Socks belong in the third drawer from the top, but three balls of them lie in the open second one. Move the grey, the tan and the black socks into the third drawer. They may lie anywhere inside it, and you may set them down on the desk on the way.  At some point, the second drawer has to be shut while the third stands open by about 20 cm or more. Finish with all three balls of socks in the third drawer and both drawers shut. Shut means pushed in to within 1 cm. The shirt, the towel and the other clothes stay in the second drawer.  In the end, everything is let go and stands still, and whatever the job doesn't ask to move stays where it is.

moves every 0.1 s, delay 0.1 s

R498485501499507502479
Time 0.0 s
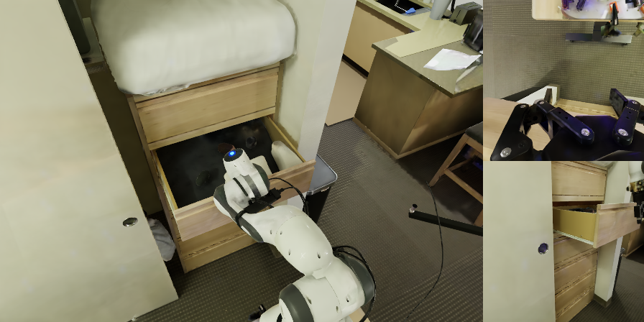C548 R521765414531595492415524452087e548680311

R496470502498514505479
R493447504495525508481
R491429506493532511491
R484420513493536513500
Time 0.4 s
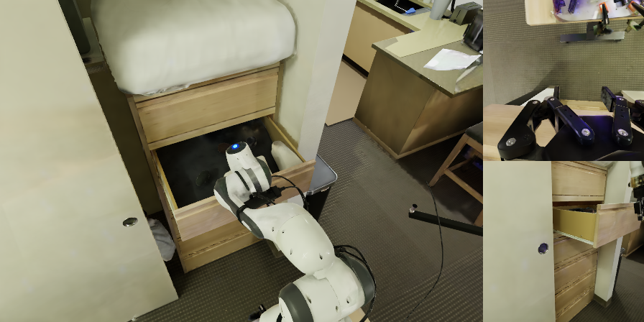C548 R520755414524596486407518468066e547680312

R477419519493538513500
R463428530495537511500
R451437539497535509500
R439452548500530506500
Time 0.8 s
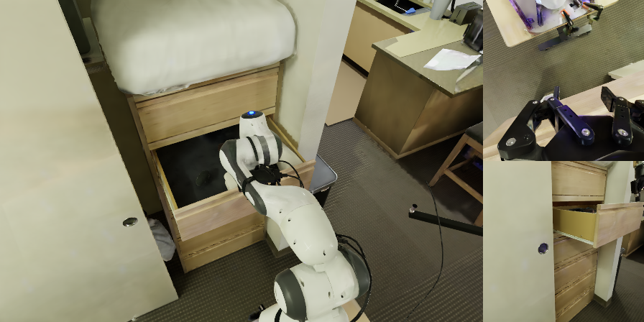C548 R512733419504598480400504504066e545680320

R433464552501526504500
R428476555502522502500
R426484555503520501500
R425497556505518500500
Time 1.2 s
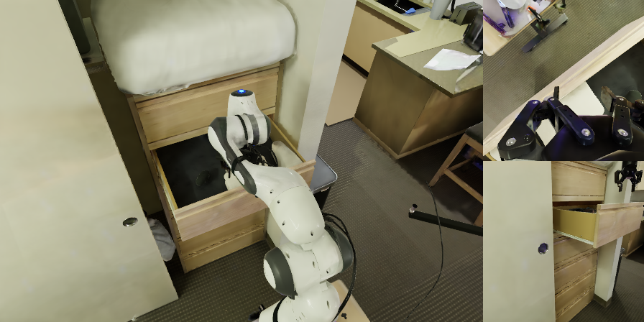C548 R494725433496599485404501527066e539681335

R425507557507516499500
R431523555508513498500
R438534552509511496500
R449537545509508495500
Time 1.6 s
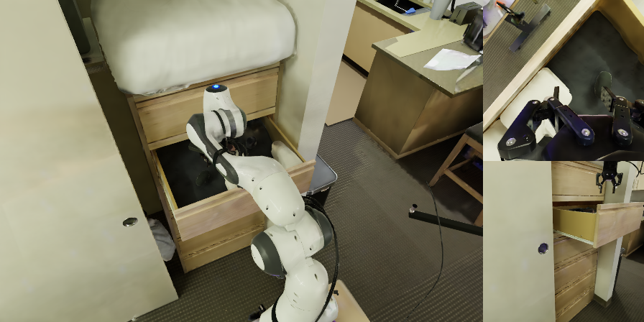C548 R475730446495599491408499539066e532684347

R457536539508506495500
R467527530507505496500
R475519525506504497500
R485507518504503498500
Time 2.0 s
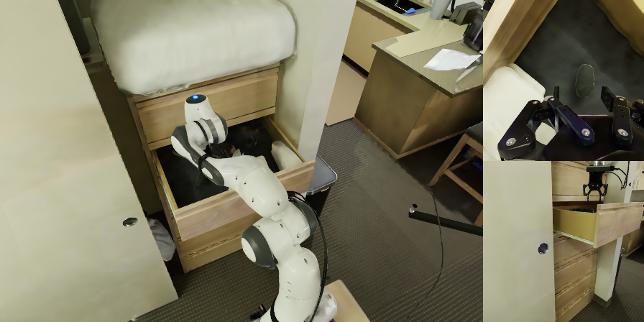C548 R463742455499600497410500543066e526689355

R491499513503503499500
R495495509503502499500
R497494508503502499500
R498495506
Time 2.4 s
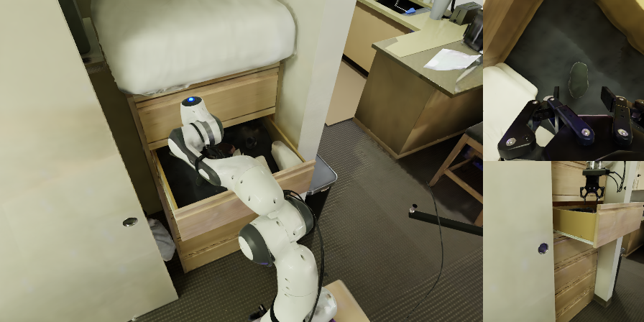C548 R461744458500600499410500544066e524690357

R497496506
R497497505
R497498504
R499500502
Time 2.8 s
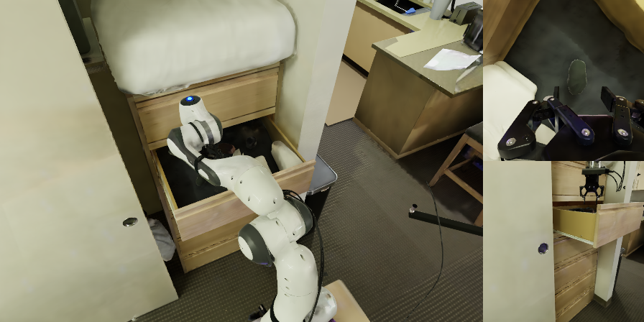C548 R460743459501600501411500545066e524690358

hold
hold
hold
hold
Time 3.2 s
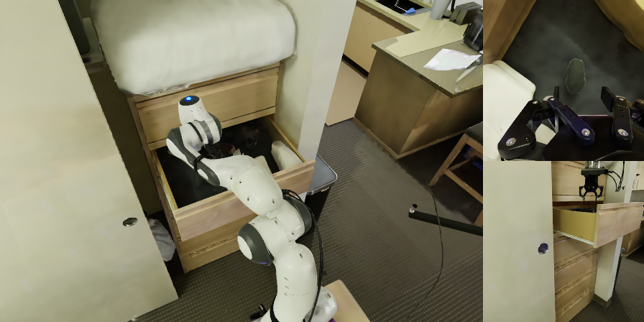C548 R460743459501600501411500546066e524691358

hold
R501512501
R501524502499500501500
R501535502
R502542501
R504543499
R505541497
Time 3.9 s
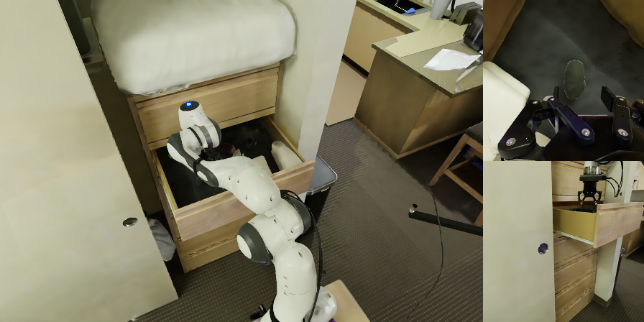C548 R459753461501600501411500545066e523691359

R506536496
R506532496
R506522495
R506513495
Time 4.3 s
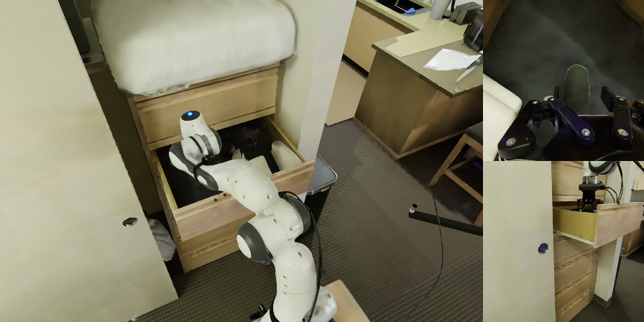C548 R458763461501600500411501545066e523692359

R506506496
R506503496
R506502496500501501460
R505501495500501501460
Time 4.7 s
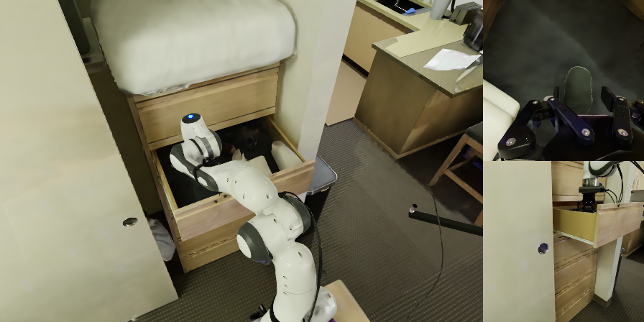C548 R459764461501600501411500545064e524691359

R504500495499501501460
R502499495499500501460
R500499496499500501460
R499500497499500501465
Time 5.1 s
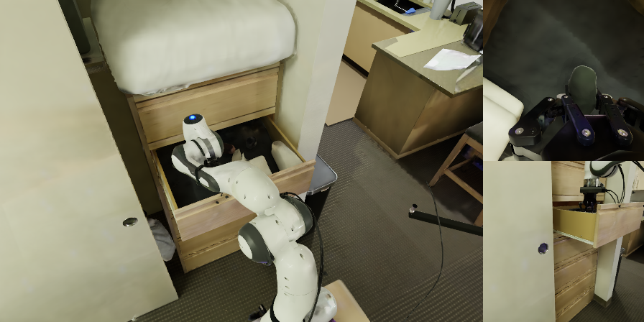C548 R460764461501600501411500546034e524691358

R498500499499500501467
R498500500500500501467
R499500501500500501467
hold
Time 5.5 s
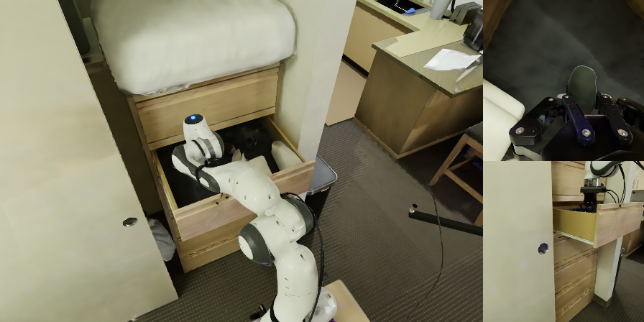C548 R460764460500600500411500546033e525690358

hold
hold
hold
hold
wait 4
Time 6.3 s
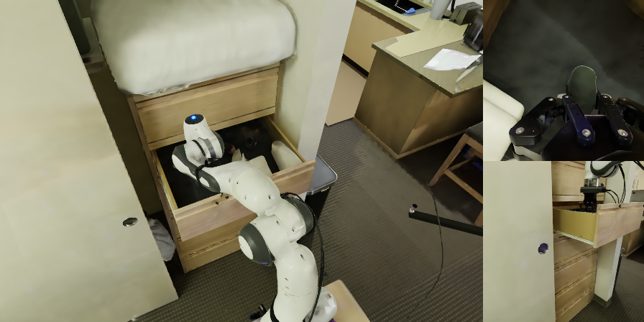C548 R460764460499600500411499546033e525690358

hold
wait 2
R500483499
R501465498
R503439496
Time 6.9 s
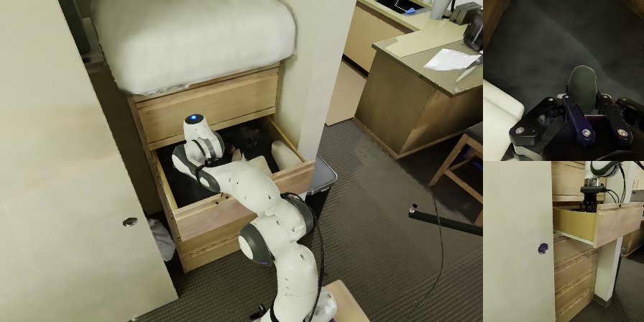C548 R460762460499600501411499546033e525690357

R507418492499501498490
R521412484502506495490
R535415478504511492490
R555433470508519486490
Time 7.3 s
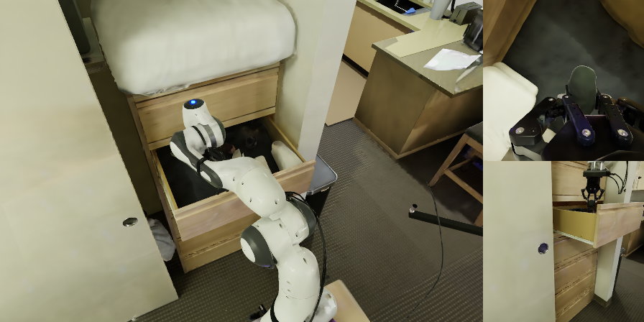C548 R464739457500600503413498549033e527687352

R569449464511525482490
R578464458513527481490
R583475453513527482490
R588482450513524486490
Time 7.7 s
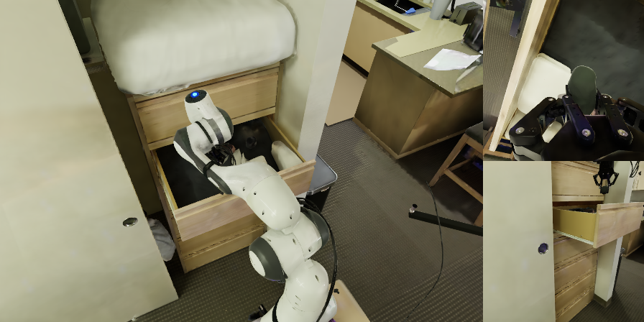C548 R483724448516598513426503567033e534682339

R591485448513521488490
R593488448513517492490
R593490449513514495490
R591496450513511498490
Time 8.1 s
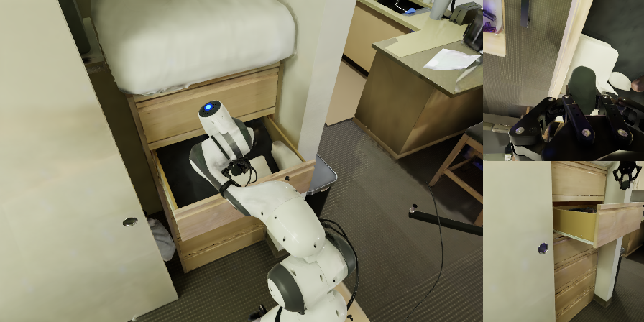C548 R508719434526595518439502579033e545680318

R590501452513508500490
R587512453512506502490
R585520453510503503490
R581532455507500504490
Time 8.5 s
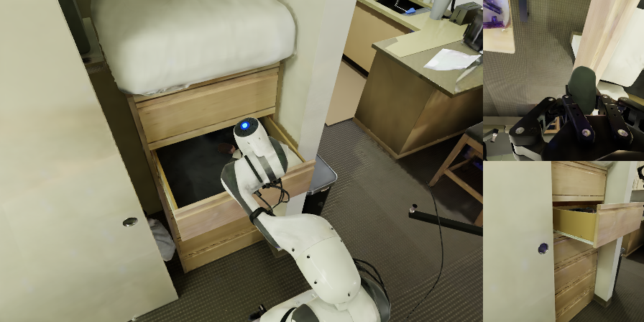C548 R531719422525594524445494583033e555684297

R578540456506498505490
R572549459504497506490
R567556461503496507490
R563560463501495508490
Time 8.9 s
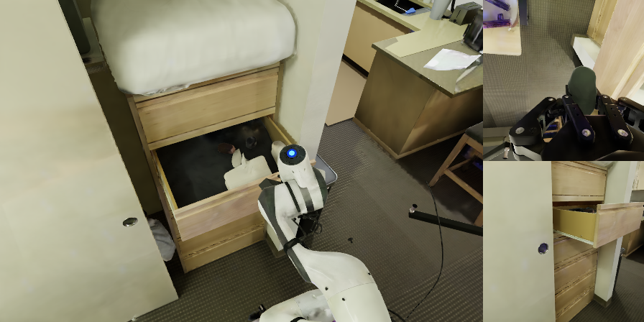C548 R556734408515595526446486583033e565698275

R560562465501495508490
R559562466500495508490
R559561467500495508490
R559561467500495508490
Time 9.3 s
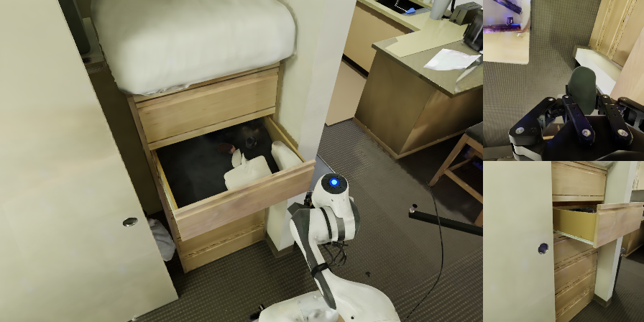C548 R573754397503597523444482581033e569711263

R560560467500495508490
R560560466500496508490
R560560465499496507490
R559560462498498506490
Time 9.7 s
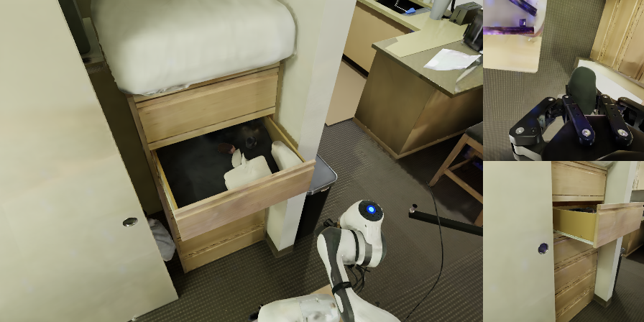C548 R588773386489597521442476578033e568721255

R558561459496499504490
R555562455494501502490
R554563450492502501490
R551564445490503499490e484491501
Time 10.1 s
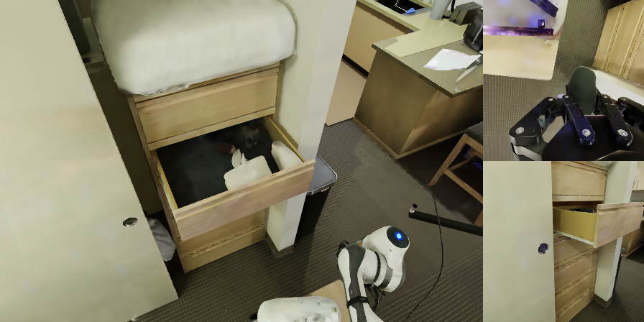C548 R600790375482596519443474578033e564725251

R550565439489504498490e484485504
R546565435487506496490
R543565431486507495490
R540564428485507494490
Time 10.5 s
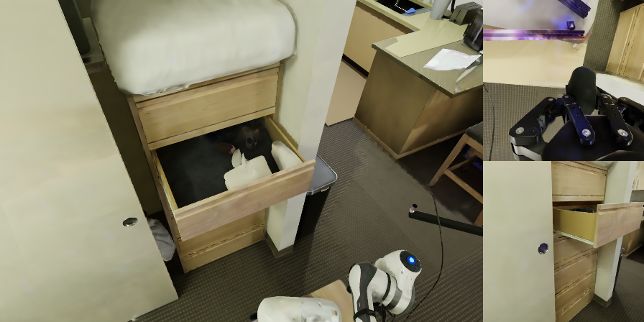C548 R611811358480597512447479582033e559725250

R538563427485507494490
R535556432485506494490
R533549437486506494490
R531537447488505494490
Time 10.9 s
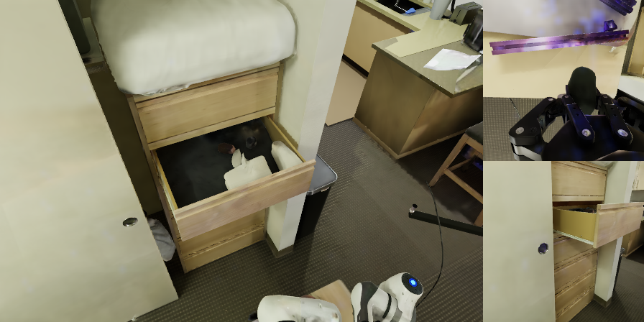C548 R617829341483598504452488587033e557722251

R531528454489504495490
R527517465491503495490
R524509474492501496490
R522504481493500496490
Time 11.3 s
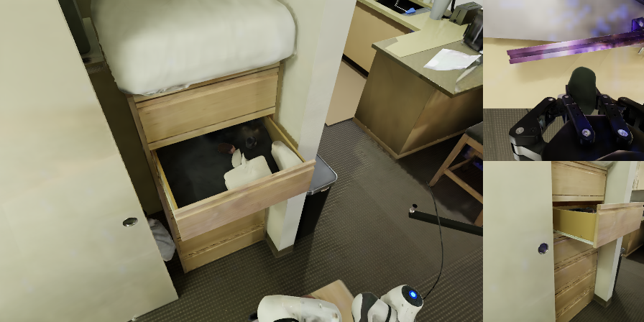C548 R619836334483599500455492589033e557720252

R521502484494500496490
R521502484494500496490
R521502484494500496490
R518501486495500496490
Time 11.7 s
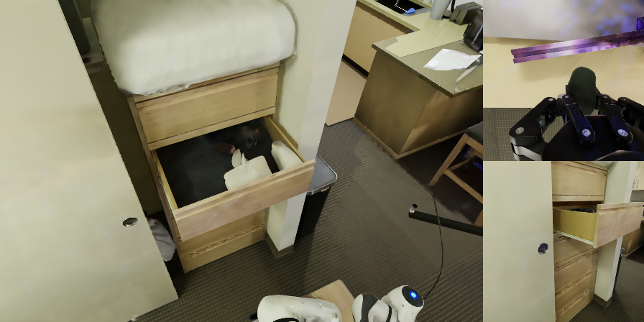C548 R621836332485599498454495589033e558719253

R512501491496500497490
R506500496
hold
hold
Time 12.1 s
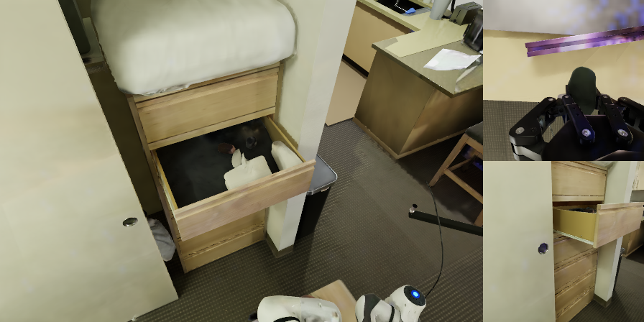C548 R625836330487599495453499588033e559717254

R498500501
R498500502
R498500502
R498500502
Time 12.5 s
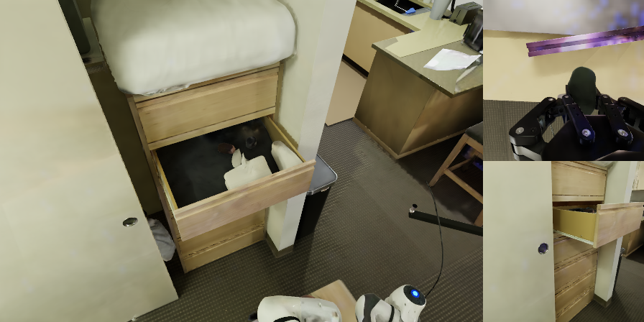C548 R625836329488599494454500589033e559717255

R498500502
R498500502
R498500502
R498500502
R498500502
hold
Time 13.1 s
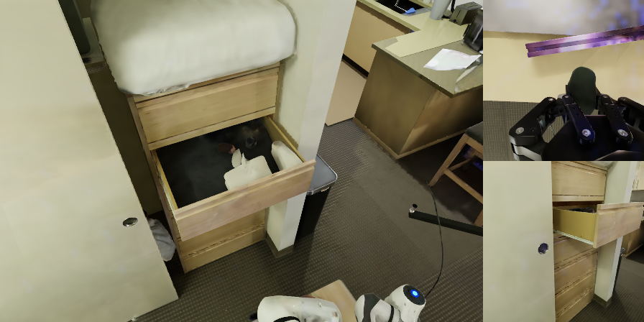C548 R625836330488599494454500589033e559717255

hold
hold
hold
hold
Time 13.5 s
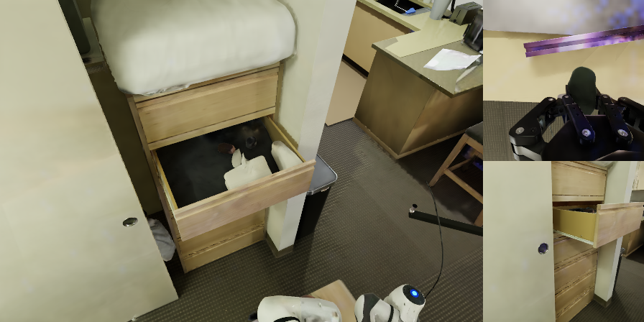C548 R624836330488599495454499589033e559717254

R500500498
R500500498
hold
hold
hold
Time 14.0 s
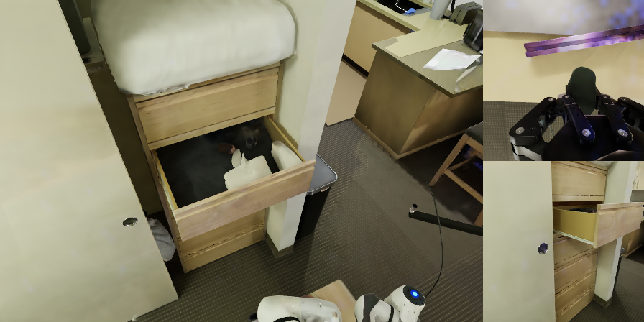C548 R625836330488599495455499589033e559718254

hold
R499514498
R498529496
R498539497
R499543500
R502538503
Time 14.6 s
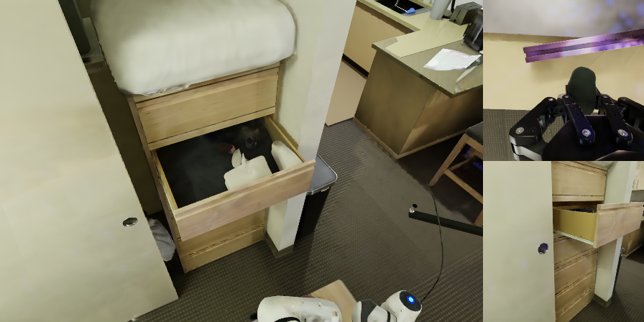C548 R622846328488599495454499589033e561720253

R506532504
R509520504
R511511503
R511504502
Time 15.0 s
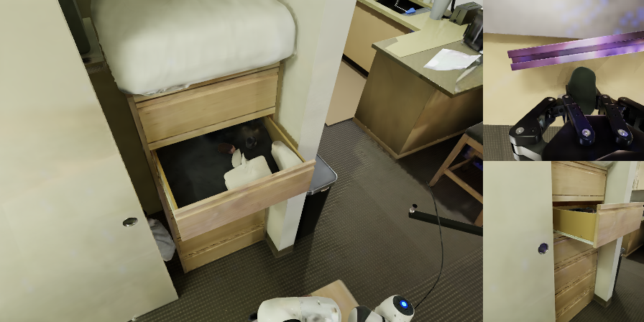C548 R621853328487599495454498589033e566724252

R510501501
R509501500499501500533
R509501500499501500533
R508501501499501500533
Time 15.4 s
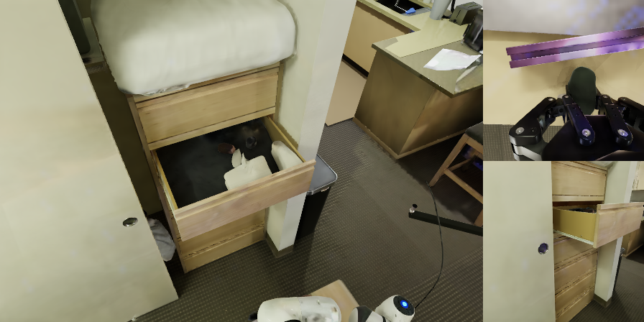C548 R623853328487599495454498589041e568724253

R505501501500500500526
R501500501500500500517
R499500499500500501508
R498500498
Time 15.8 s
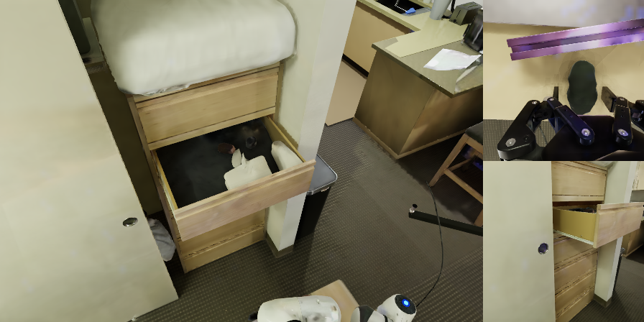C548 R624854329488599495454499589067e569724253

R498500498
R498499499
R498499499
R498499500
R498499499
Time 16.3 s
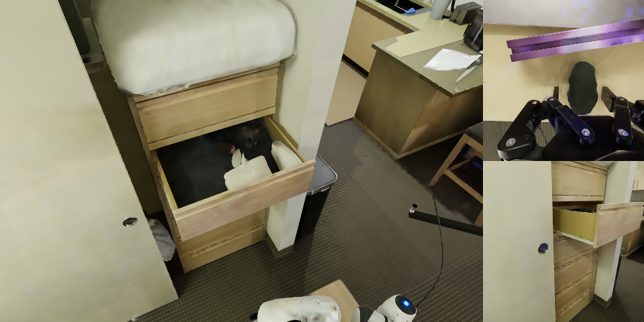C548 R624854329487599495455498589067e569724253

hold
hold
hold
hold
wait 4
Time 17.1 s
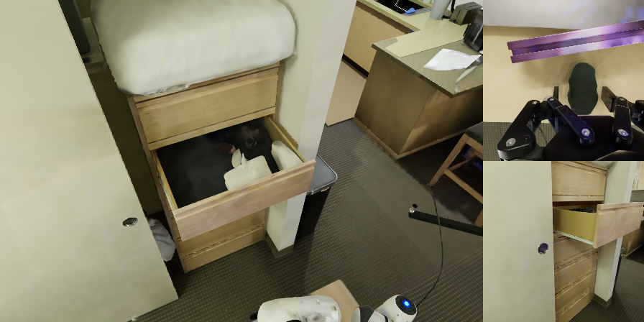C548 R624854328487599495455499589067e569724253

hold
hold
R502481502
R503464503
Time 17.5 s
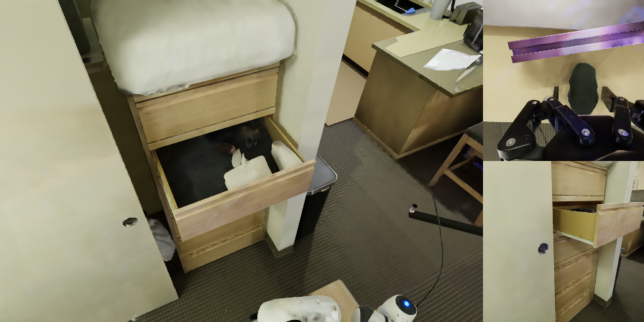C548 R624853329486599495454498589067e568723254

R504439504
R502423501
R492418511498495500506
R483420521499492501506
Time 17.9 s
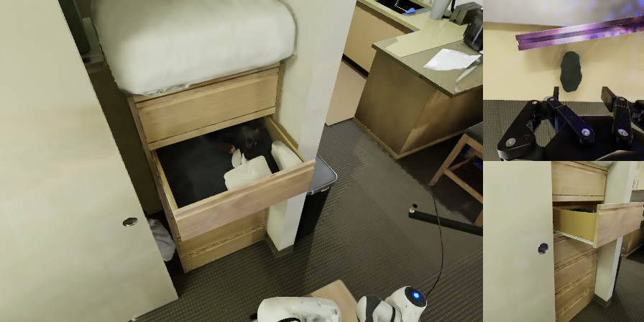C548 R626832334487599498454496589068e562717255

R472430536501487502505
R466438547503485502500
R463442554505484502500
R462443557506483503500e515514493
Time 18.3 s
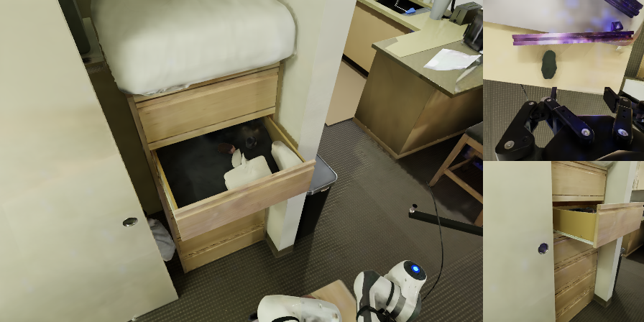C548 R618813348486599498442494581073e557712258

R461441558505484503500e524512497
R461440557503484502500
R461438554501485500500
R462436552499487499500
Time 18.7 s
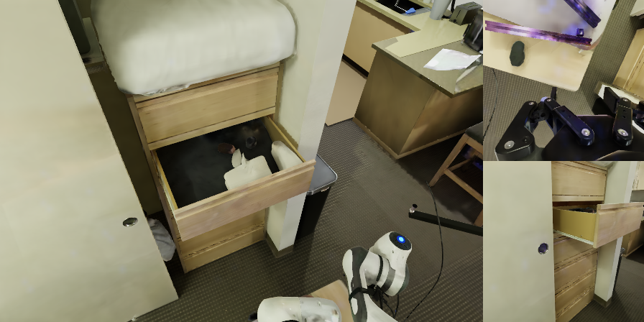C548 R604797368485599500428488568073e563712260

R461435550497490498500
R460434548495492497500
R459435546492493495500
R459435545490494494500
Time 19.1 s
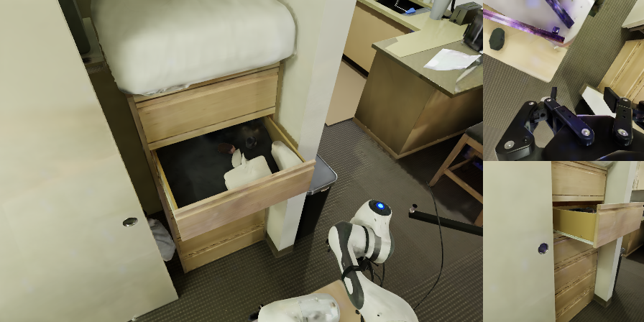C548 R591782383486599499420489559073e572708266

R459435544488495492500e507452566
R459434545487496491500e496449573
R460433545486497490500
R460433547486497490500
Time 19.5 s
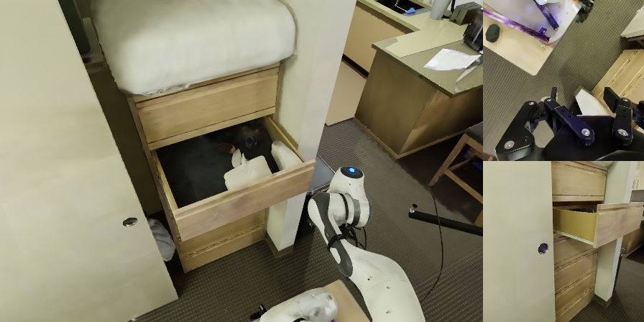C548 R572763398492599490413498550073e575696285

R460432548487497490500
R460431549487498490500
R460431551488497490500
R460431553489497490500
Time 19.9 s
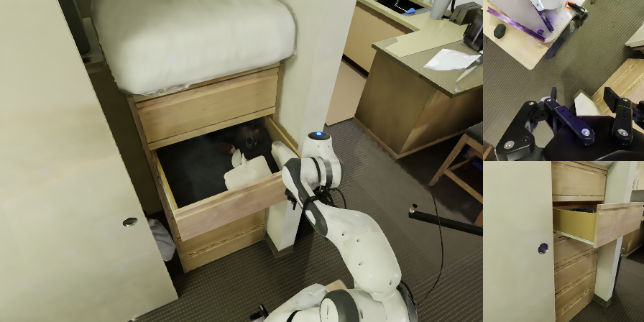C548 R556747413501598480410509542073e567685307

R460436559493494491500
R460440563495491492500
R462448569499488494500
R463454573502486496500
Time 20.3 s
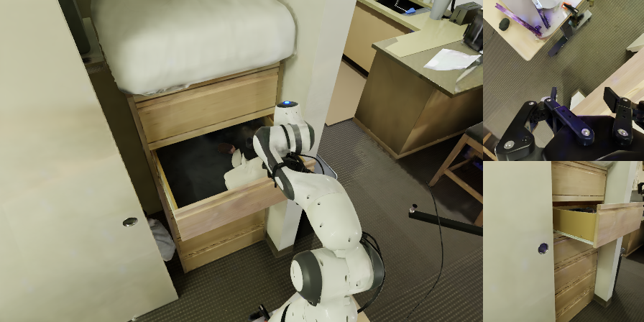C548 R541735429508597477407515533073e554680327

R466464578506483498500
R469470580509481499500
R472476584512480501500
R474480588515479503500
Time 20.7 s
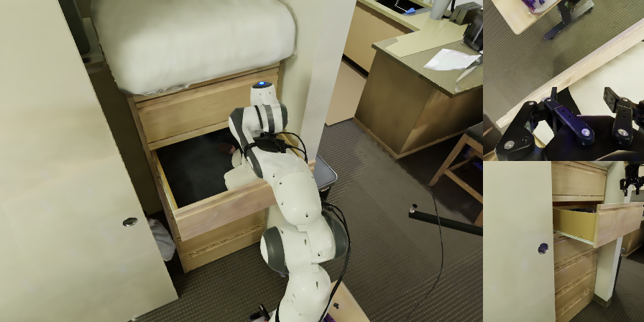C548 R524730454511599487401512511073e537684347

R478486590517480504500
R482490591517481504500
R490500589517485504500
R496508588516489505500
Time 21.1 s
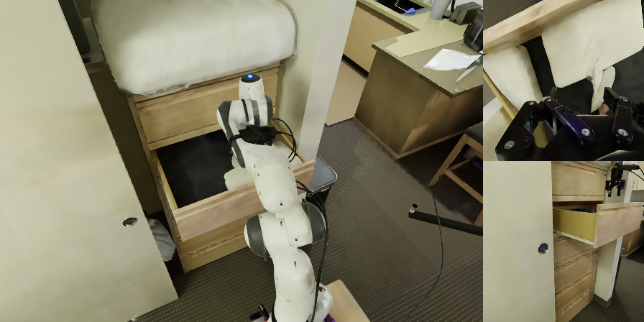C548 R512733480505600505401505490073e529691360

R504514578514494505500
R510517568512498505500
R513510553510500504500
R513502541509501503500
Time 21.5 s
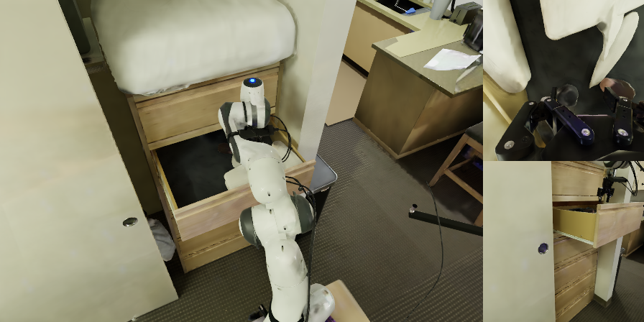C548 R511746501498599516401501484073e526698371

R511489526506501502500
R510480514505502501500
R510474507504502501500
R510473504504502500500
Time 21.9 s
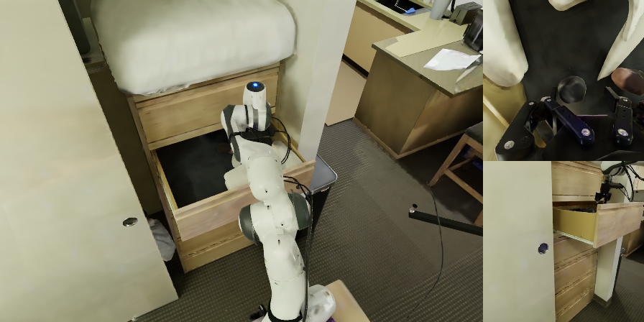C548 R511750507497598518401500484073e526702375

R510474503503502500500
R511475503503502500500
R510479501
R508486498
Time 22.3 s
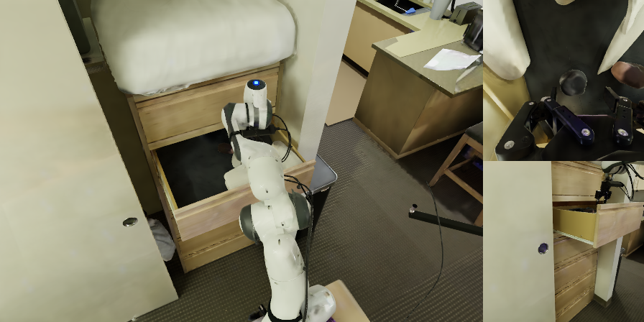C548 R513745509497597522401500485073e526702375

R504493495
R501498494
R500501494
R500501496
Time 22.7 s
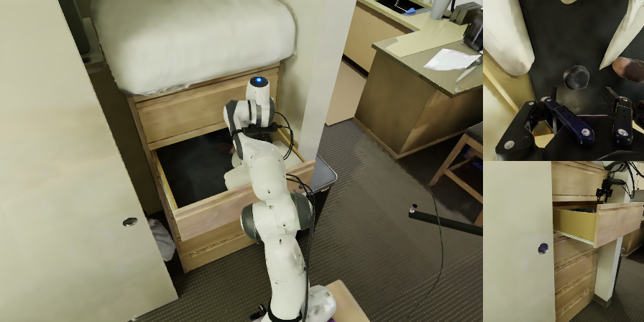C548 R513743508496597522401500485073e527702375

R501501497
R502501498
R502500499
hold
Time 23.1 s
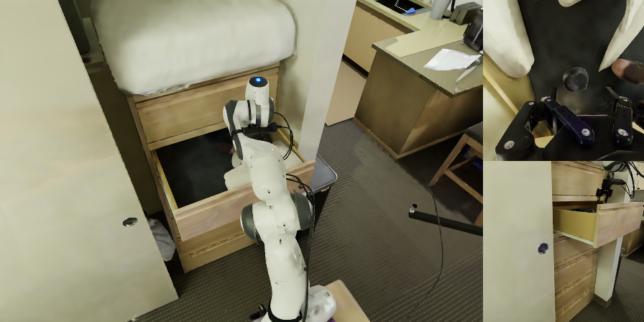C548 R513743508497598521401500486073e527701375

hold
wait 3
R499513503500495500500
R499525507501491500500
R499535510502490500500
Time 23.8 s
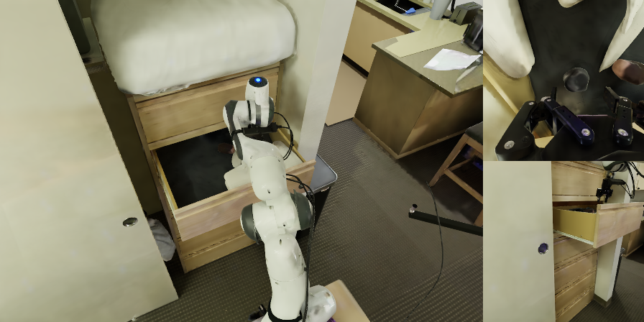C548 R513744507497598521401500485073e527701375

R500540514503490501500
R500540515503493501500
R500539515503495501500
R499535516503496501500
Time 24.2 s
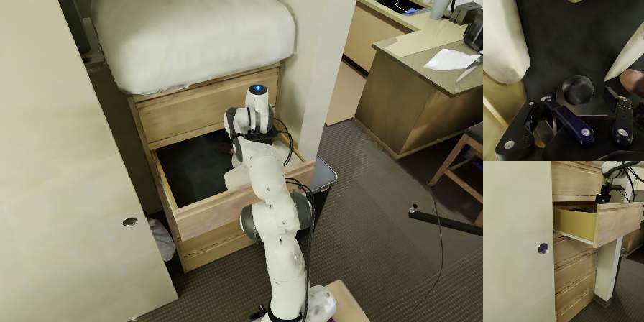C548 R513756509496598520402501479073e527702375

R498533516503496501500
R499523514503497502500
R499514513503497502500
R500507512503497502500
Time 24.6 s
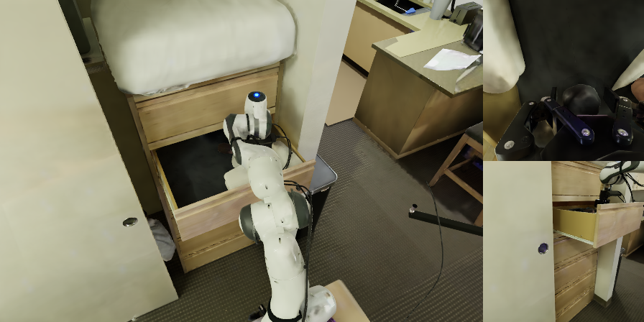C548 R513763510497598519402501478073e526703376

R500503511503497502500
R499502511504497502460
R499502511504498502460
R499503509503498502460
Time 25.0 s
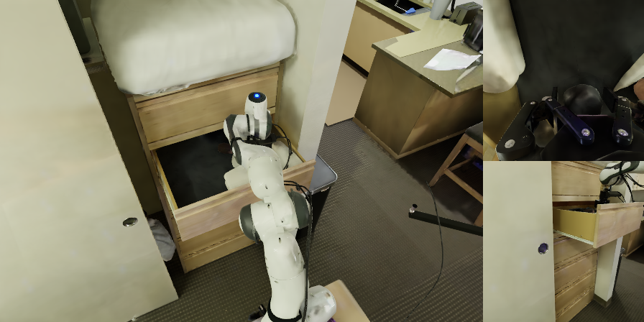C548 R513763511496598521403501477061e526703377

R500504506501499502460
R500503503500499501460
R500504502500500500460
R500503502500500500460
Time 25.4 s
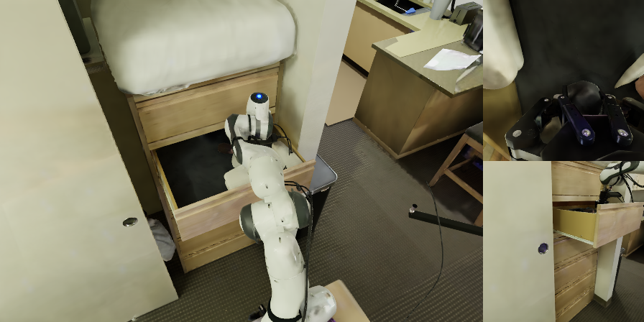C548 R513763512494597522403500476043e526703377

R500503501500500499460
R500502501
R500502501
hold
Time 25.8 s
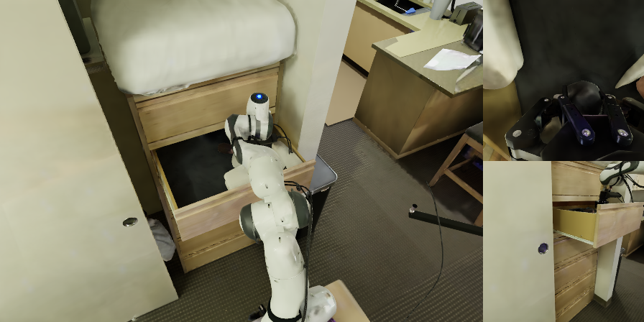C548 R513764513494597522403500476043e526704377

hold
hold
hold
hold
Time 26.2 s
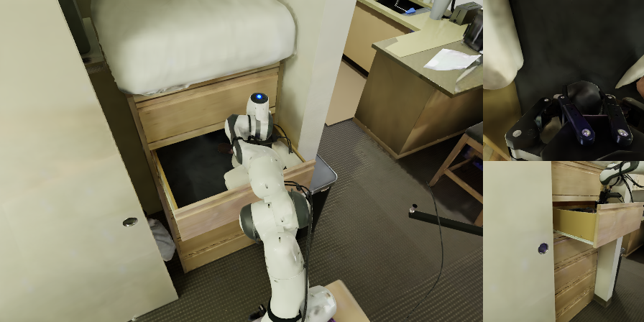C548 R513764513494597522403500476043e526704377

hold
hold
hold
hold
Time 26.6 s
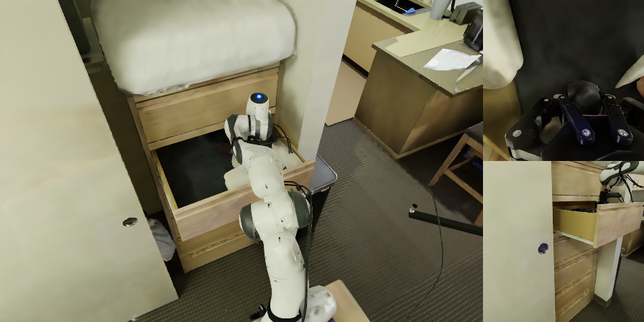C548 R513764513494597522403500476043e526704377

hold
R502484495
R503467490
R506442481
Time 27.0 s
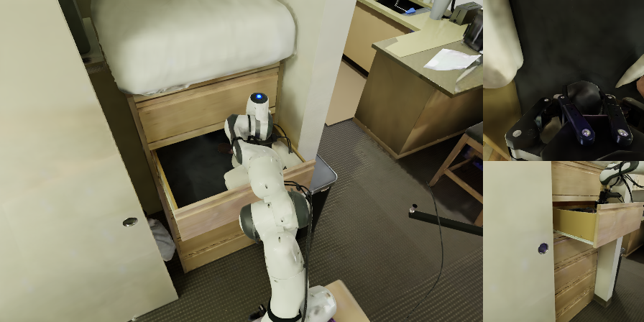C548 R512763513494597523403500476043e526703377

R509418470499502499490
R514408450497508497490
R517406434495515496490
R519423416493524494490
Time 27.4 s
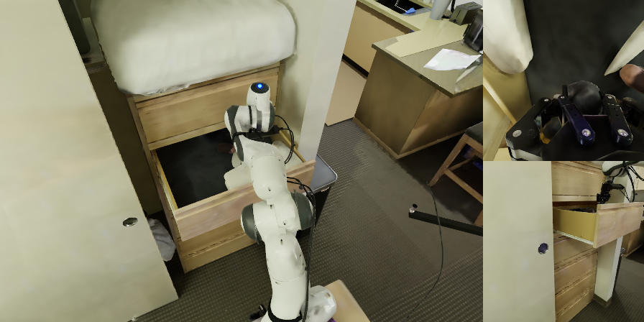C548 R515743506498597522402502479043e528699372

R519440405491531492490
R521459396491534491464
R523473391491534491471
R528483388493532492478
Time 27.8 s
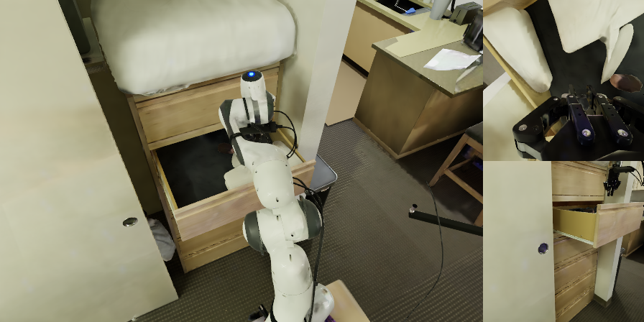C548 R519727484514598515401513508016e530690359

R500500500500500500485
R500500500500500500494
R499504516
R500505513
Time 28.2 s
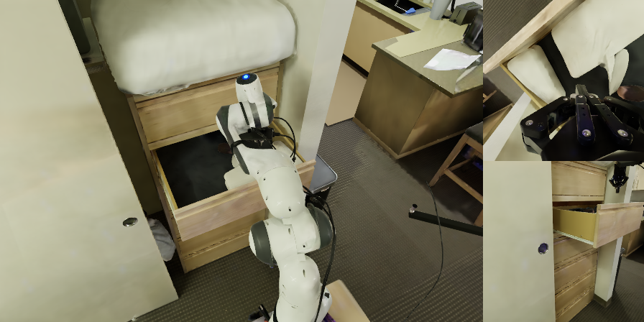C548 R520725475517598512403515517001e532686351

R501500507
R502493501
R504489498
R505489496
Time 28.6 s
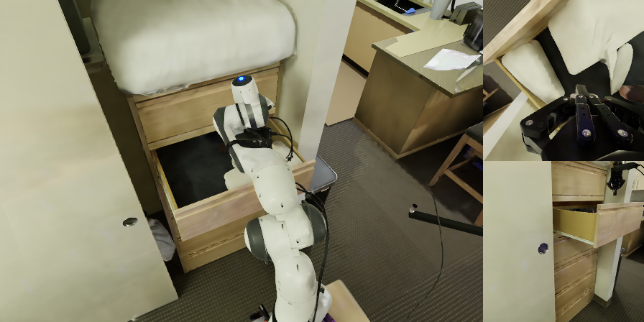C548 R520727479519597512403517516001e530688355

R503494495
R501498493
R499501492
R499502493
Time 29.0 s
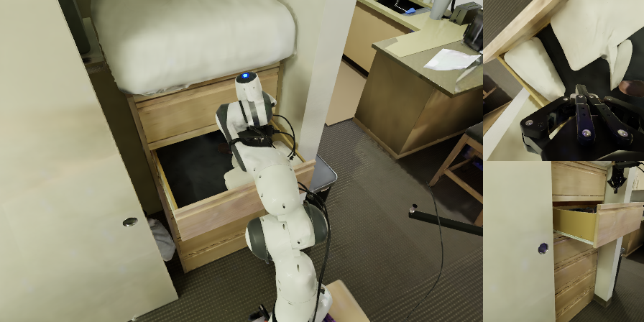C548 R521725479518597513403516516001e531687355

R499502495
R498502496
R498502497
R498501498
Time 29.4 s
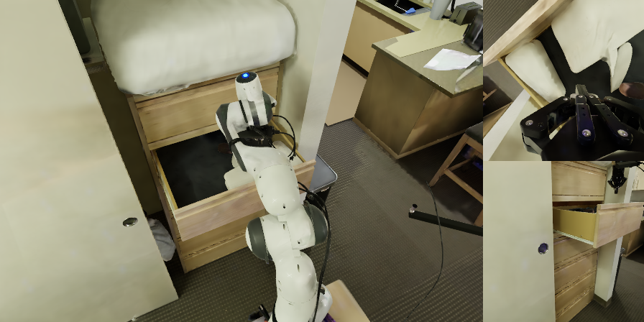C548 R521725478518598512403516516001e531687354

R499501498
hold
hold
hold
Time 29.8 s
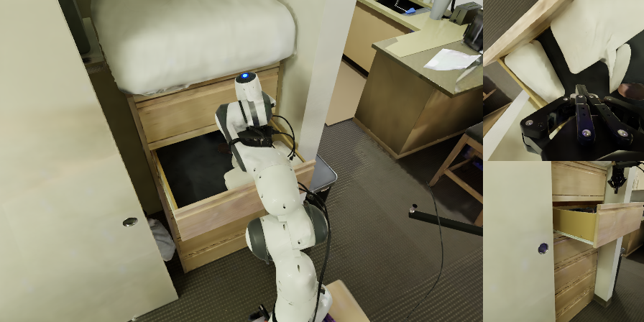C548 R520725477518598512402516516001e531687354

hold
hold
hold
hold
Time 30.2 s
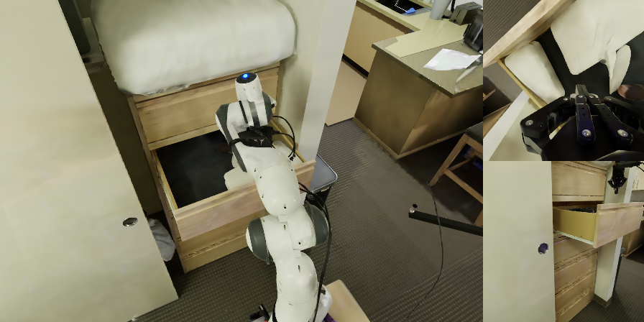C548 R520725477517598511402516515001e531687354

hold
R501500502
R501500502
R499506515502495501540
R496513529504489503540
R492523551507479506540
R490532568508472509540
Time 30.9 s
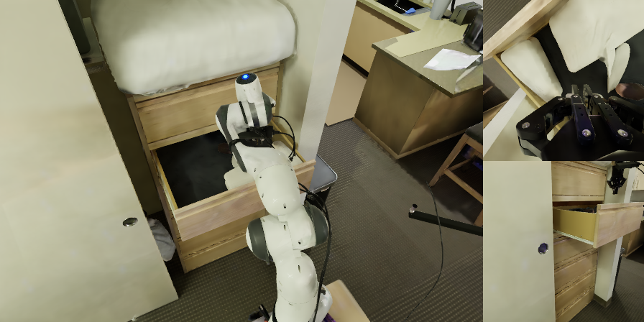C548 R519726480515598515402514510017e531688355

R491538578509468509540
R492540582509467509540
R492535577509470508535
R491528572509473507526
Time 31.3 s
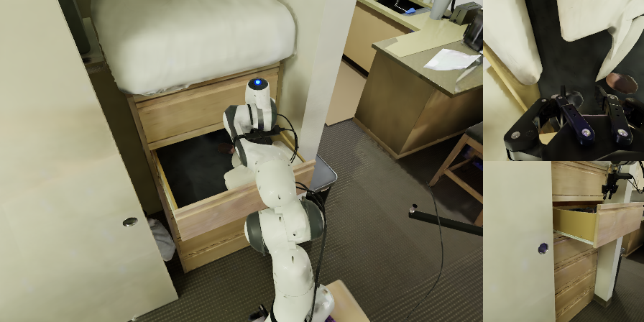C548 R515739500497597525402503478058e530693364

R492519561508478505517
R493513552507482504508
R495506538505488502500
R497501528504492501500
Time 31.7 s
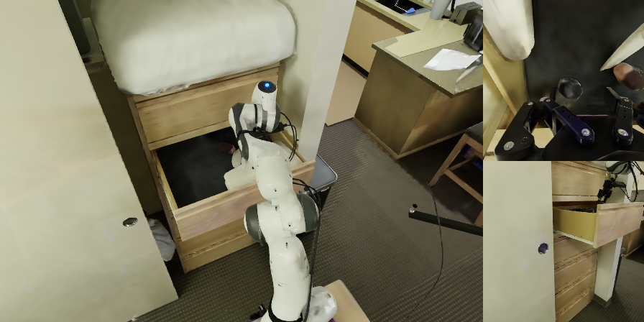C548 R513745512488595529408500461075e530699373

R499498520503495501500
R499498515502496501500
R501499513502497501500
R502500512501497501500
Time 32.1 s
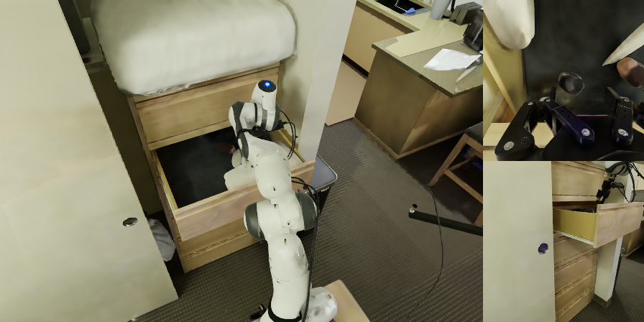C548 R513744514487595530409500459075e530701375

R502500511
R501499508
R499498504
R498496500
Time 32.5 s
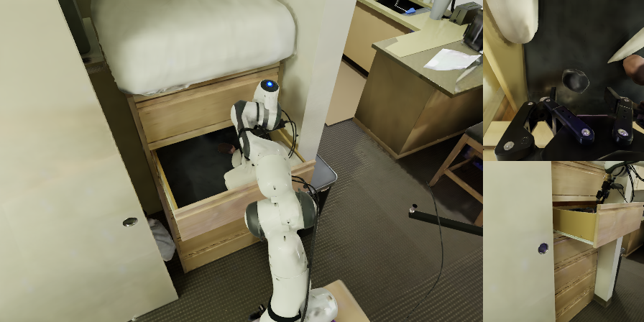C548 R514745518486594530410500457075e530703378

R498496498
R499497497
R500499498
R501501498
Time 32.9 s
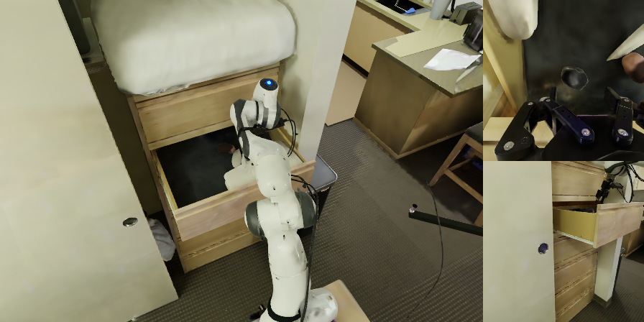C548 R513744518486594530410500457075e530704379

R501501498
R501501498
R501501498
R501501498
R501501498
R501501498
R501501498
R501501498
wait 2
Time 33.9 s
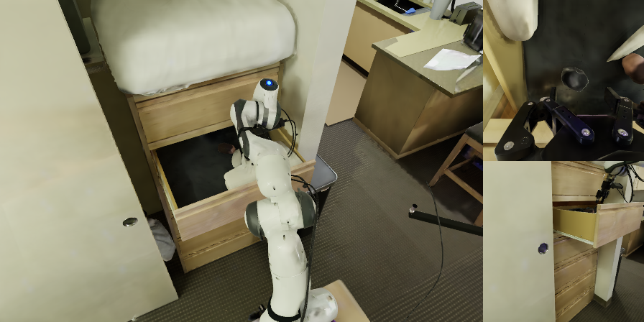C548 R513745517486594530410500457075e530704379

R500498499
R500498499
hold
hold
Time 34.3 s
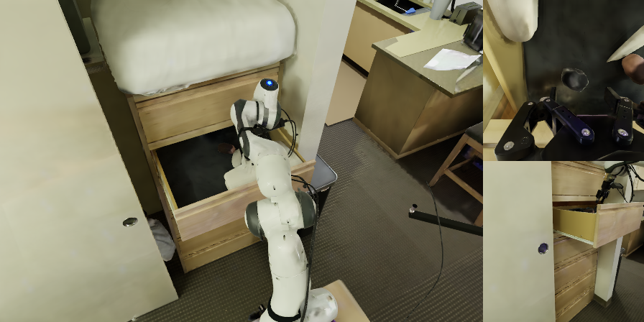C548 R513745517486594530410500457075e530704378

hold
hold
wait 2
R500500501504494499500
R501500500507487499500
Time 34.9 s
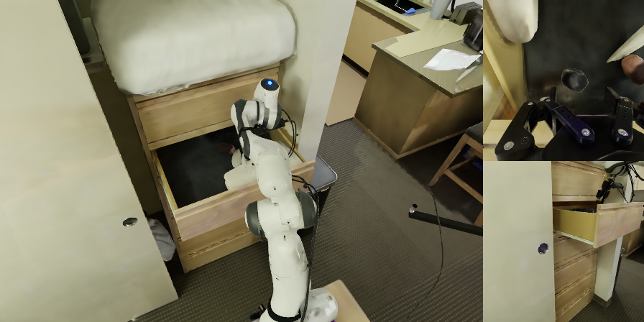C548 R513744517485594530410500457075e531703378

R503501499511477498500
R504501497513470498500
R503505497514467499500
R503509498514467499500
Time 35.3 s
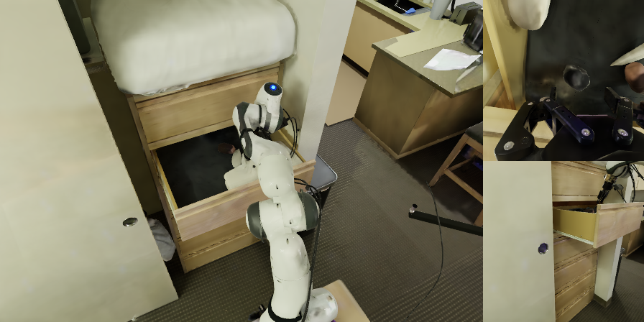C548 R514745518480591536423508437075e532700374

R499520504511475500500
R494530510508483500500
R490535515505490500500
R488536519503494500500
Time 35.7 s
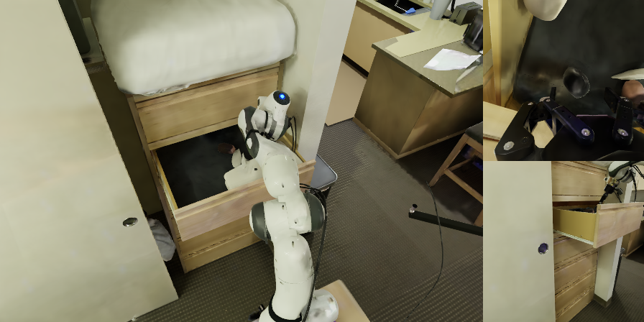C548 R513752518473588538437514424075e534698373

R489533521503496500500
R492530522503497500500
R496519520503498500500
R500510516503498500500
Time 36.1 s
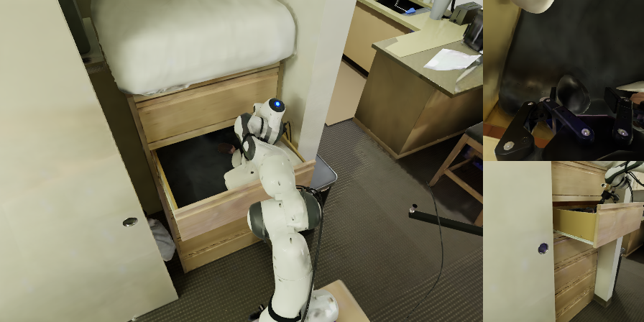C548 R510761520473588538438514423075e532700375

R501502514503498501500
R501498513503498501500
R502497512503498501460
R501498512503498501460
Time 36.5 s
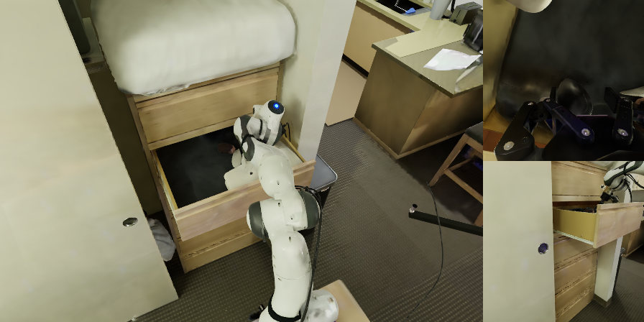C548 R509762521473588538438514423073e532702377

R501499511502498500460
R501500509501499500460
R499502507500499500460
R498502504500499500460
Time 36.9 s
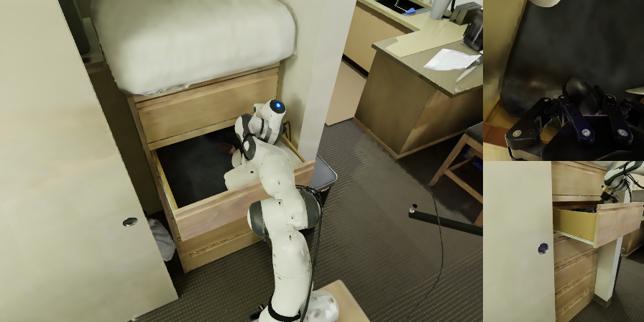C548 R510762524472587540439516422040e533703378

R499502501499499500461
R500502498499500500461
R500501497499500500461
R500501496
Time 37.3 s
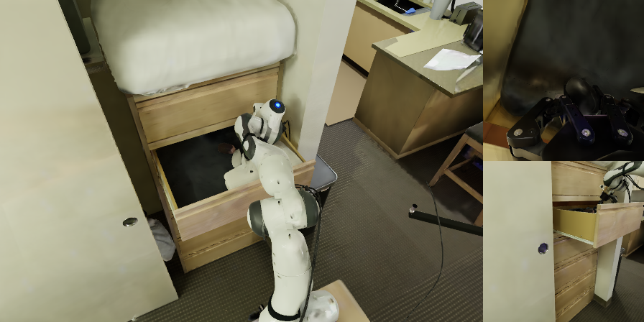C548 R510762525472587540439516422040e533704379

R500501496
R500501496
R500501496
R500501496
R500501496
R500501496
R500501496
R500500497
R500500497
R501500497
R501500497
R501500498
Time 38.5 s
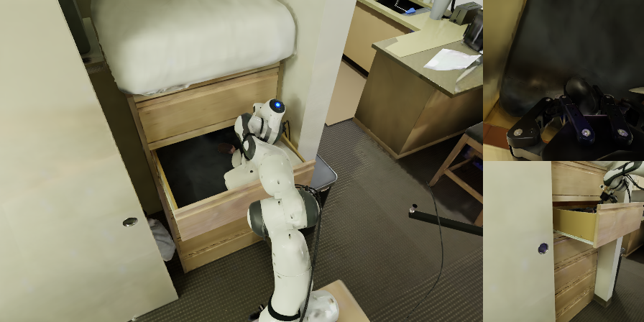C548 R510762524471587539440516422039e533704379

R501500498
hold
hold
hold
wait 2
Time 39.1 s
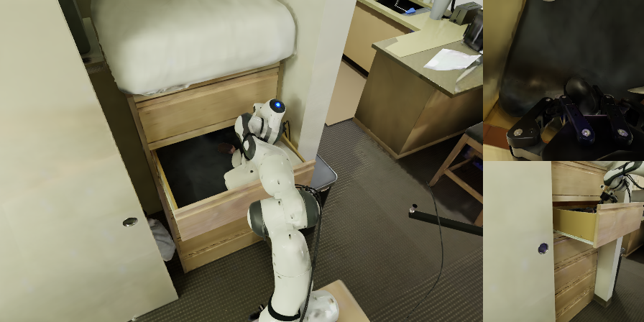C548 R510762524471587539440515422039e533703378

hold
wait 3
R505486494
R510471486
R518449474500501499490
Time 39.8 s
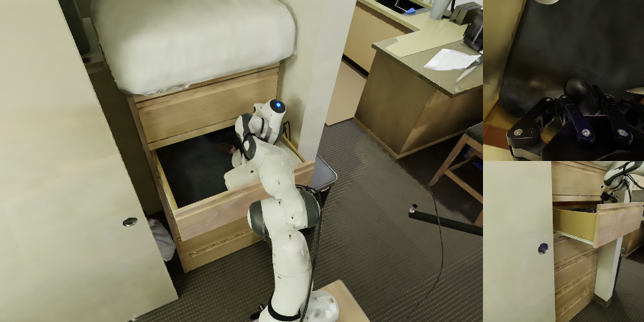C548 R511761523471587539439515422039e533701376

R524429463500502498490
R526423449496509493490
R524425438492517489490
R516440433488524484490
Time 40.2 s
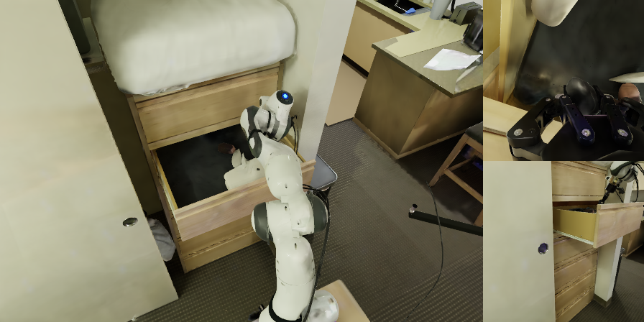C548 R519742511478590537435515426039e535694367

R509455435487529481490
R505469440486531479490
R505477447487533478490
R507480450488534478490
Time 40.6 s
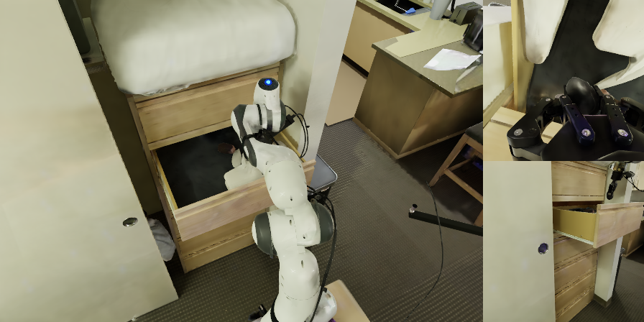C548 R521732489505597522419517444039e534688357

R509477452489536478490
R512474448492537479490
R514472444494539480490
R517474437500540483490
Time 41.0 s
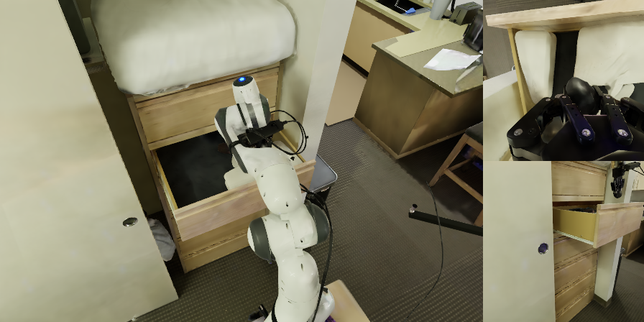C548 R523729472526596504409526467039e532687354

R520475430504540486490
R525478423511537490490
R529483416516535494490
R534492412519532498490
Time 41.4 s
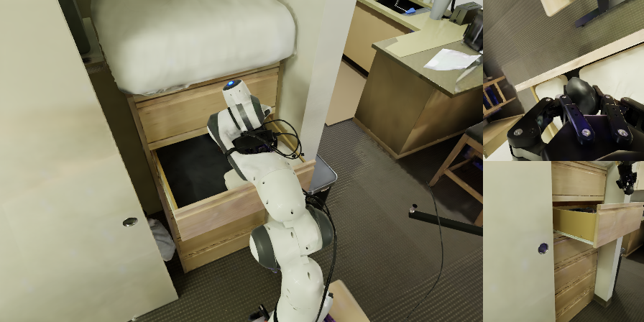C548 R530723449540591490409540510039e538683343

R538501409520529500490
R542514412518525502490
R546525418517522504490
R549538430515518506490e563522405
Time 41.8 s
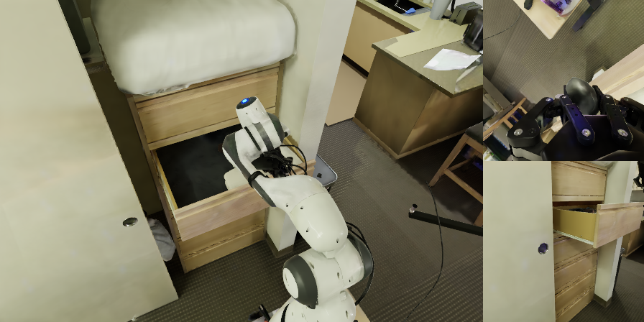C548 R542725422537593490417537541039e556681319

R552546441515515508490e553530409
R554552452512512509490
R554556459511509510490
R554557465509508510490
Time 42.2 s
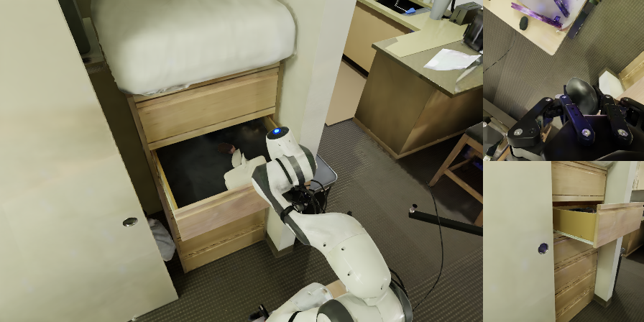C548 R558741404527596490421528554039e570688296

R554558468509507511490
R554556470508507511490
R555555470508506511490
R556553471508505511490
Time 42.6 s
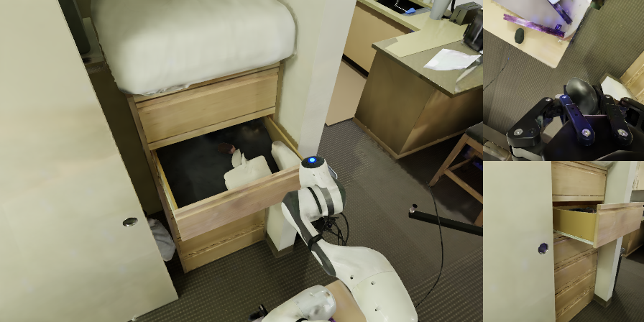C548 R574761391515598489424519562039e577700279

R557552471508505511490e494541449
R557553471507506510490e486536455
R557553470506507509490
R556555469505508506490
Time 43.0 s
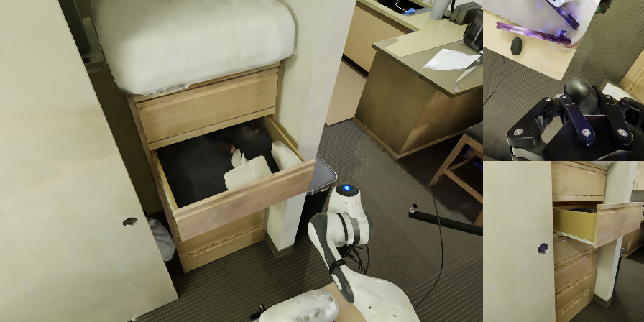C548 R589780378502599489426509567039e576710266

R555556469503510505490
R553558467502512502490
R552560465500514500490
R549562462497515498490
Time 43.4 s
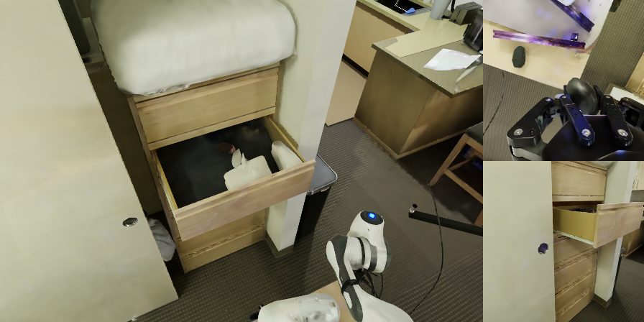C548 R600800367493599489434504575039e572715260

R548565459495517496490
R546568458493518494490
R545572458492519493490e506458538
R537574466493515493490e521458547
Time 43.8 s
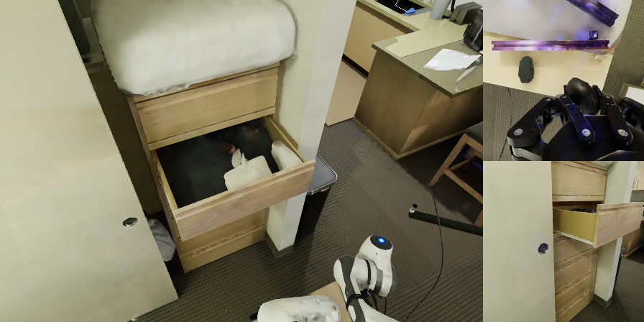C548 R606819357491599486443506582039e570715260

R531575473493511493490
R527566482494507493490
R526556489495504492490
R531542494496503492490
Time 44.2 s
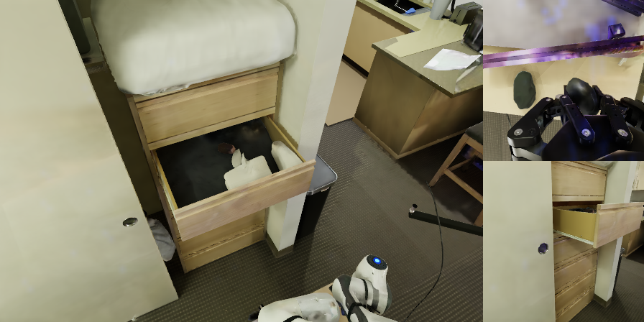C548 R605845349488598483451509587039e579710269

R534533496497503492490
R536519498498503493490
R536508498499503493490
R500500500500500500490
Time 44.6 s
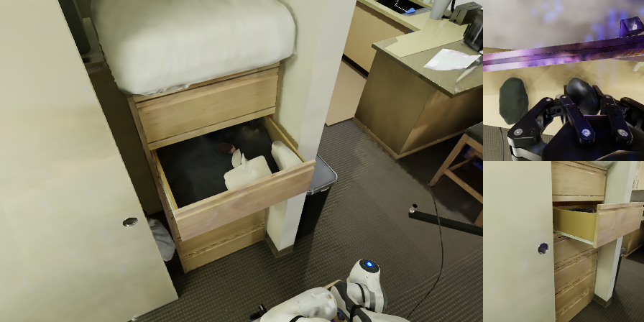C548 R605852349489598481450512586039e588711274

R500500500
hold
R504500499
R509500498
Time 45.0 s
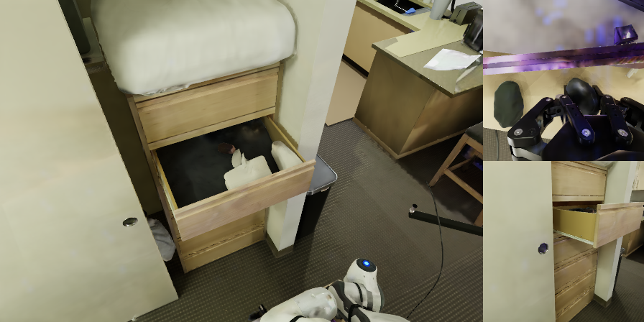C548 R601852350488597481448511585039e588711274

R512500498
R513500498
R513500498
R517492498
R522485498
R531483497500503497490
R542483493499504494490
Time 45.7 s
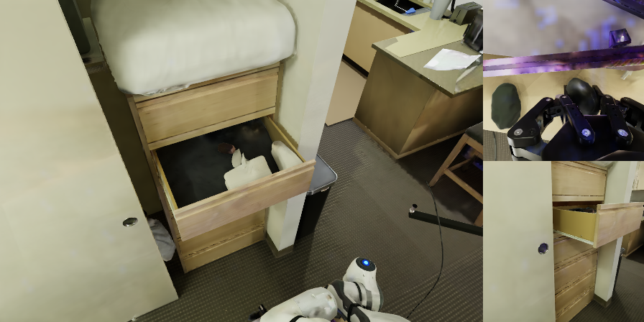C548 R601850351488597481449510585039e587710274

R551487489498505493490
R557490487498505492490
R555495488498505492490
R552500488497504492490
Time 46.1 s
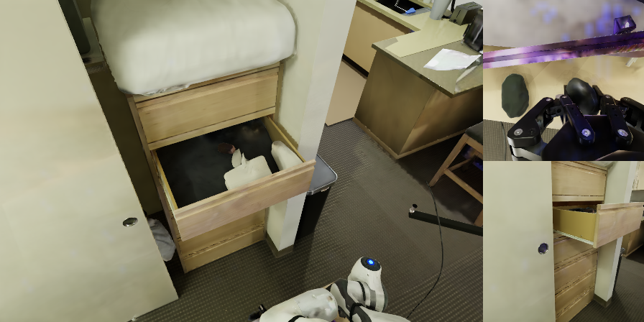C548 R607849350490598482452511587039e586710273

R543506489497503493490
R537510491498502494490
R533507494498501494490
R532503497499502494490
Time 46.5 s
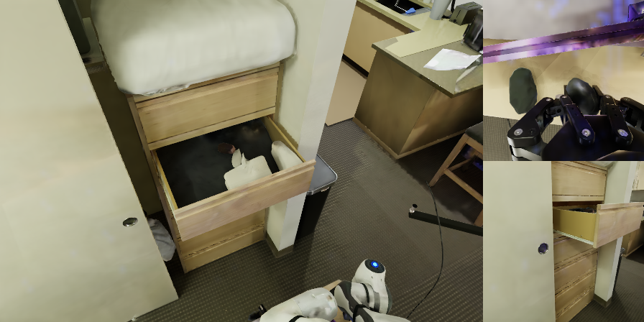C548 R611851348491598480453513587039e587711273

R532500499499502494490
R532499499500503494490
R532499499500503494530
R532499499500503494530
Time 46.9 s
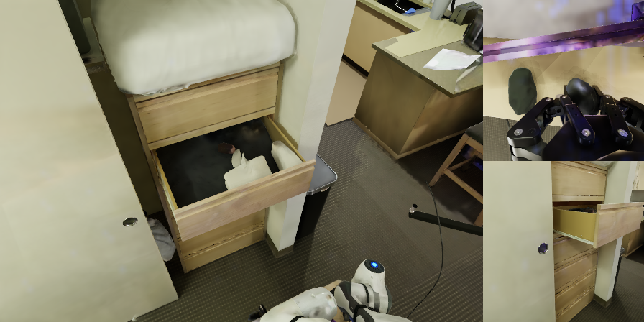C548 R612852348492598480453514587039e588711274

R528499499500502495530
R518499500500502496522
R508499501500501498513
hold
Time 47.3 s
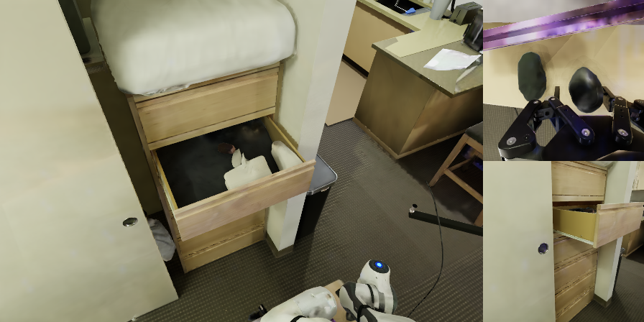C548 R619851347496598480456516588069e589711275

R498500500
R498500499
R498500499
R498500499
R498500499
R498500499
R498500499
R498499499
R499499499
hold
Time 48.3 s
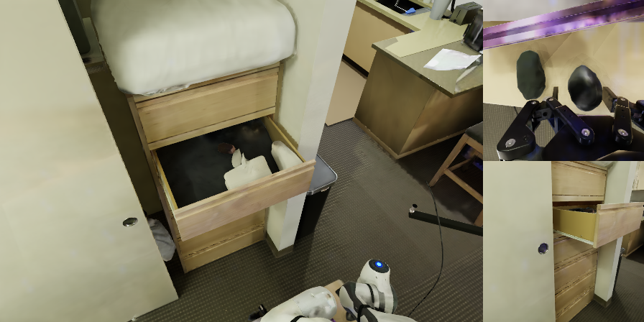C548 R619851348496598480456516588069e589711275

hold
hold
hold
hold
hold
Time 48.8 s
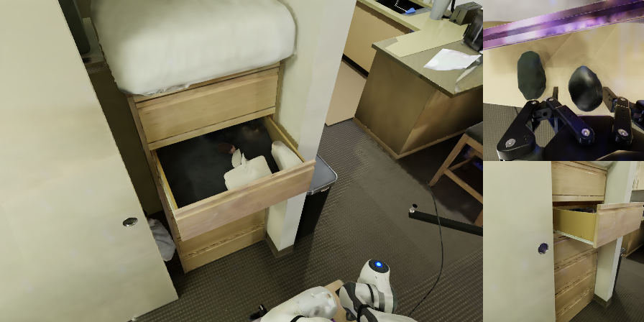C548 R619851347496598480455516588069e589710275

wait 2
R501482501
R503465502
R503439502500499501500
R502422499499498501500
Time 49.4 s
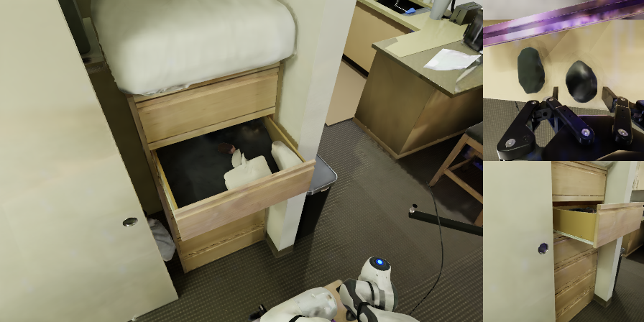C548 R620846350497598482456515589069e585708275

R492415505498492502500
R482416513498488502500
R469423527498482503500
R460427538500479504500
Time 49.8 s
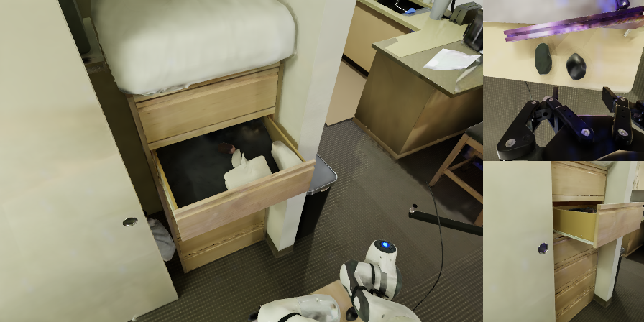C548 R618819356500598479449518584069e571702272

R454430543501477505500
R452431544501476505500
R451430544500477505500
R452428544499477505500
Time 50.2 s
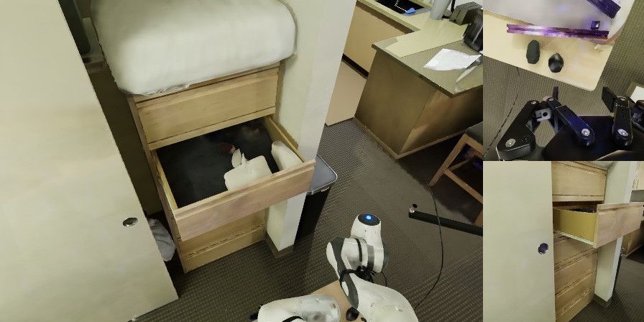C548 R604801370504598480431517570069e571702272

R452427544498478504500
R452426543498479504500e518488527
R452426541497480504500e513482535
R453426540496481504500
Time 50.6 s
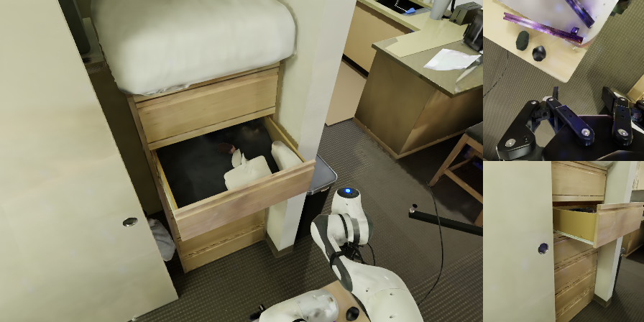C548 R588782385507598482418516555069e577700278

R454426540494481503500
R453426541493481502500
R452425542493481502500
R452425542493481502500
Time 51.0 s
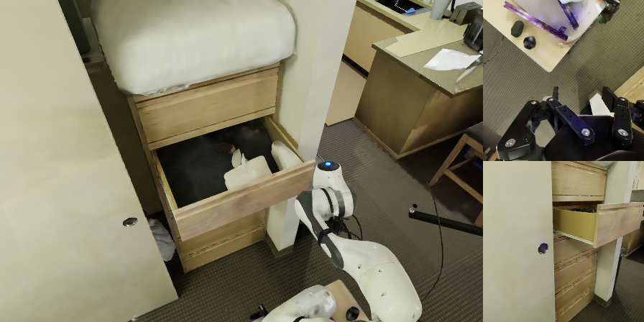C548 R573764398510598482409516539069e578693291

R452424543493481502500
R452424543493481502500
R451427546493479501500
R449431549493477500500e449475567
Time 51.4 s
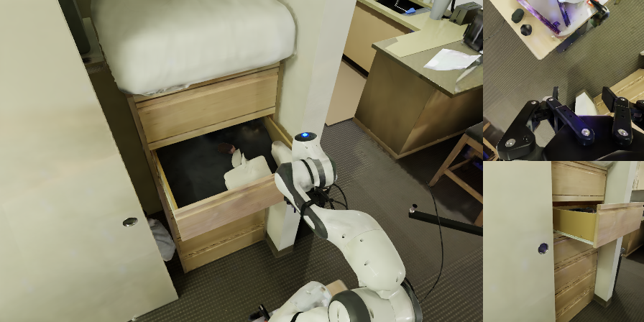C548 R557746412513598482403516520069e572686307

R447439554494473499500e441479568
R445446559494470498500
R444458563495467497500
R444466566496464497500
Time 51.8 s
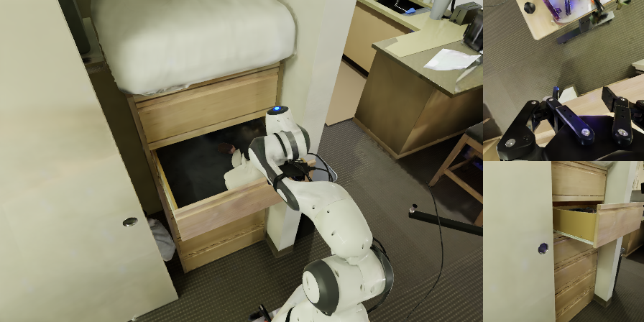C548 R539734430520597486402519491069e558681324

R445476568497461496500
R447482572498459497500
R448487575500458497500
R449489576501458498500
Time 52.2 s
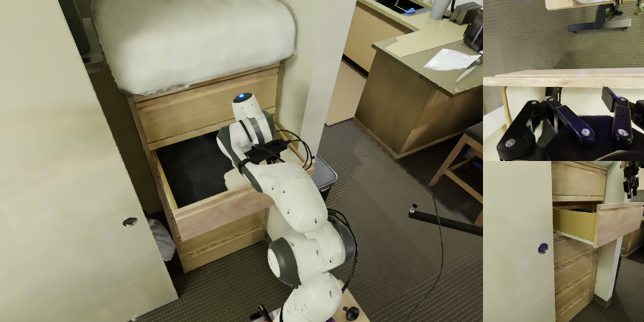C548 R521733450530595495415524453069e540682340

R449491577502458499500
R448491577503459501500
R450495577506464509500
R452498578508468518500
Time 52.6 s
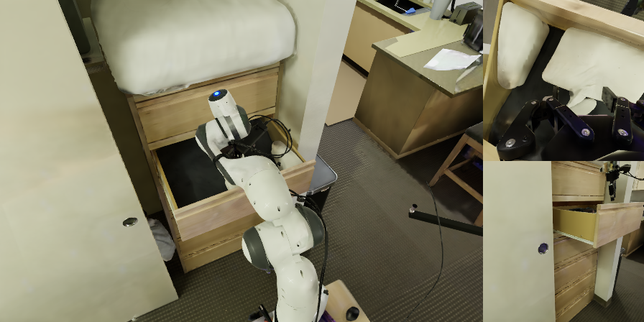C548 R503737471529595510441526424069e526687352

R463501569509479528500
R472501560509487535500
R481497547508493536500
R484494537507496536500
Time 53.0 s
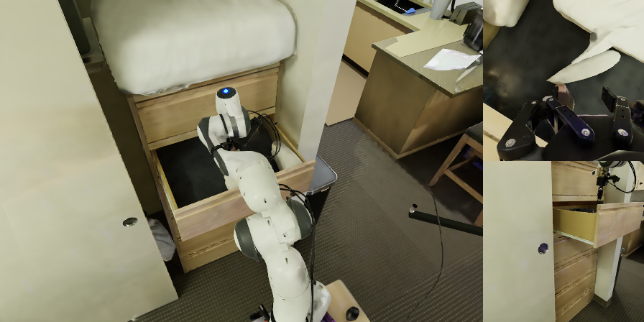C548 R492744491497598520447516417069e523692360

R487491525506497530500
R488490518505498525500
R491486509505498516500
R494482504504497510500
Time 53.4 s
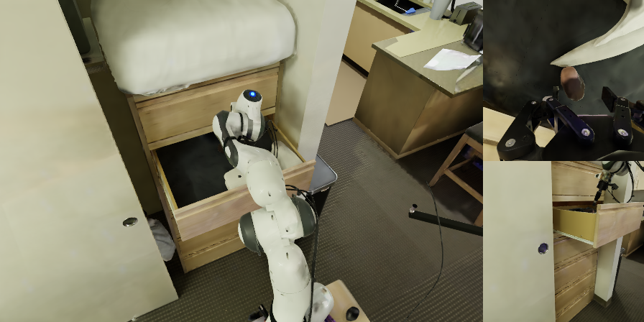C548 R489748498475594523444506417069e526693364

R496480500503497506500
R497478499503497505500
R499478499503497504500
R500478499503497504500
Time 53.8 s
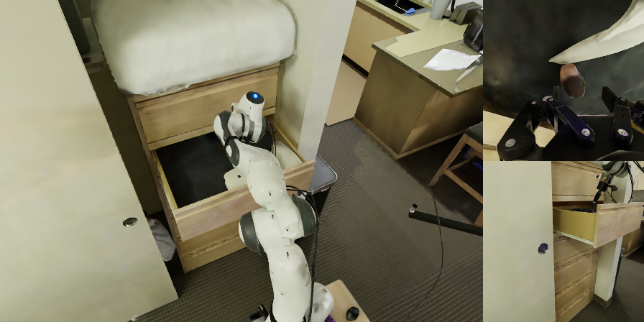C548 R488748499472593524444504417069e526693364

R501479498503498503500
R501483498502498503500
R500490498
R499497498
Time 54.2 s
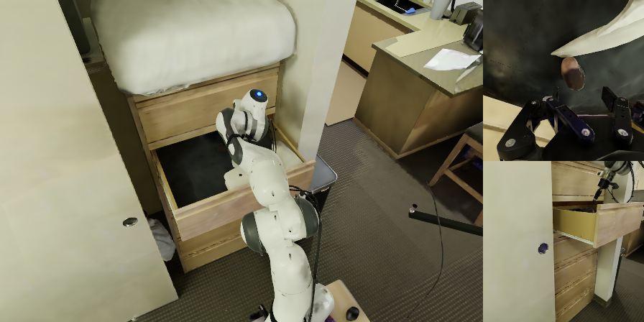C548 R488742499468591527445505416069e527692363

R499503498
R499505499
R500505499
R501505499
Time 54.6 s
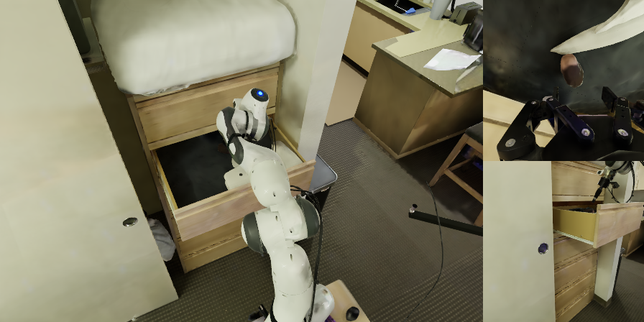C548 R487742499467591527446505416069e528692362

R501504500
R501503500
hold
hold
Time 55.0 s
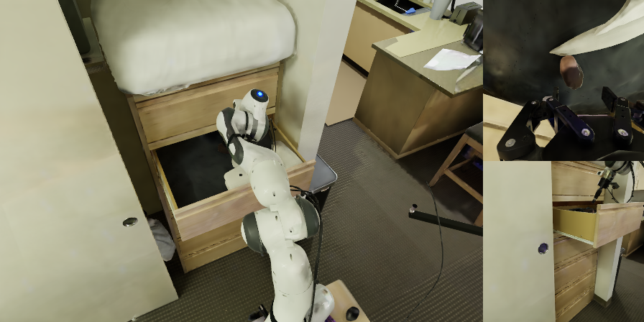C548 R487743498468591526446505416069e528692362

hold
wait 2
R499511504499500499505
R496522508499500499505
R493532512
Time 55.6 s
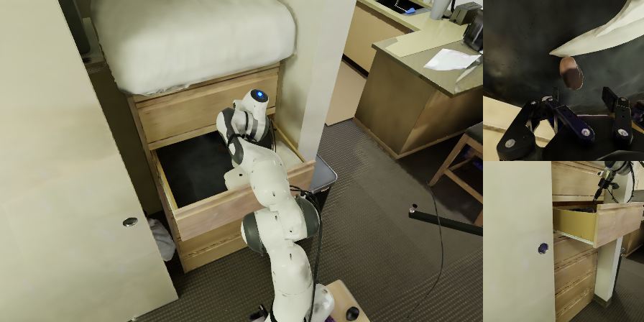C548 R487745498468591525446504416074e527693363

R491538514499500499500
R489537516
R488534517
R487529517
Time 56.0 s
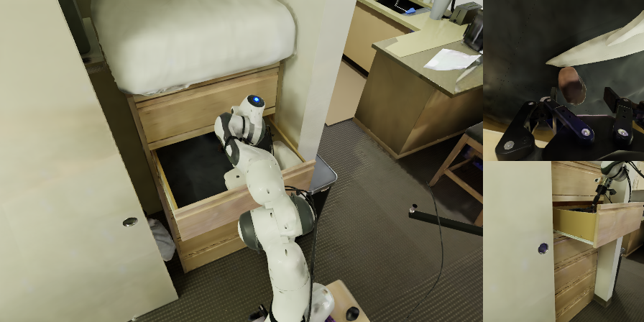C548 R485757500469593521446502416074e525696367

R488525516503500500500
R491515513503500500500
R494507511504500501500
R496500510504501501500
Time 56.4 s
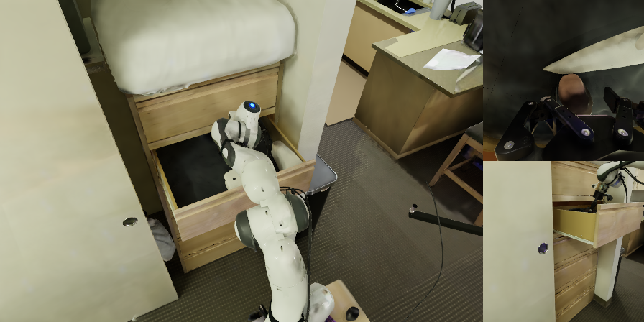C548 R483763502470593521446502416074e523698369

R496496508504501501500
R497496507503501501460
R496496507503500501460
R497497505502500501460
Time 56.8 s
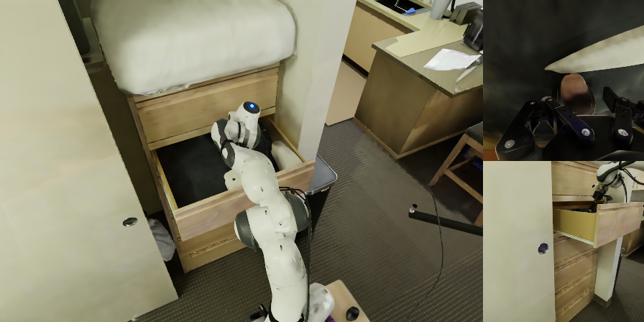C548 R483763503470592523446503416061e523698370

R498498504502500501460
R499499502501500500460
R499500501500500500460
R500501500500500500463
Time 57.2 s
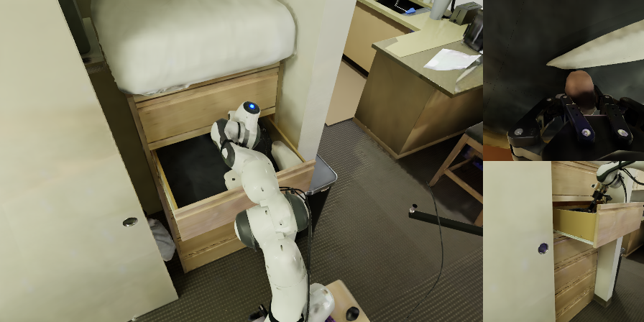C548 R482763504469592524446504416037e523698370

R500501500500500500463
R500500500500500500463
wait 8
R506485495
R512469490
R522445480500501499490
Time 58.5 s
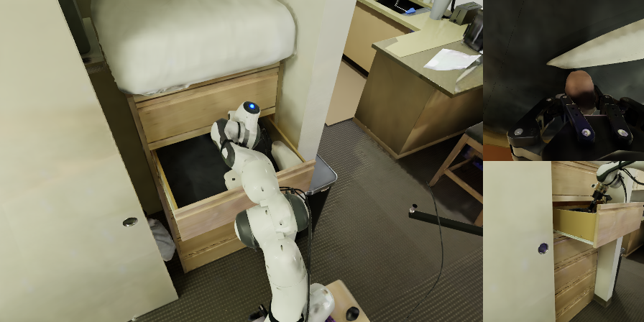C548 R483761505469592525446504416038e524697368

R530427470498502498490
R541423456495510491490
R547427446492520485490
R547445442490528480490
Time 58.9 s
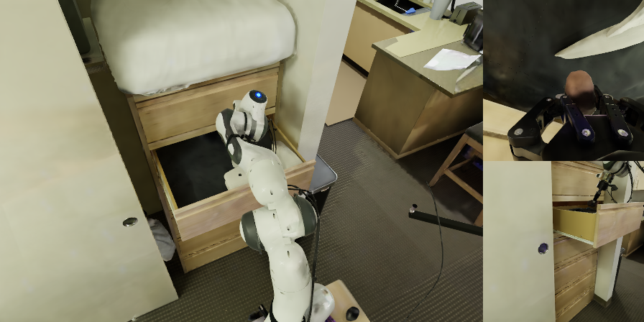C548 R492740498475593527441507419038e528692362

R542461442489533478490
R540477445489536476490
R540486449490538475490
R542489450491540476490
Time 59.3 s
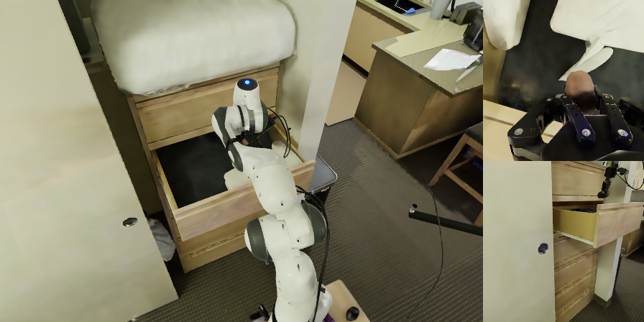C548 R502730484499598522424513436038e530687354

R544488448493541476490
R548486441496543479490
R550484435499544481490
R553484425503545486490
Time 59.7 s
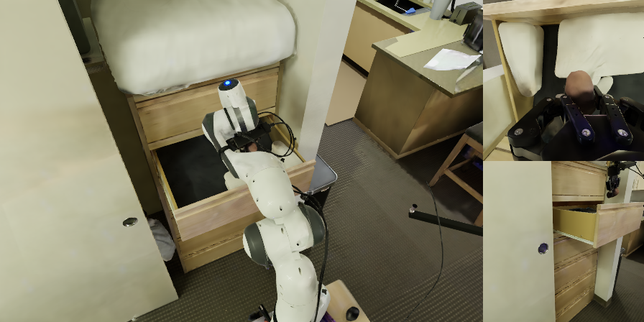C548 R513727469529595508409530472037e531686349

R555488415507544490490
R557496408511542495490
R557503402514540499490
R559517403514535503490
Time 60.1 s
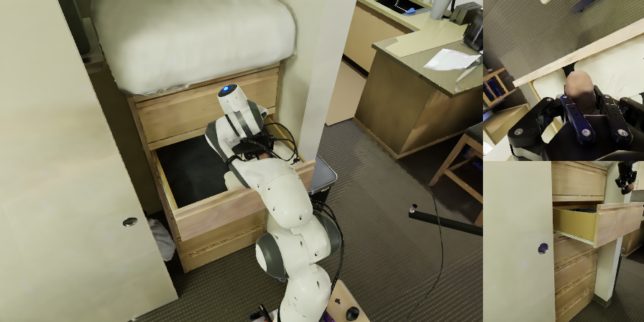C548 R527723449538592501409538515037e542682337

R561528405514532504490e594505408
R565543413512527506490e586516409
R567554422511524506490
R566565436510520507490
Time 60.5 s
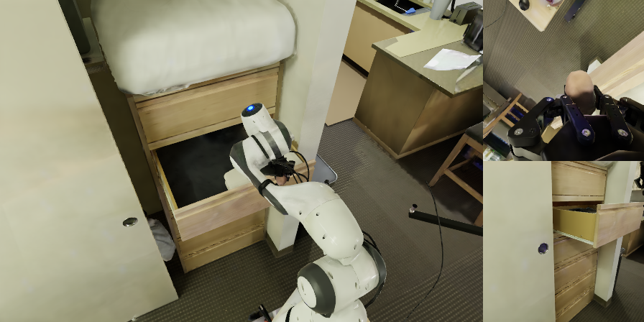C548 R544729426533594499416530545037e563682316

R564572445509516507490
R561576451507514508490
R559578455506512509490
R557578457506511510490
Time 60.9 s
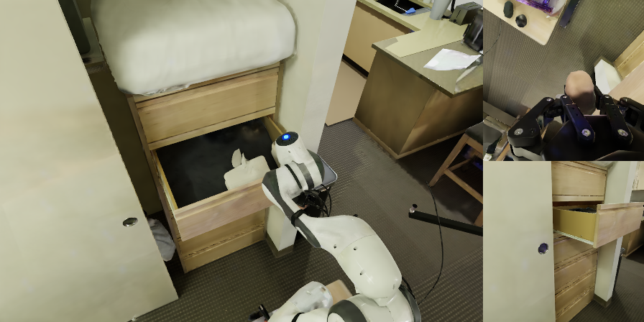C548 R564747412525597499423521560037e576690296

R555577458506511510490
R553576459506511510490e516547438
R551575460506510510490e508545442
R549575461506510510490
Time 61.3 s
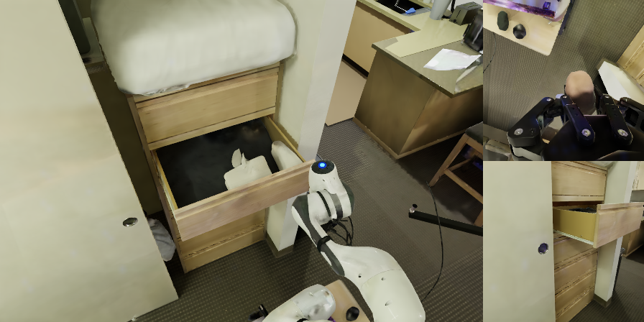C548 R583768401515599500430511570037e580700281

R547575462505508509490
R542577462503508509490
R537579462502508510490
R529582463500508510490
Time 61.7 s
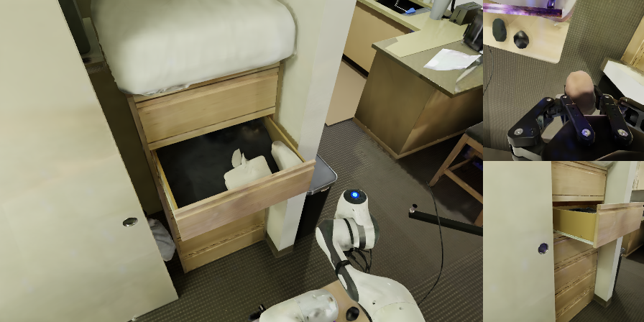C548 R600788389506600502438502579037e579708269

R523584463499508509490
R513586463496508508490
R506588463493508508490e507485519
R500582467492507506490e512479529
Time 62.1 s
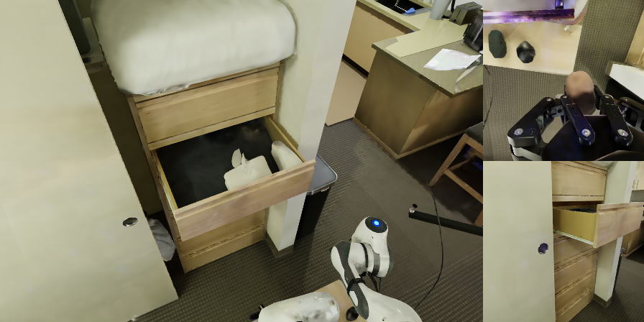C548 R608812378495600501448497585037e578711267

R498574469491506505490
R497560476491504503490
R495548483492503502490
R496531492494502500490
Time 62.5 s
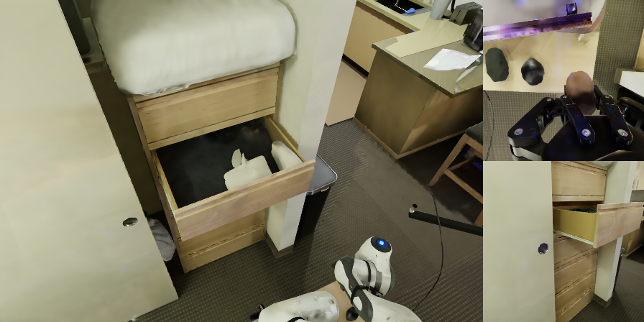C548 R608830369488599496454498589037e581708272

R497519497495501499490
R497511501497500498490
R495508502497499498490
R494508502
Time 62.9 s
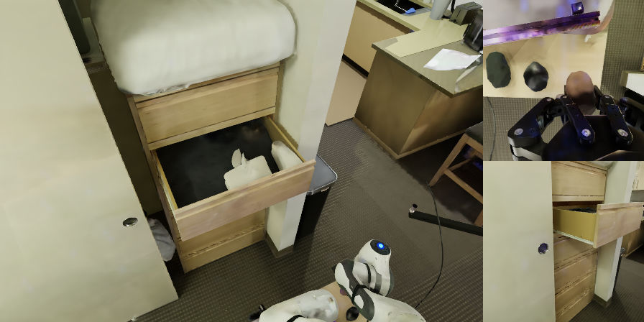C548 R609833367488599494455500589037e583706275

R493508502
R493507502
R495505501
R496503500
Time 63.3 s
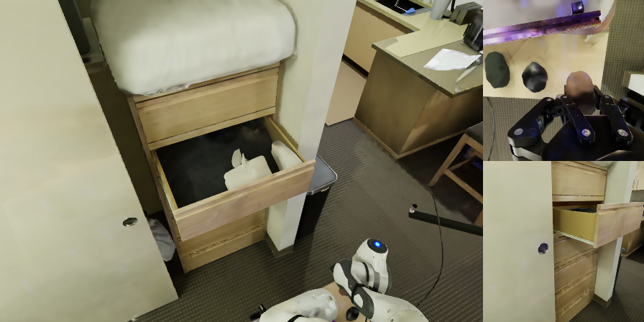C548 R608834368489599491454503589037e584706277

R498501499
R498500499
hold
hold
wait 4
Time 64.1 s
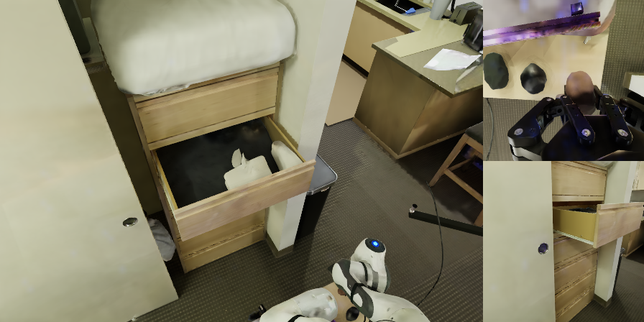C548 R608835368489599491454503589037e585706278

R498512498
R495525498
R494535497
R493538499500500501490
R496534502
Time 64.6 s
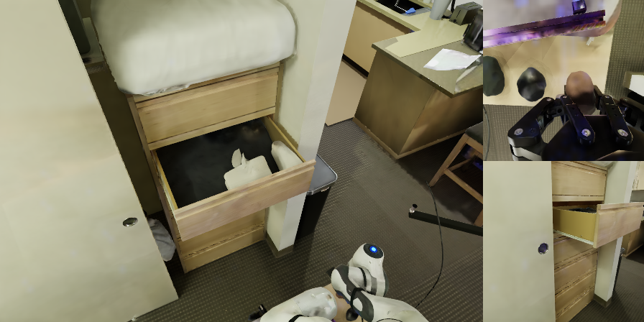C548 R606843367489599493455501589037e588707279

R500529503
R505518504
R507510505
R507504505
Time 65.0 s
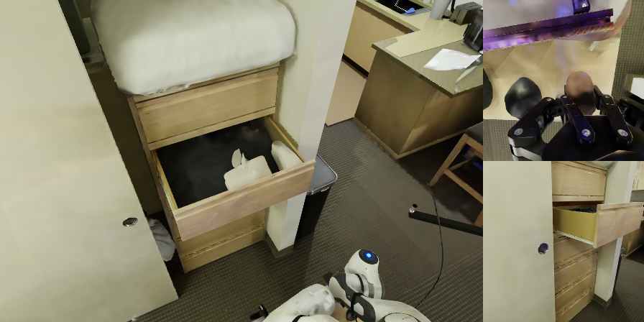C548 R604850366488599493455501589037e593709282

R507502505
R506502504499500499531
R505502504499500499531
R504502504499500500531
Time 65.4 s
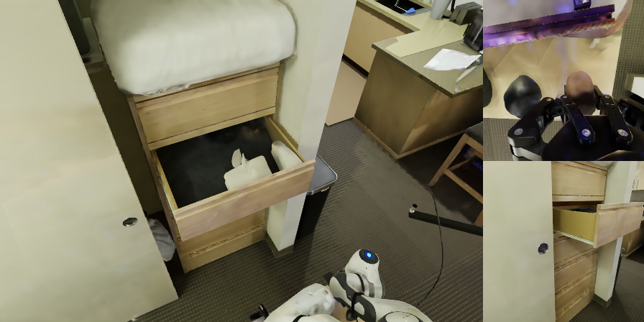C548 R605850367489599492455502589045e594709283

R502501503500500500523
R501501501500500500514
R500501500500500501505
hold
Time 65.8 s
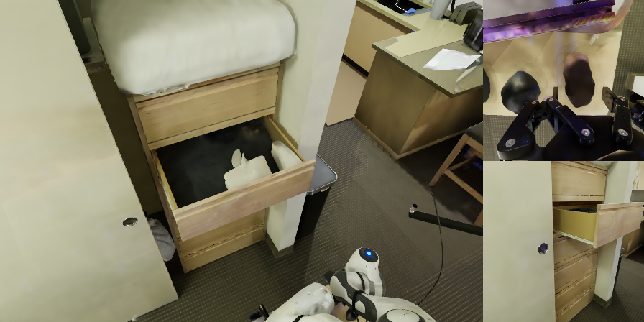C548 R606850367489599492455502589068e595709284

hold
hold
hold
hold
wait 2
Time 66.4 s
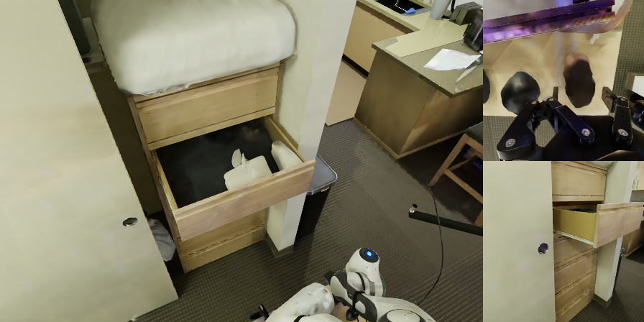C548 R606850368489599492455502589068e595709284

hold
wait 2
R500500498
R500500498
hold
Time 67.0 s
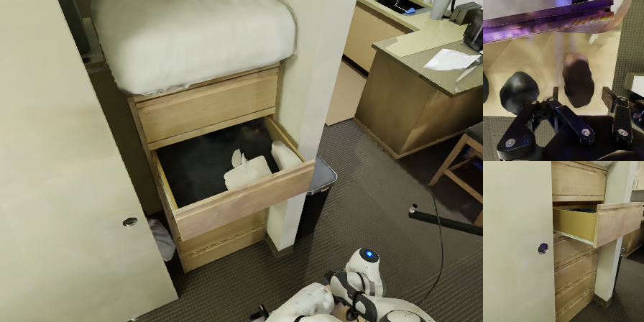C548 R606850368489599492455502589068e596710283

hold
hold
hold
hold
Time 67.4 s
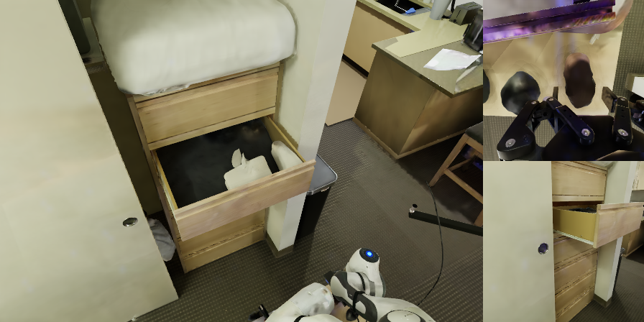C548 R606850367489599492455502589068e595709283

R501481501
R503463501
R504437504500499500500
R503419504
R491416514499492500460
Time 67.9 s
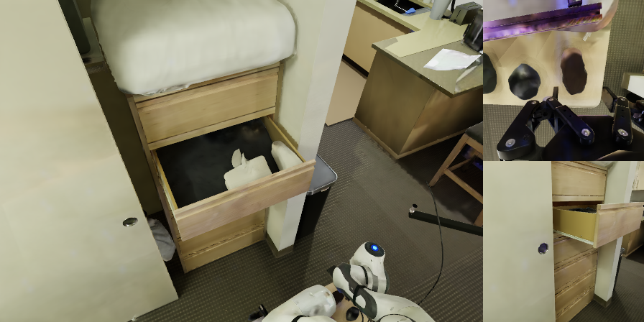C548 R608836370487599493454501589068e589707280

R480419526499487502460
R464430540499481504460
R456436549500478504460
R447442549502476502460
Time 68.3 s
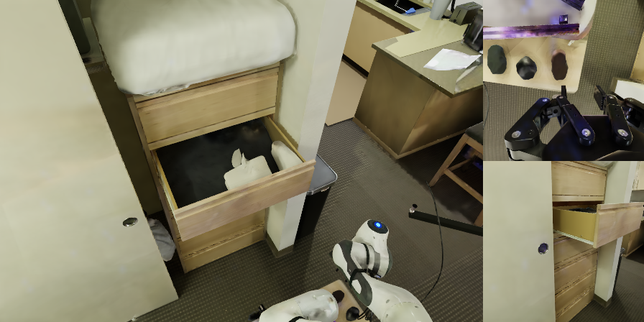C548 R601812380486599491441499581037e583705277

R440445547504475500464
R433448540506476497473e512501510
R430450534508476495483e508501507
R427452528510477494493
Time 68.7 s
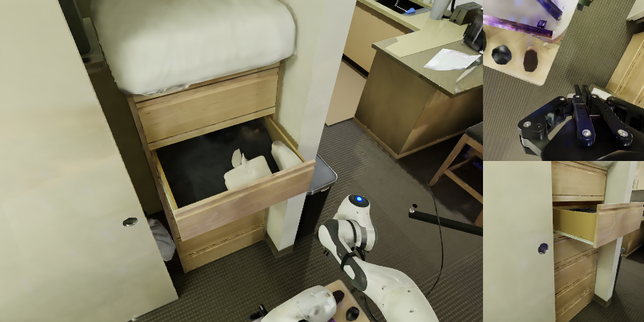C548 R582795396489599495422494563000e588706280

R424455524511478493500
R422457522512478493500
R421458521512479492500
R420459522512480492500
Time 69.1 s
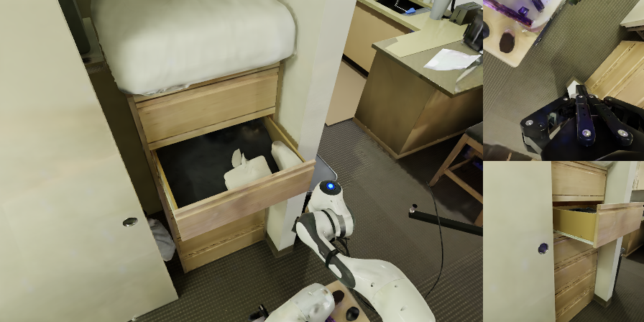C548 R560779404495600507409493540000e591706283

R419459524513480492500
R418460526513481493500
R416461528514481495500
R412468525514481498500
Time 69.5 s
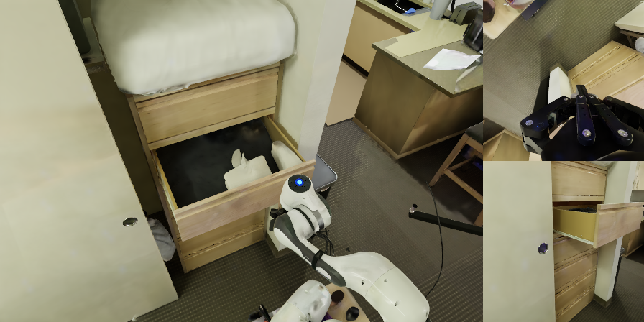C548 R536765410498598521402494517000e595705290

R409476522514481500500e484470536
R414485517512483502500e482471532
R420492513510484502500
R436498510508487502500
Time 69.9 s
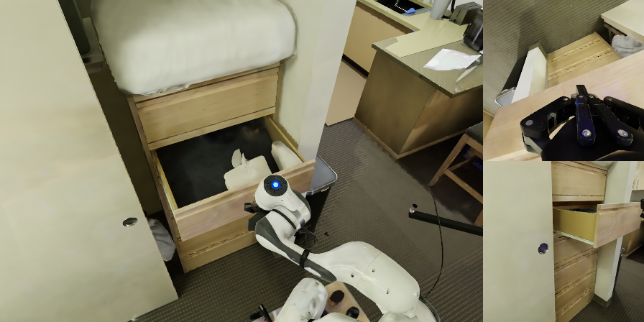C548 R514757414491594534400491498000e595702297

R448501509506489501500
R464504511503494500500
R475505515502497500500
R482506518
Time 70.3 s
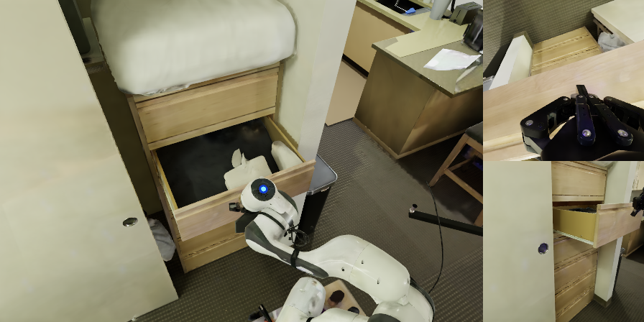C548 R501754416484591538402488487000e593698303

R484507520
R484509520
R484510521
R484510521
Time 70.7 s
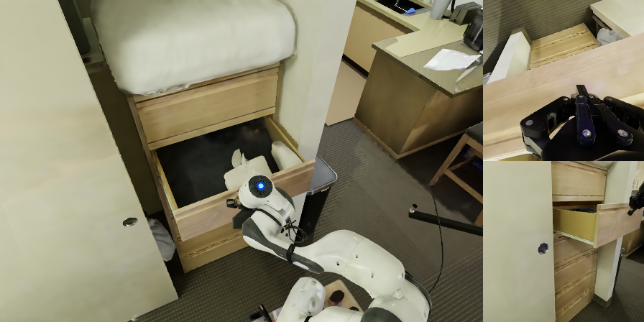C548 R499754420483590539402488487000e590695305

R484510521
R483510521499500499500
R482510522
R480510526500501500500
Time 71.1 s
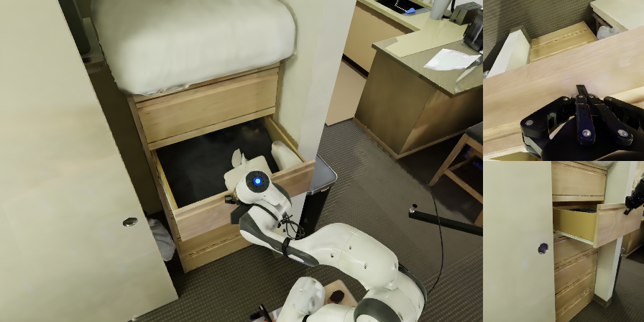C548 R497754424484591539402488487000e587692309

R477510533
R472509544501502501500
R467509554502503502500
R462509565503503502500
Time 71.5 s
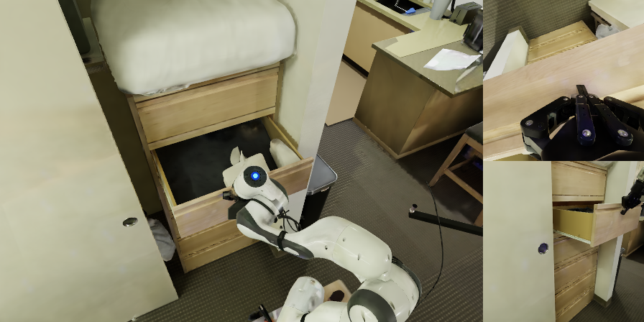C548 R494754430482591538402485489000e582689314

R458509574504504502500
R455509580504504502500e416472552
R453509584505504501500e408477553
R452509586505505500500
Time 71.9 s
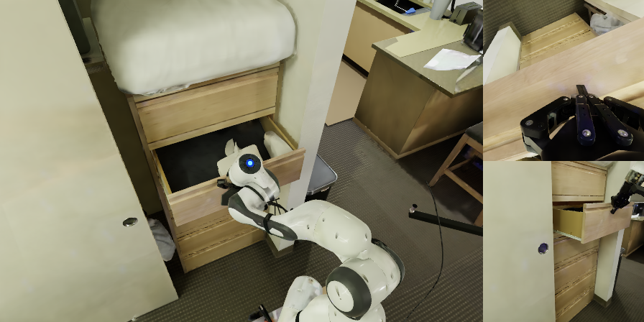C548 R488754444479590539402480492000e572684323

R452509586506505500500
R452509587506505500500
R453509586507505500500
R455509584508505499500
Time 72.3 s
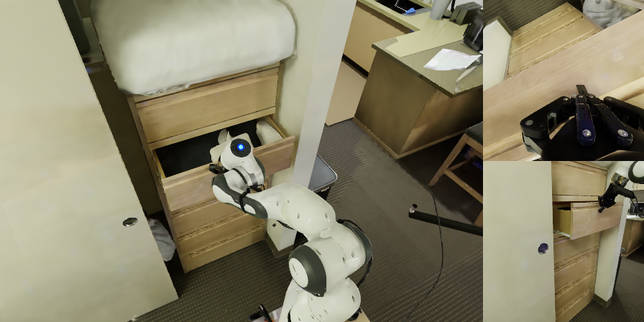C548 R478754462476589540403475497000e552681334

R457509582508505498500
R460509576508505497500
R464509572508505497500
R471511564507505497500
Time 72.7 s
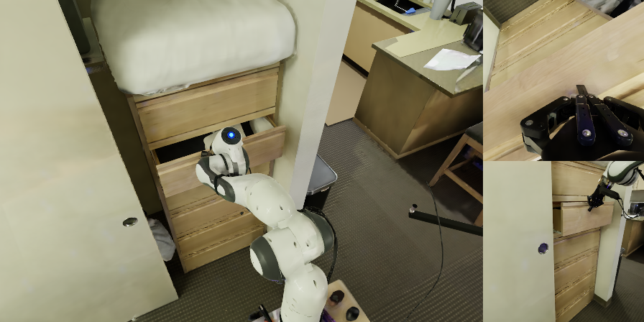C548 R468754480474587543404471499000e531683343

R476512557505504497500
R482513548504503497500
R486513541503502497500
R489514535502502497500
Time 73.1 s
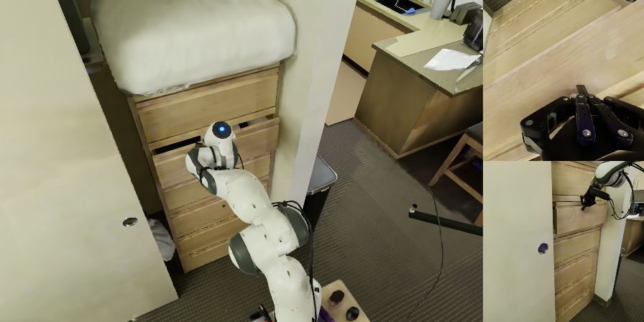C548 R462753492475585547404471500000e518689349

R490514531501502497500
R492514528501502498500
R493514526
R494514524
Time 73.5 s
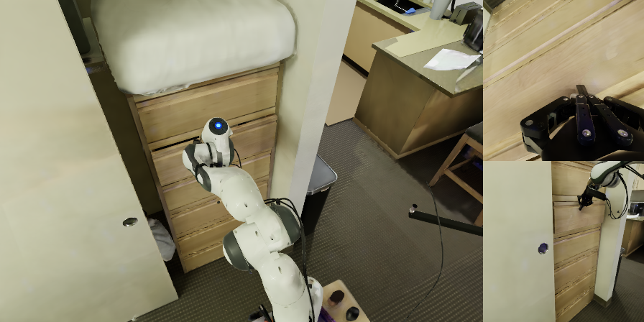C548 R460753496476585547404472501000e514692353

R495514522
R496514519
R497514518
R497514516
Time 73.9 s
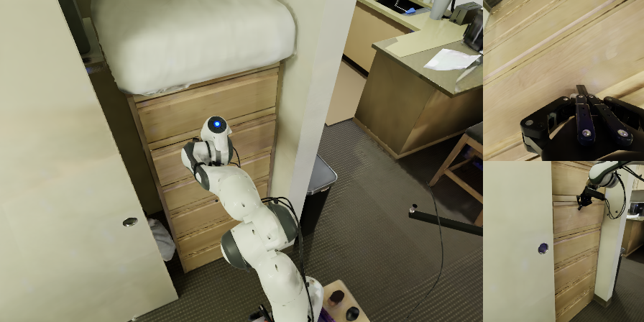C548 R459753498476585548404472501000e513693355

R498515516
R498515515
R498515514
R499515513
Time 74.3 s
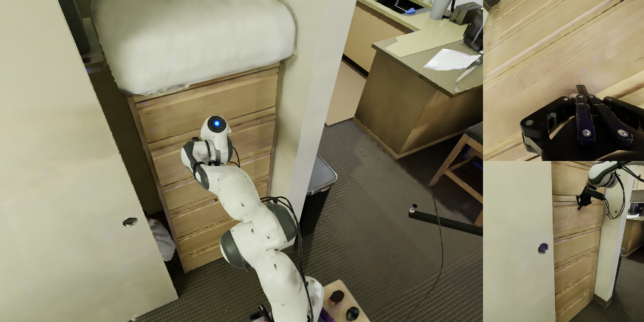C548 R458753499476584548404472501000e512694356

R500515511
R501514508
R502512506
R501507504
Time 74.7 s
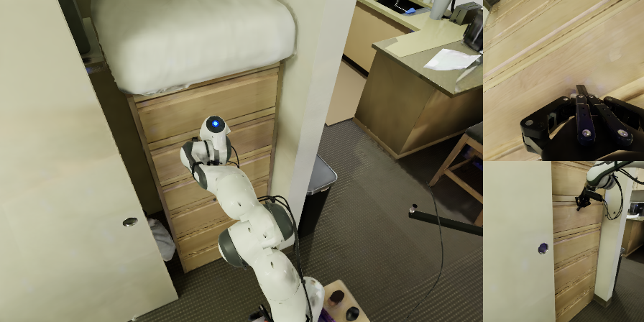C548 R458756501477585548404473501000e511696357

R500502502
R500498501
R500497500
R500497500
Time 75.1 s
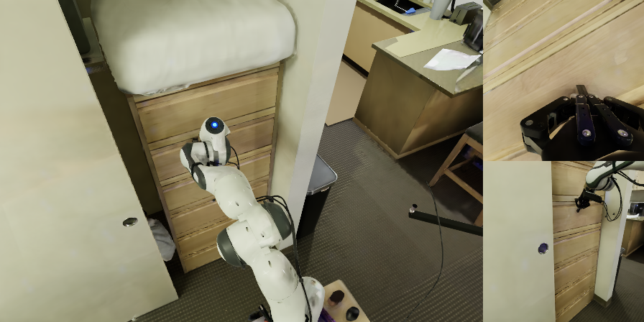C548 R458758502478585548403474502000e510696358

R500497500
R500497500
R500497500
R500497500
R500497500
R500497500
R507499485
R514501470
R517514460493498510540
R520528450485496519540
R517539452479494527540
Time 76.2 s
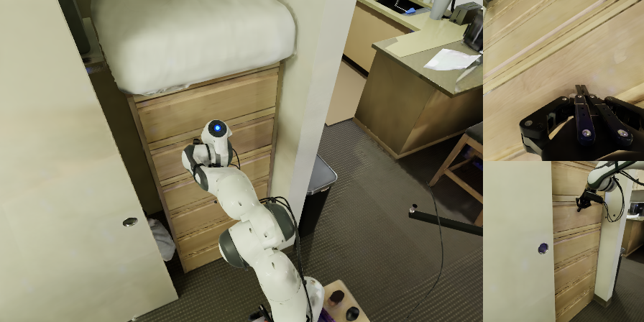C548 R459758500474583549405469502007e512695356

R514543459477492530540
R508544464476491532540
R501542467476490533540
R496540471477490534540
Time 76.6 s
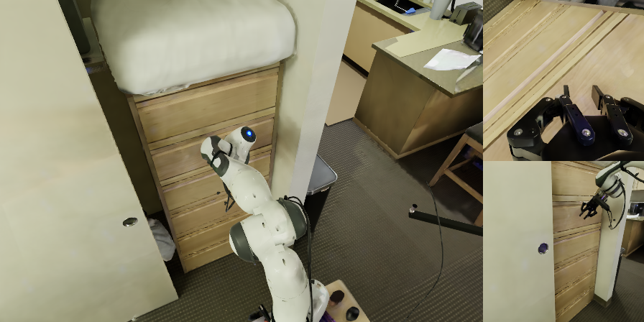C548 R465771493443576530422438509048e520694361

R493540475479490534539
R491540479483490535530
R490539482486490537521
R488535486495493538512
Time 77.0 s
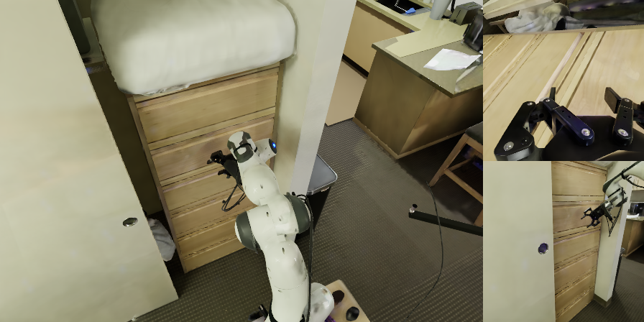C548 R466781490420558516444419517080e523698369

R488532490501496538500
R487524493511500534500
R487517492518503531500
R486509492523506528500
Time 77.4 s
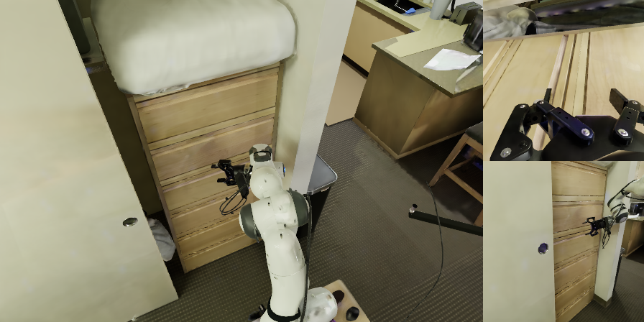C548 R465793493404521520481402510088e526708381

R486504492526508526500
R486502494525507522500
R486503496523507520500
R485504501516503514500e503527518
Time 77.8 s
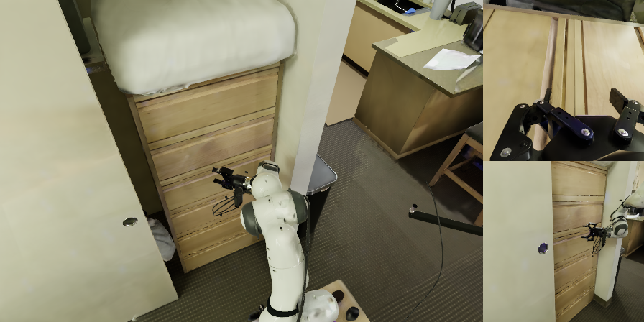C548 R463796495405495532501401488088e527715387

R483505506510500510500e501527517
R485499504506497506500
R487494500504496504500
R488492494503495503500
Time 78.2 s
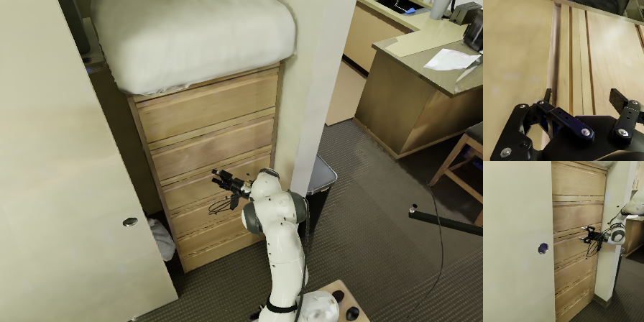C548 R462799499408485536507403478088e528722392

R489492490502495503500
R489493488502495503500
R490494487501495503500
R491497488501496502500
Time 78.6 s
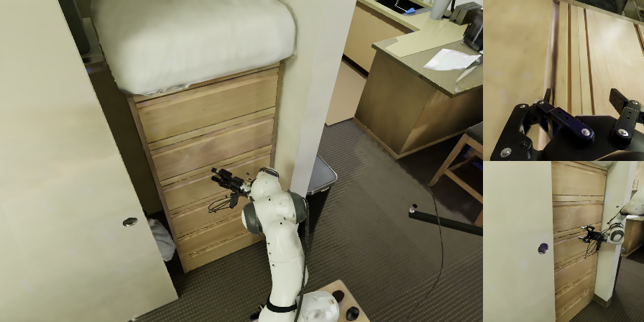C548 R460798499408483535509403476088e528723392

R493499490500497501500
R496500493
R497501494
R499501496
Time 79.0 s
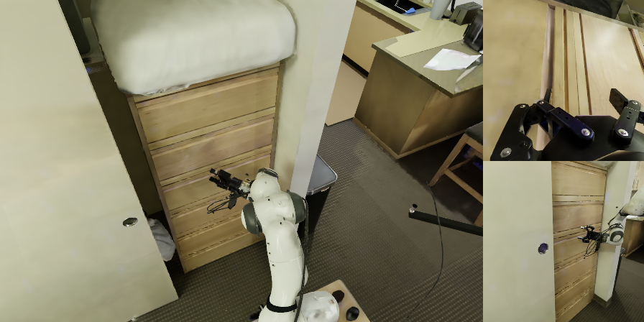C548 R459797498408481533512404476088e528724393

R500501497
R501501497
R502500498
R502500498
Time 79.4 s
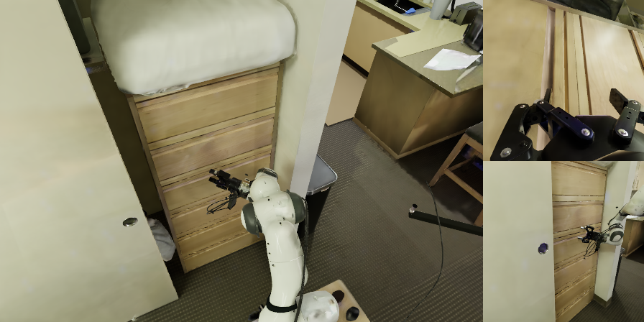C548 R458798497407481532511404476088e528724392

R501499498
R500499499
R500498499
R500498499
R500498499
R501498500
R501498500
hold
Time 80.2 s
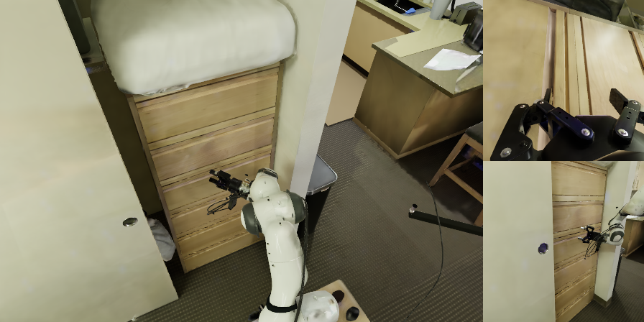C548 R459798497407482532511403476088e528723392

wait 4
R497500506
R496500511
R495500511
R494500515
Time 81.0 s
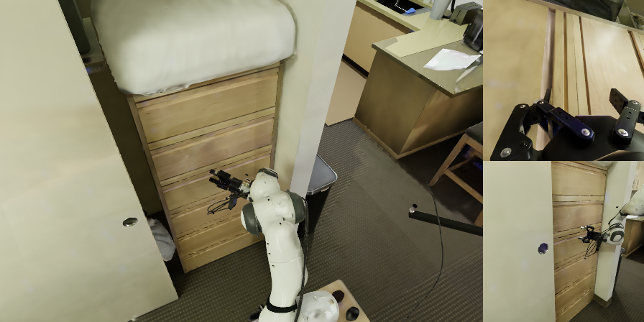C548 R459797497407481532511403476088e528723392

R493502517
R492504518
R492506520
R491509521
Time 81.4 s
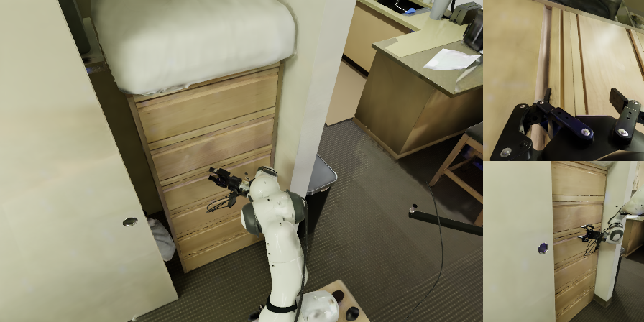C548 R458795499407481532512404476088e527723392

R491510522
R492510520
R494510518
R495509515
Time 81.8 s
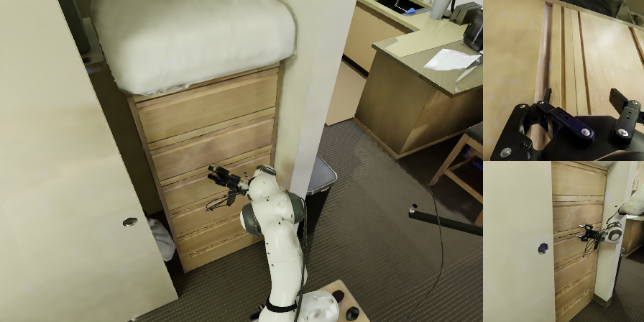C548 R457795501407481531512404476088e527725393

R496509514
R496509514
R496508514
R496506513
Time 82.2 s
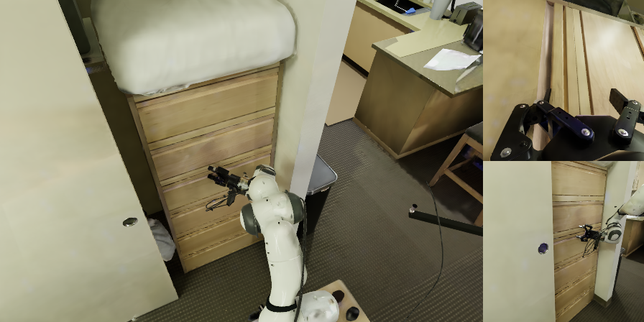C548 R457796501407482531511403477088e527726393

R497503510
R498500507
R499501504
R499501503
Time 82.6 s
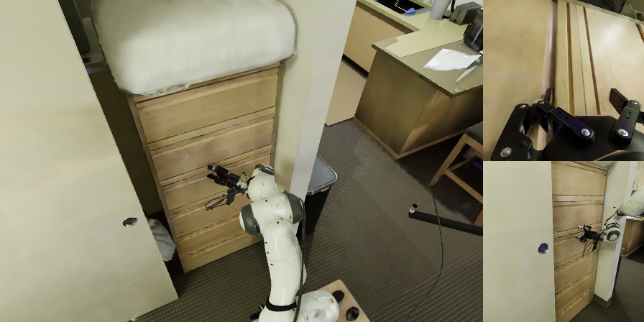C548 R456797503407482531511403477087e526728394

R499501503
R499501503
R499501503
R499501503
R499501503
R499501503
R499501503
R499501503
R500496501
R501492500
R502488498
R503483496
R503483496
R503484496
R503484496
R503484496
R503484496
R503484496
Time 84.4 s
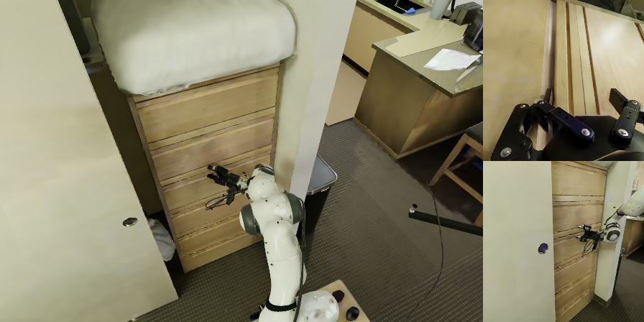C548 R456797503407482531511403477087e526727394

R503486496
R503488496
R503488495
R504488495
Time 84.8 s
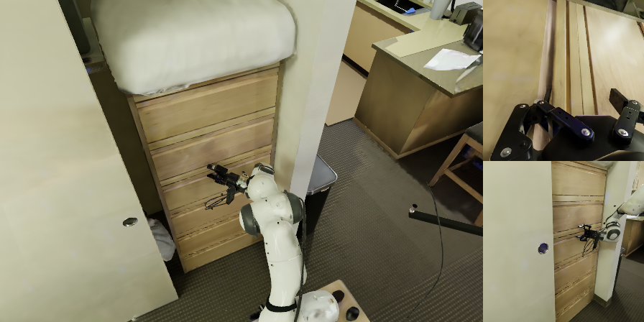C548 R456796503407484533509403478087e526725393

R504488496502500502500
R503488497502499502500
R502488498502499503500
R502488499503499503500
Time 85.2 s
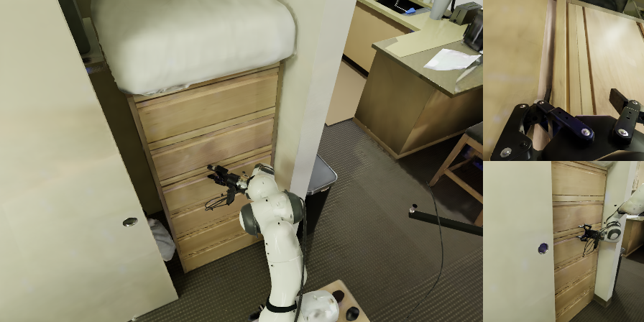C548 R456796502407485533508403479088e526724393

R501488500503499503500
R501489500503499503500
R501489501502499503500
R501489501502499503500
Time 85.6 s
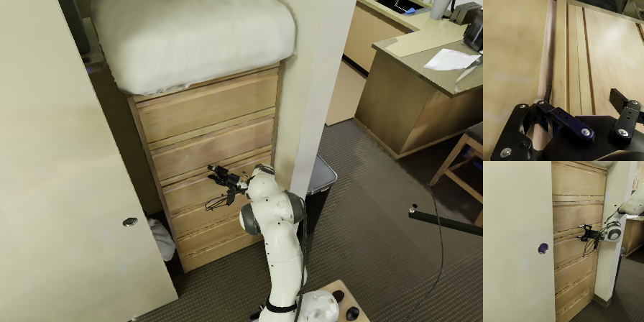C548 R456796502407484533509403478088e526724392

R501489502502499502500
R500489502
R500489503
R500489503
R502489499
R504489494
R507489488
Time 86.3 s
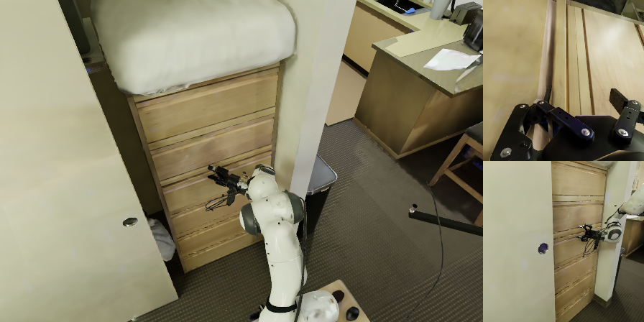C548 R457796501407484533509403478088e527724392

R510489482
R514489473
R518489464
R523489454
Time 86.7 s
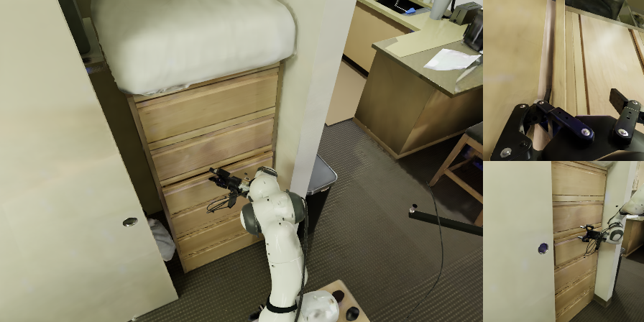C548 R459796497407482532511403477088e527722391

R526489447
R529489441
R530489438
R531489437
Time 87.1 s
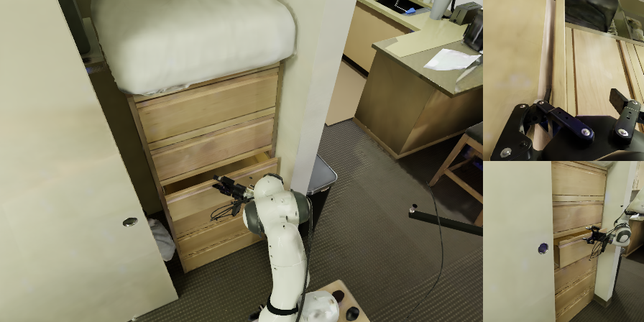C548 R465796483407481533511404476088e530714387

R531489437
R531489437
R531489437
R531489437
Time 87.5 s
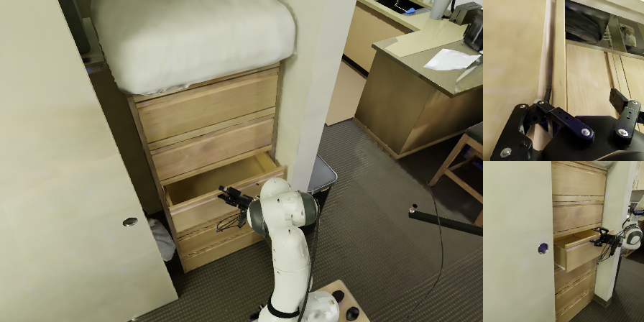C548 R473796467408481533511404476088e533707382

R531489437
R529489441
R527489445
R523491455498498499500
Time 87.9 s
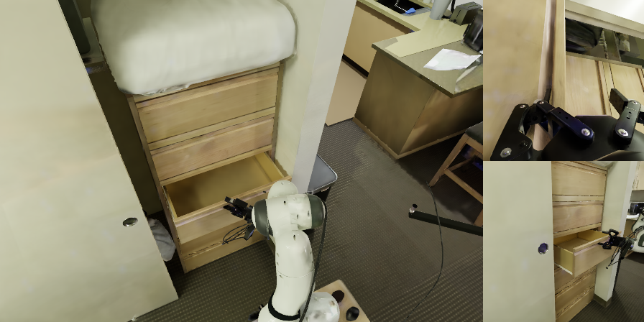C548 R480796451408481534511403476088e537701377

R519494463497498498500
R514498472496498498500
R511502478495497497500
R510506482495497496500
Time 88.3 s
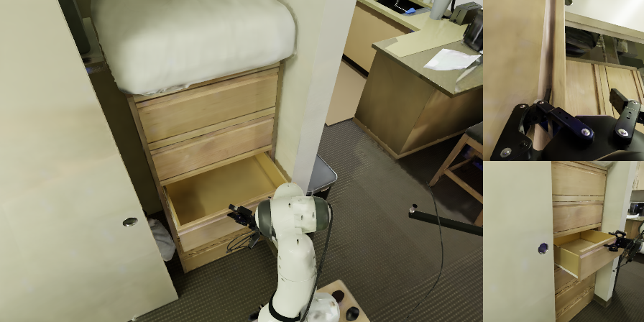C548 R484796444408482535510403478088e538698374

R509510483494496496500
R508510486494496496500
R507510488494496496500
R506510489495496496500
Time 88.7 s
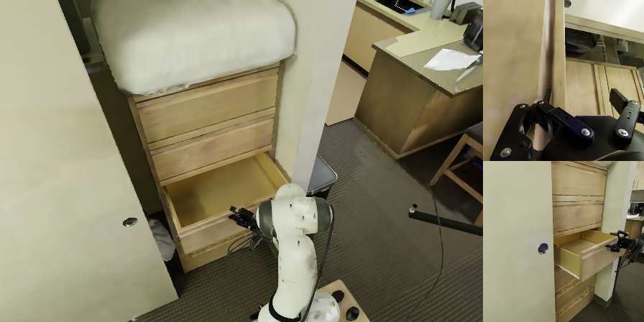C548 R485796442408483536510403480088e539697372

R505510490495496496500
R505510491495496496500
R505510491495496496500
R504510492495496496500
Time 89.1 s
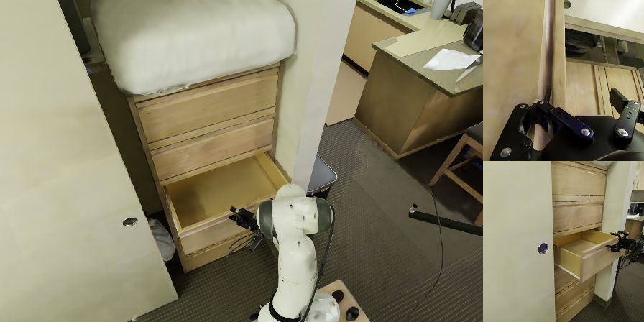C548 R485796441408483535510403480088e539697372

R504510493495497496500
R503510495496498496500
R502510497497499496500
R501510499498500497500
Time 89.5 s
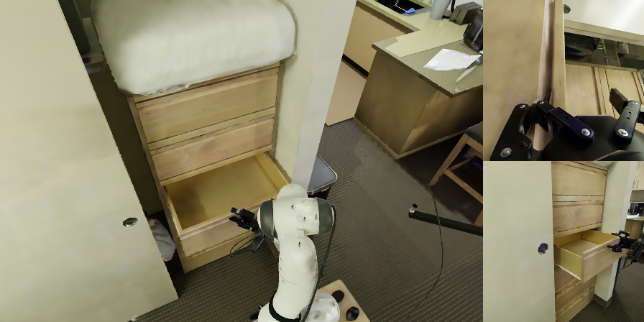C548 R486796440407485533509402482088e540696371

R501510500498500498500
R500510500
R500510501
R499510501
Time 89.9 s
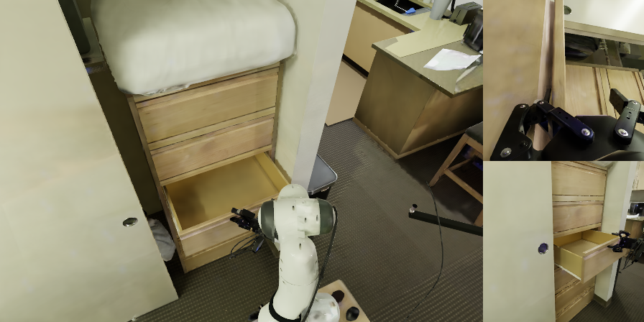C548 R486796439407486533509402484088e540695370

R498509501
R496509501
R495509500
R495509500
R499509494
R502508488
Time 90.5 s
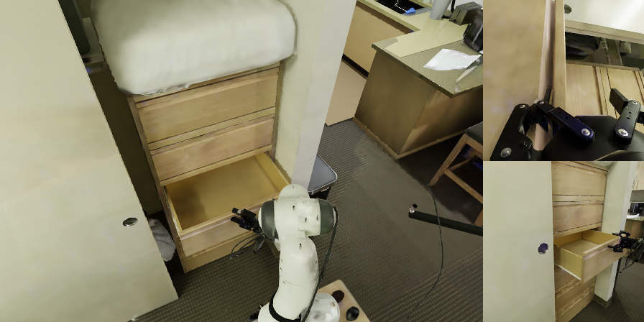C548 R487797439407487534508402484088e541695370

R517507478494501493500
R531505471489503488500
R555500465483506481481
R570491462478507477481
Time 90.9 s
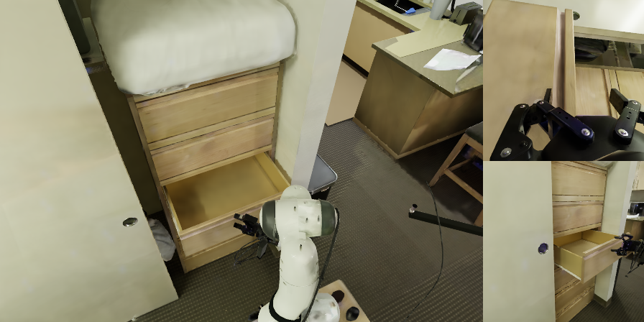C548 R494804432406501534498400495085e543692363

R582485467476508476483
R588481473477508476494
R589483478477508477500
R588488481478507477500
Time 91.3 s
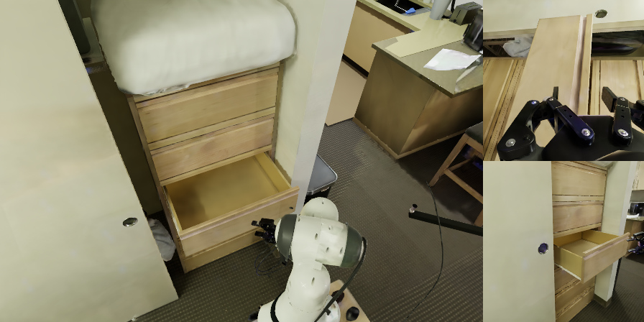C548 R520804424413535534471407522069e551682340

R586495480477507477500
R584502478476507477500
R583507475475508477500
R583511472475508477500
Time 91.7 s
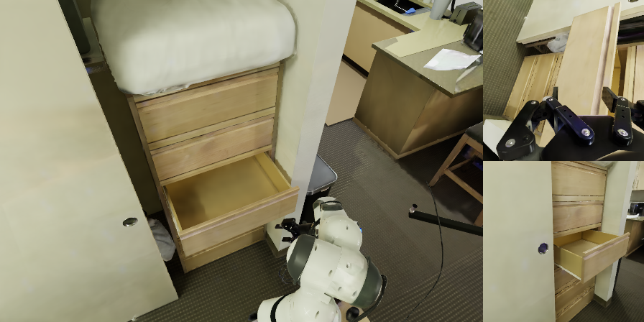C548 R547805416427563526451425545069e554680323

R580515467475509477500
R578518464475510477500
R575521460474511477500
R573522457474511477500
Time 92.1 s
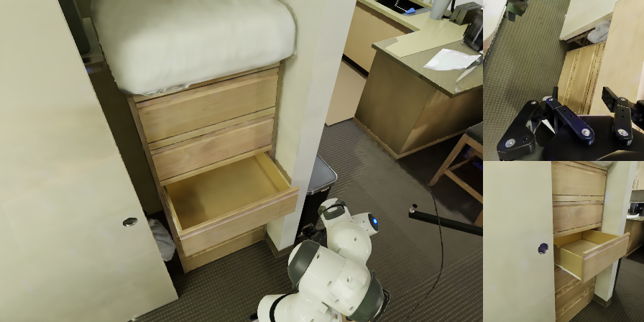C548 R572810404448584512441454566069e553680319

R572524455474511477500
R572526454474511477500
R568531451476511479500
R564536449478510480500
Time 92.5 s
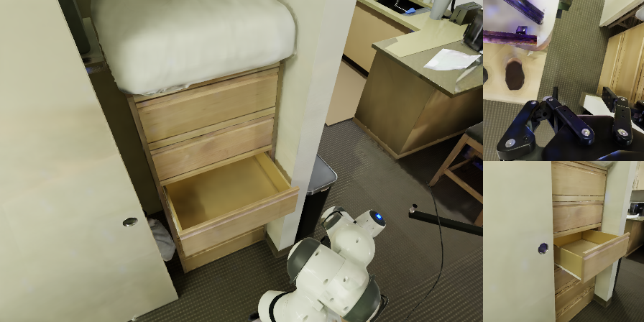C548 R594817389470595494442487581069e553680321

R548540450484507486500
R532543451490505490500
R516540458494503495500
R507534464497502497500
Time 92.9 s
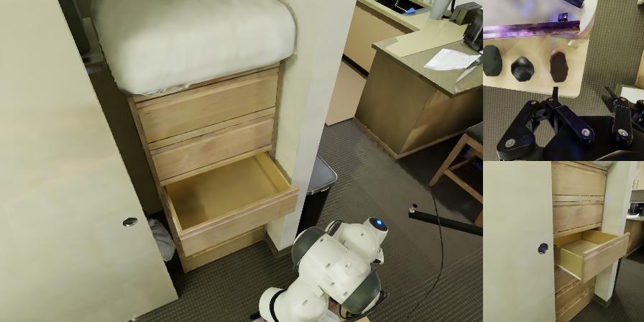C548 R607828375483597484447504585069e556680327

R502522476
R501512486
R500506493
R500503496
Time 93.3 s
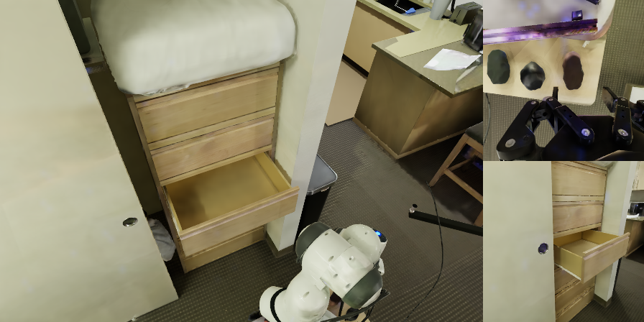C548 R607833370484597483448506585069e558681329

R500503496
R500503495
R500503496
R500502496
R501501498
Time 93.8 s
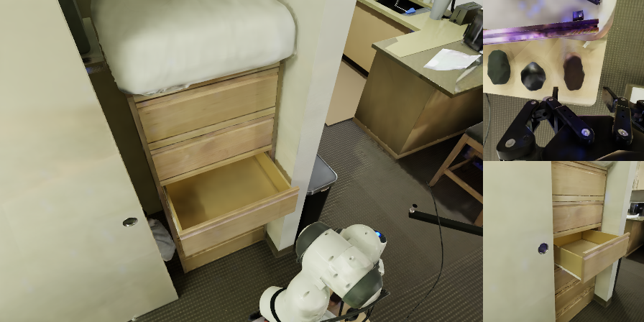C548 R607833369484597483448506585069e558681330

R501501499
hold
hold
hold
hold
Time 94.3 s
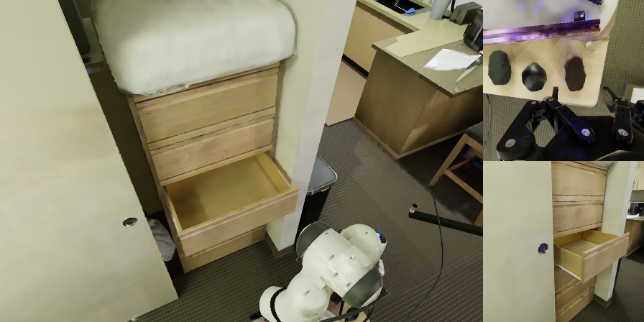C548 R607833369484597483448507585069e558681330

R497511497500497501500
R494523495501495502500
R491534492500495502500
R489540492500497502500
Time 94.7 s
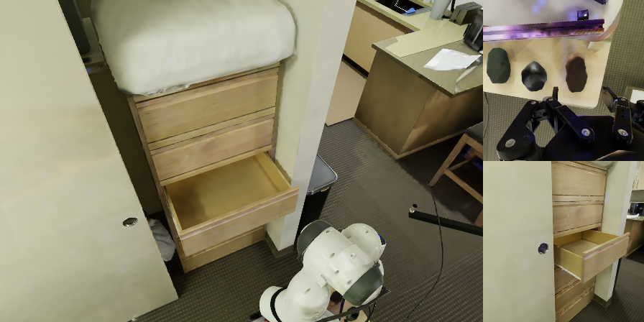C548 R607836368484597483445506583069e559681332

R490540493
R490539496
R491536499
R491534500
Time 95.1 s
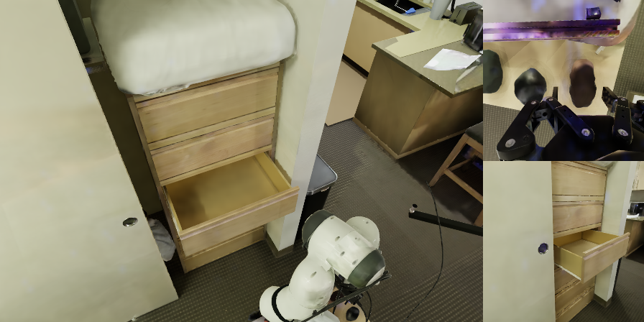C548 R605847365484597483443505582069e564684342

R493524501
R496514502
R499506504
R501501506
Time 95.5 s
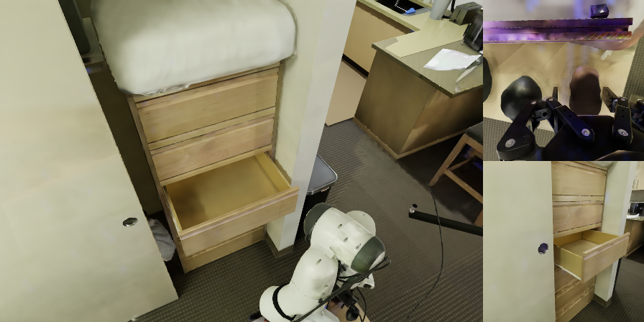C548 R603854363484597481442506581069e568688351

R501500507502502501460
R500500507501502501460
R500500506501501501460
R499500504500501501460
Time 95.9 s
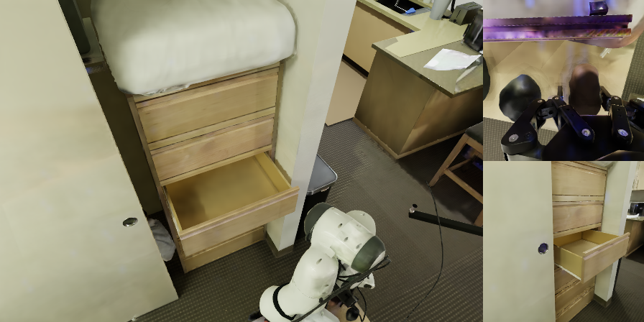C548 R603854364484597482443505582052e568688351

R498500501500500501460
R498500500500500501462
R498500500499500501463
R498500500499500501463
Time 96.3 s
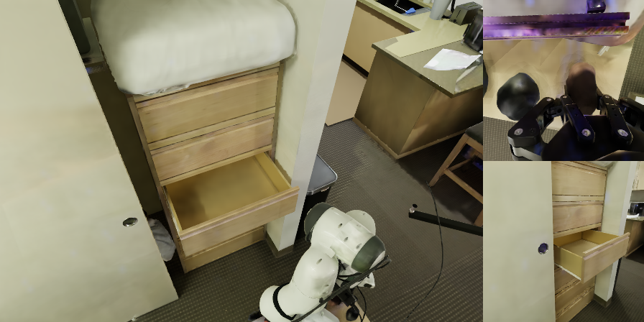C548 R603854365484597483443505582037e568688351

hold
hold
hold
hold
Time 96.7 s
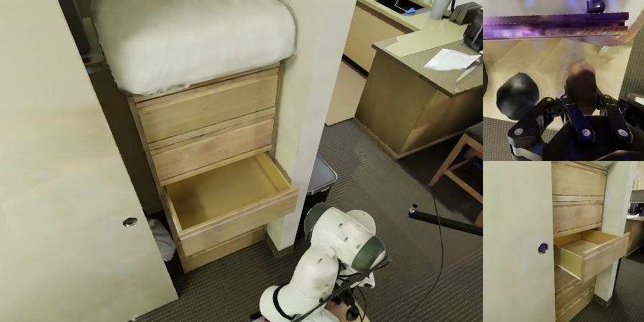C548 R603854365483597483443505582037e568688351

hold
hold
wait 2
R500483499
R501466500
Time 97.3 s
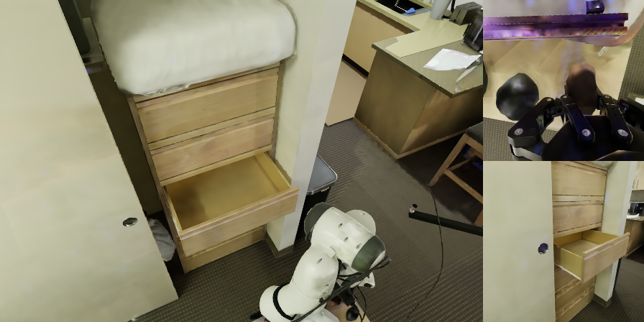C548 R603854365482597482443505582037e567688350

R502437501
R503413505503502499490
R499398513505503500490
R494392519506503501490
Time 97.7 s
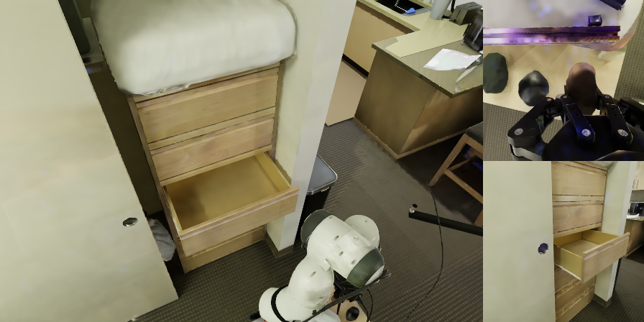C548 R605837365481595477442508581037e560683335

R482408539505503504490
R474426555503504507490
R461448567501503509490
R453463575498501510490
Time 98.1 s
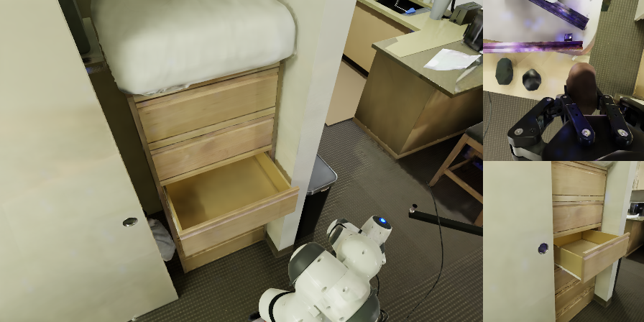C548 R598812378474595482444500583037e551680316

R445471571495499508490
R441473566494497506490
R436472558493496503490
R433470552494495501490
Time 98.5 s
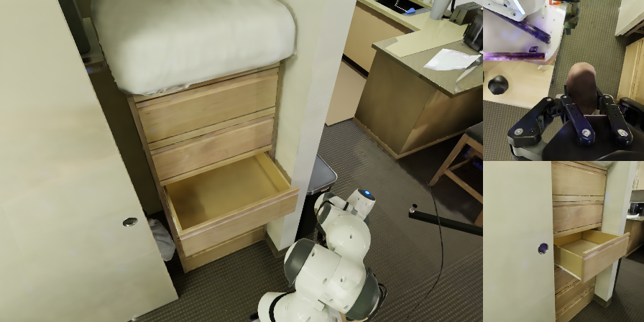C548 R579803398468592477440499580037e551680321

R430468548495494499490
R429467547496493499490
R428469547497492499490
R428470548498491499490
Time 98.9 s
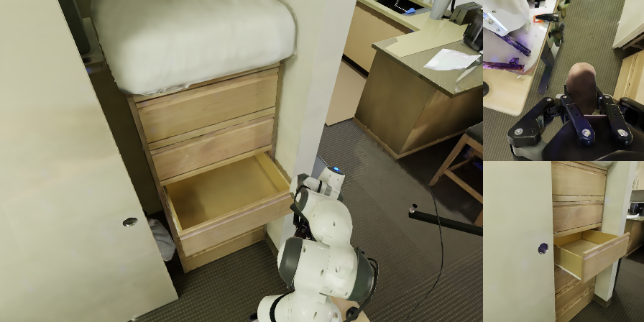C548 R556794411471591469432503573037e548680327

R428473549499491500490
R427476551500490500490
R427478552501490501490
R427480554502490501490
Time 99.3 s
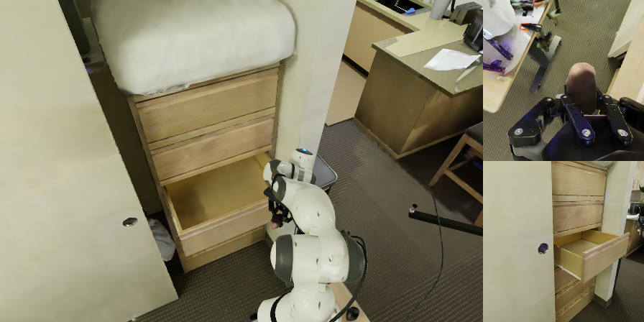C548 R532787424476591466423503563037e545680335

R427485556502492500490
R427488559503494499490
R427496562503498498490
R427501564504502497490
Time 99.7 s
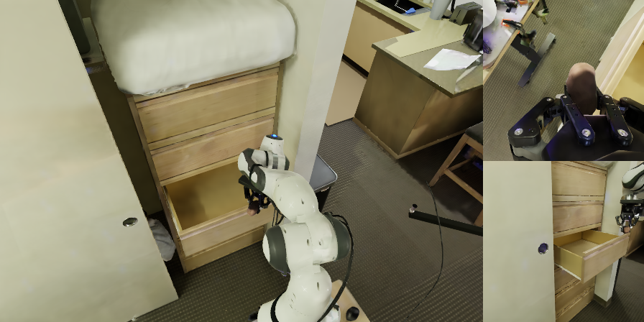C548 R508783438480592467417501555037e540684347

R429511567505507495490
R431518570506511493490
R437533571507514492490
R443545570508514491490
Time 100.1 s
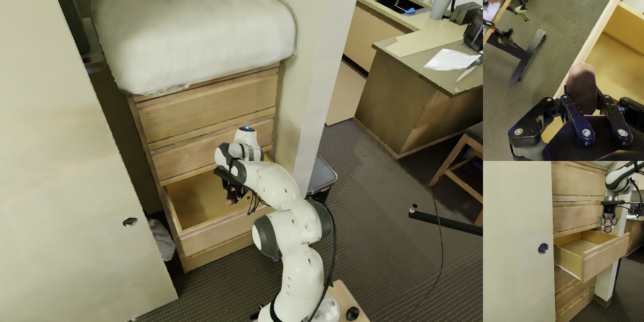C548 R488787450481594470419503559037e534689359

R457563562507512492490
R469576553507510493490
R484585542506507495490
R496589534505505496490
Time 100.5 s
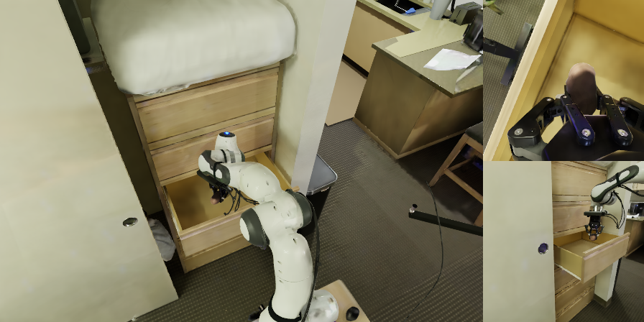C548 R473806463484596475425505566037e526701373

R503582528505504497490
R504574525505503498490
R504557523505502499490
R502544521505502499490
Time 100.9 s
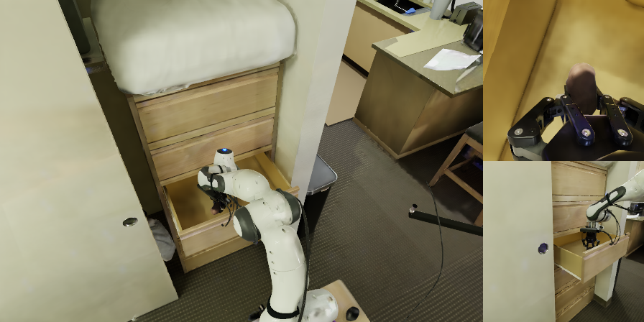C548 R472835466487596475428507569037e520713383

R502532520505501500490
R501524519505501500490e498517511
R501513518505501501490
R502505517504500501490
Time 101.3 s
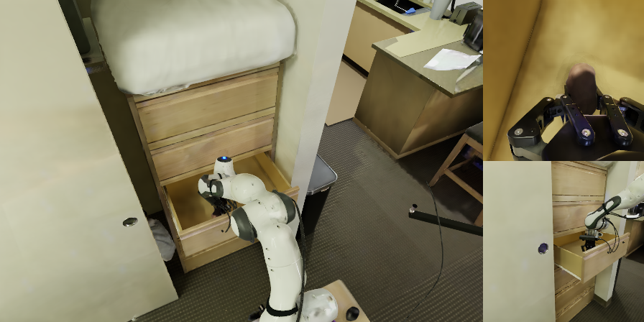C548 R472845467487596476428508569037e519719387

R503499517504500501490
R503498516504500501490
R504499515504500501531
R504499515504500501531
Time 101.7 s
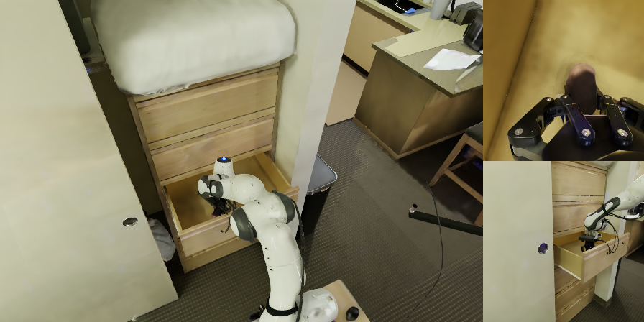C548 R471845468487596476428507569037e519720388

R504499513504500501531
R504499509503500500523
R503499504501500500514
R501499501500500500505
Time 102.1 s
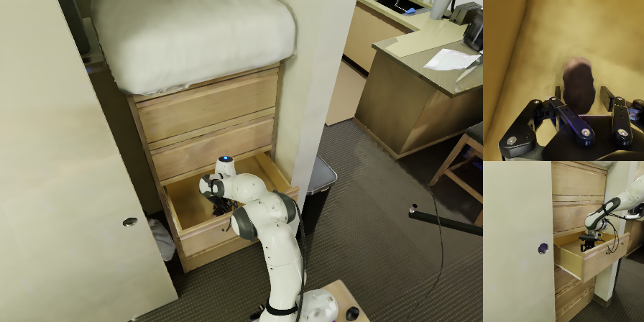C548 R472845471486597479429505570066e519720388

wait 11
R501483498
R501467498
R502439496
R503416492
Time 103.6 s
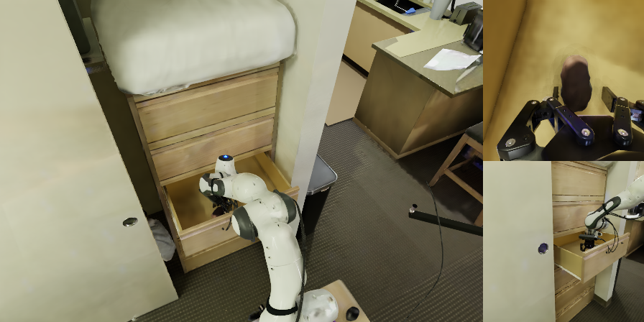C548 R472842472486597480428504570068e520719387

R506401489
R508395486500500499500
R519402475501498501505
R528411464502496504505
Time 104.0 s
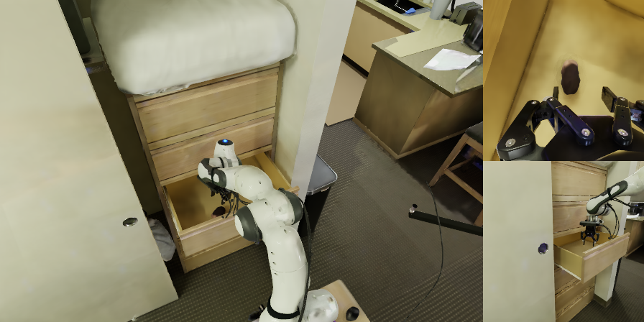C548 R472812472485597481427502568069e524706378

R545434447503491508500
R558453431504487513500
R567474420504486515500
R572488418505488516500
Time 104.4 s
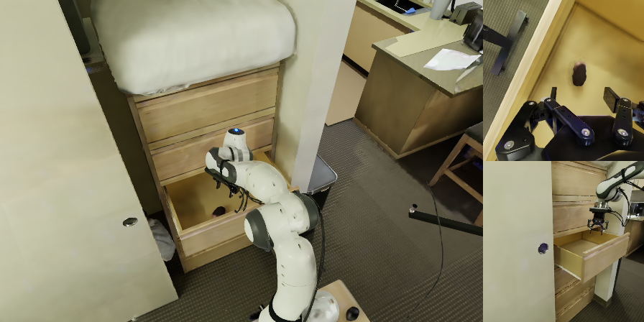C548 R486794461479596482419493559073e532693363

R575499422506493513500
R577506427506497510500
R578511434506502506500
R578513441505506503500
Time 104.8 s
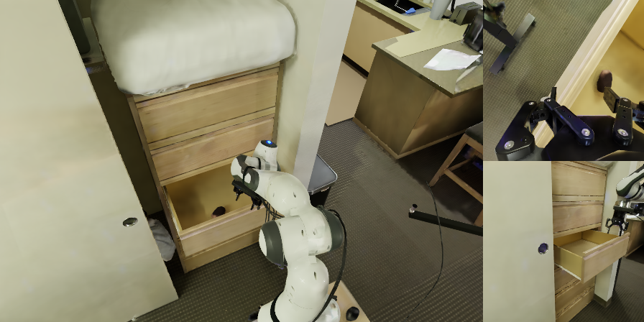C548 R510795443472594483416484552073e541683346

R578515447504510500500
R578517452503513498500
R580518454502513496500
R582519456502513495500
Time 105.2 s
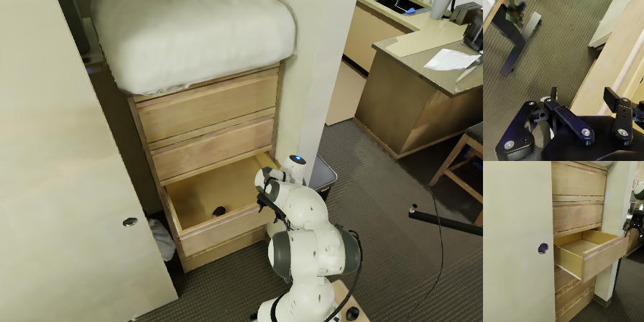C548 R535800431471595486422486561073e545680334

R581520456502513494500
R580520456502513494500
R576520452502513495500
R574519449501512495500
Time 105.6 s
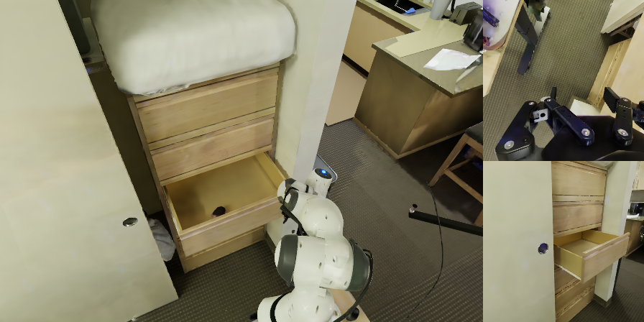C548 R561806420476596489430491571073e548680328

R570519444501512496500
R567519441501511497500
R562519437501510497500
R559518434501510498500
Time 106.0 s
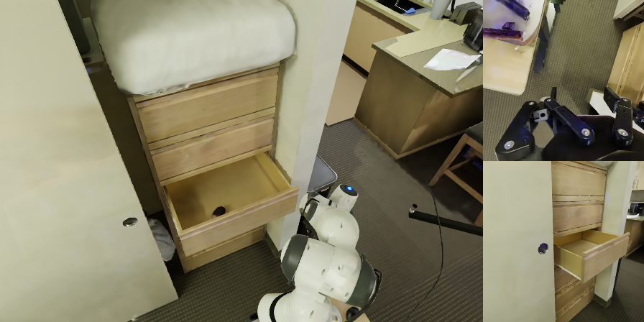C548 R585812404479597489439496579073e551680324

R554518431501509498500
R551518430501509499500
R549518429501508499500
R548518430501508499500
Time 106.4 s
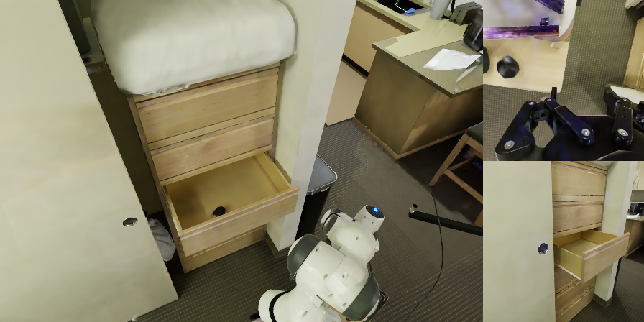C548 R602816385479597488446499584073e553680321

R545522430501507499500
R542527431501507499500
R530535437501504498500
R519541443501502497500
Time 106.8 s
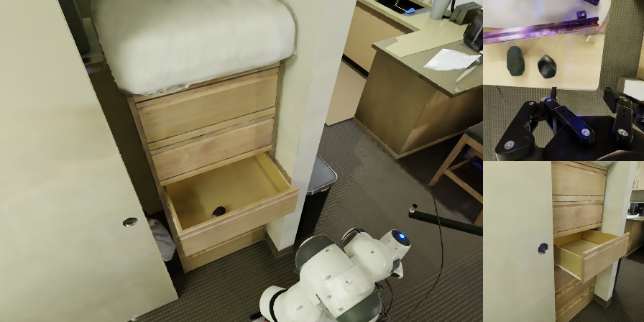C548 R618821364479597490453499589073e555680319

R508540456
R501536466
R498524480
R496515491
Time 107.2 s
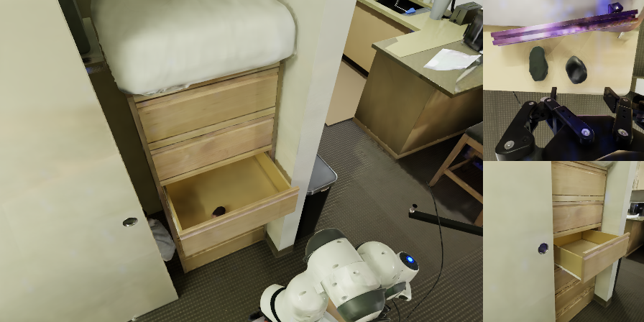C548 R623832349481598489454501589073e560681324

R495508498
R495505501503501499500
R495503502504501499500
R494503502504501499500
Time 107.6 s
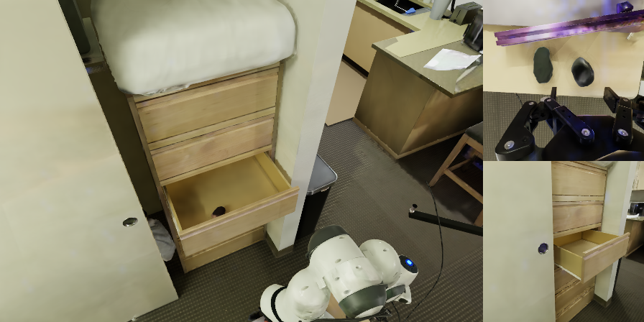C548 R623833348482598488454502589073e562681326

R493503502503501499500
R494502502
R496500502
R498498503
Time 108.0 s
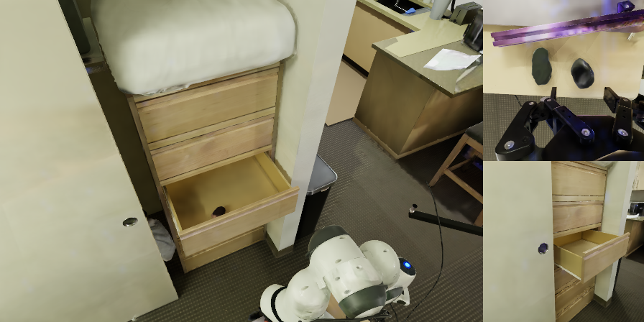C548 R622834348483598490454501589073e562681325

R499497503
R500497502
hold
hold
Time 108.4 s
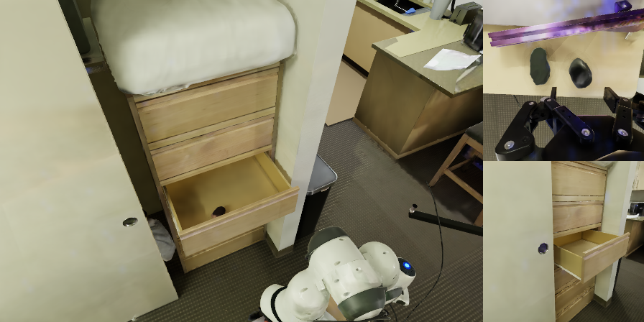C548 R622834349483598492455500589073e561681324

hold
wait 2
R494512500499497502500
R489523501499495503500
R487533500498494503500
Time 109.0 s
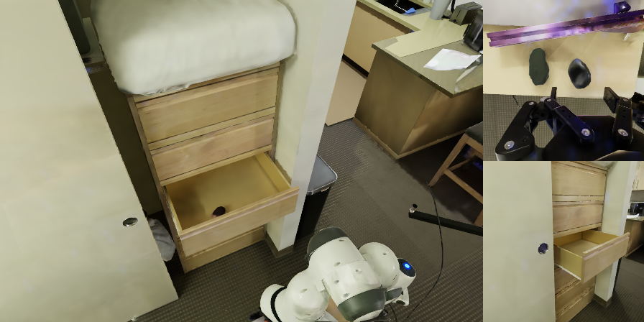C548 R620835349481598493453497588073e562681326

R489541498497495502500
R493543495496496501500
R496544494496497500500
R498541493496497500500
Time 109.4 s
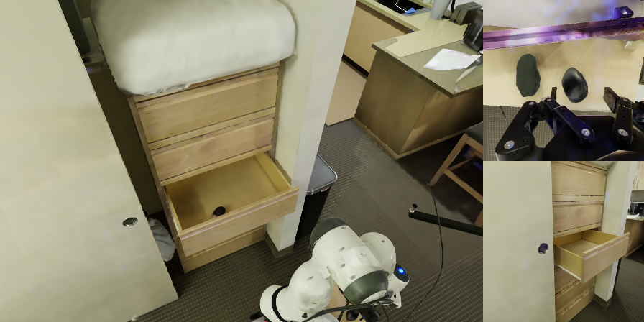C548 R615844350479598494451495587073e567684336

R499539492496498499500
R502528493496499499500
R506518494497499499500
R508511497
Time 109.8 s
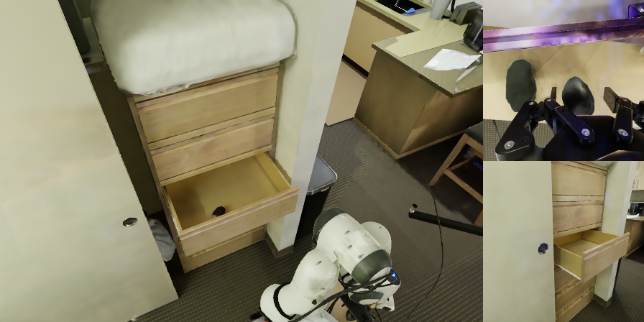C548 R613852348479597490449498586073e572687345

R508506500
R507505500500500500460
R507505501499500500460
R505505500499500500460
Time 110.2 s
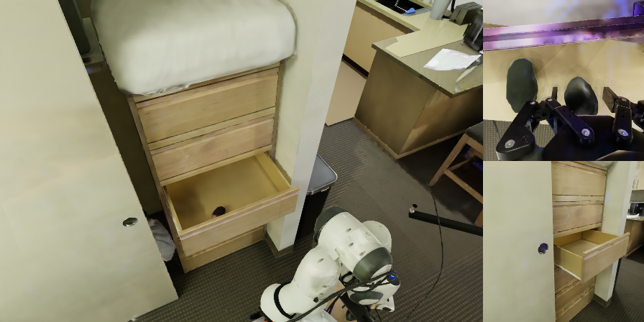C548 R614853348480597491449498586061e573688347

R504504499499500500460
R501503499499500500460
R500502499500500500460
R500501499500500500464
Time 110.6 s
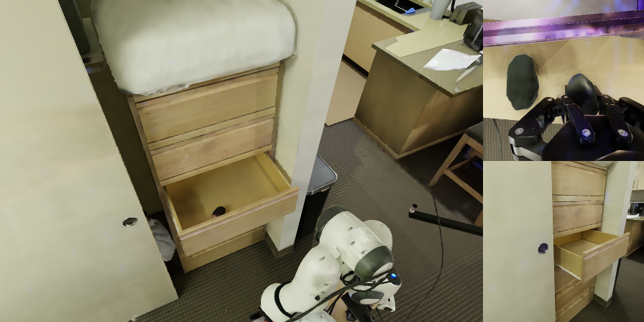C548 R615854348480597490449498586036e574689348

R500500499500500500464
R500500499500500500464
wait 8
R500485500
R501469500
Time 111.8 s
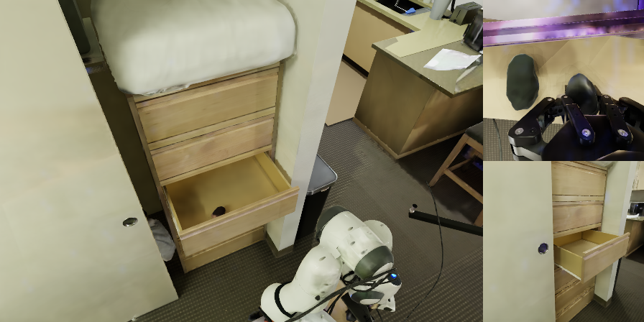C548 R615854348480597490449498586036e574689347

R501449501
R496432508
R489419517503502502490
R483412522505503502490
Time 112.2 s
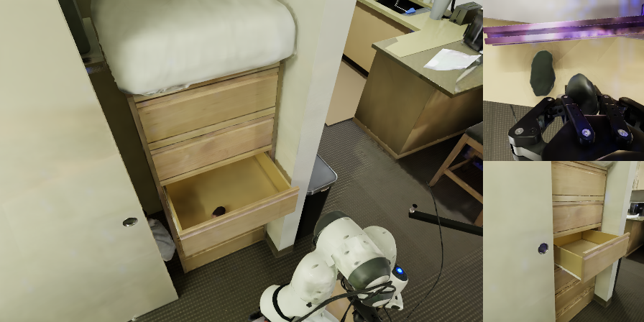C548 R620841345481597485447503585036e566684334

R476414532505502504490
R472419539504501504490
R463435552502500506490
R456450561500498507490
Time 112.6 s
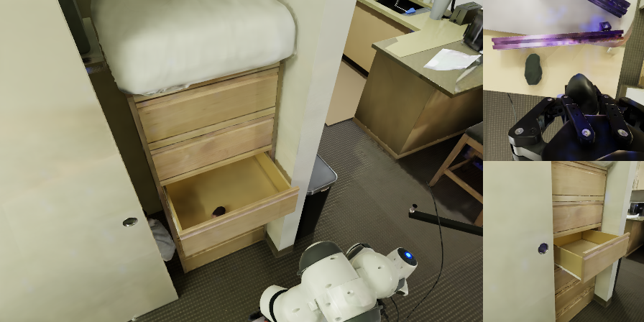C548 R615819356477597491447495585036e554680312

R447464570498497509490
R442473573497497511490
R439475571496496510490
R439475567495495509490
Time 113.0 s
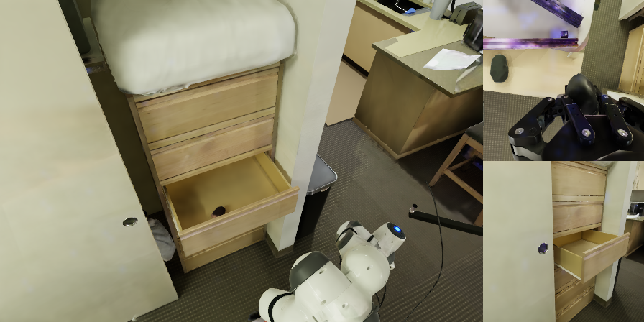C548 R600811378470595492444489582035e551680310

R436473562495494507490
R434471558495493506490
R430468553496493505490
R428466550496492504490
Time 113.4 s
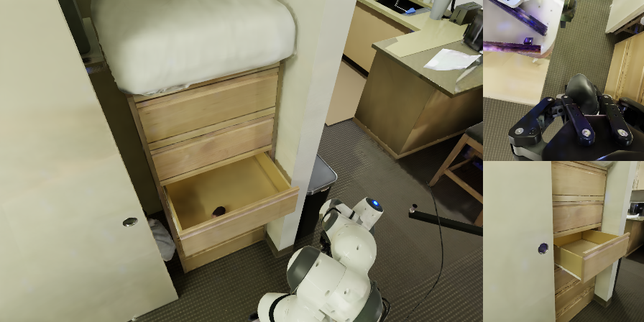C548 R581805397465593489438486577035e552680315

R426465547496492503490
R425465546496492502490
R425466545496492501490
R425468545496492501490
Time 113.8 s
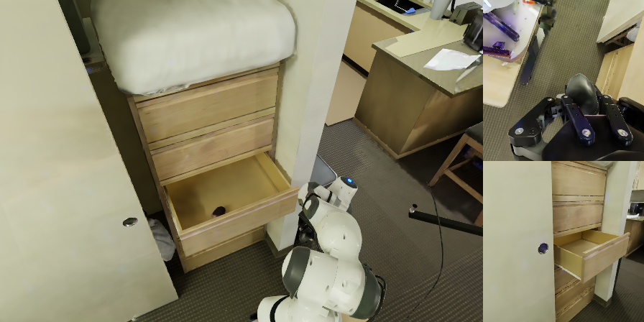C548 R560796413465593487430484570035e550680320

R425470546495493500490
R425471546495493500490
R425474548495494499490
R426476549496494499490
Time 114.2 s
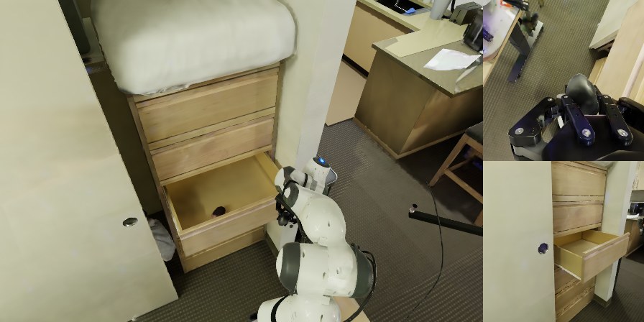C548 R538789428466593485424483563035e547680328

R428480553496496497490
R430484556496498496490
R435491561495502494490
R439498566495504493490
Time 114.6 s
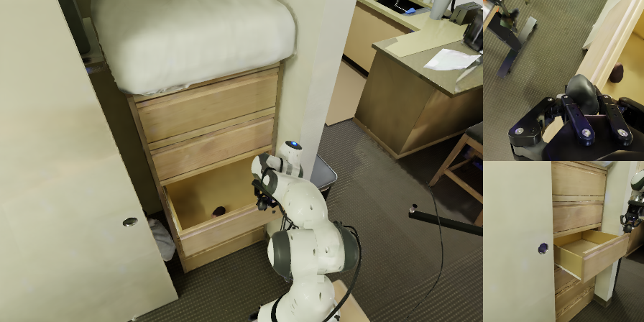C548 R520786442469594484421484559035e544681340

R446508571496508491490
R452517574496510489490
R461532571497511488490
R467544569497510487490
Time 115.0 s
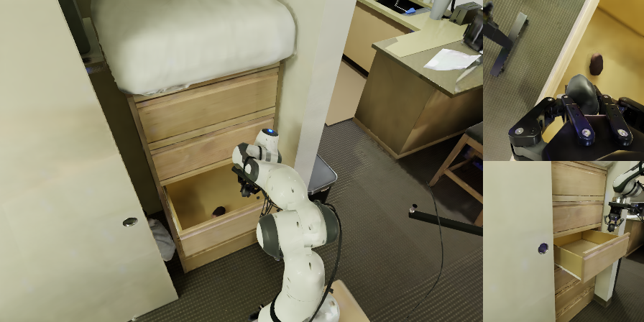C548 R502791464473595485424489565035e536690360

R475560557498509488490
R481570546499507490490
R488577531500505492490
R492578521500503493490
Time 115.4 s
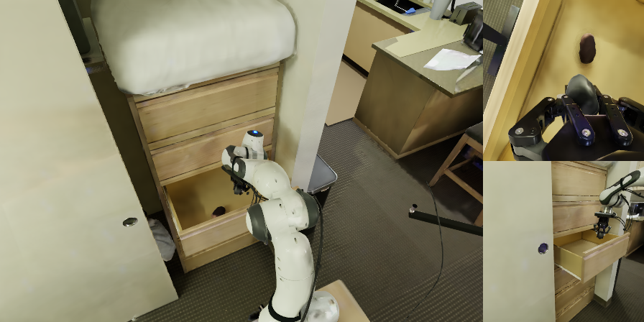C548 R496813478478596485428495569035e531703377

R494570514500503494490
R494561510500502495490
R494545509501501496490
R493533508501501497490
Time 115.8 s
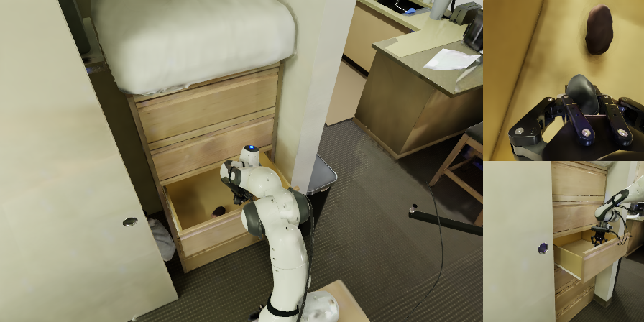C548 R496838480481597484429497570035e528714386

R493522507
R493516507
R493506506
R493499506
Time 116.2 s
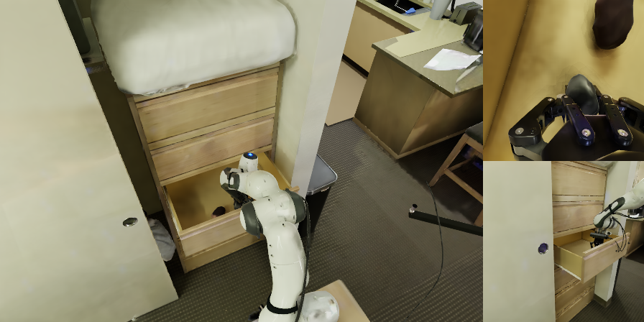C548 R496846480482597484429498571035e527719390

R493498504
R493497504
R494497504501500499534
R494497504501500499534
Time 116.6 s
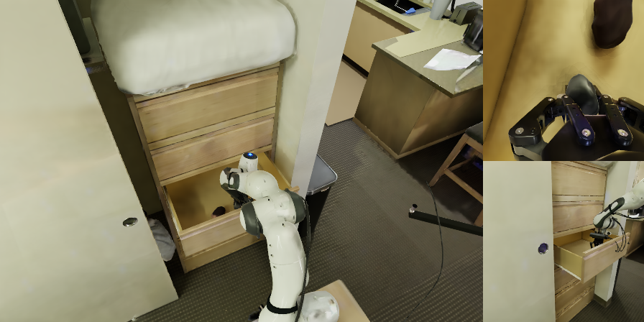C548 R496846481481597485429498571035e527720390

R494498503501500499534
R496497502500500498526
R498496501500501498517
R500495500500501498508
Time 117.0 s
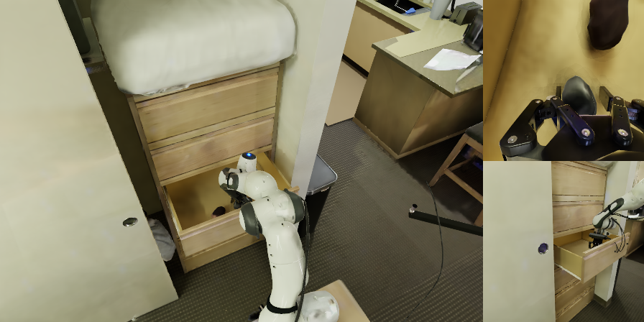C548 R494846482481597485429497570065e526720390

R503496499
R505497498
R505498497
R504498497
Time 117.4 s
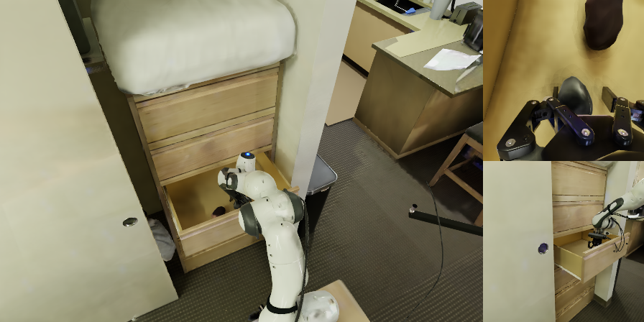C548 R494846482482597486430497571068e526720390

R502498497
R501497496
R500497496
R500497496
R500498496
R501498497
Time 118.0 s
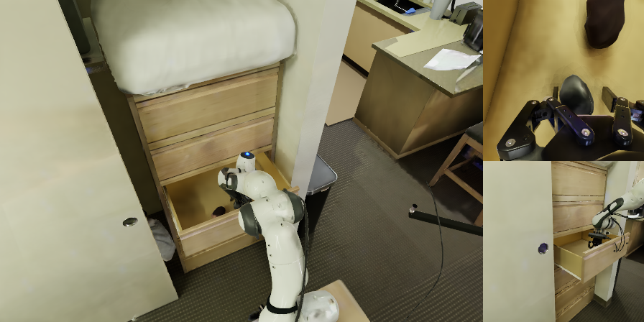C548 R494845482483598486429498571068e525720390

R501499497
R501500498
R501500498
hold
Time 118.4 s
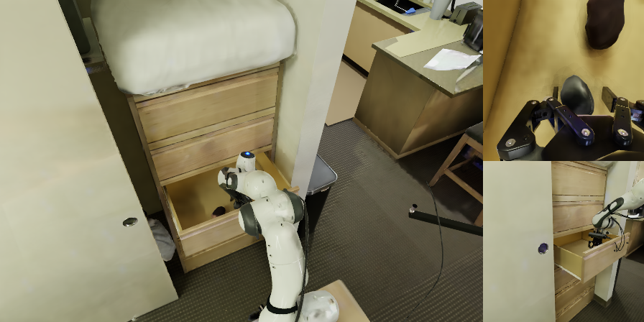C548 R494845482483597485429498571068e525720390

hold
hold
hold
hold
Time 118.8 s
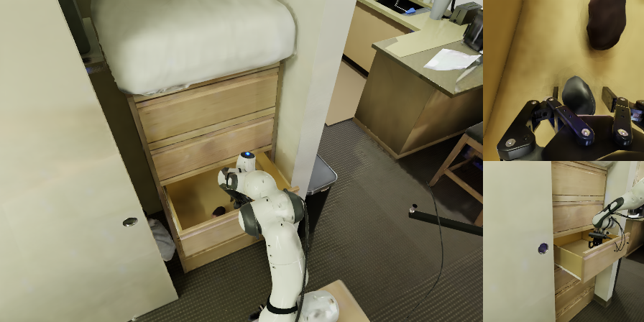C548 R494845481483597485429498571068e526719389

hold
R500483500
R501466499
R501439497
R502418495
R503406491
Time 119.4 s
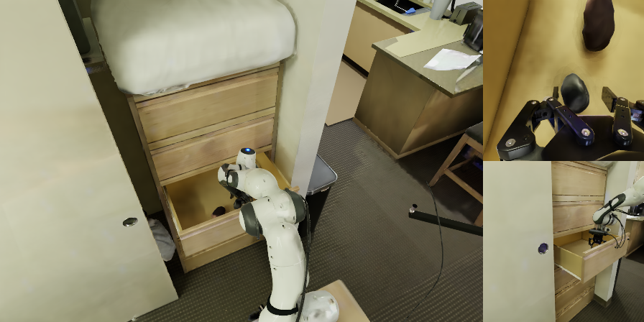C548 R495833482483597486429498571068e527713385

R504402488
R511410474501497503500
R517419461502495506500
R527443441504491510500
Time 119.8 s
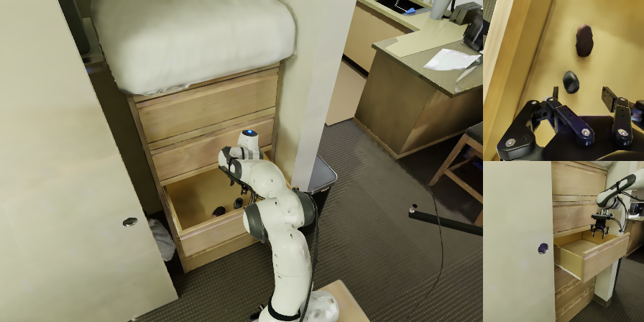C548 R496806479482597486429497570068e530702376

R535462425505488514500
R543482414505487516500
R548495413507489516500
R555505419507492514500
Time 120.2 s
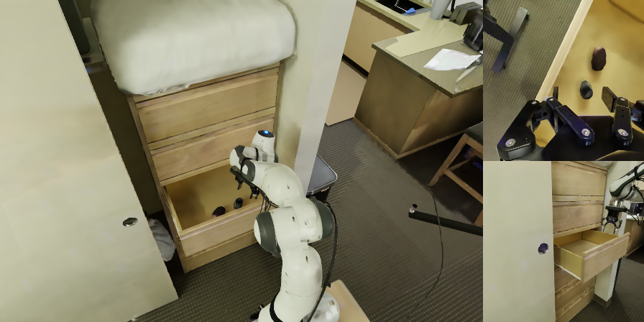C548 R509794457473595485422487561068e538687355

R558511425507495511500
R562515434506499508500
R565518441506502505500
R567519448505504503500
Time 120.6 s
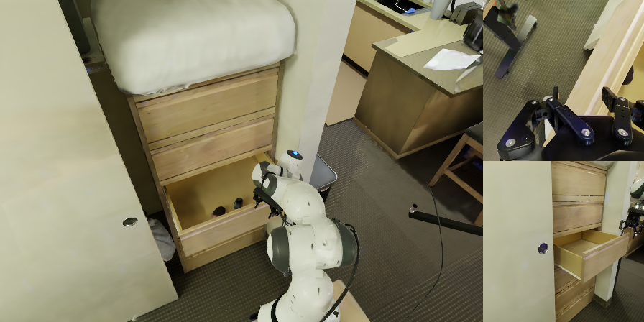C548 R526797436467593485421482559068e545681339

R569520452504504502500
R572521454504504500500
R574521456503504498500
R575521455503505497500
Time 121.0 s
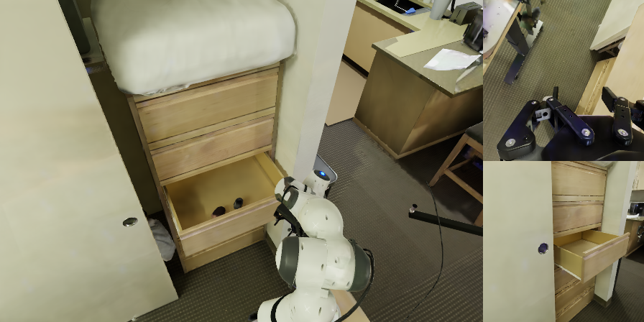C548 R550805416464592485426481564068e549680327

R574520454503505497500
R573518451503506496500
R573516449502506496500
R571514447502507495500
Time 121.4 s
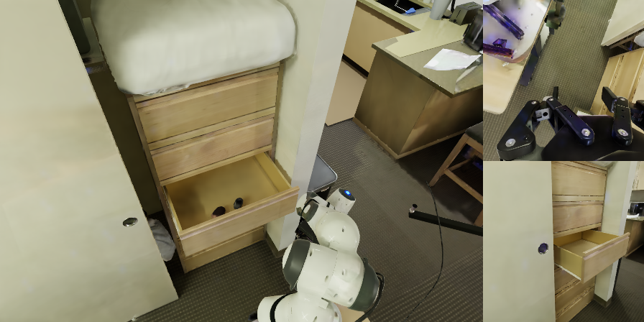C548 R569811401465592485430484569068e551680321

R571513445502508494500
R569512443502509493500
R568510441502509493500
R568509439502509493500
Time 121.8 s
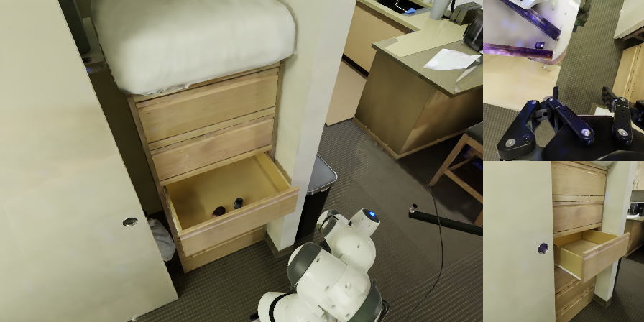C548 R590817379468594486437490577068e552680315

R568509438502509492500
R569509437501510492500
R570509437501510492500
R568514435501509492500
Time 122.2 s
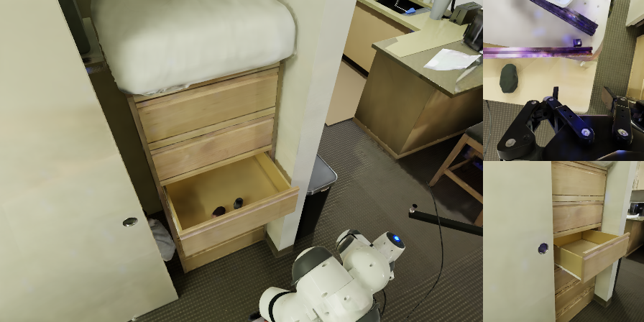C548 R607820358471595488447494584068e552680311

R568519433500508491500
R557527436499505492500
R547534440498502493500
R537533451498499494500
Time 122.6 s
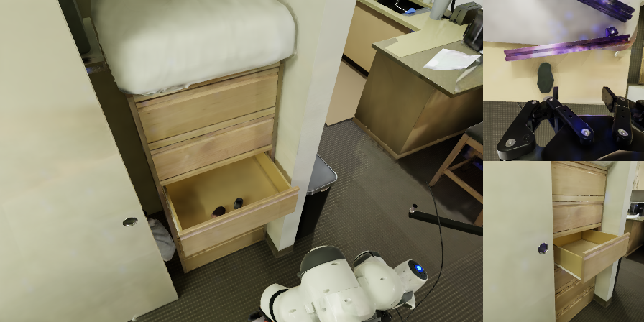C548 R620826339475597493455495589068e555681312

R529531460498498494500
R523522475499498495500
R519513486499498496500
R518506494500499497500
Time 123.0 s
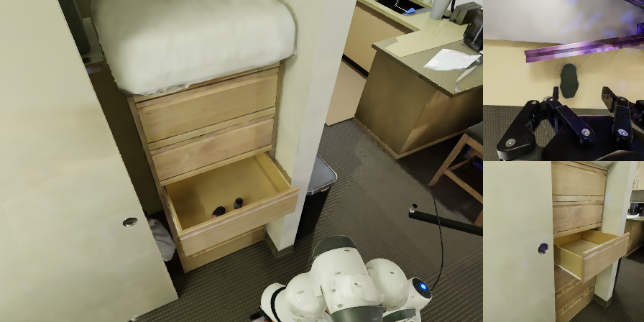C548 R623833330477597490454498589068e560681318

R517502497501499497500
R518500499501499497500
R518500499501499496500
R516500498501499497500
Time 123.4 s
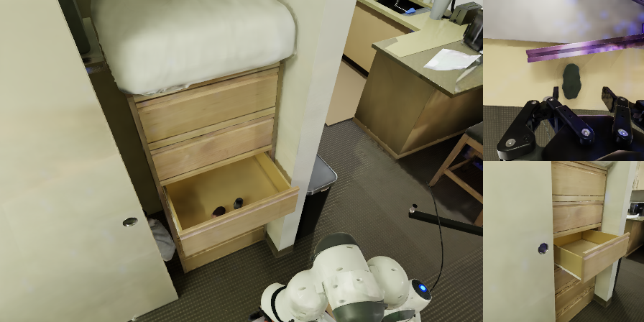C548 R624834330479597491453498588068e562681320

R512500497
R507500497
R503500499
hold
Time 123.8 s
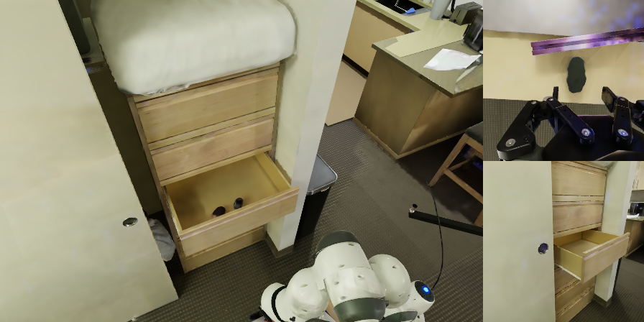C548 R627834329480598491453499588068e563681321

hold
hold
hold
hold
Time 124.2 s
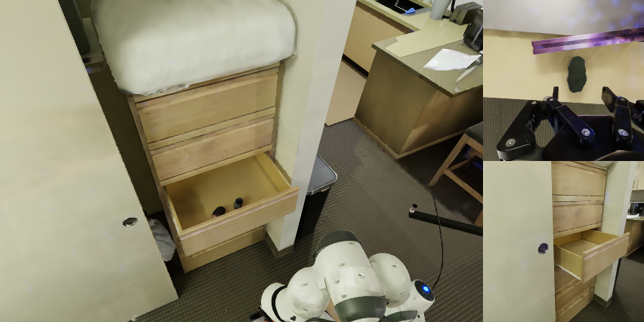C548 R627834329480598491452499588068e564681323

hold
R496511500500501500500
R493523500499502500500
R490534498
R488540495497500501500
R489542492496499501500
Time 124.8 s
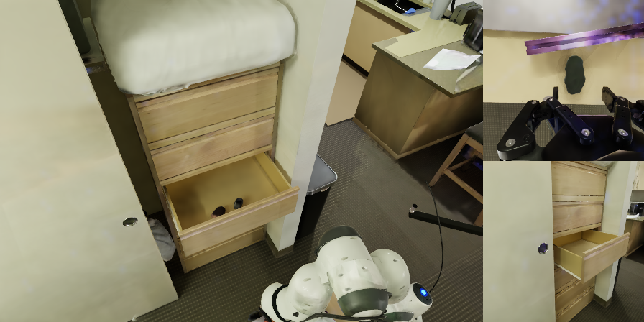C548 R626838330480598494455497589068e566683327

R491541491496499501500
R493537490497499501500
R494534490497498501500
R498523492
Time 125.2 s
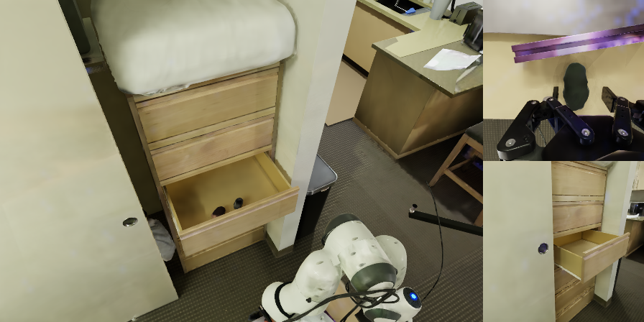C548 R622851329479597492455498589068e576688340

R501513494
R504505497
R505501499
R505499500501500499460
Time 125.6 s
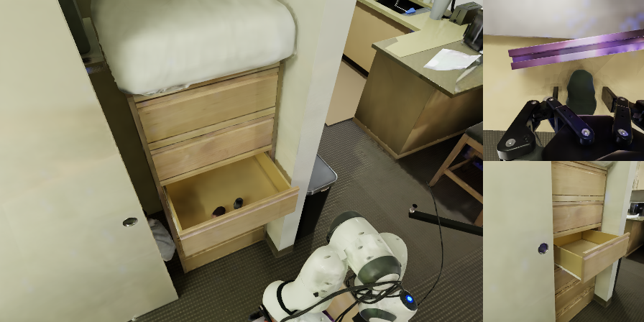C548 R621854328479597490454500589068e580690344

R504499500501500499460
R503499500501500499460
R501499500500500500460
R500500501500500500460
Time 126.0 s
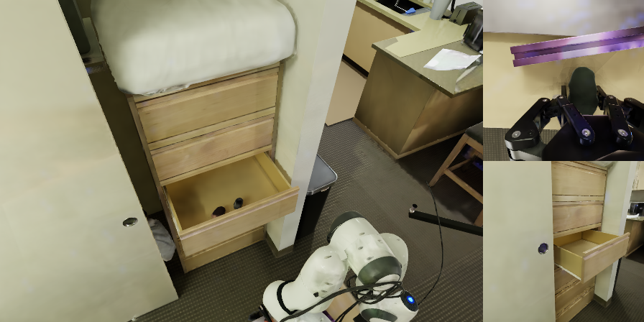C548 R622854327479597490454499589037e580690344

R500500501500500500463
R499500501500500500467
R499500501500500500467
R499500501500500500467
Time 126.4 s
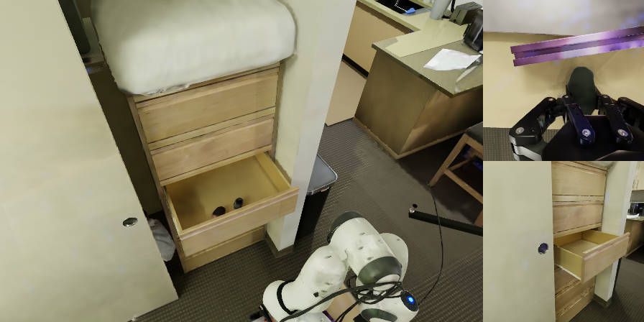C548 R622854328479597490454499589033e579690343

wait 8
R500485500
R501470501
R501453502
R497442505
R491435510503502502490
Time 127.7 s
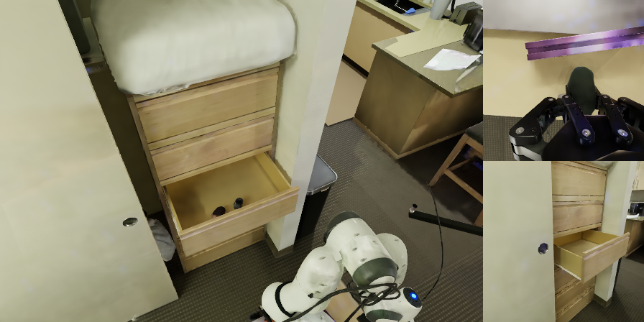C548 R626846326481597486452504588033e573686336

R487432512505503502490
R484427518505503502490
R483422521504502501490
R475432537502500502490
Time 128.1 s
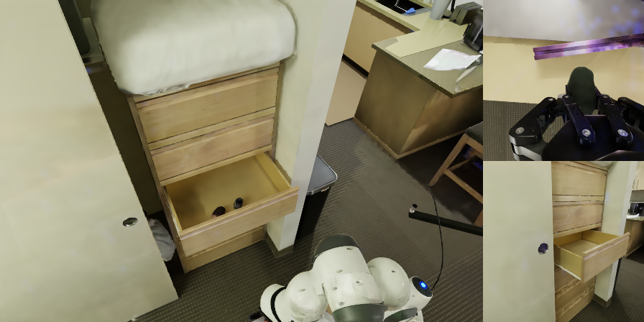C548 R624827331478597489452500588033e557681314

R468443551499498502490
R461460563496497503490
R455475570494496504490
R451485574493496506490
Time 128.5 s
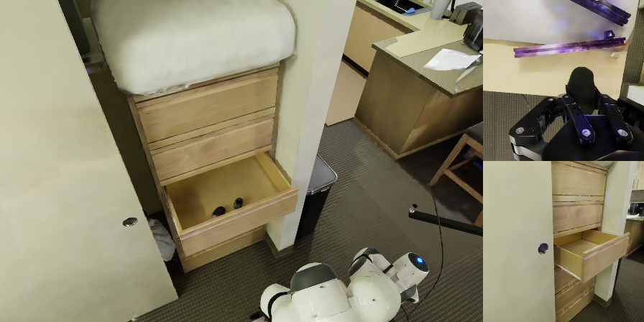C548 R615813350478597490449497586033e547682301

R450489574493496507490
R451487571492496506490
R454484568492496506490
R452481565492495505490
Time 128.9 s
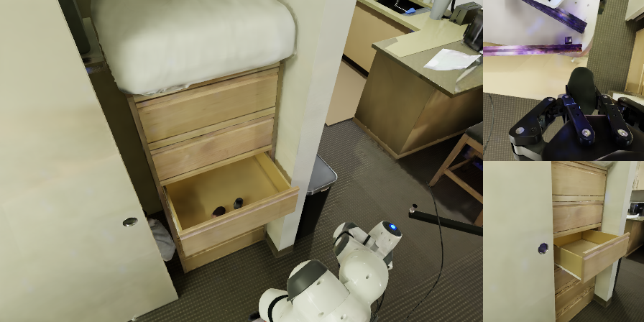C548 R598809375473595487444495582033e549681306

R450478563493495504490
R445475559493495503490
R442473556494494502490
R439470553495494501490
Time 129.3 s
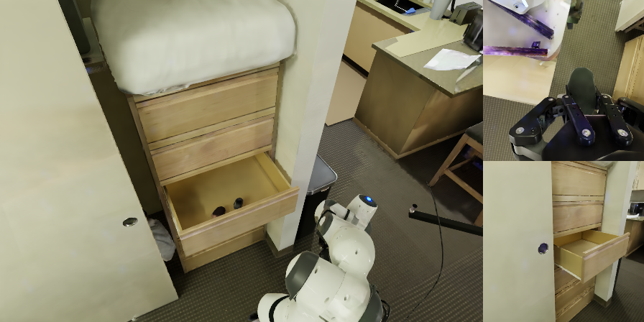C548 R583804393471594484438495578033e551680312

R437469551496494501490
R437469551496494500490
R438470552497494500490
R440472556498494500490
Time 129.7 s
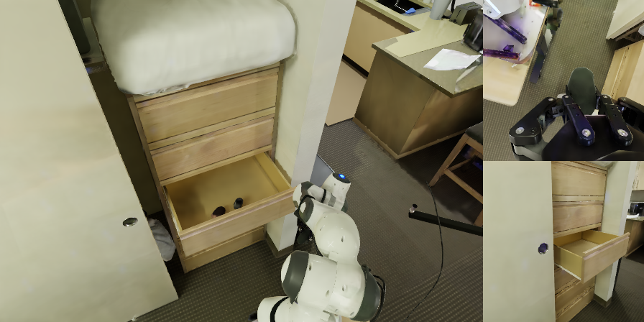C548 R560794412472595483431493572033e550680318

R442474559498494499490
R446477564499495499490
R448480568499495499490
R452485574499496498490
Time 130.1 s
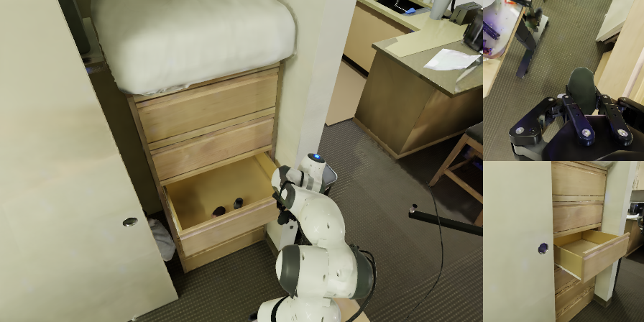C548 R541786430474595486425489565033e547680328

R456490578499497497490
R462499584498500496490
R467506588497502495490
R474516592495505494490
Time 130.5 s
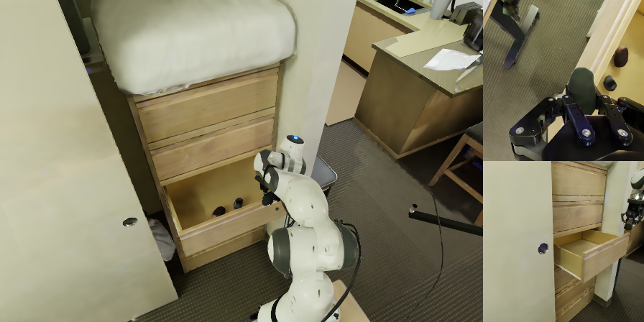C548 R528783449476596489423488562033e544682342

R479524594493507494490
R484538590492509493490
R487550587492509493490
R491567570493508494490
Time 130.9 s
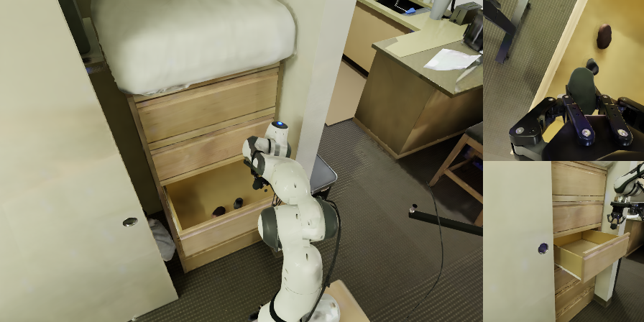C548 R519791477479597489426492567033e539694367

R494579555494506494490
R498588537495505496490
R500591526497504496490
R502584519498503497490
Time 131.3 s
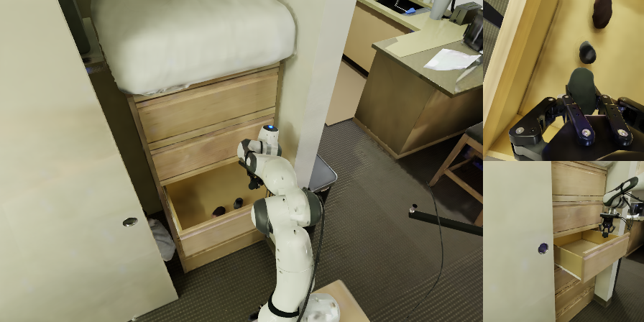C548 R517817489481597485428497569033e535710385

R503576515499503497490
R503560512500502498490
R504548511
R504536509
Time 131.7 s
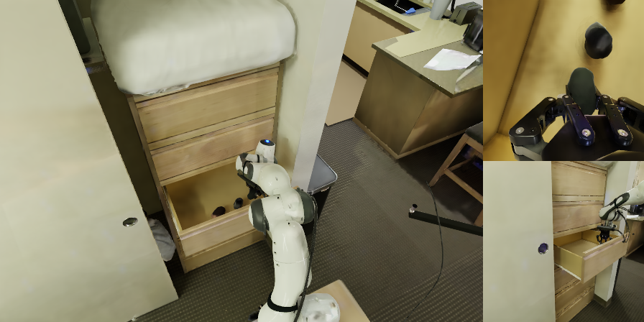C548 R516838490482597484429498570033e534720392

R505529508
R505519508
R505511507
R506505507
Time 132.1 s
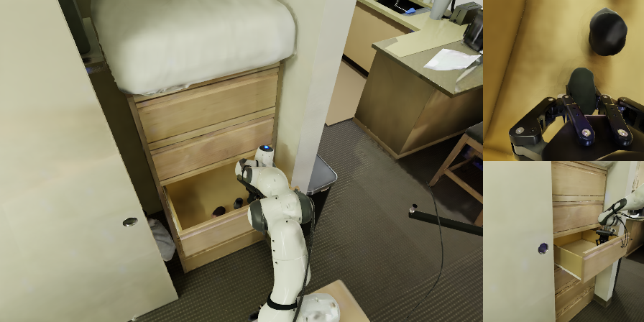C548 R516845491483597484429499571033e533725394

R506501506
R506501505500500499534
R506502504499500499534
R506502503499500499534
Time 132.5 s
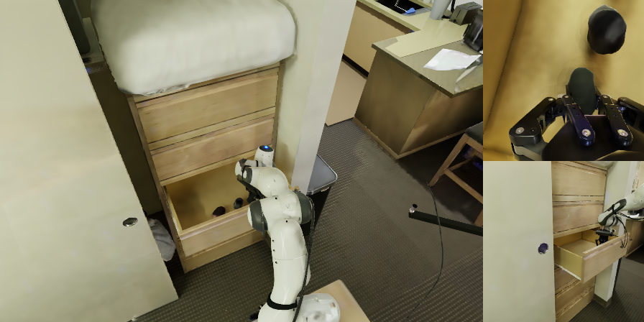C548 R516845492483597485429498571041e534725395

R506502502499500499526
R505502500499500499517
R503501498498500499508
R501500497
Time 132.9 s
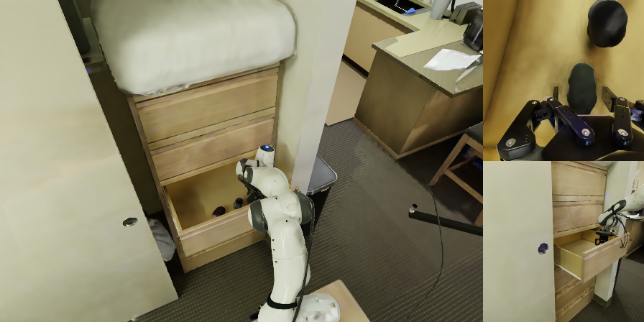C548 R517846493483597485430498571068e534727395

R500499497
R500498498
hold
hold
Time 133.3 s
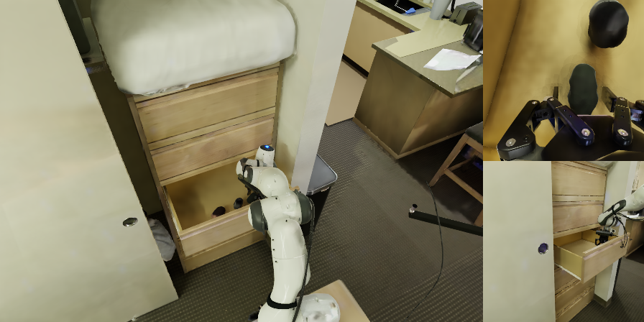C548 R517846493483597484429499571068e534727395

hold
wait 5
R501484498
R501469497
R502443496
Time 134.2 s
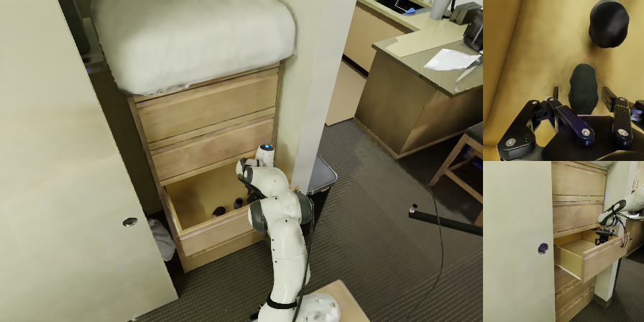C548 R517844493483597484429500570068e534725394

R502422494
R503409491
R503404488
R503408479503499501500
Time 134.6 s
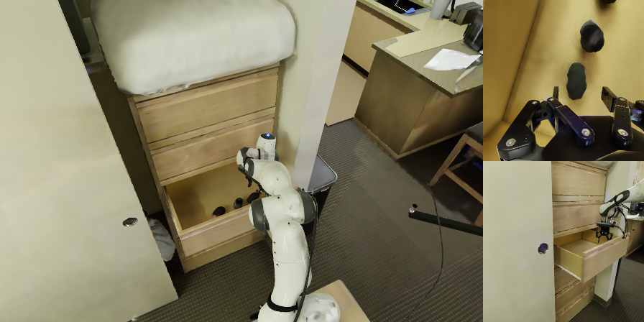C548 R518824493483597484429500570068e535717390

R504414470505497502500
R505431448510492505460
R506446428514487507460
R507467410519483510460
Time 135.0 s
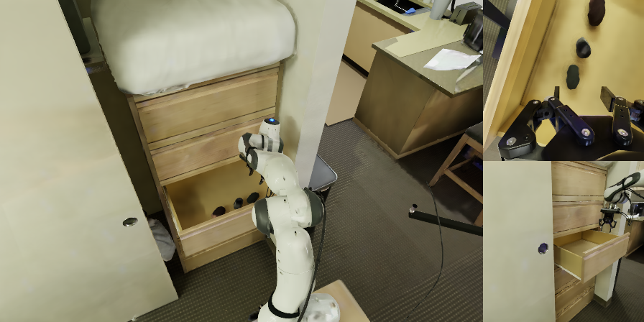C548 R520796487482598490425493566055e537700375

R505483398523481512460
R502497388524478513460
R504512377524476512464
R504529382521472505474
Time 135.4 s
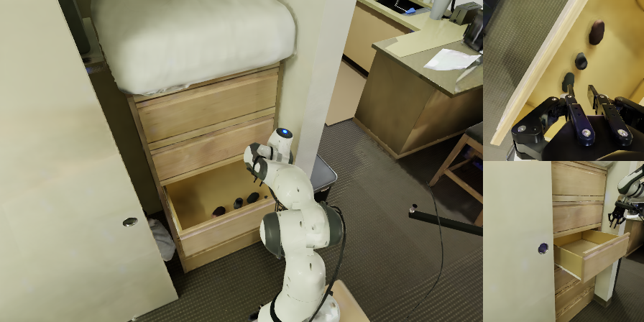C548 R520787470472596507417473548021e541686352

R503538395520469499484
R499538423520467492493
R494534449519466488500
R491534468518466485500
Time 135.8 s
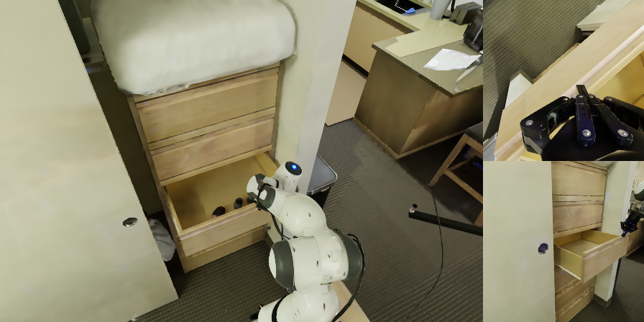C548 R520798441470595513406469510000e544680330

R492536480517466482500
R496540495517470482500
R499543506516474482500
R502540515514481486500
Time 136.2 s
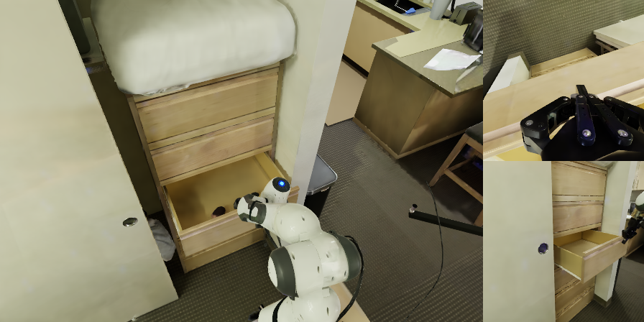C548 R517806437479596518403483481000e543680330

R504537521511486489500
R502525522508491493500
R499514522506495496500
R496505522505496498500
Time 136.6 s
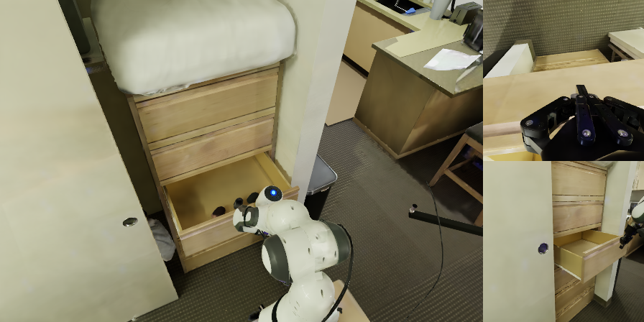C548 R517816441486596523405494468000e540681339

R494501522505497499500
R493500522505498499500
R493501521505498499500
R493502521505498499500
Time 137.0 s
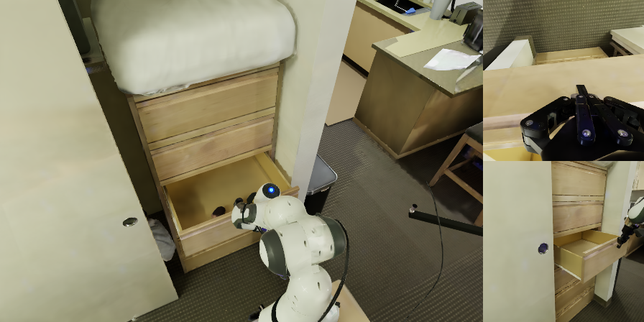C548 R515816446486596525406495467000e539682343

R493502521505498499500
R492503522505499499500
R491503523505499500500
R486501533506499500500
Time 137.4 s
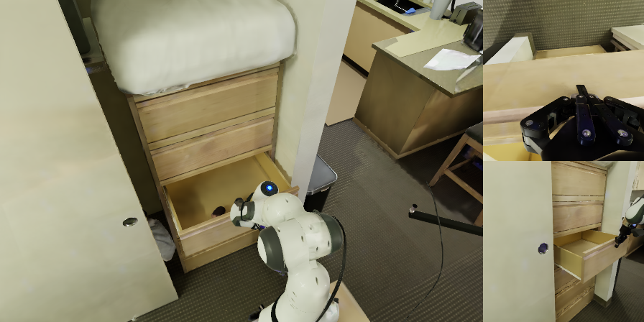C548 R514817449486596525406495466000e538683346

R481499543508499501500
R476499555509499502500
R471499564511500502500
R466499575512500503500
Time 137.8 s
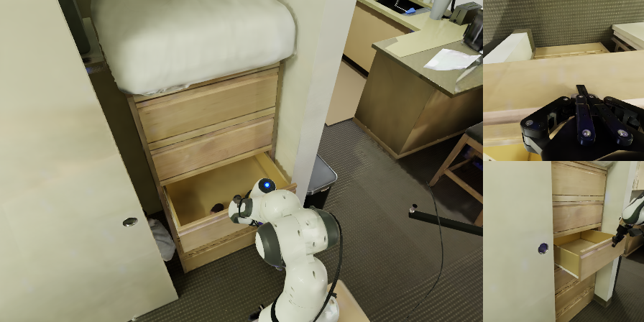C548 R512817455486595526406496465000e536685351

R462499583513500504500
R460499588513501505500
R458499591514501506500
R458499590514502506500
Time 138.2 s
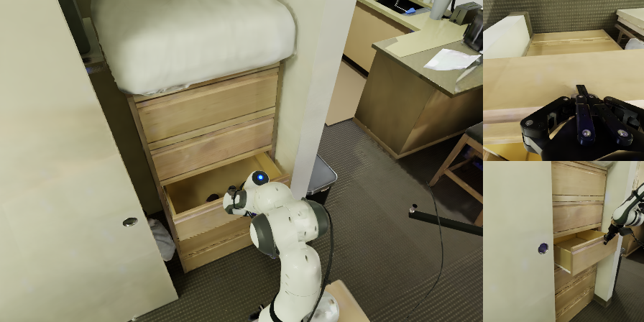C548 R503818474484593533407497463000e533692363

R459499588514502506500
R462499581512503506500
R465499576512503506500
R469499567511502505500
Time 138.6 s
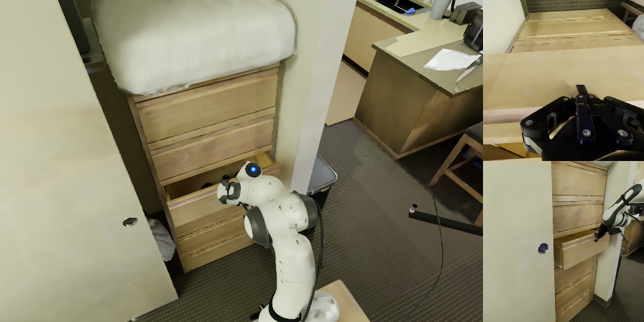C548 R494818493480590540407496463000e529700374

R473499560510502505500
R477499550509502504500
R481499543507502503500
R483499537506502503500
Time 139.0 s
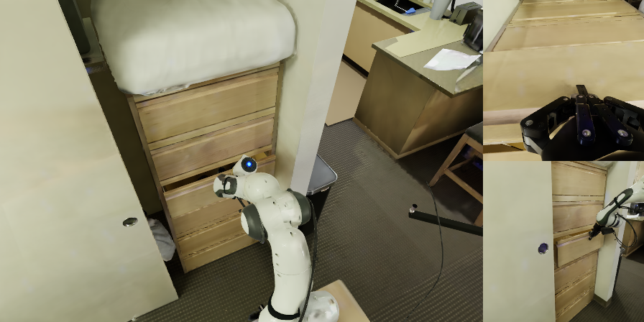C548 R489818503478588543407495463000e527706380

R485499533505502502500
R488499528505501501500
R489499524504501501500
R491499521503501501500
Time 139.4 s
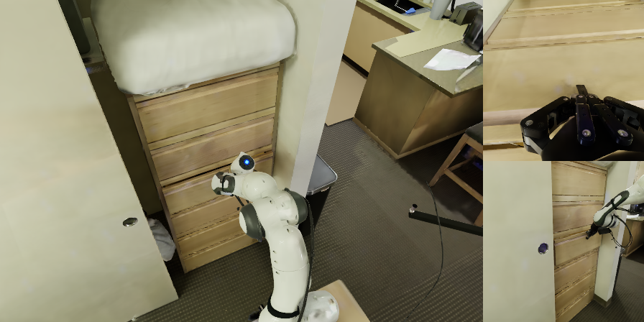C548 R486818509478586546407495464000e526710383

R492499518503501501500
R493499515
R494499514503501501500
R495499512
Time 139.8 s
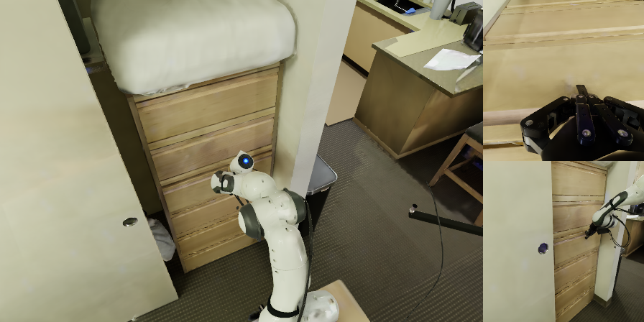C548 R485818511478586546407495464000e525711384

R495499511
R496499510
R497499508
R498499506
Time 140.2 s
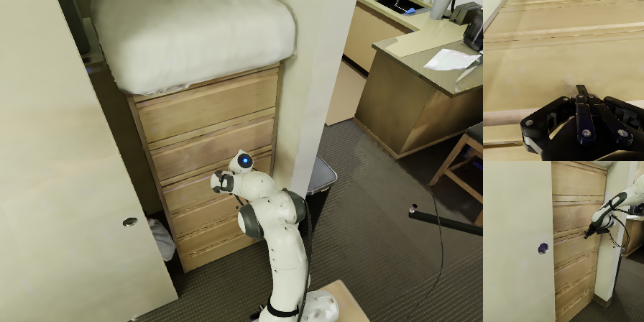C548 R485818513477585547407495464000e525712385

R499498503
R500498501
hold
hold
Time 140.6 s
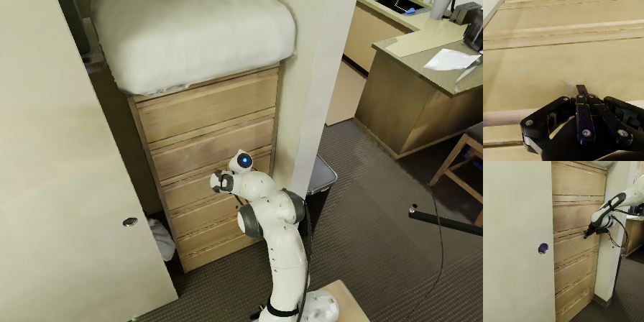C548 R484818514477585547407495464000e525713385

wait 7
R507494488
R513490475
R521480457501500500540
R530471439500500500540
R534467428498499500540
R536466423497499499540
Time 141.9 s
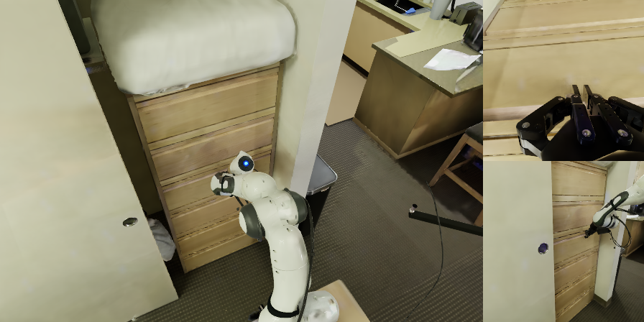C548 R487813509477583551406495466021e527707381

R533471427497498499540
R528478433497498498540
R522488446497497498540
R517495457497497498539
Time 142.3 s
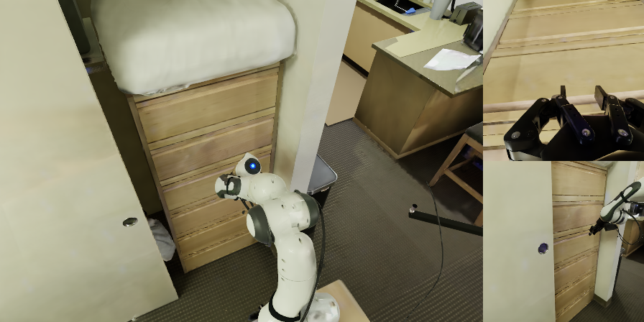C548 R492806499477583550406495466053e532698373

R514500466498498498530
R512502471498498499521
R511502474498498499512
R511502475498498499500
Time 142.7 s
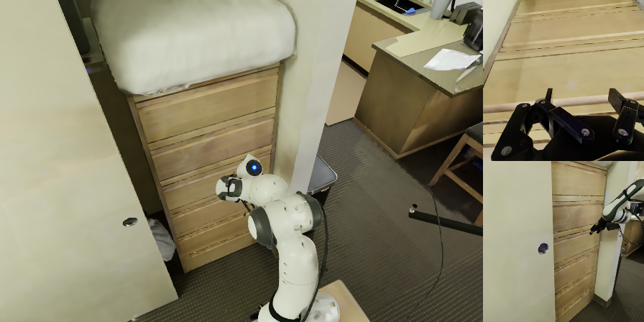C548 R493805495477584550406494466088e533695369

R511501477498498498500
R509503479498498498500
R505506482498498498500
R503508487
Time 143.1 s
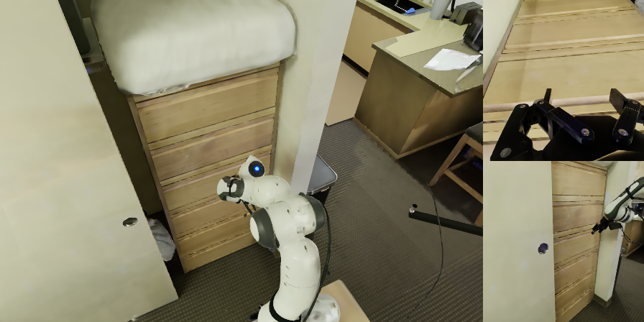C548 R496803491477584550406495465088e534693367

R501507494
R500505499
R499502503
R499501504
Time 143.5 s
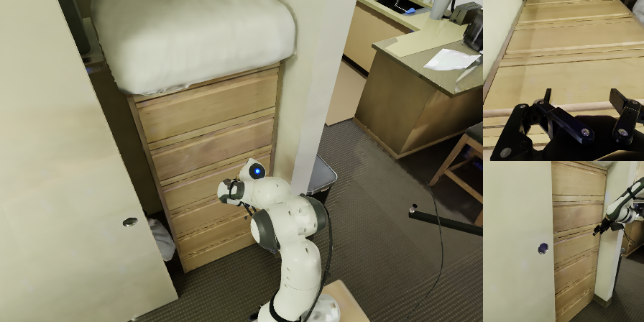C548 R496805488478585548407496464088e534692365

R499501504
R499501504
R499501504
R499501504
R499501504
R499501504
R499501504
R499501503
R500501502
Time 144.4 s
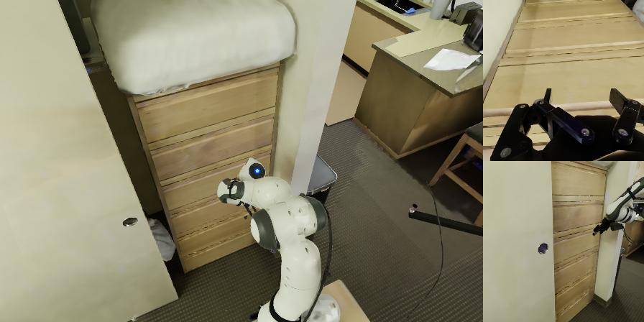C548 R496805489477585548407496464088e534693366

hold
hold
hold
hold
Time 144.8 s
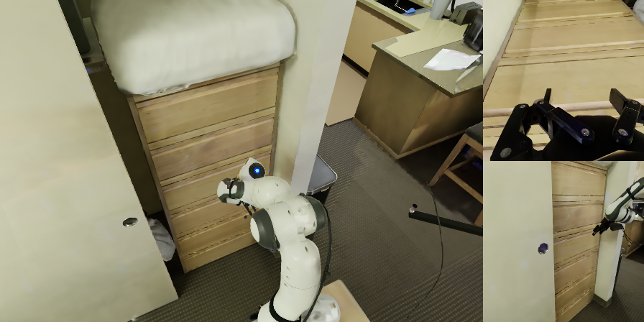C548 R496805489477585548407495464088e534693366

hold
hold
hold
hold
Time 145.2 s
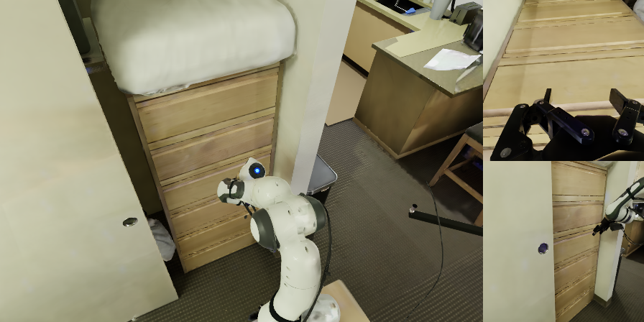C548 R496805489477585548407495464088e534693366

hold
hold
hold
hold
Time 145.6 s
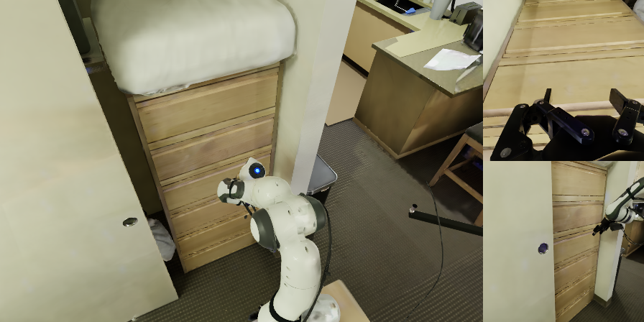C548 R496805489477585548407496464088e534693366

hold
hold
hold
hold
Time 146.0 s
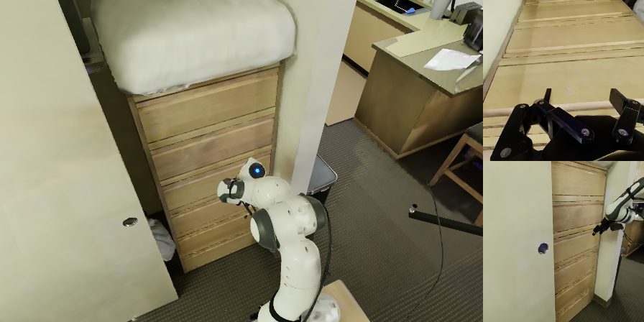C548 R496805489477585548407496464088e534693366

done
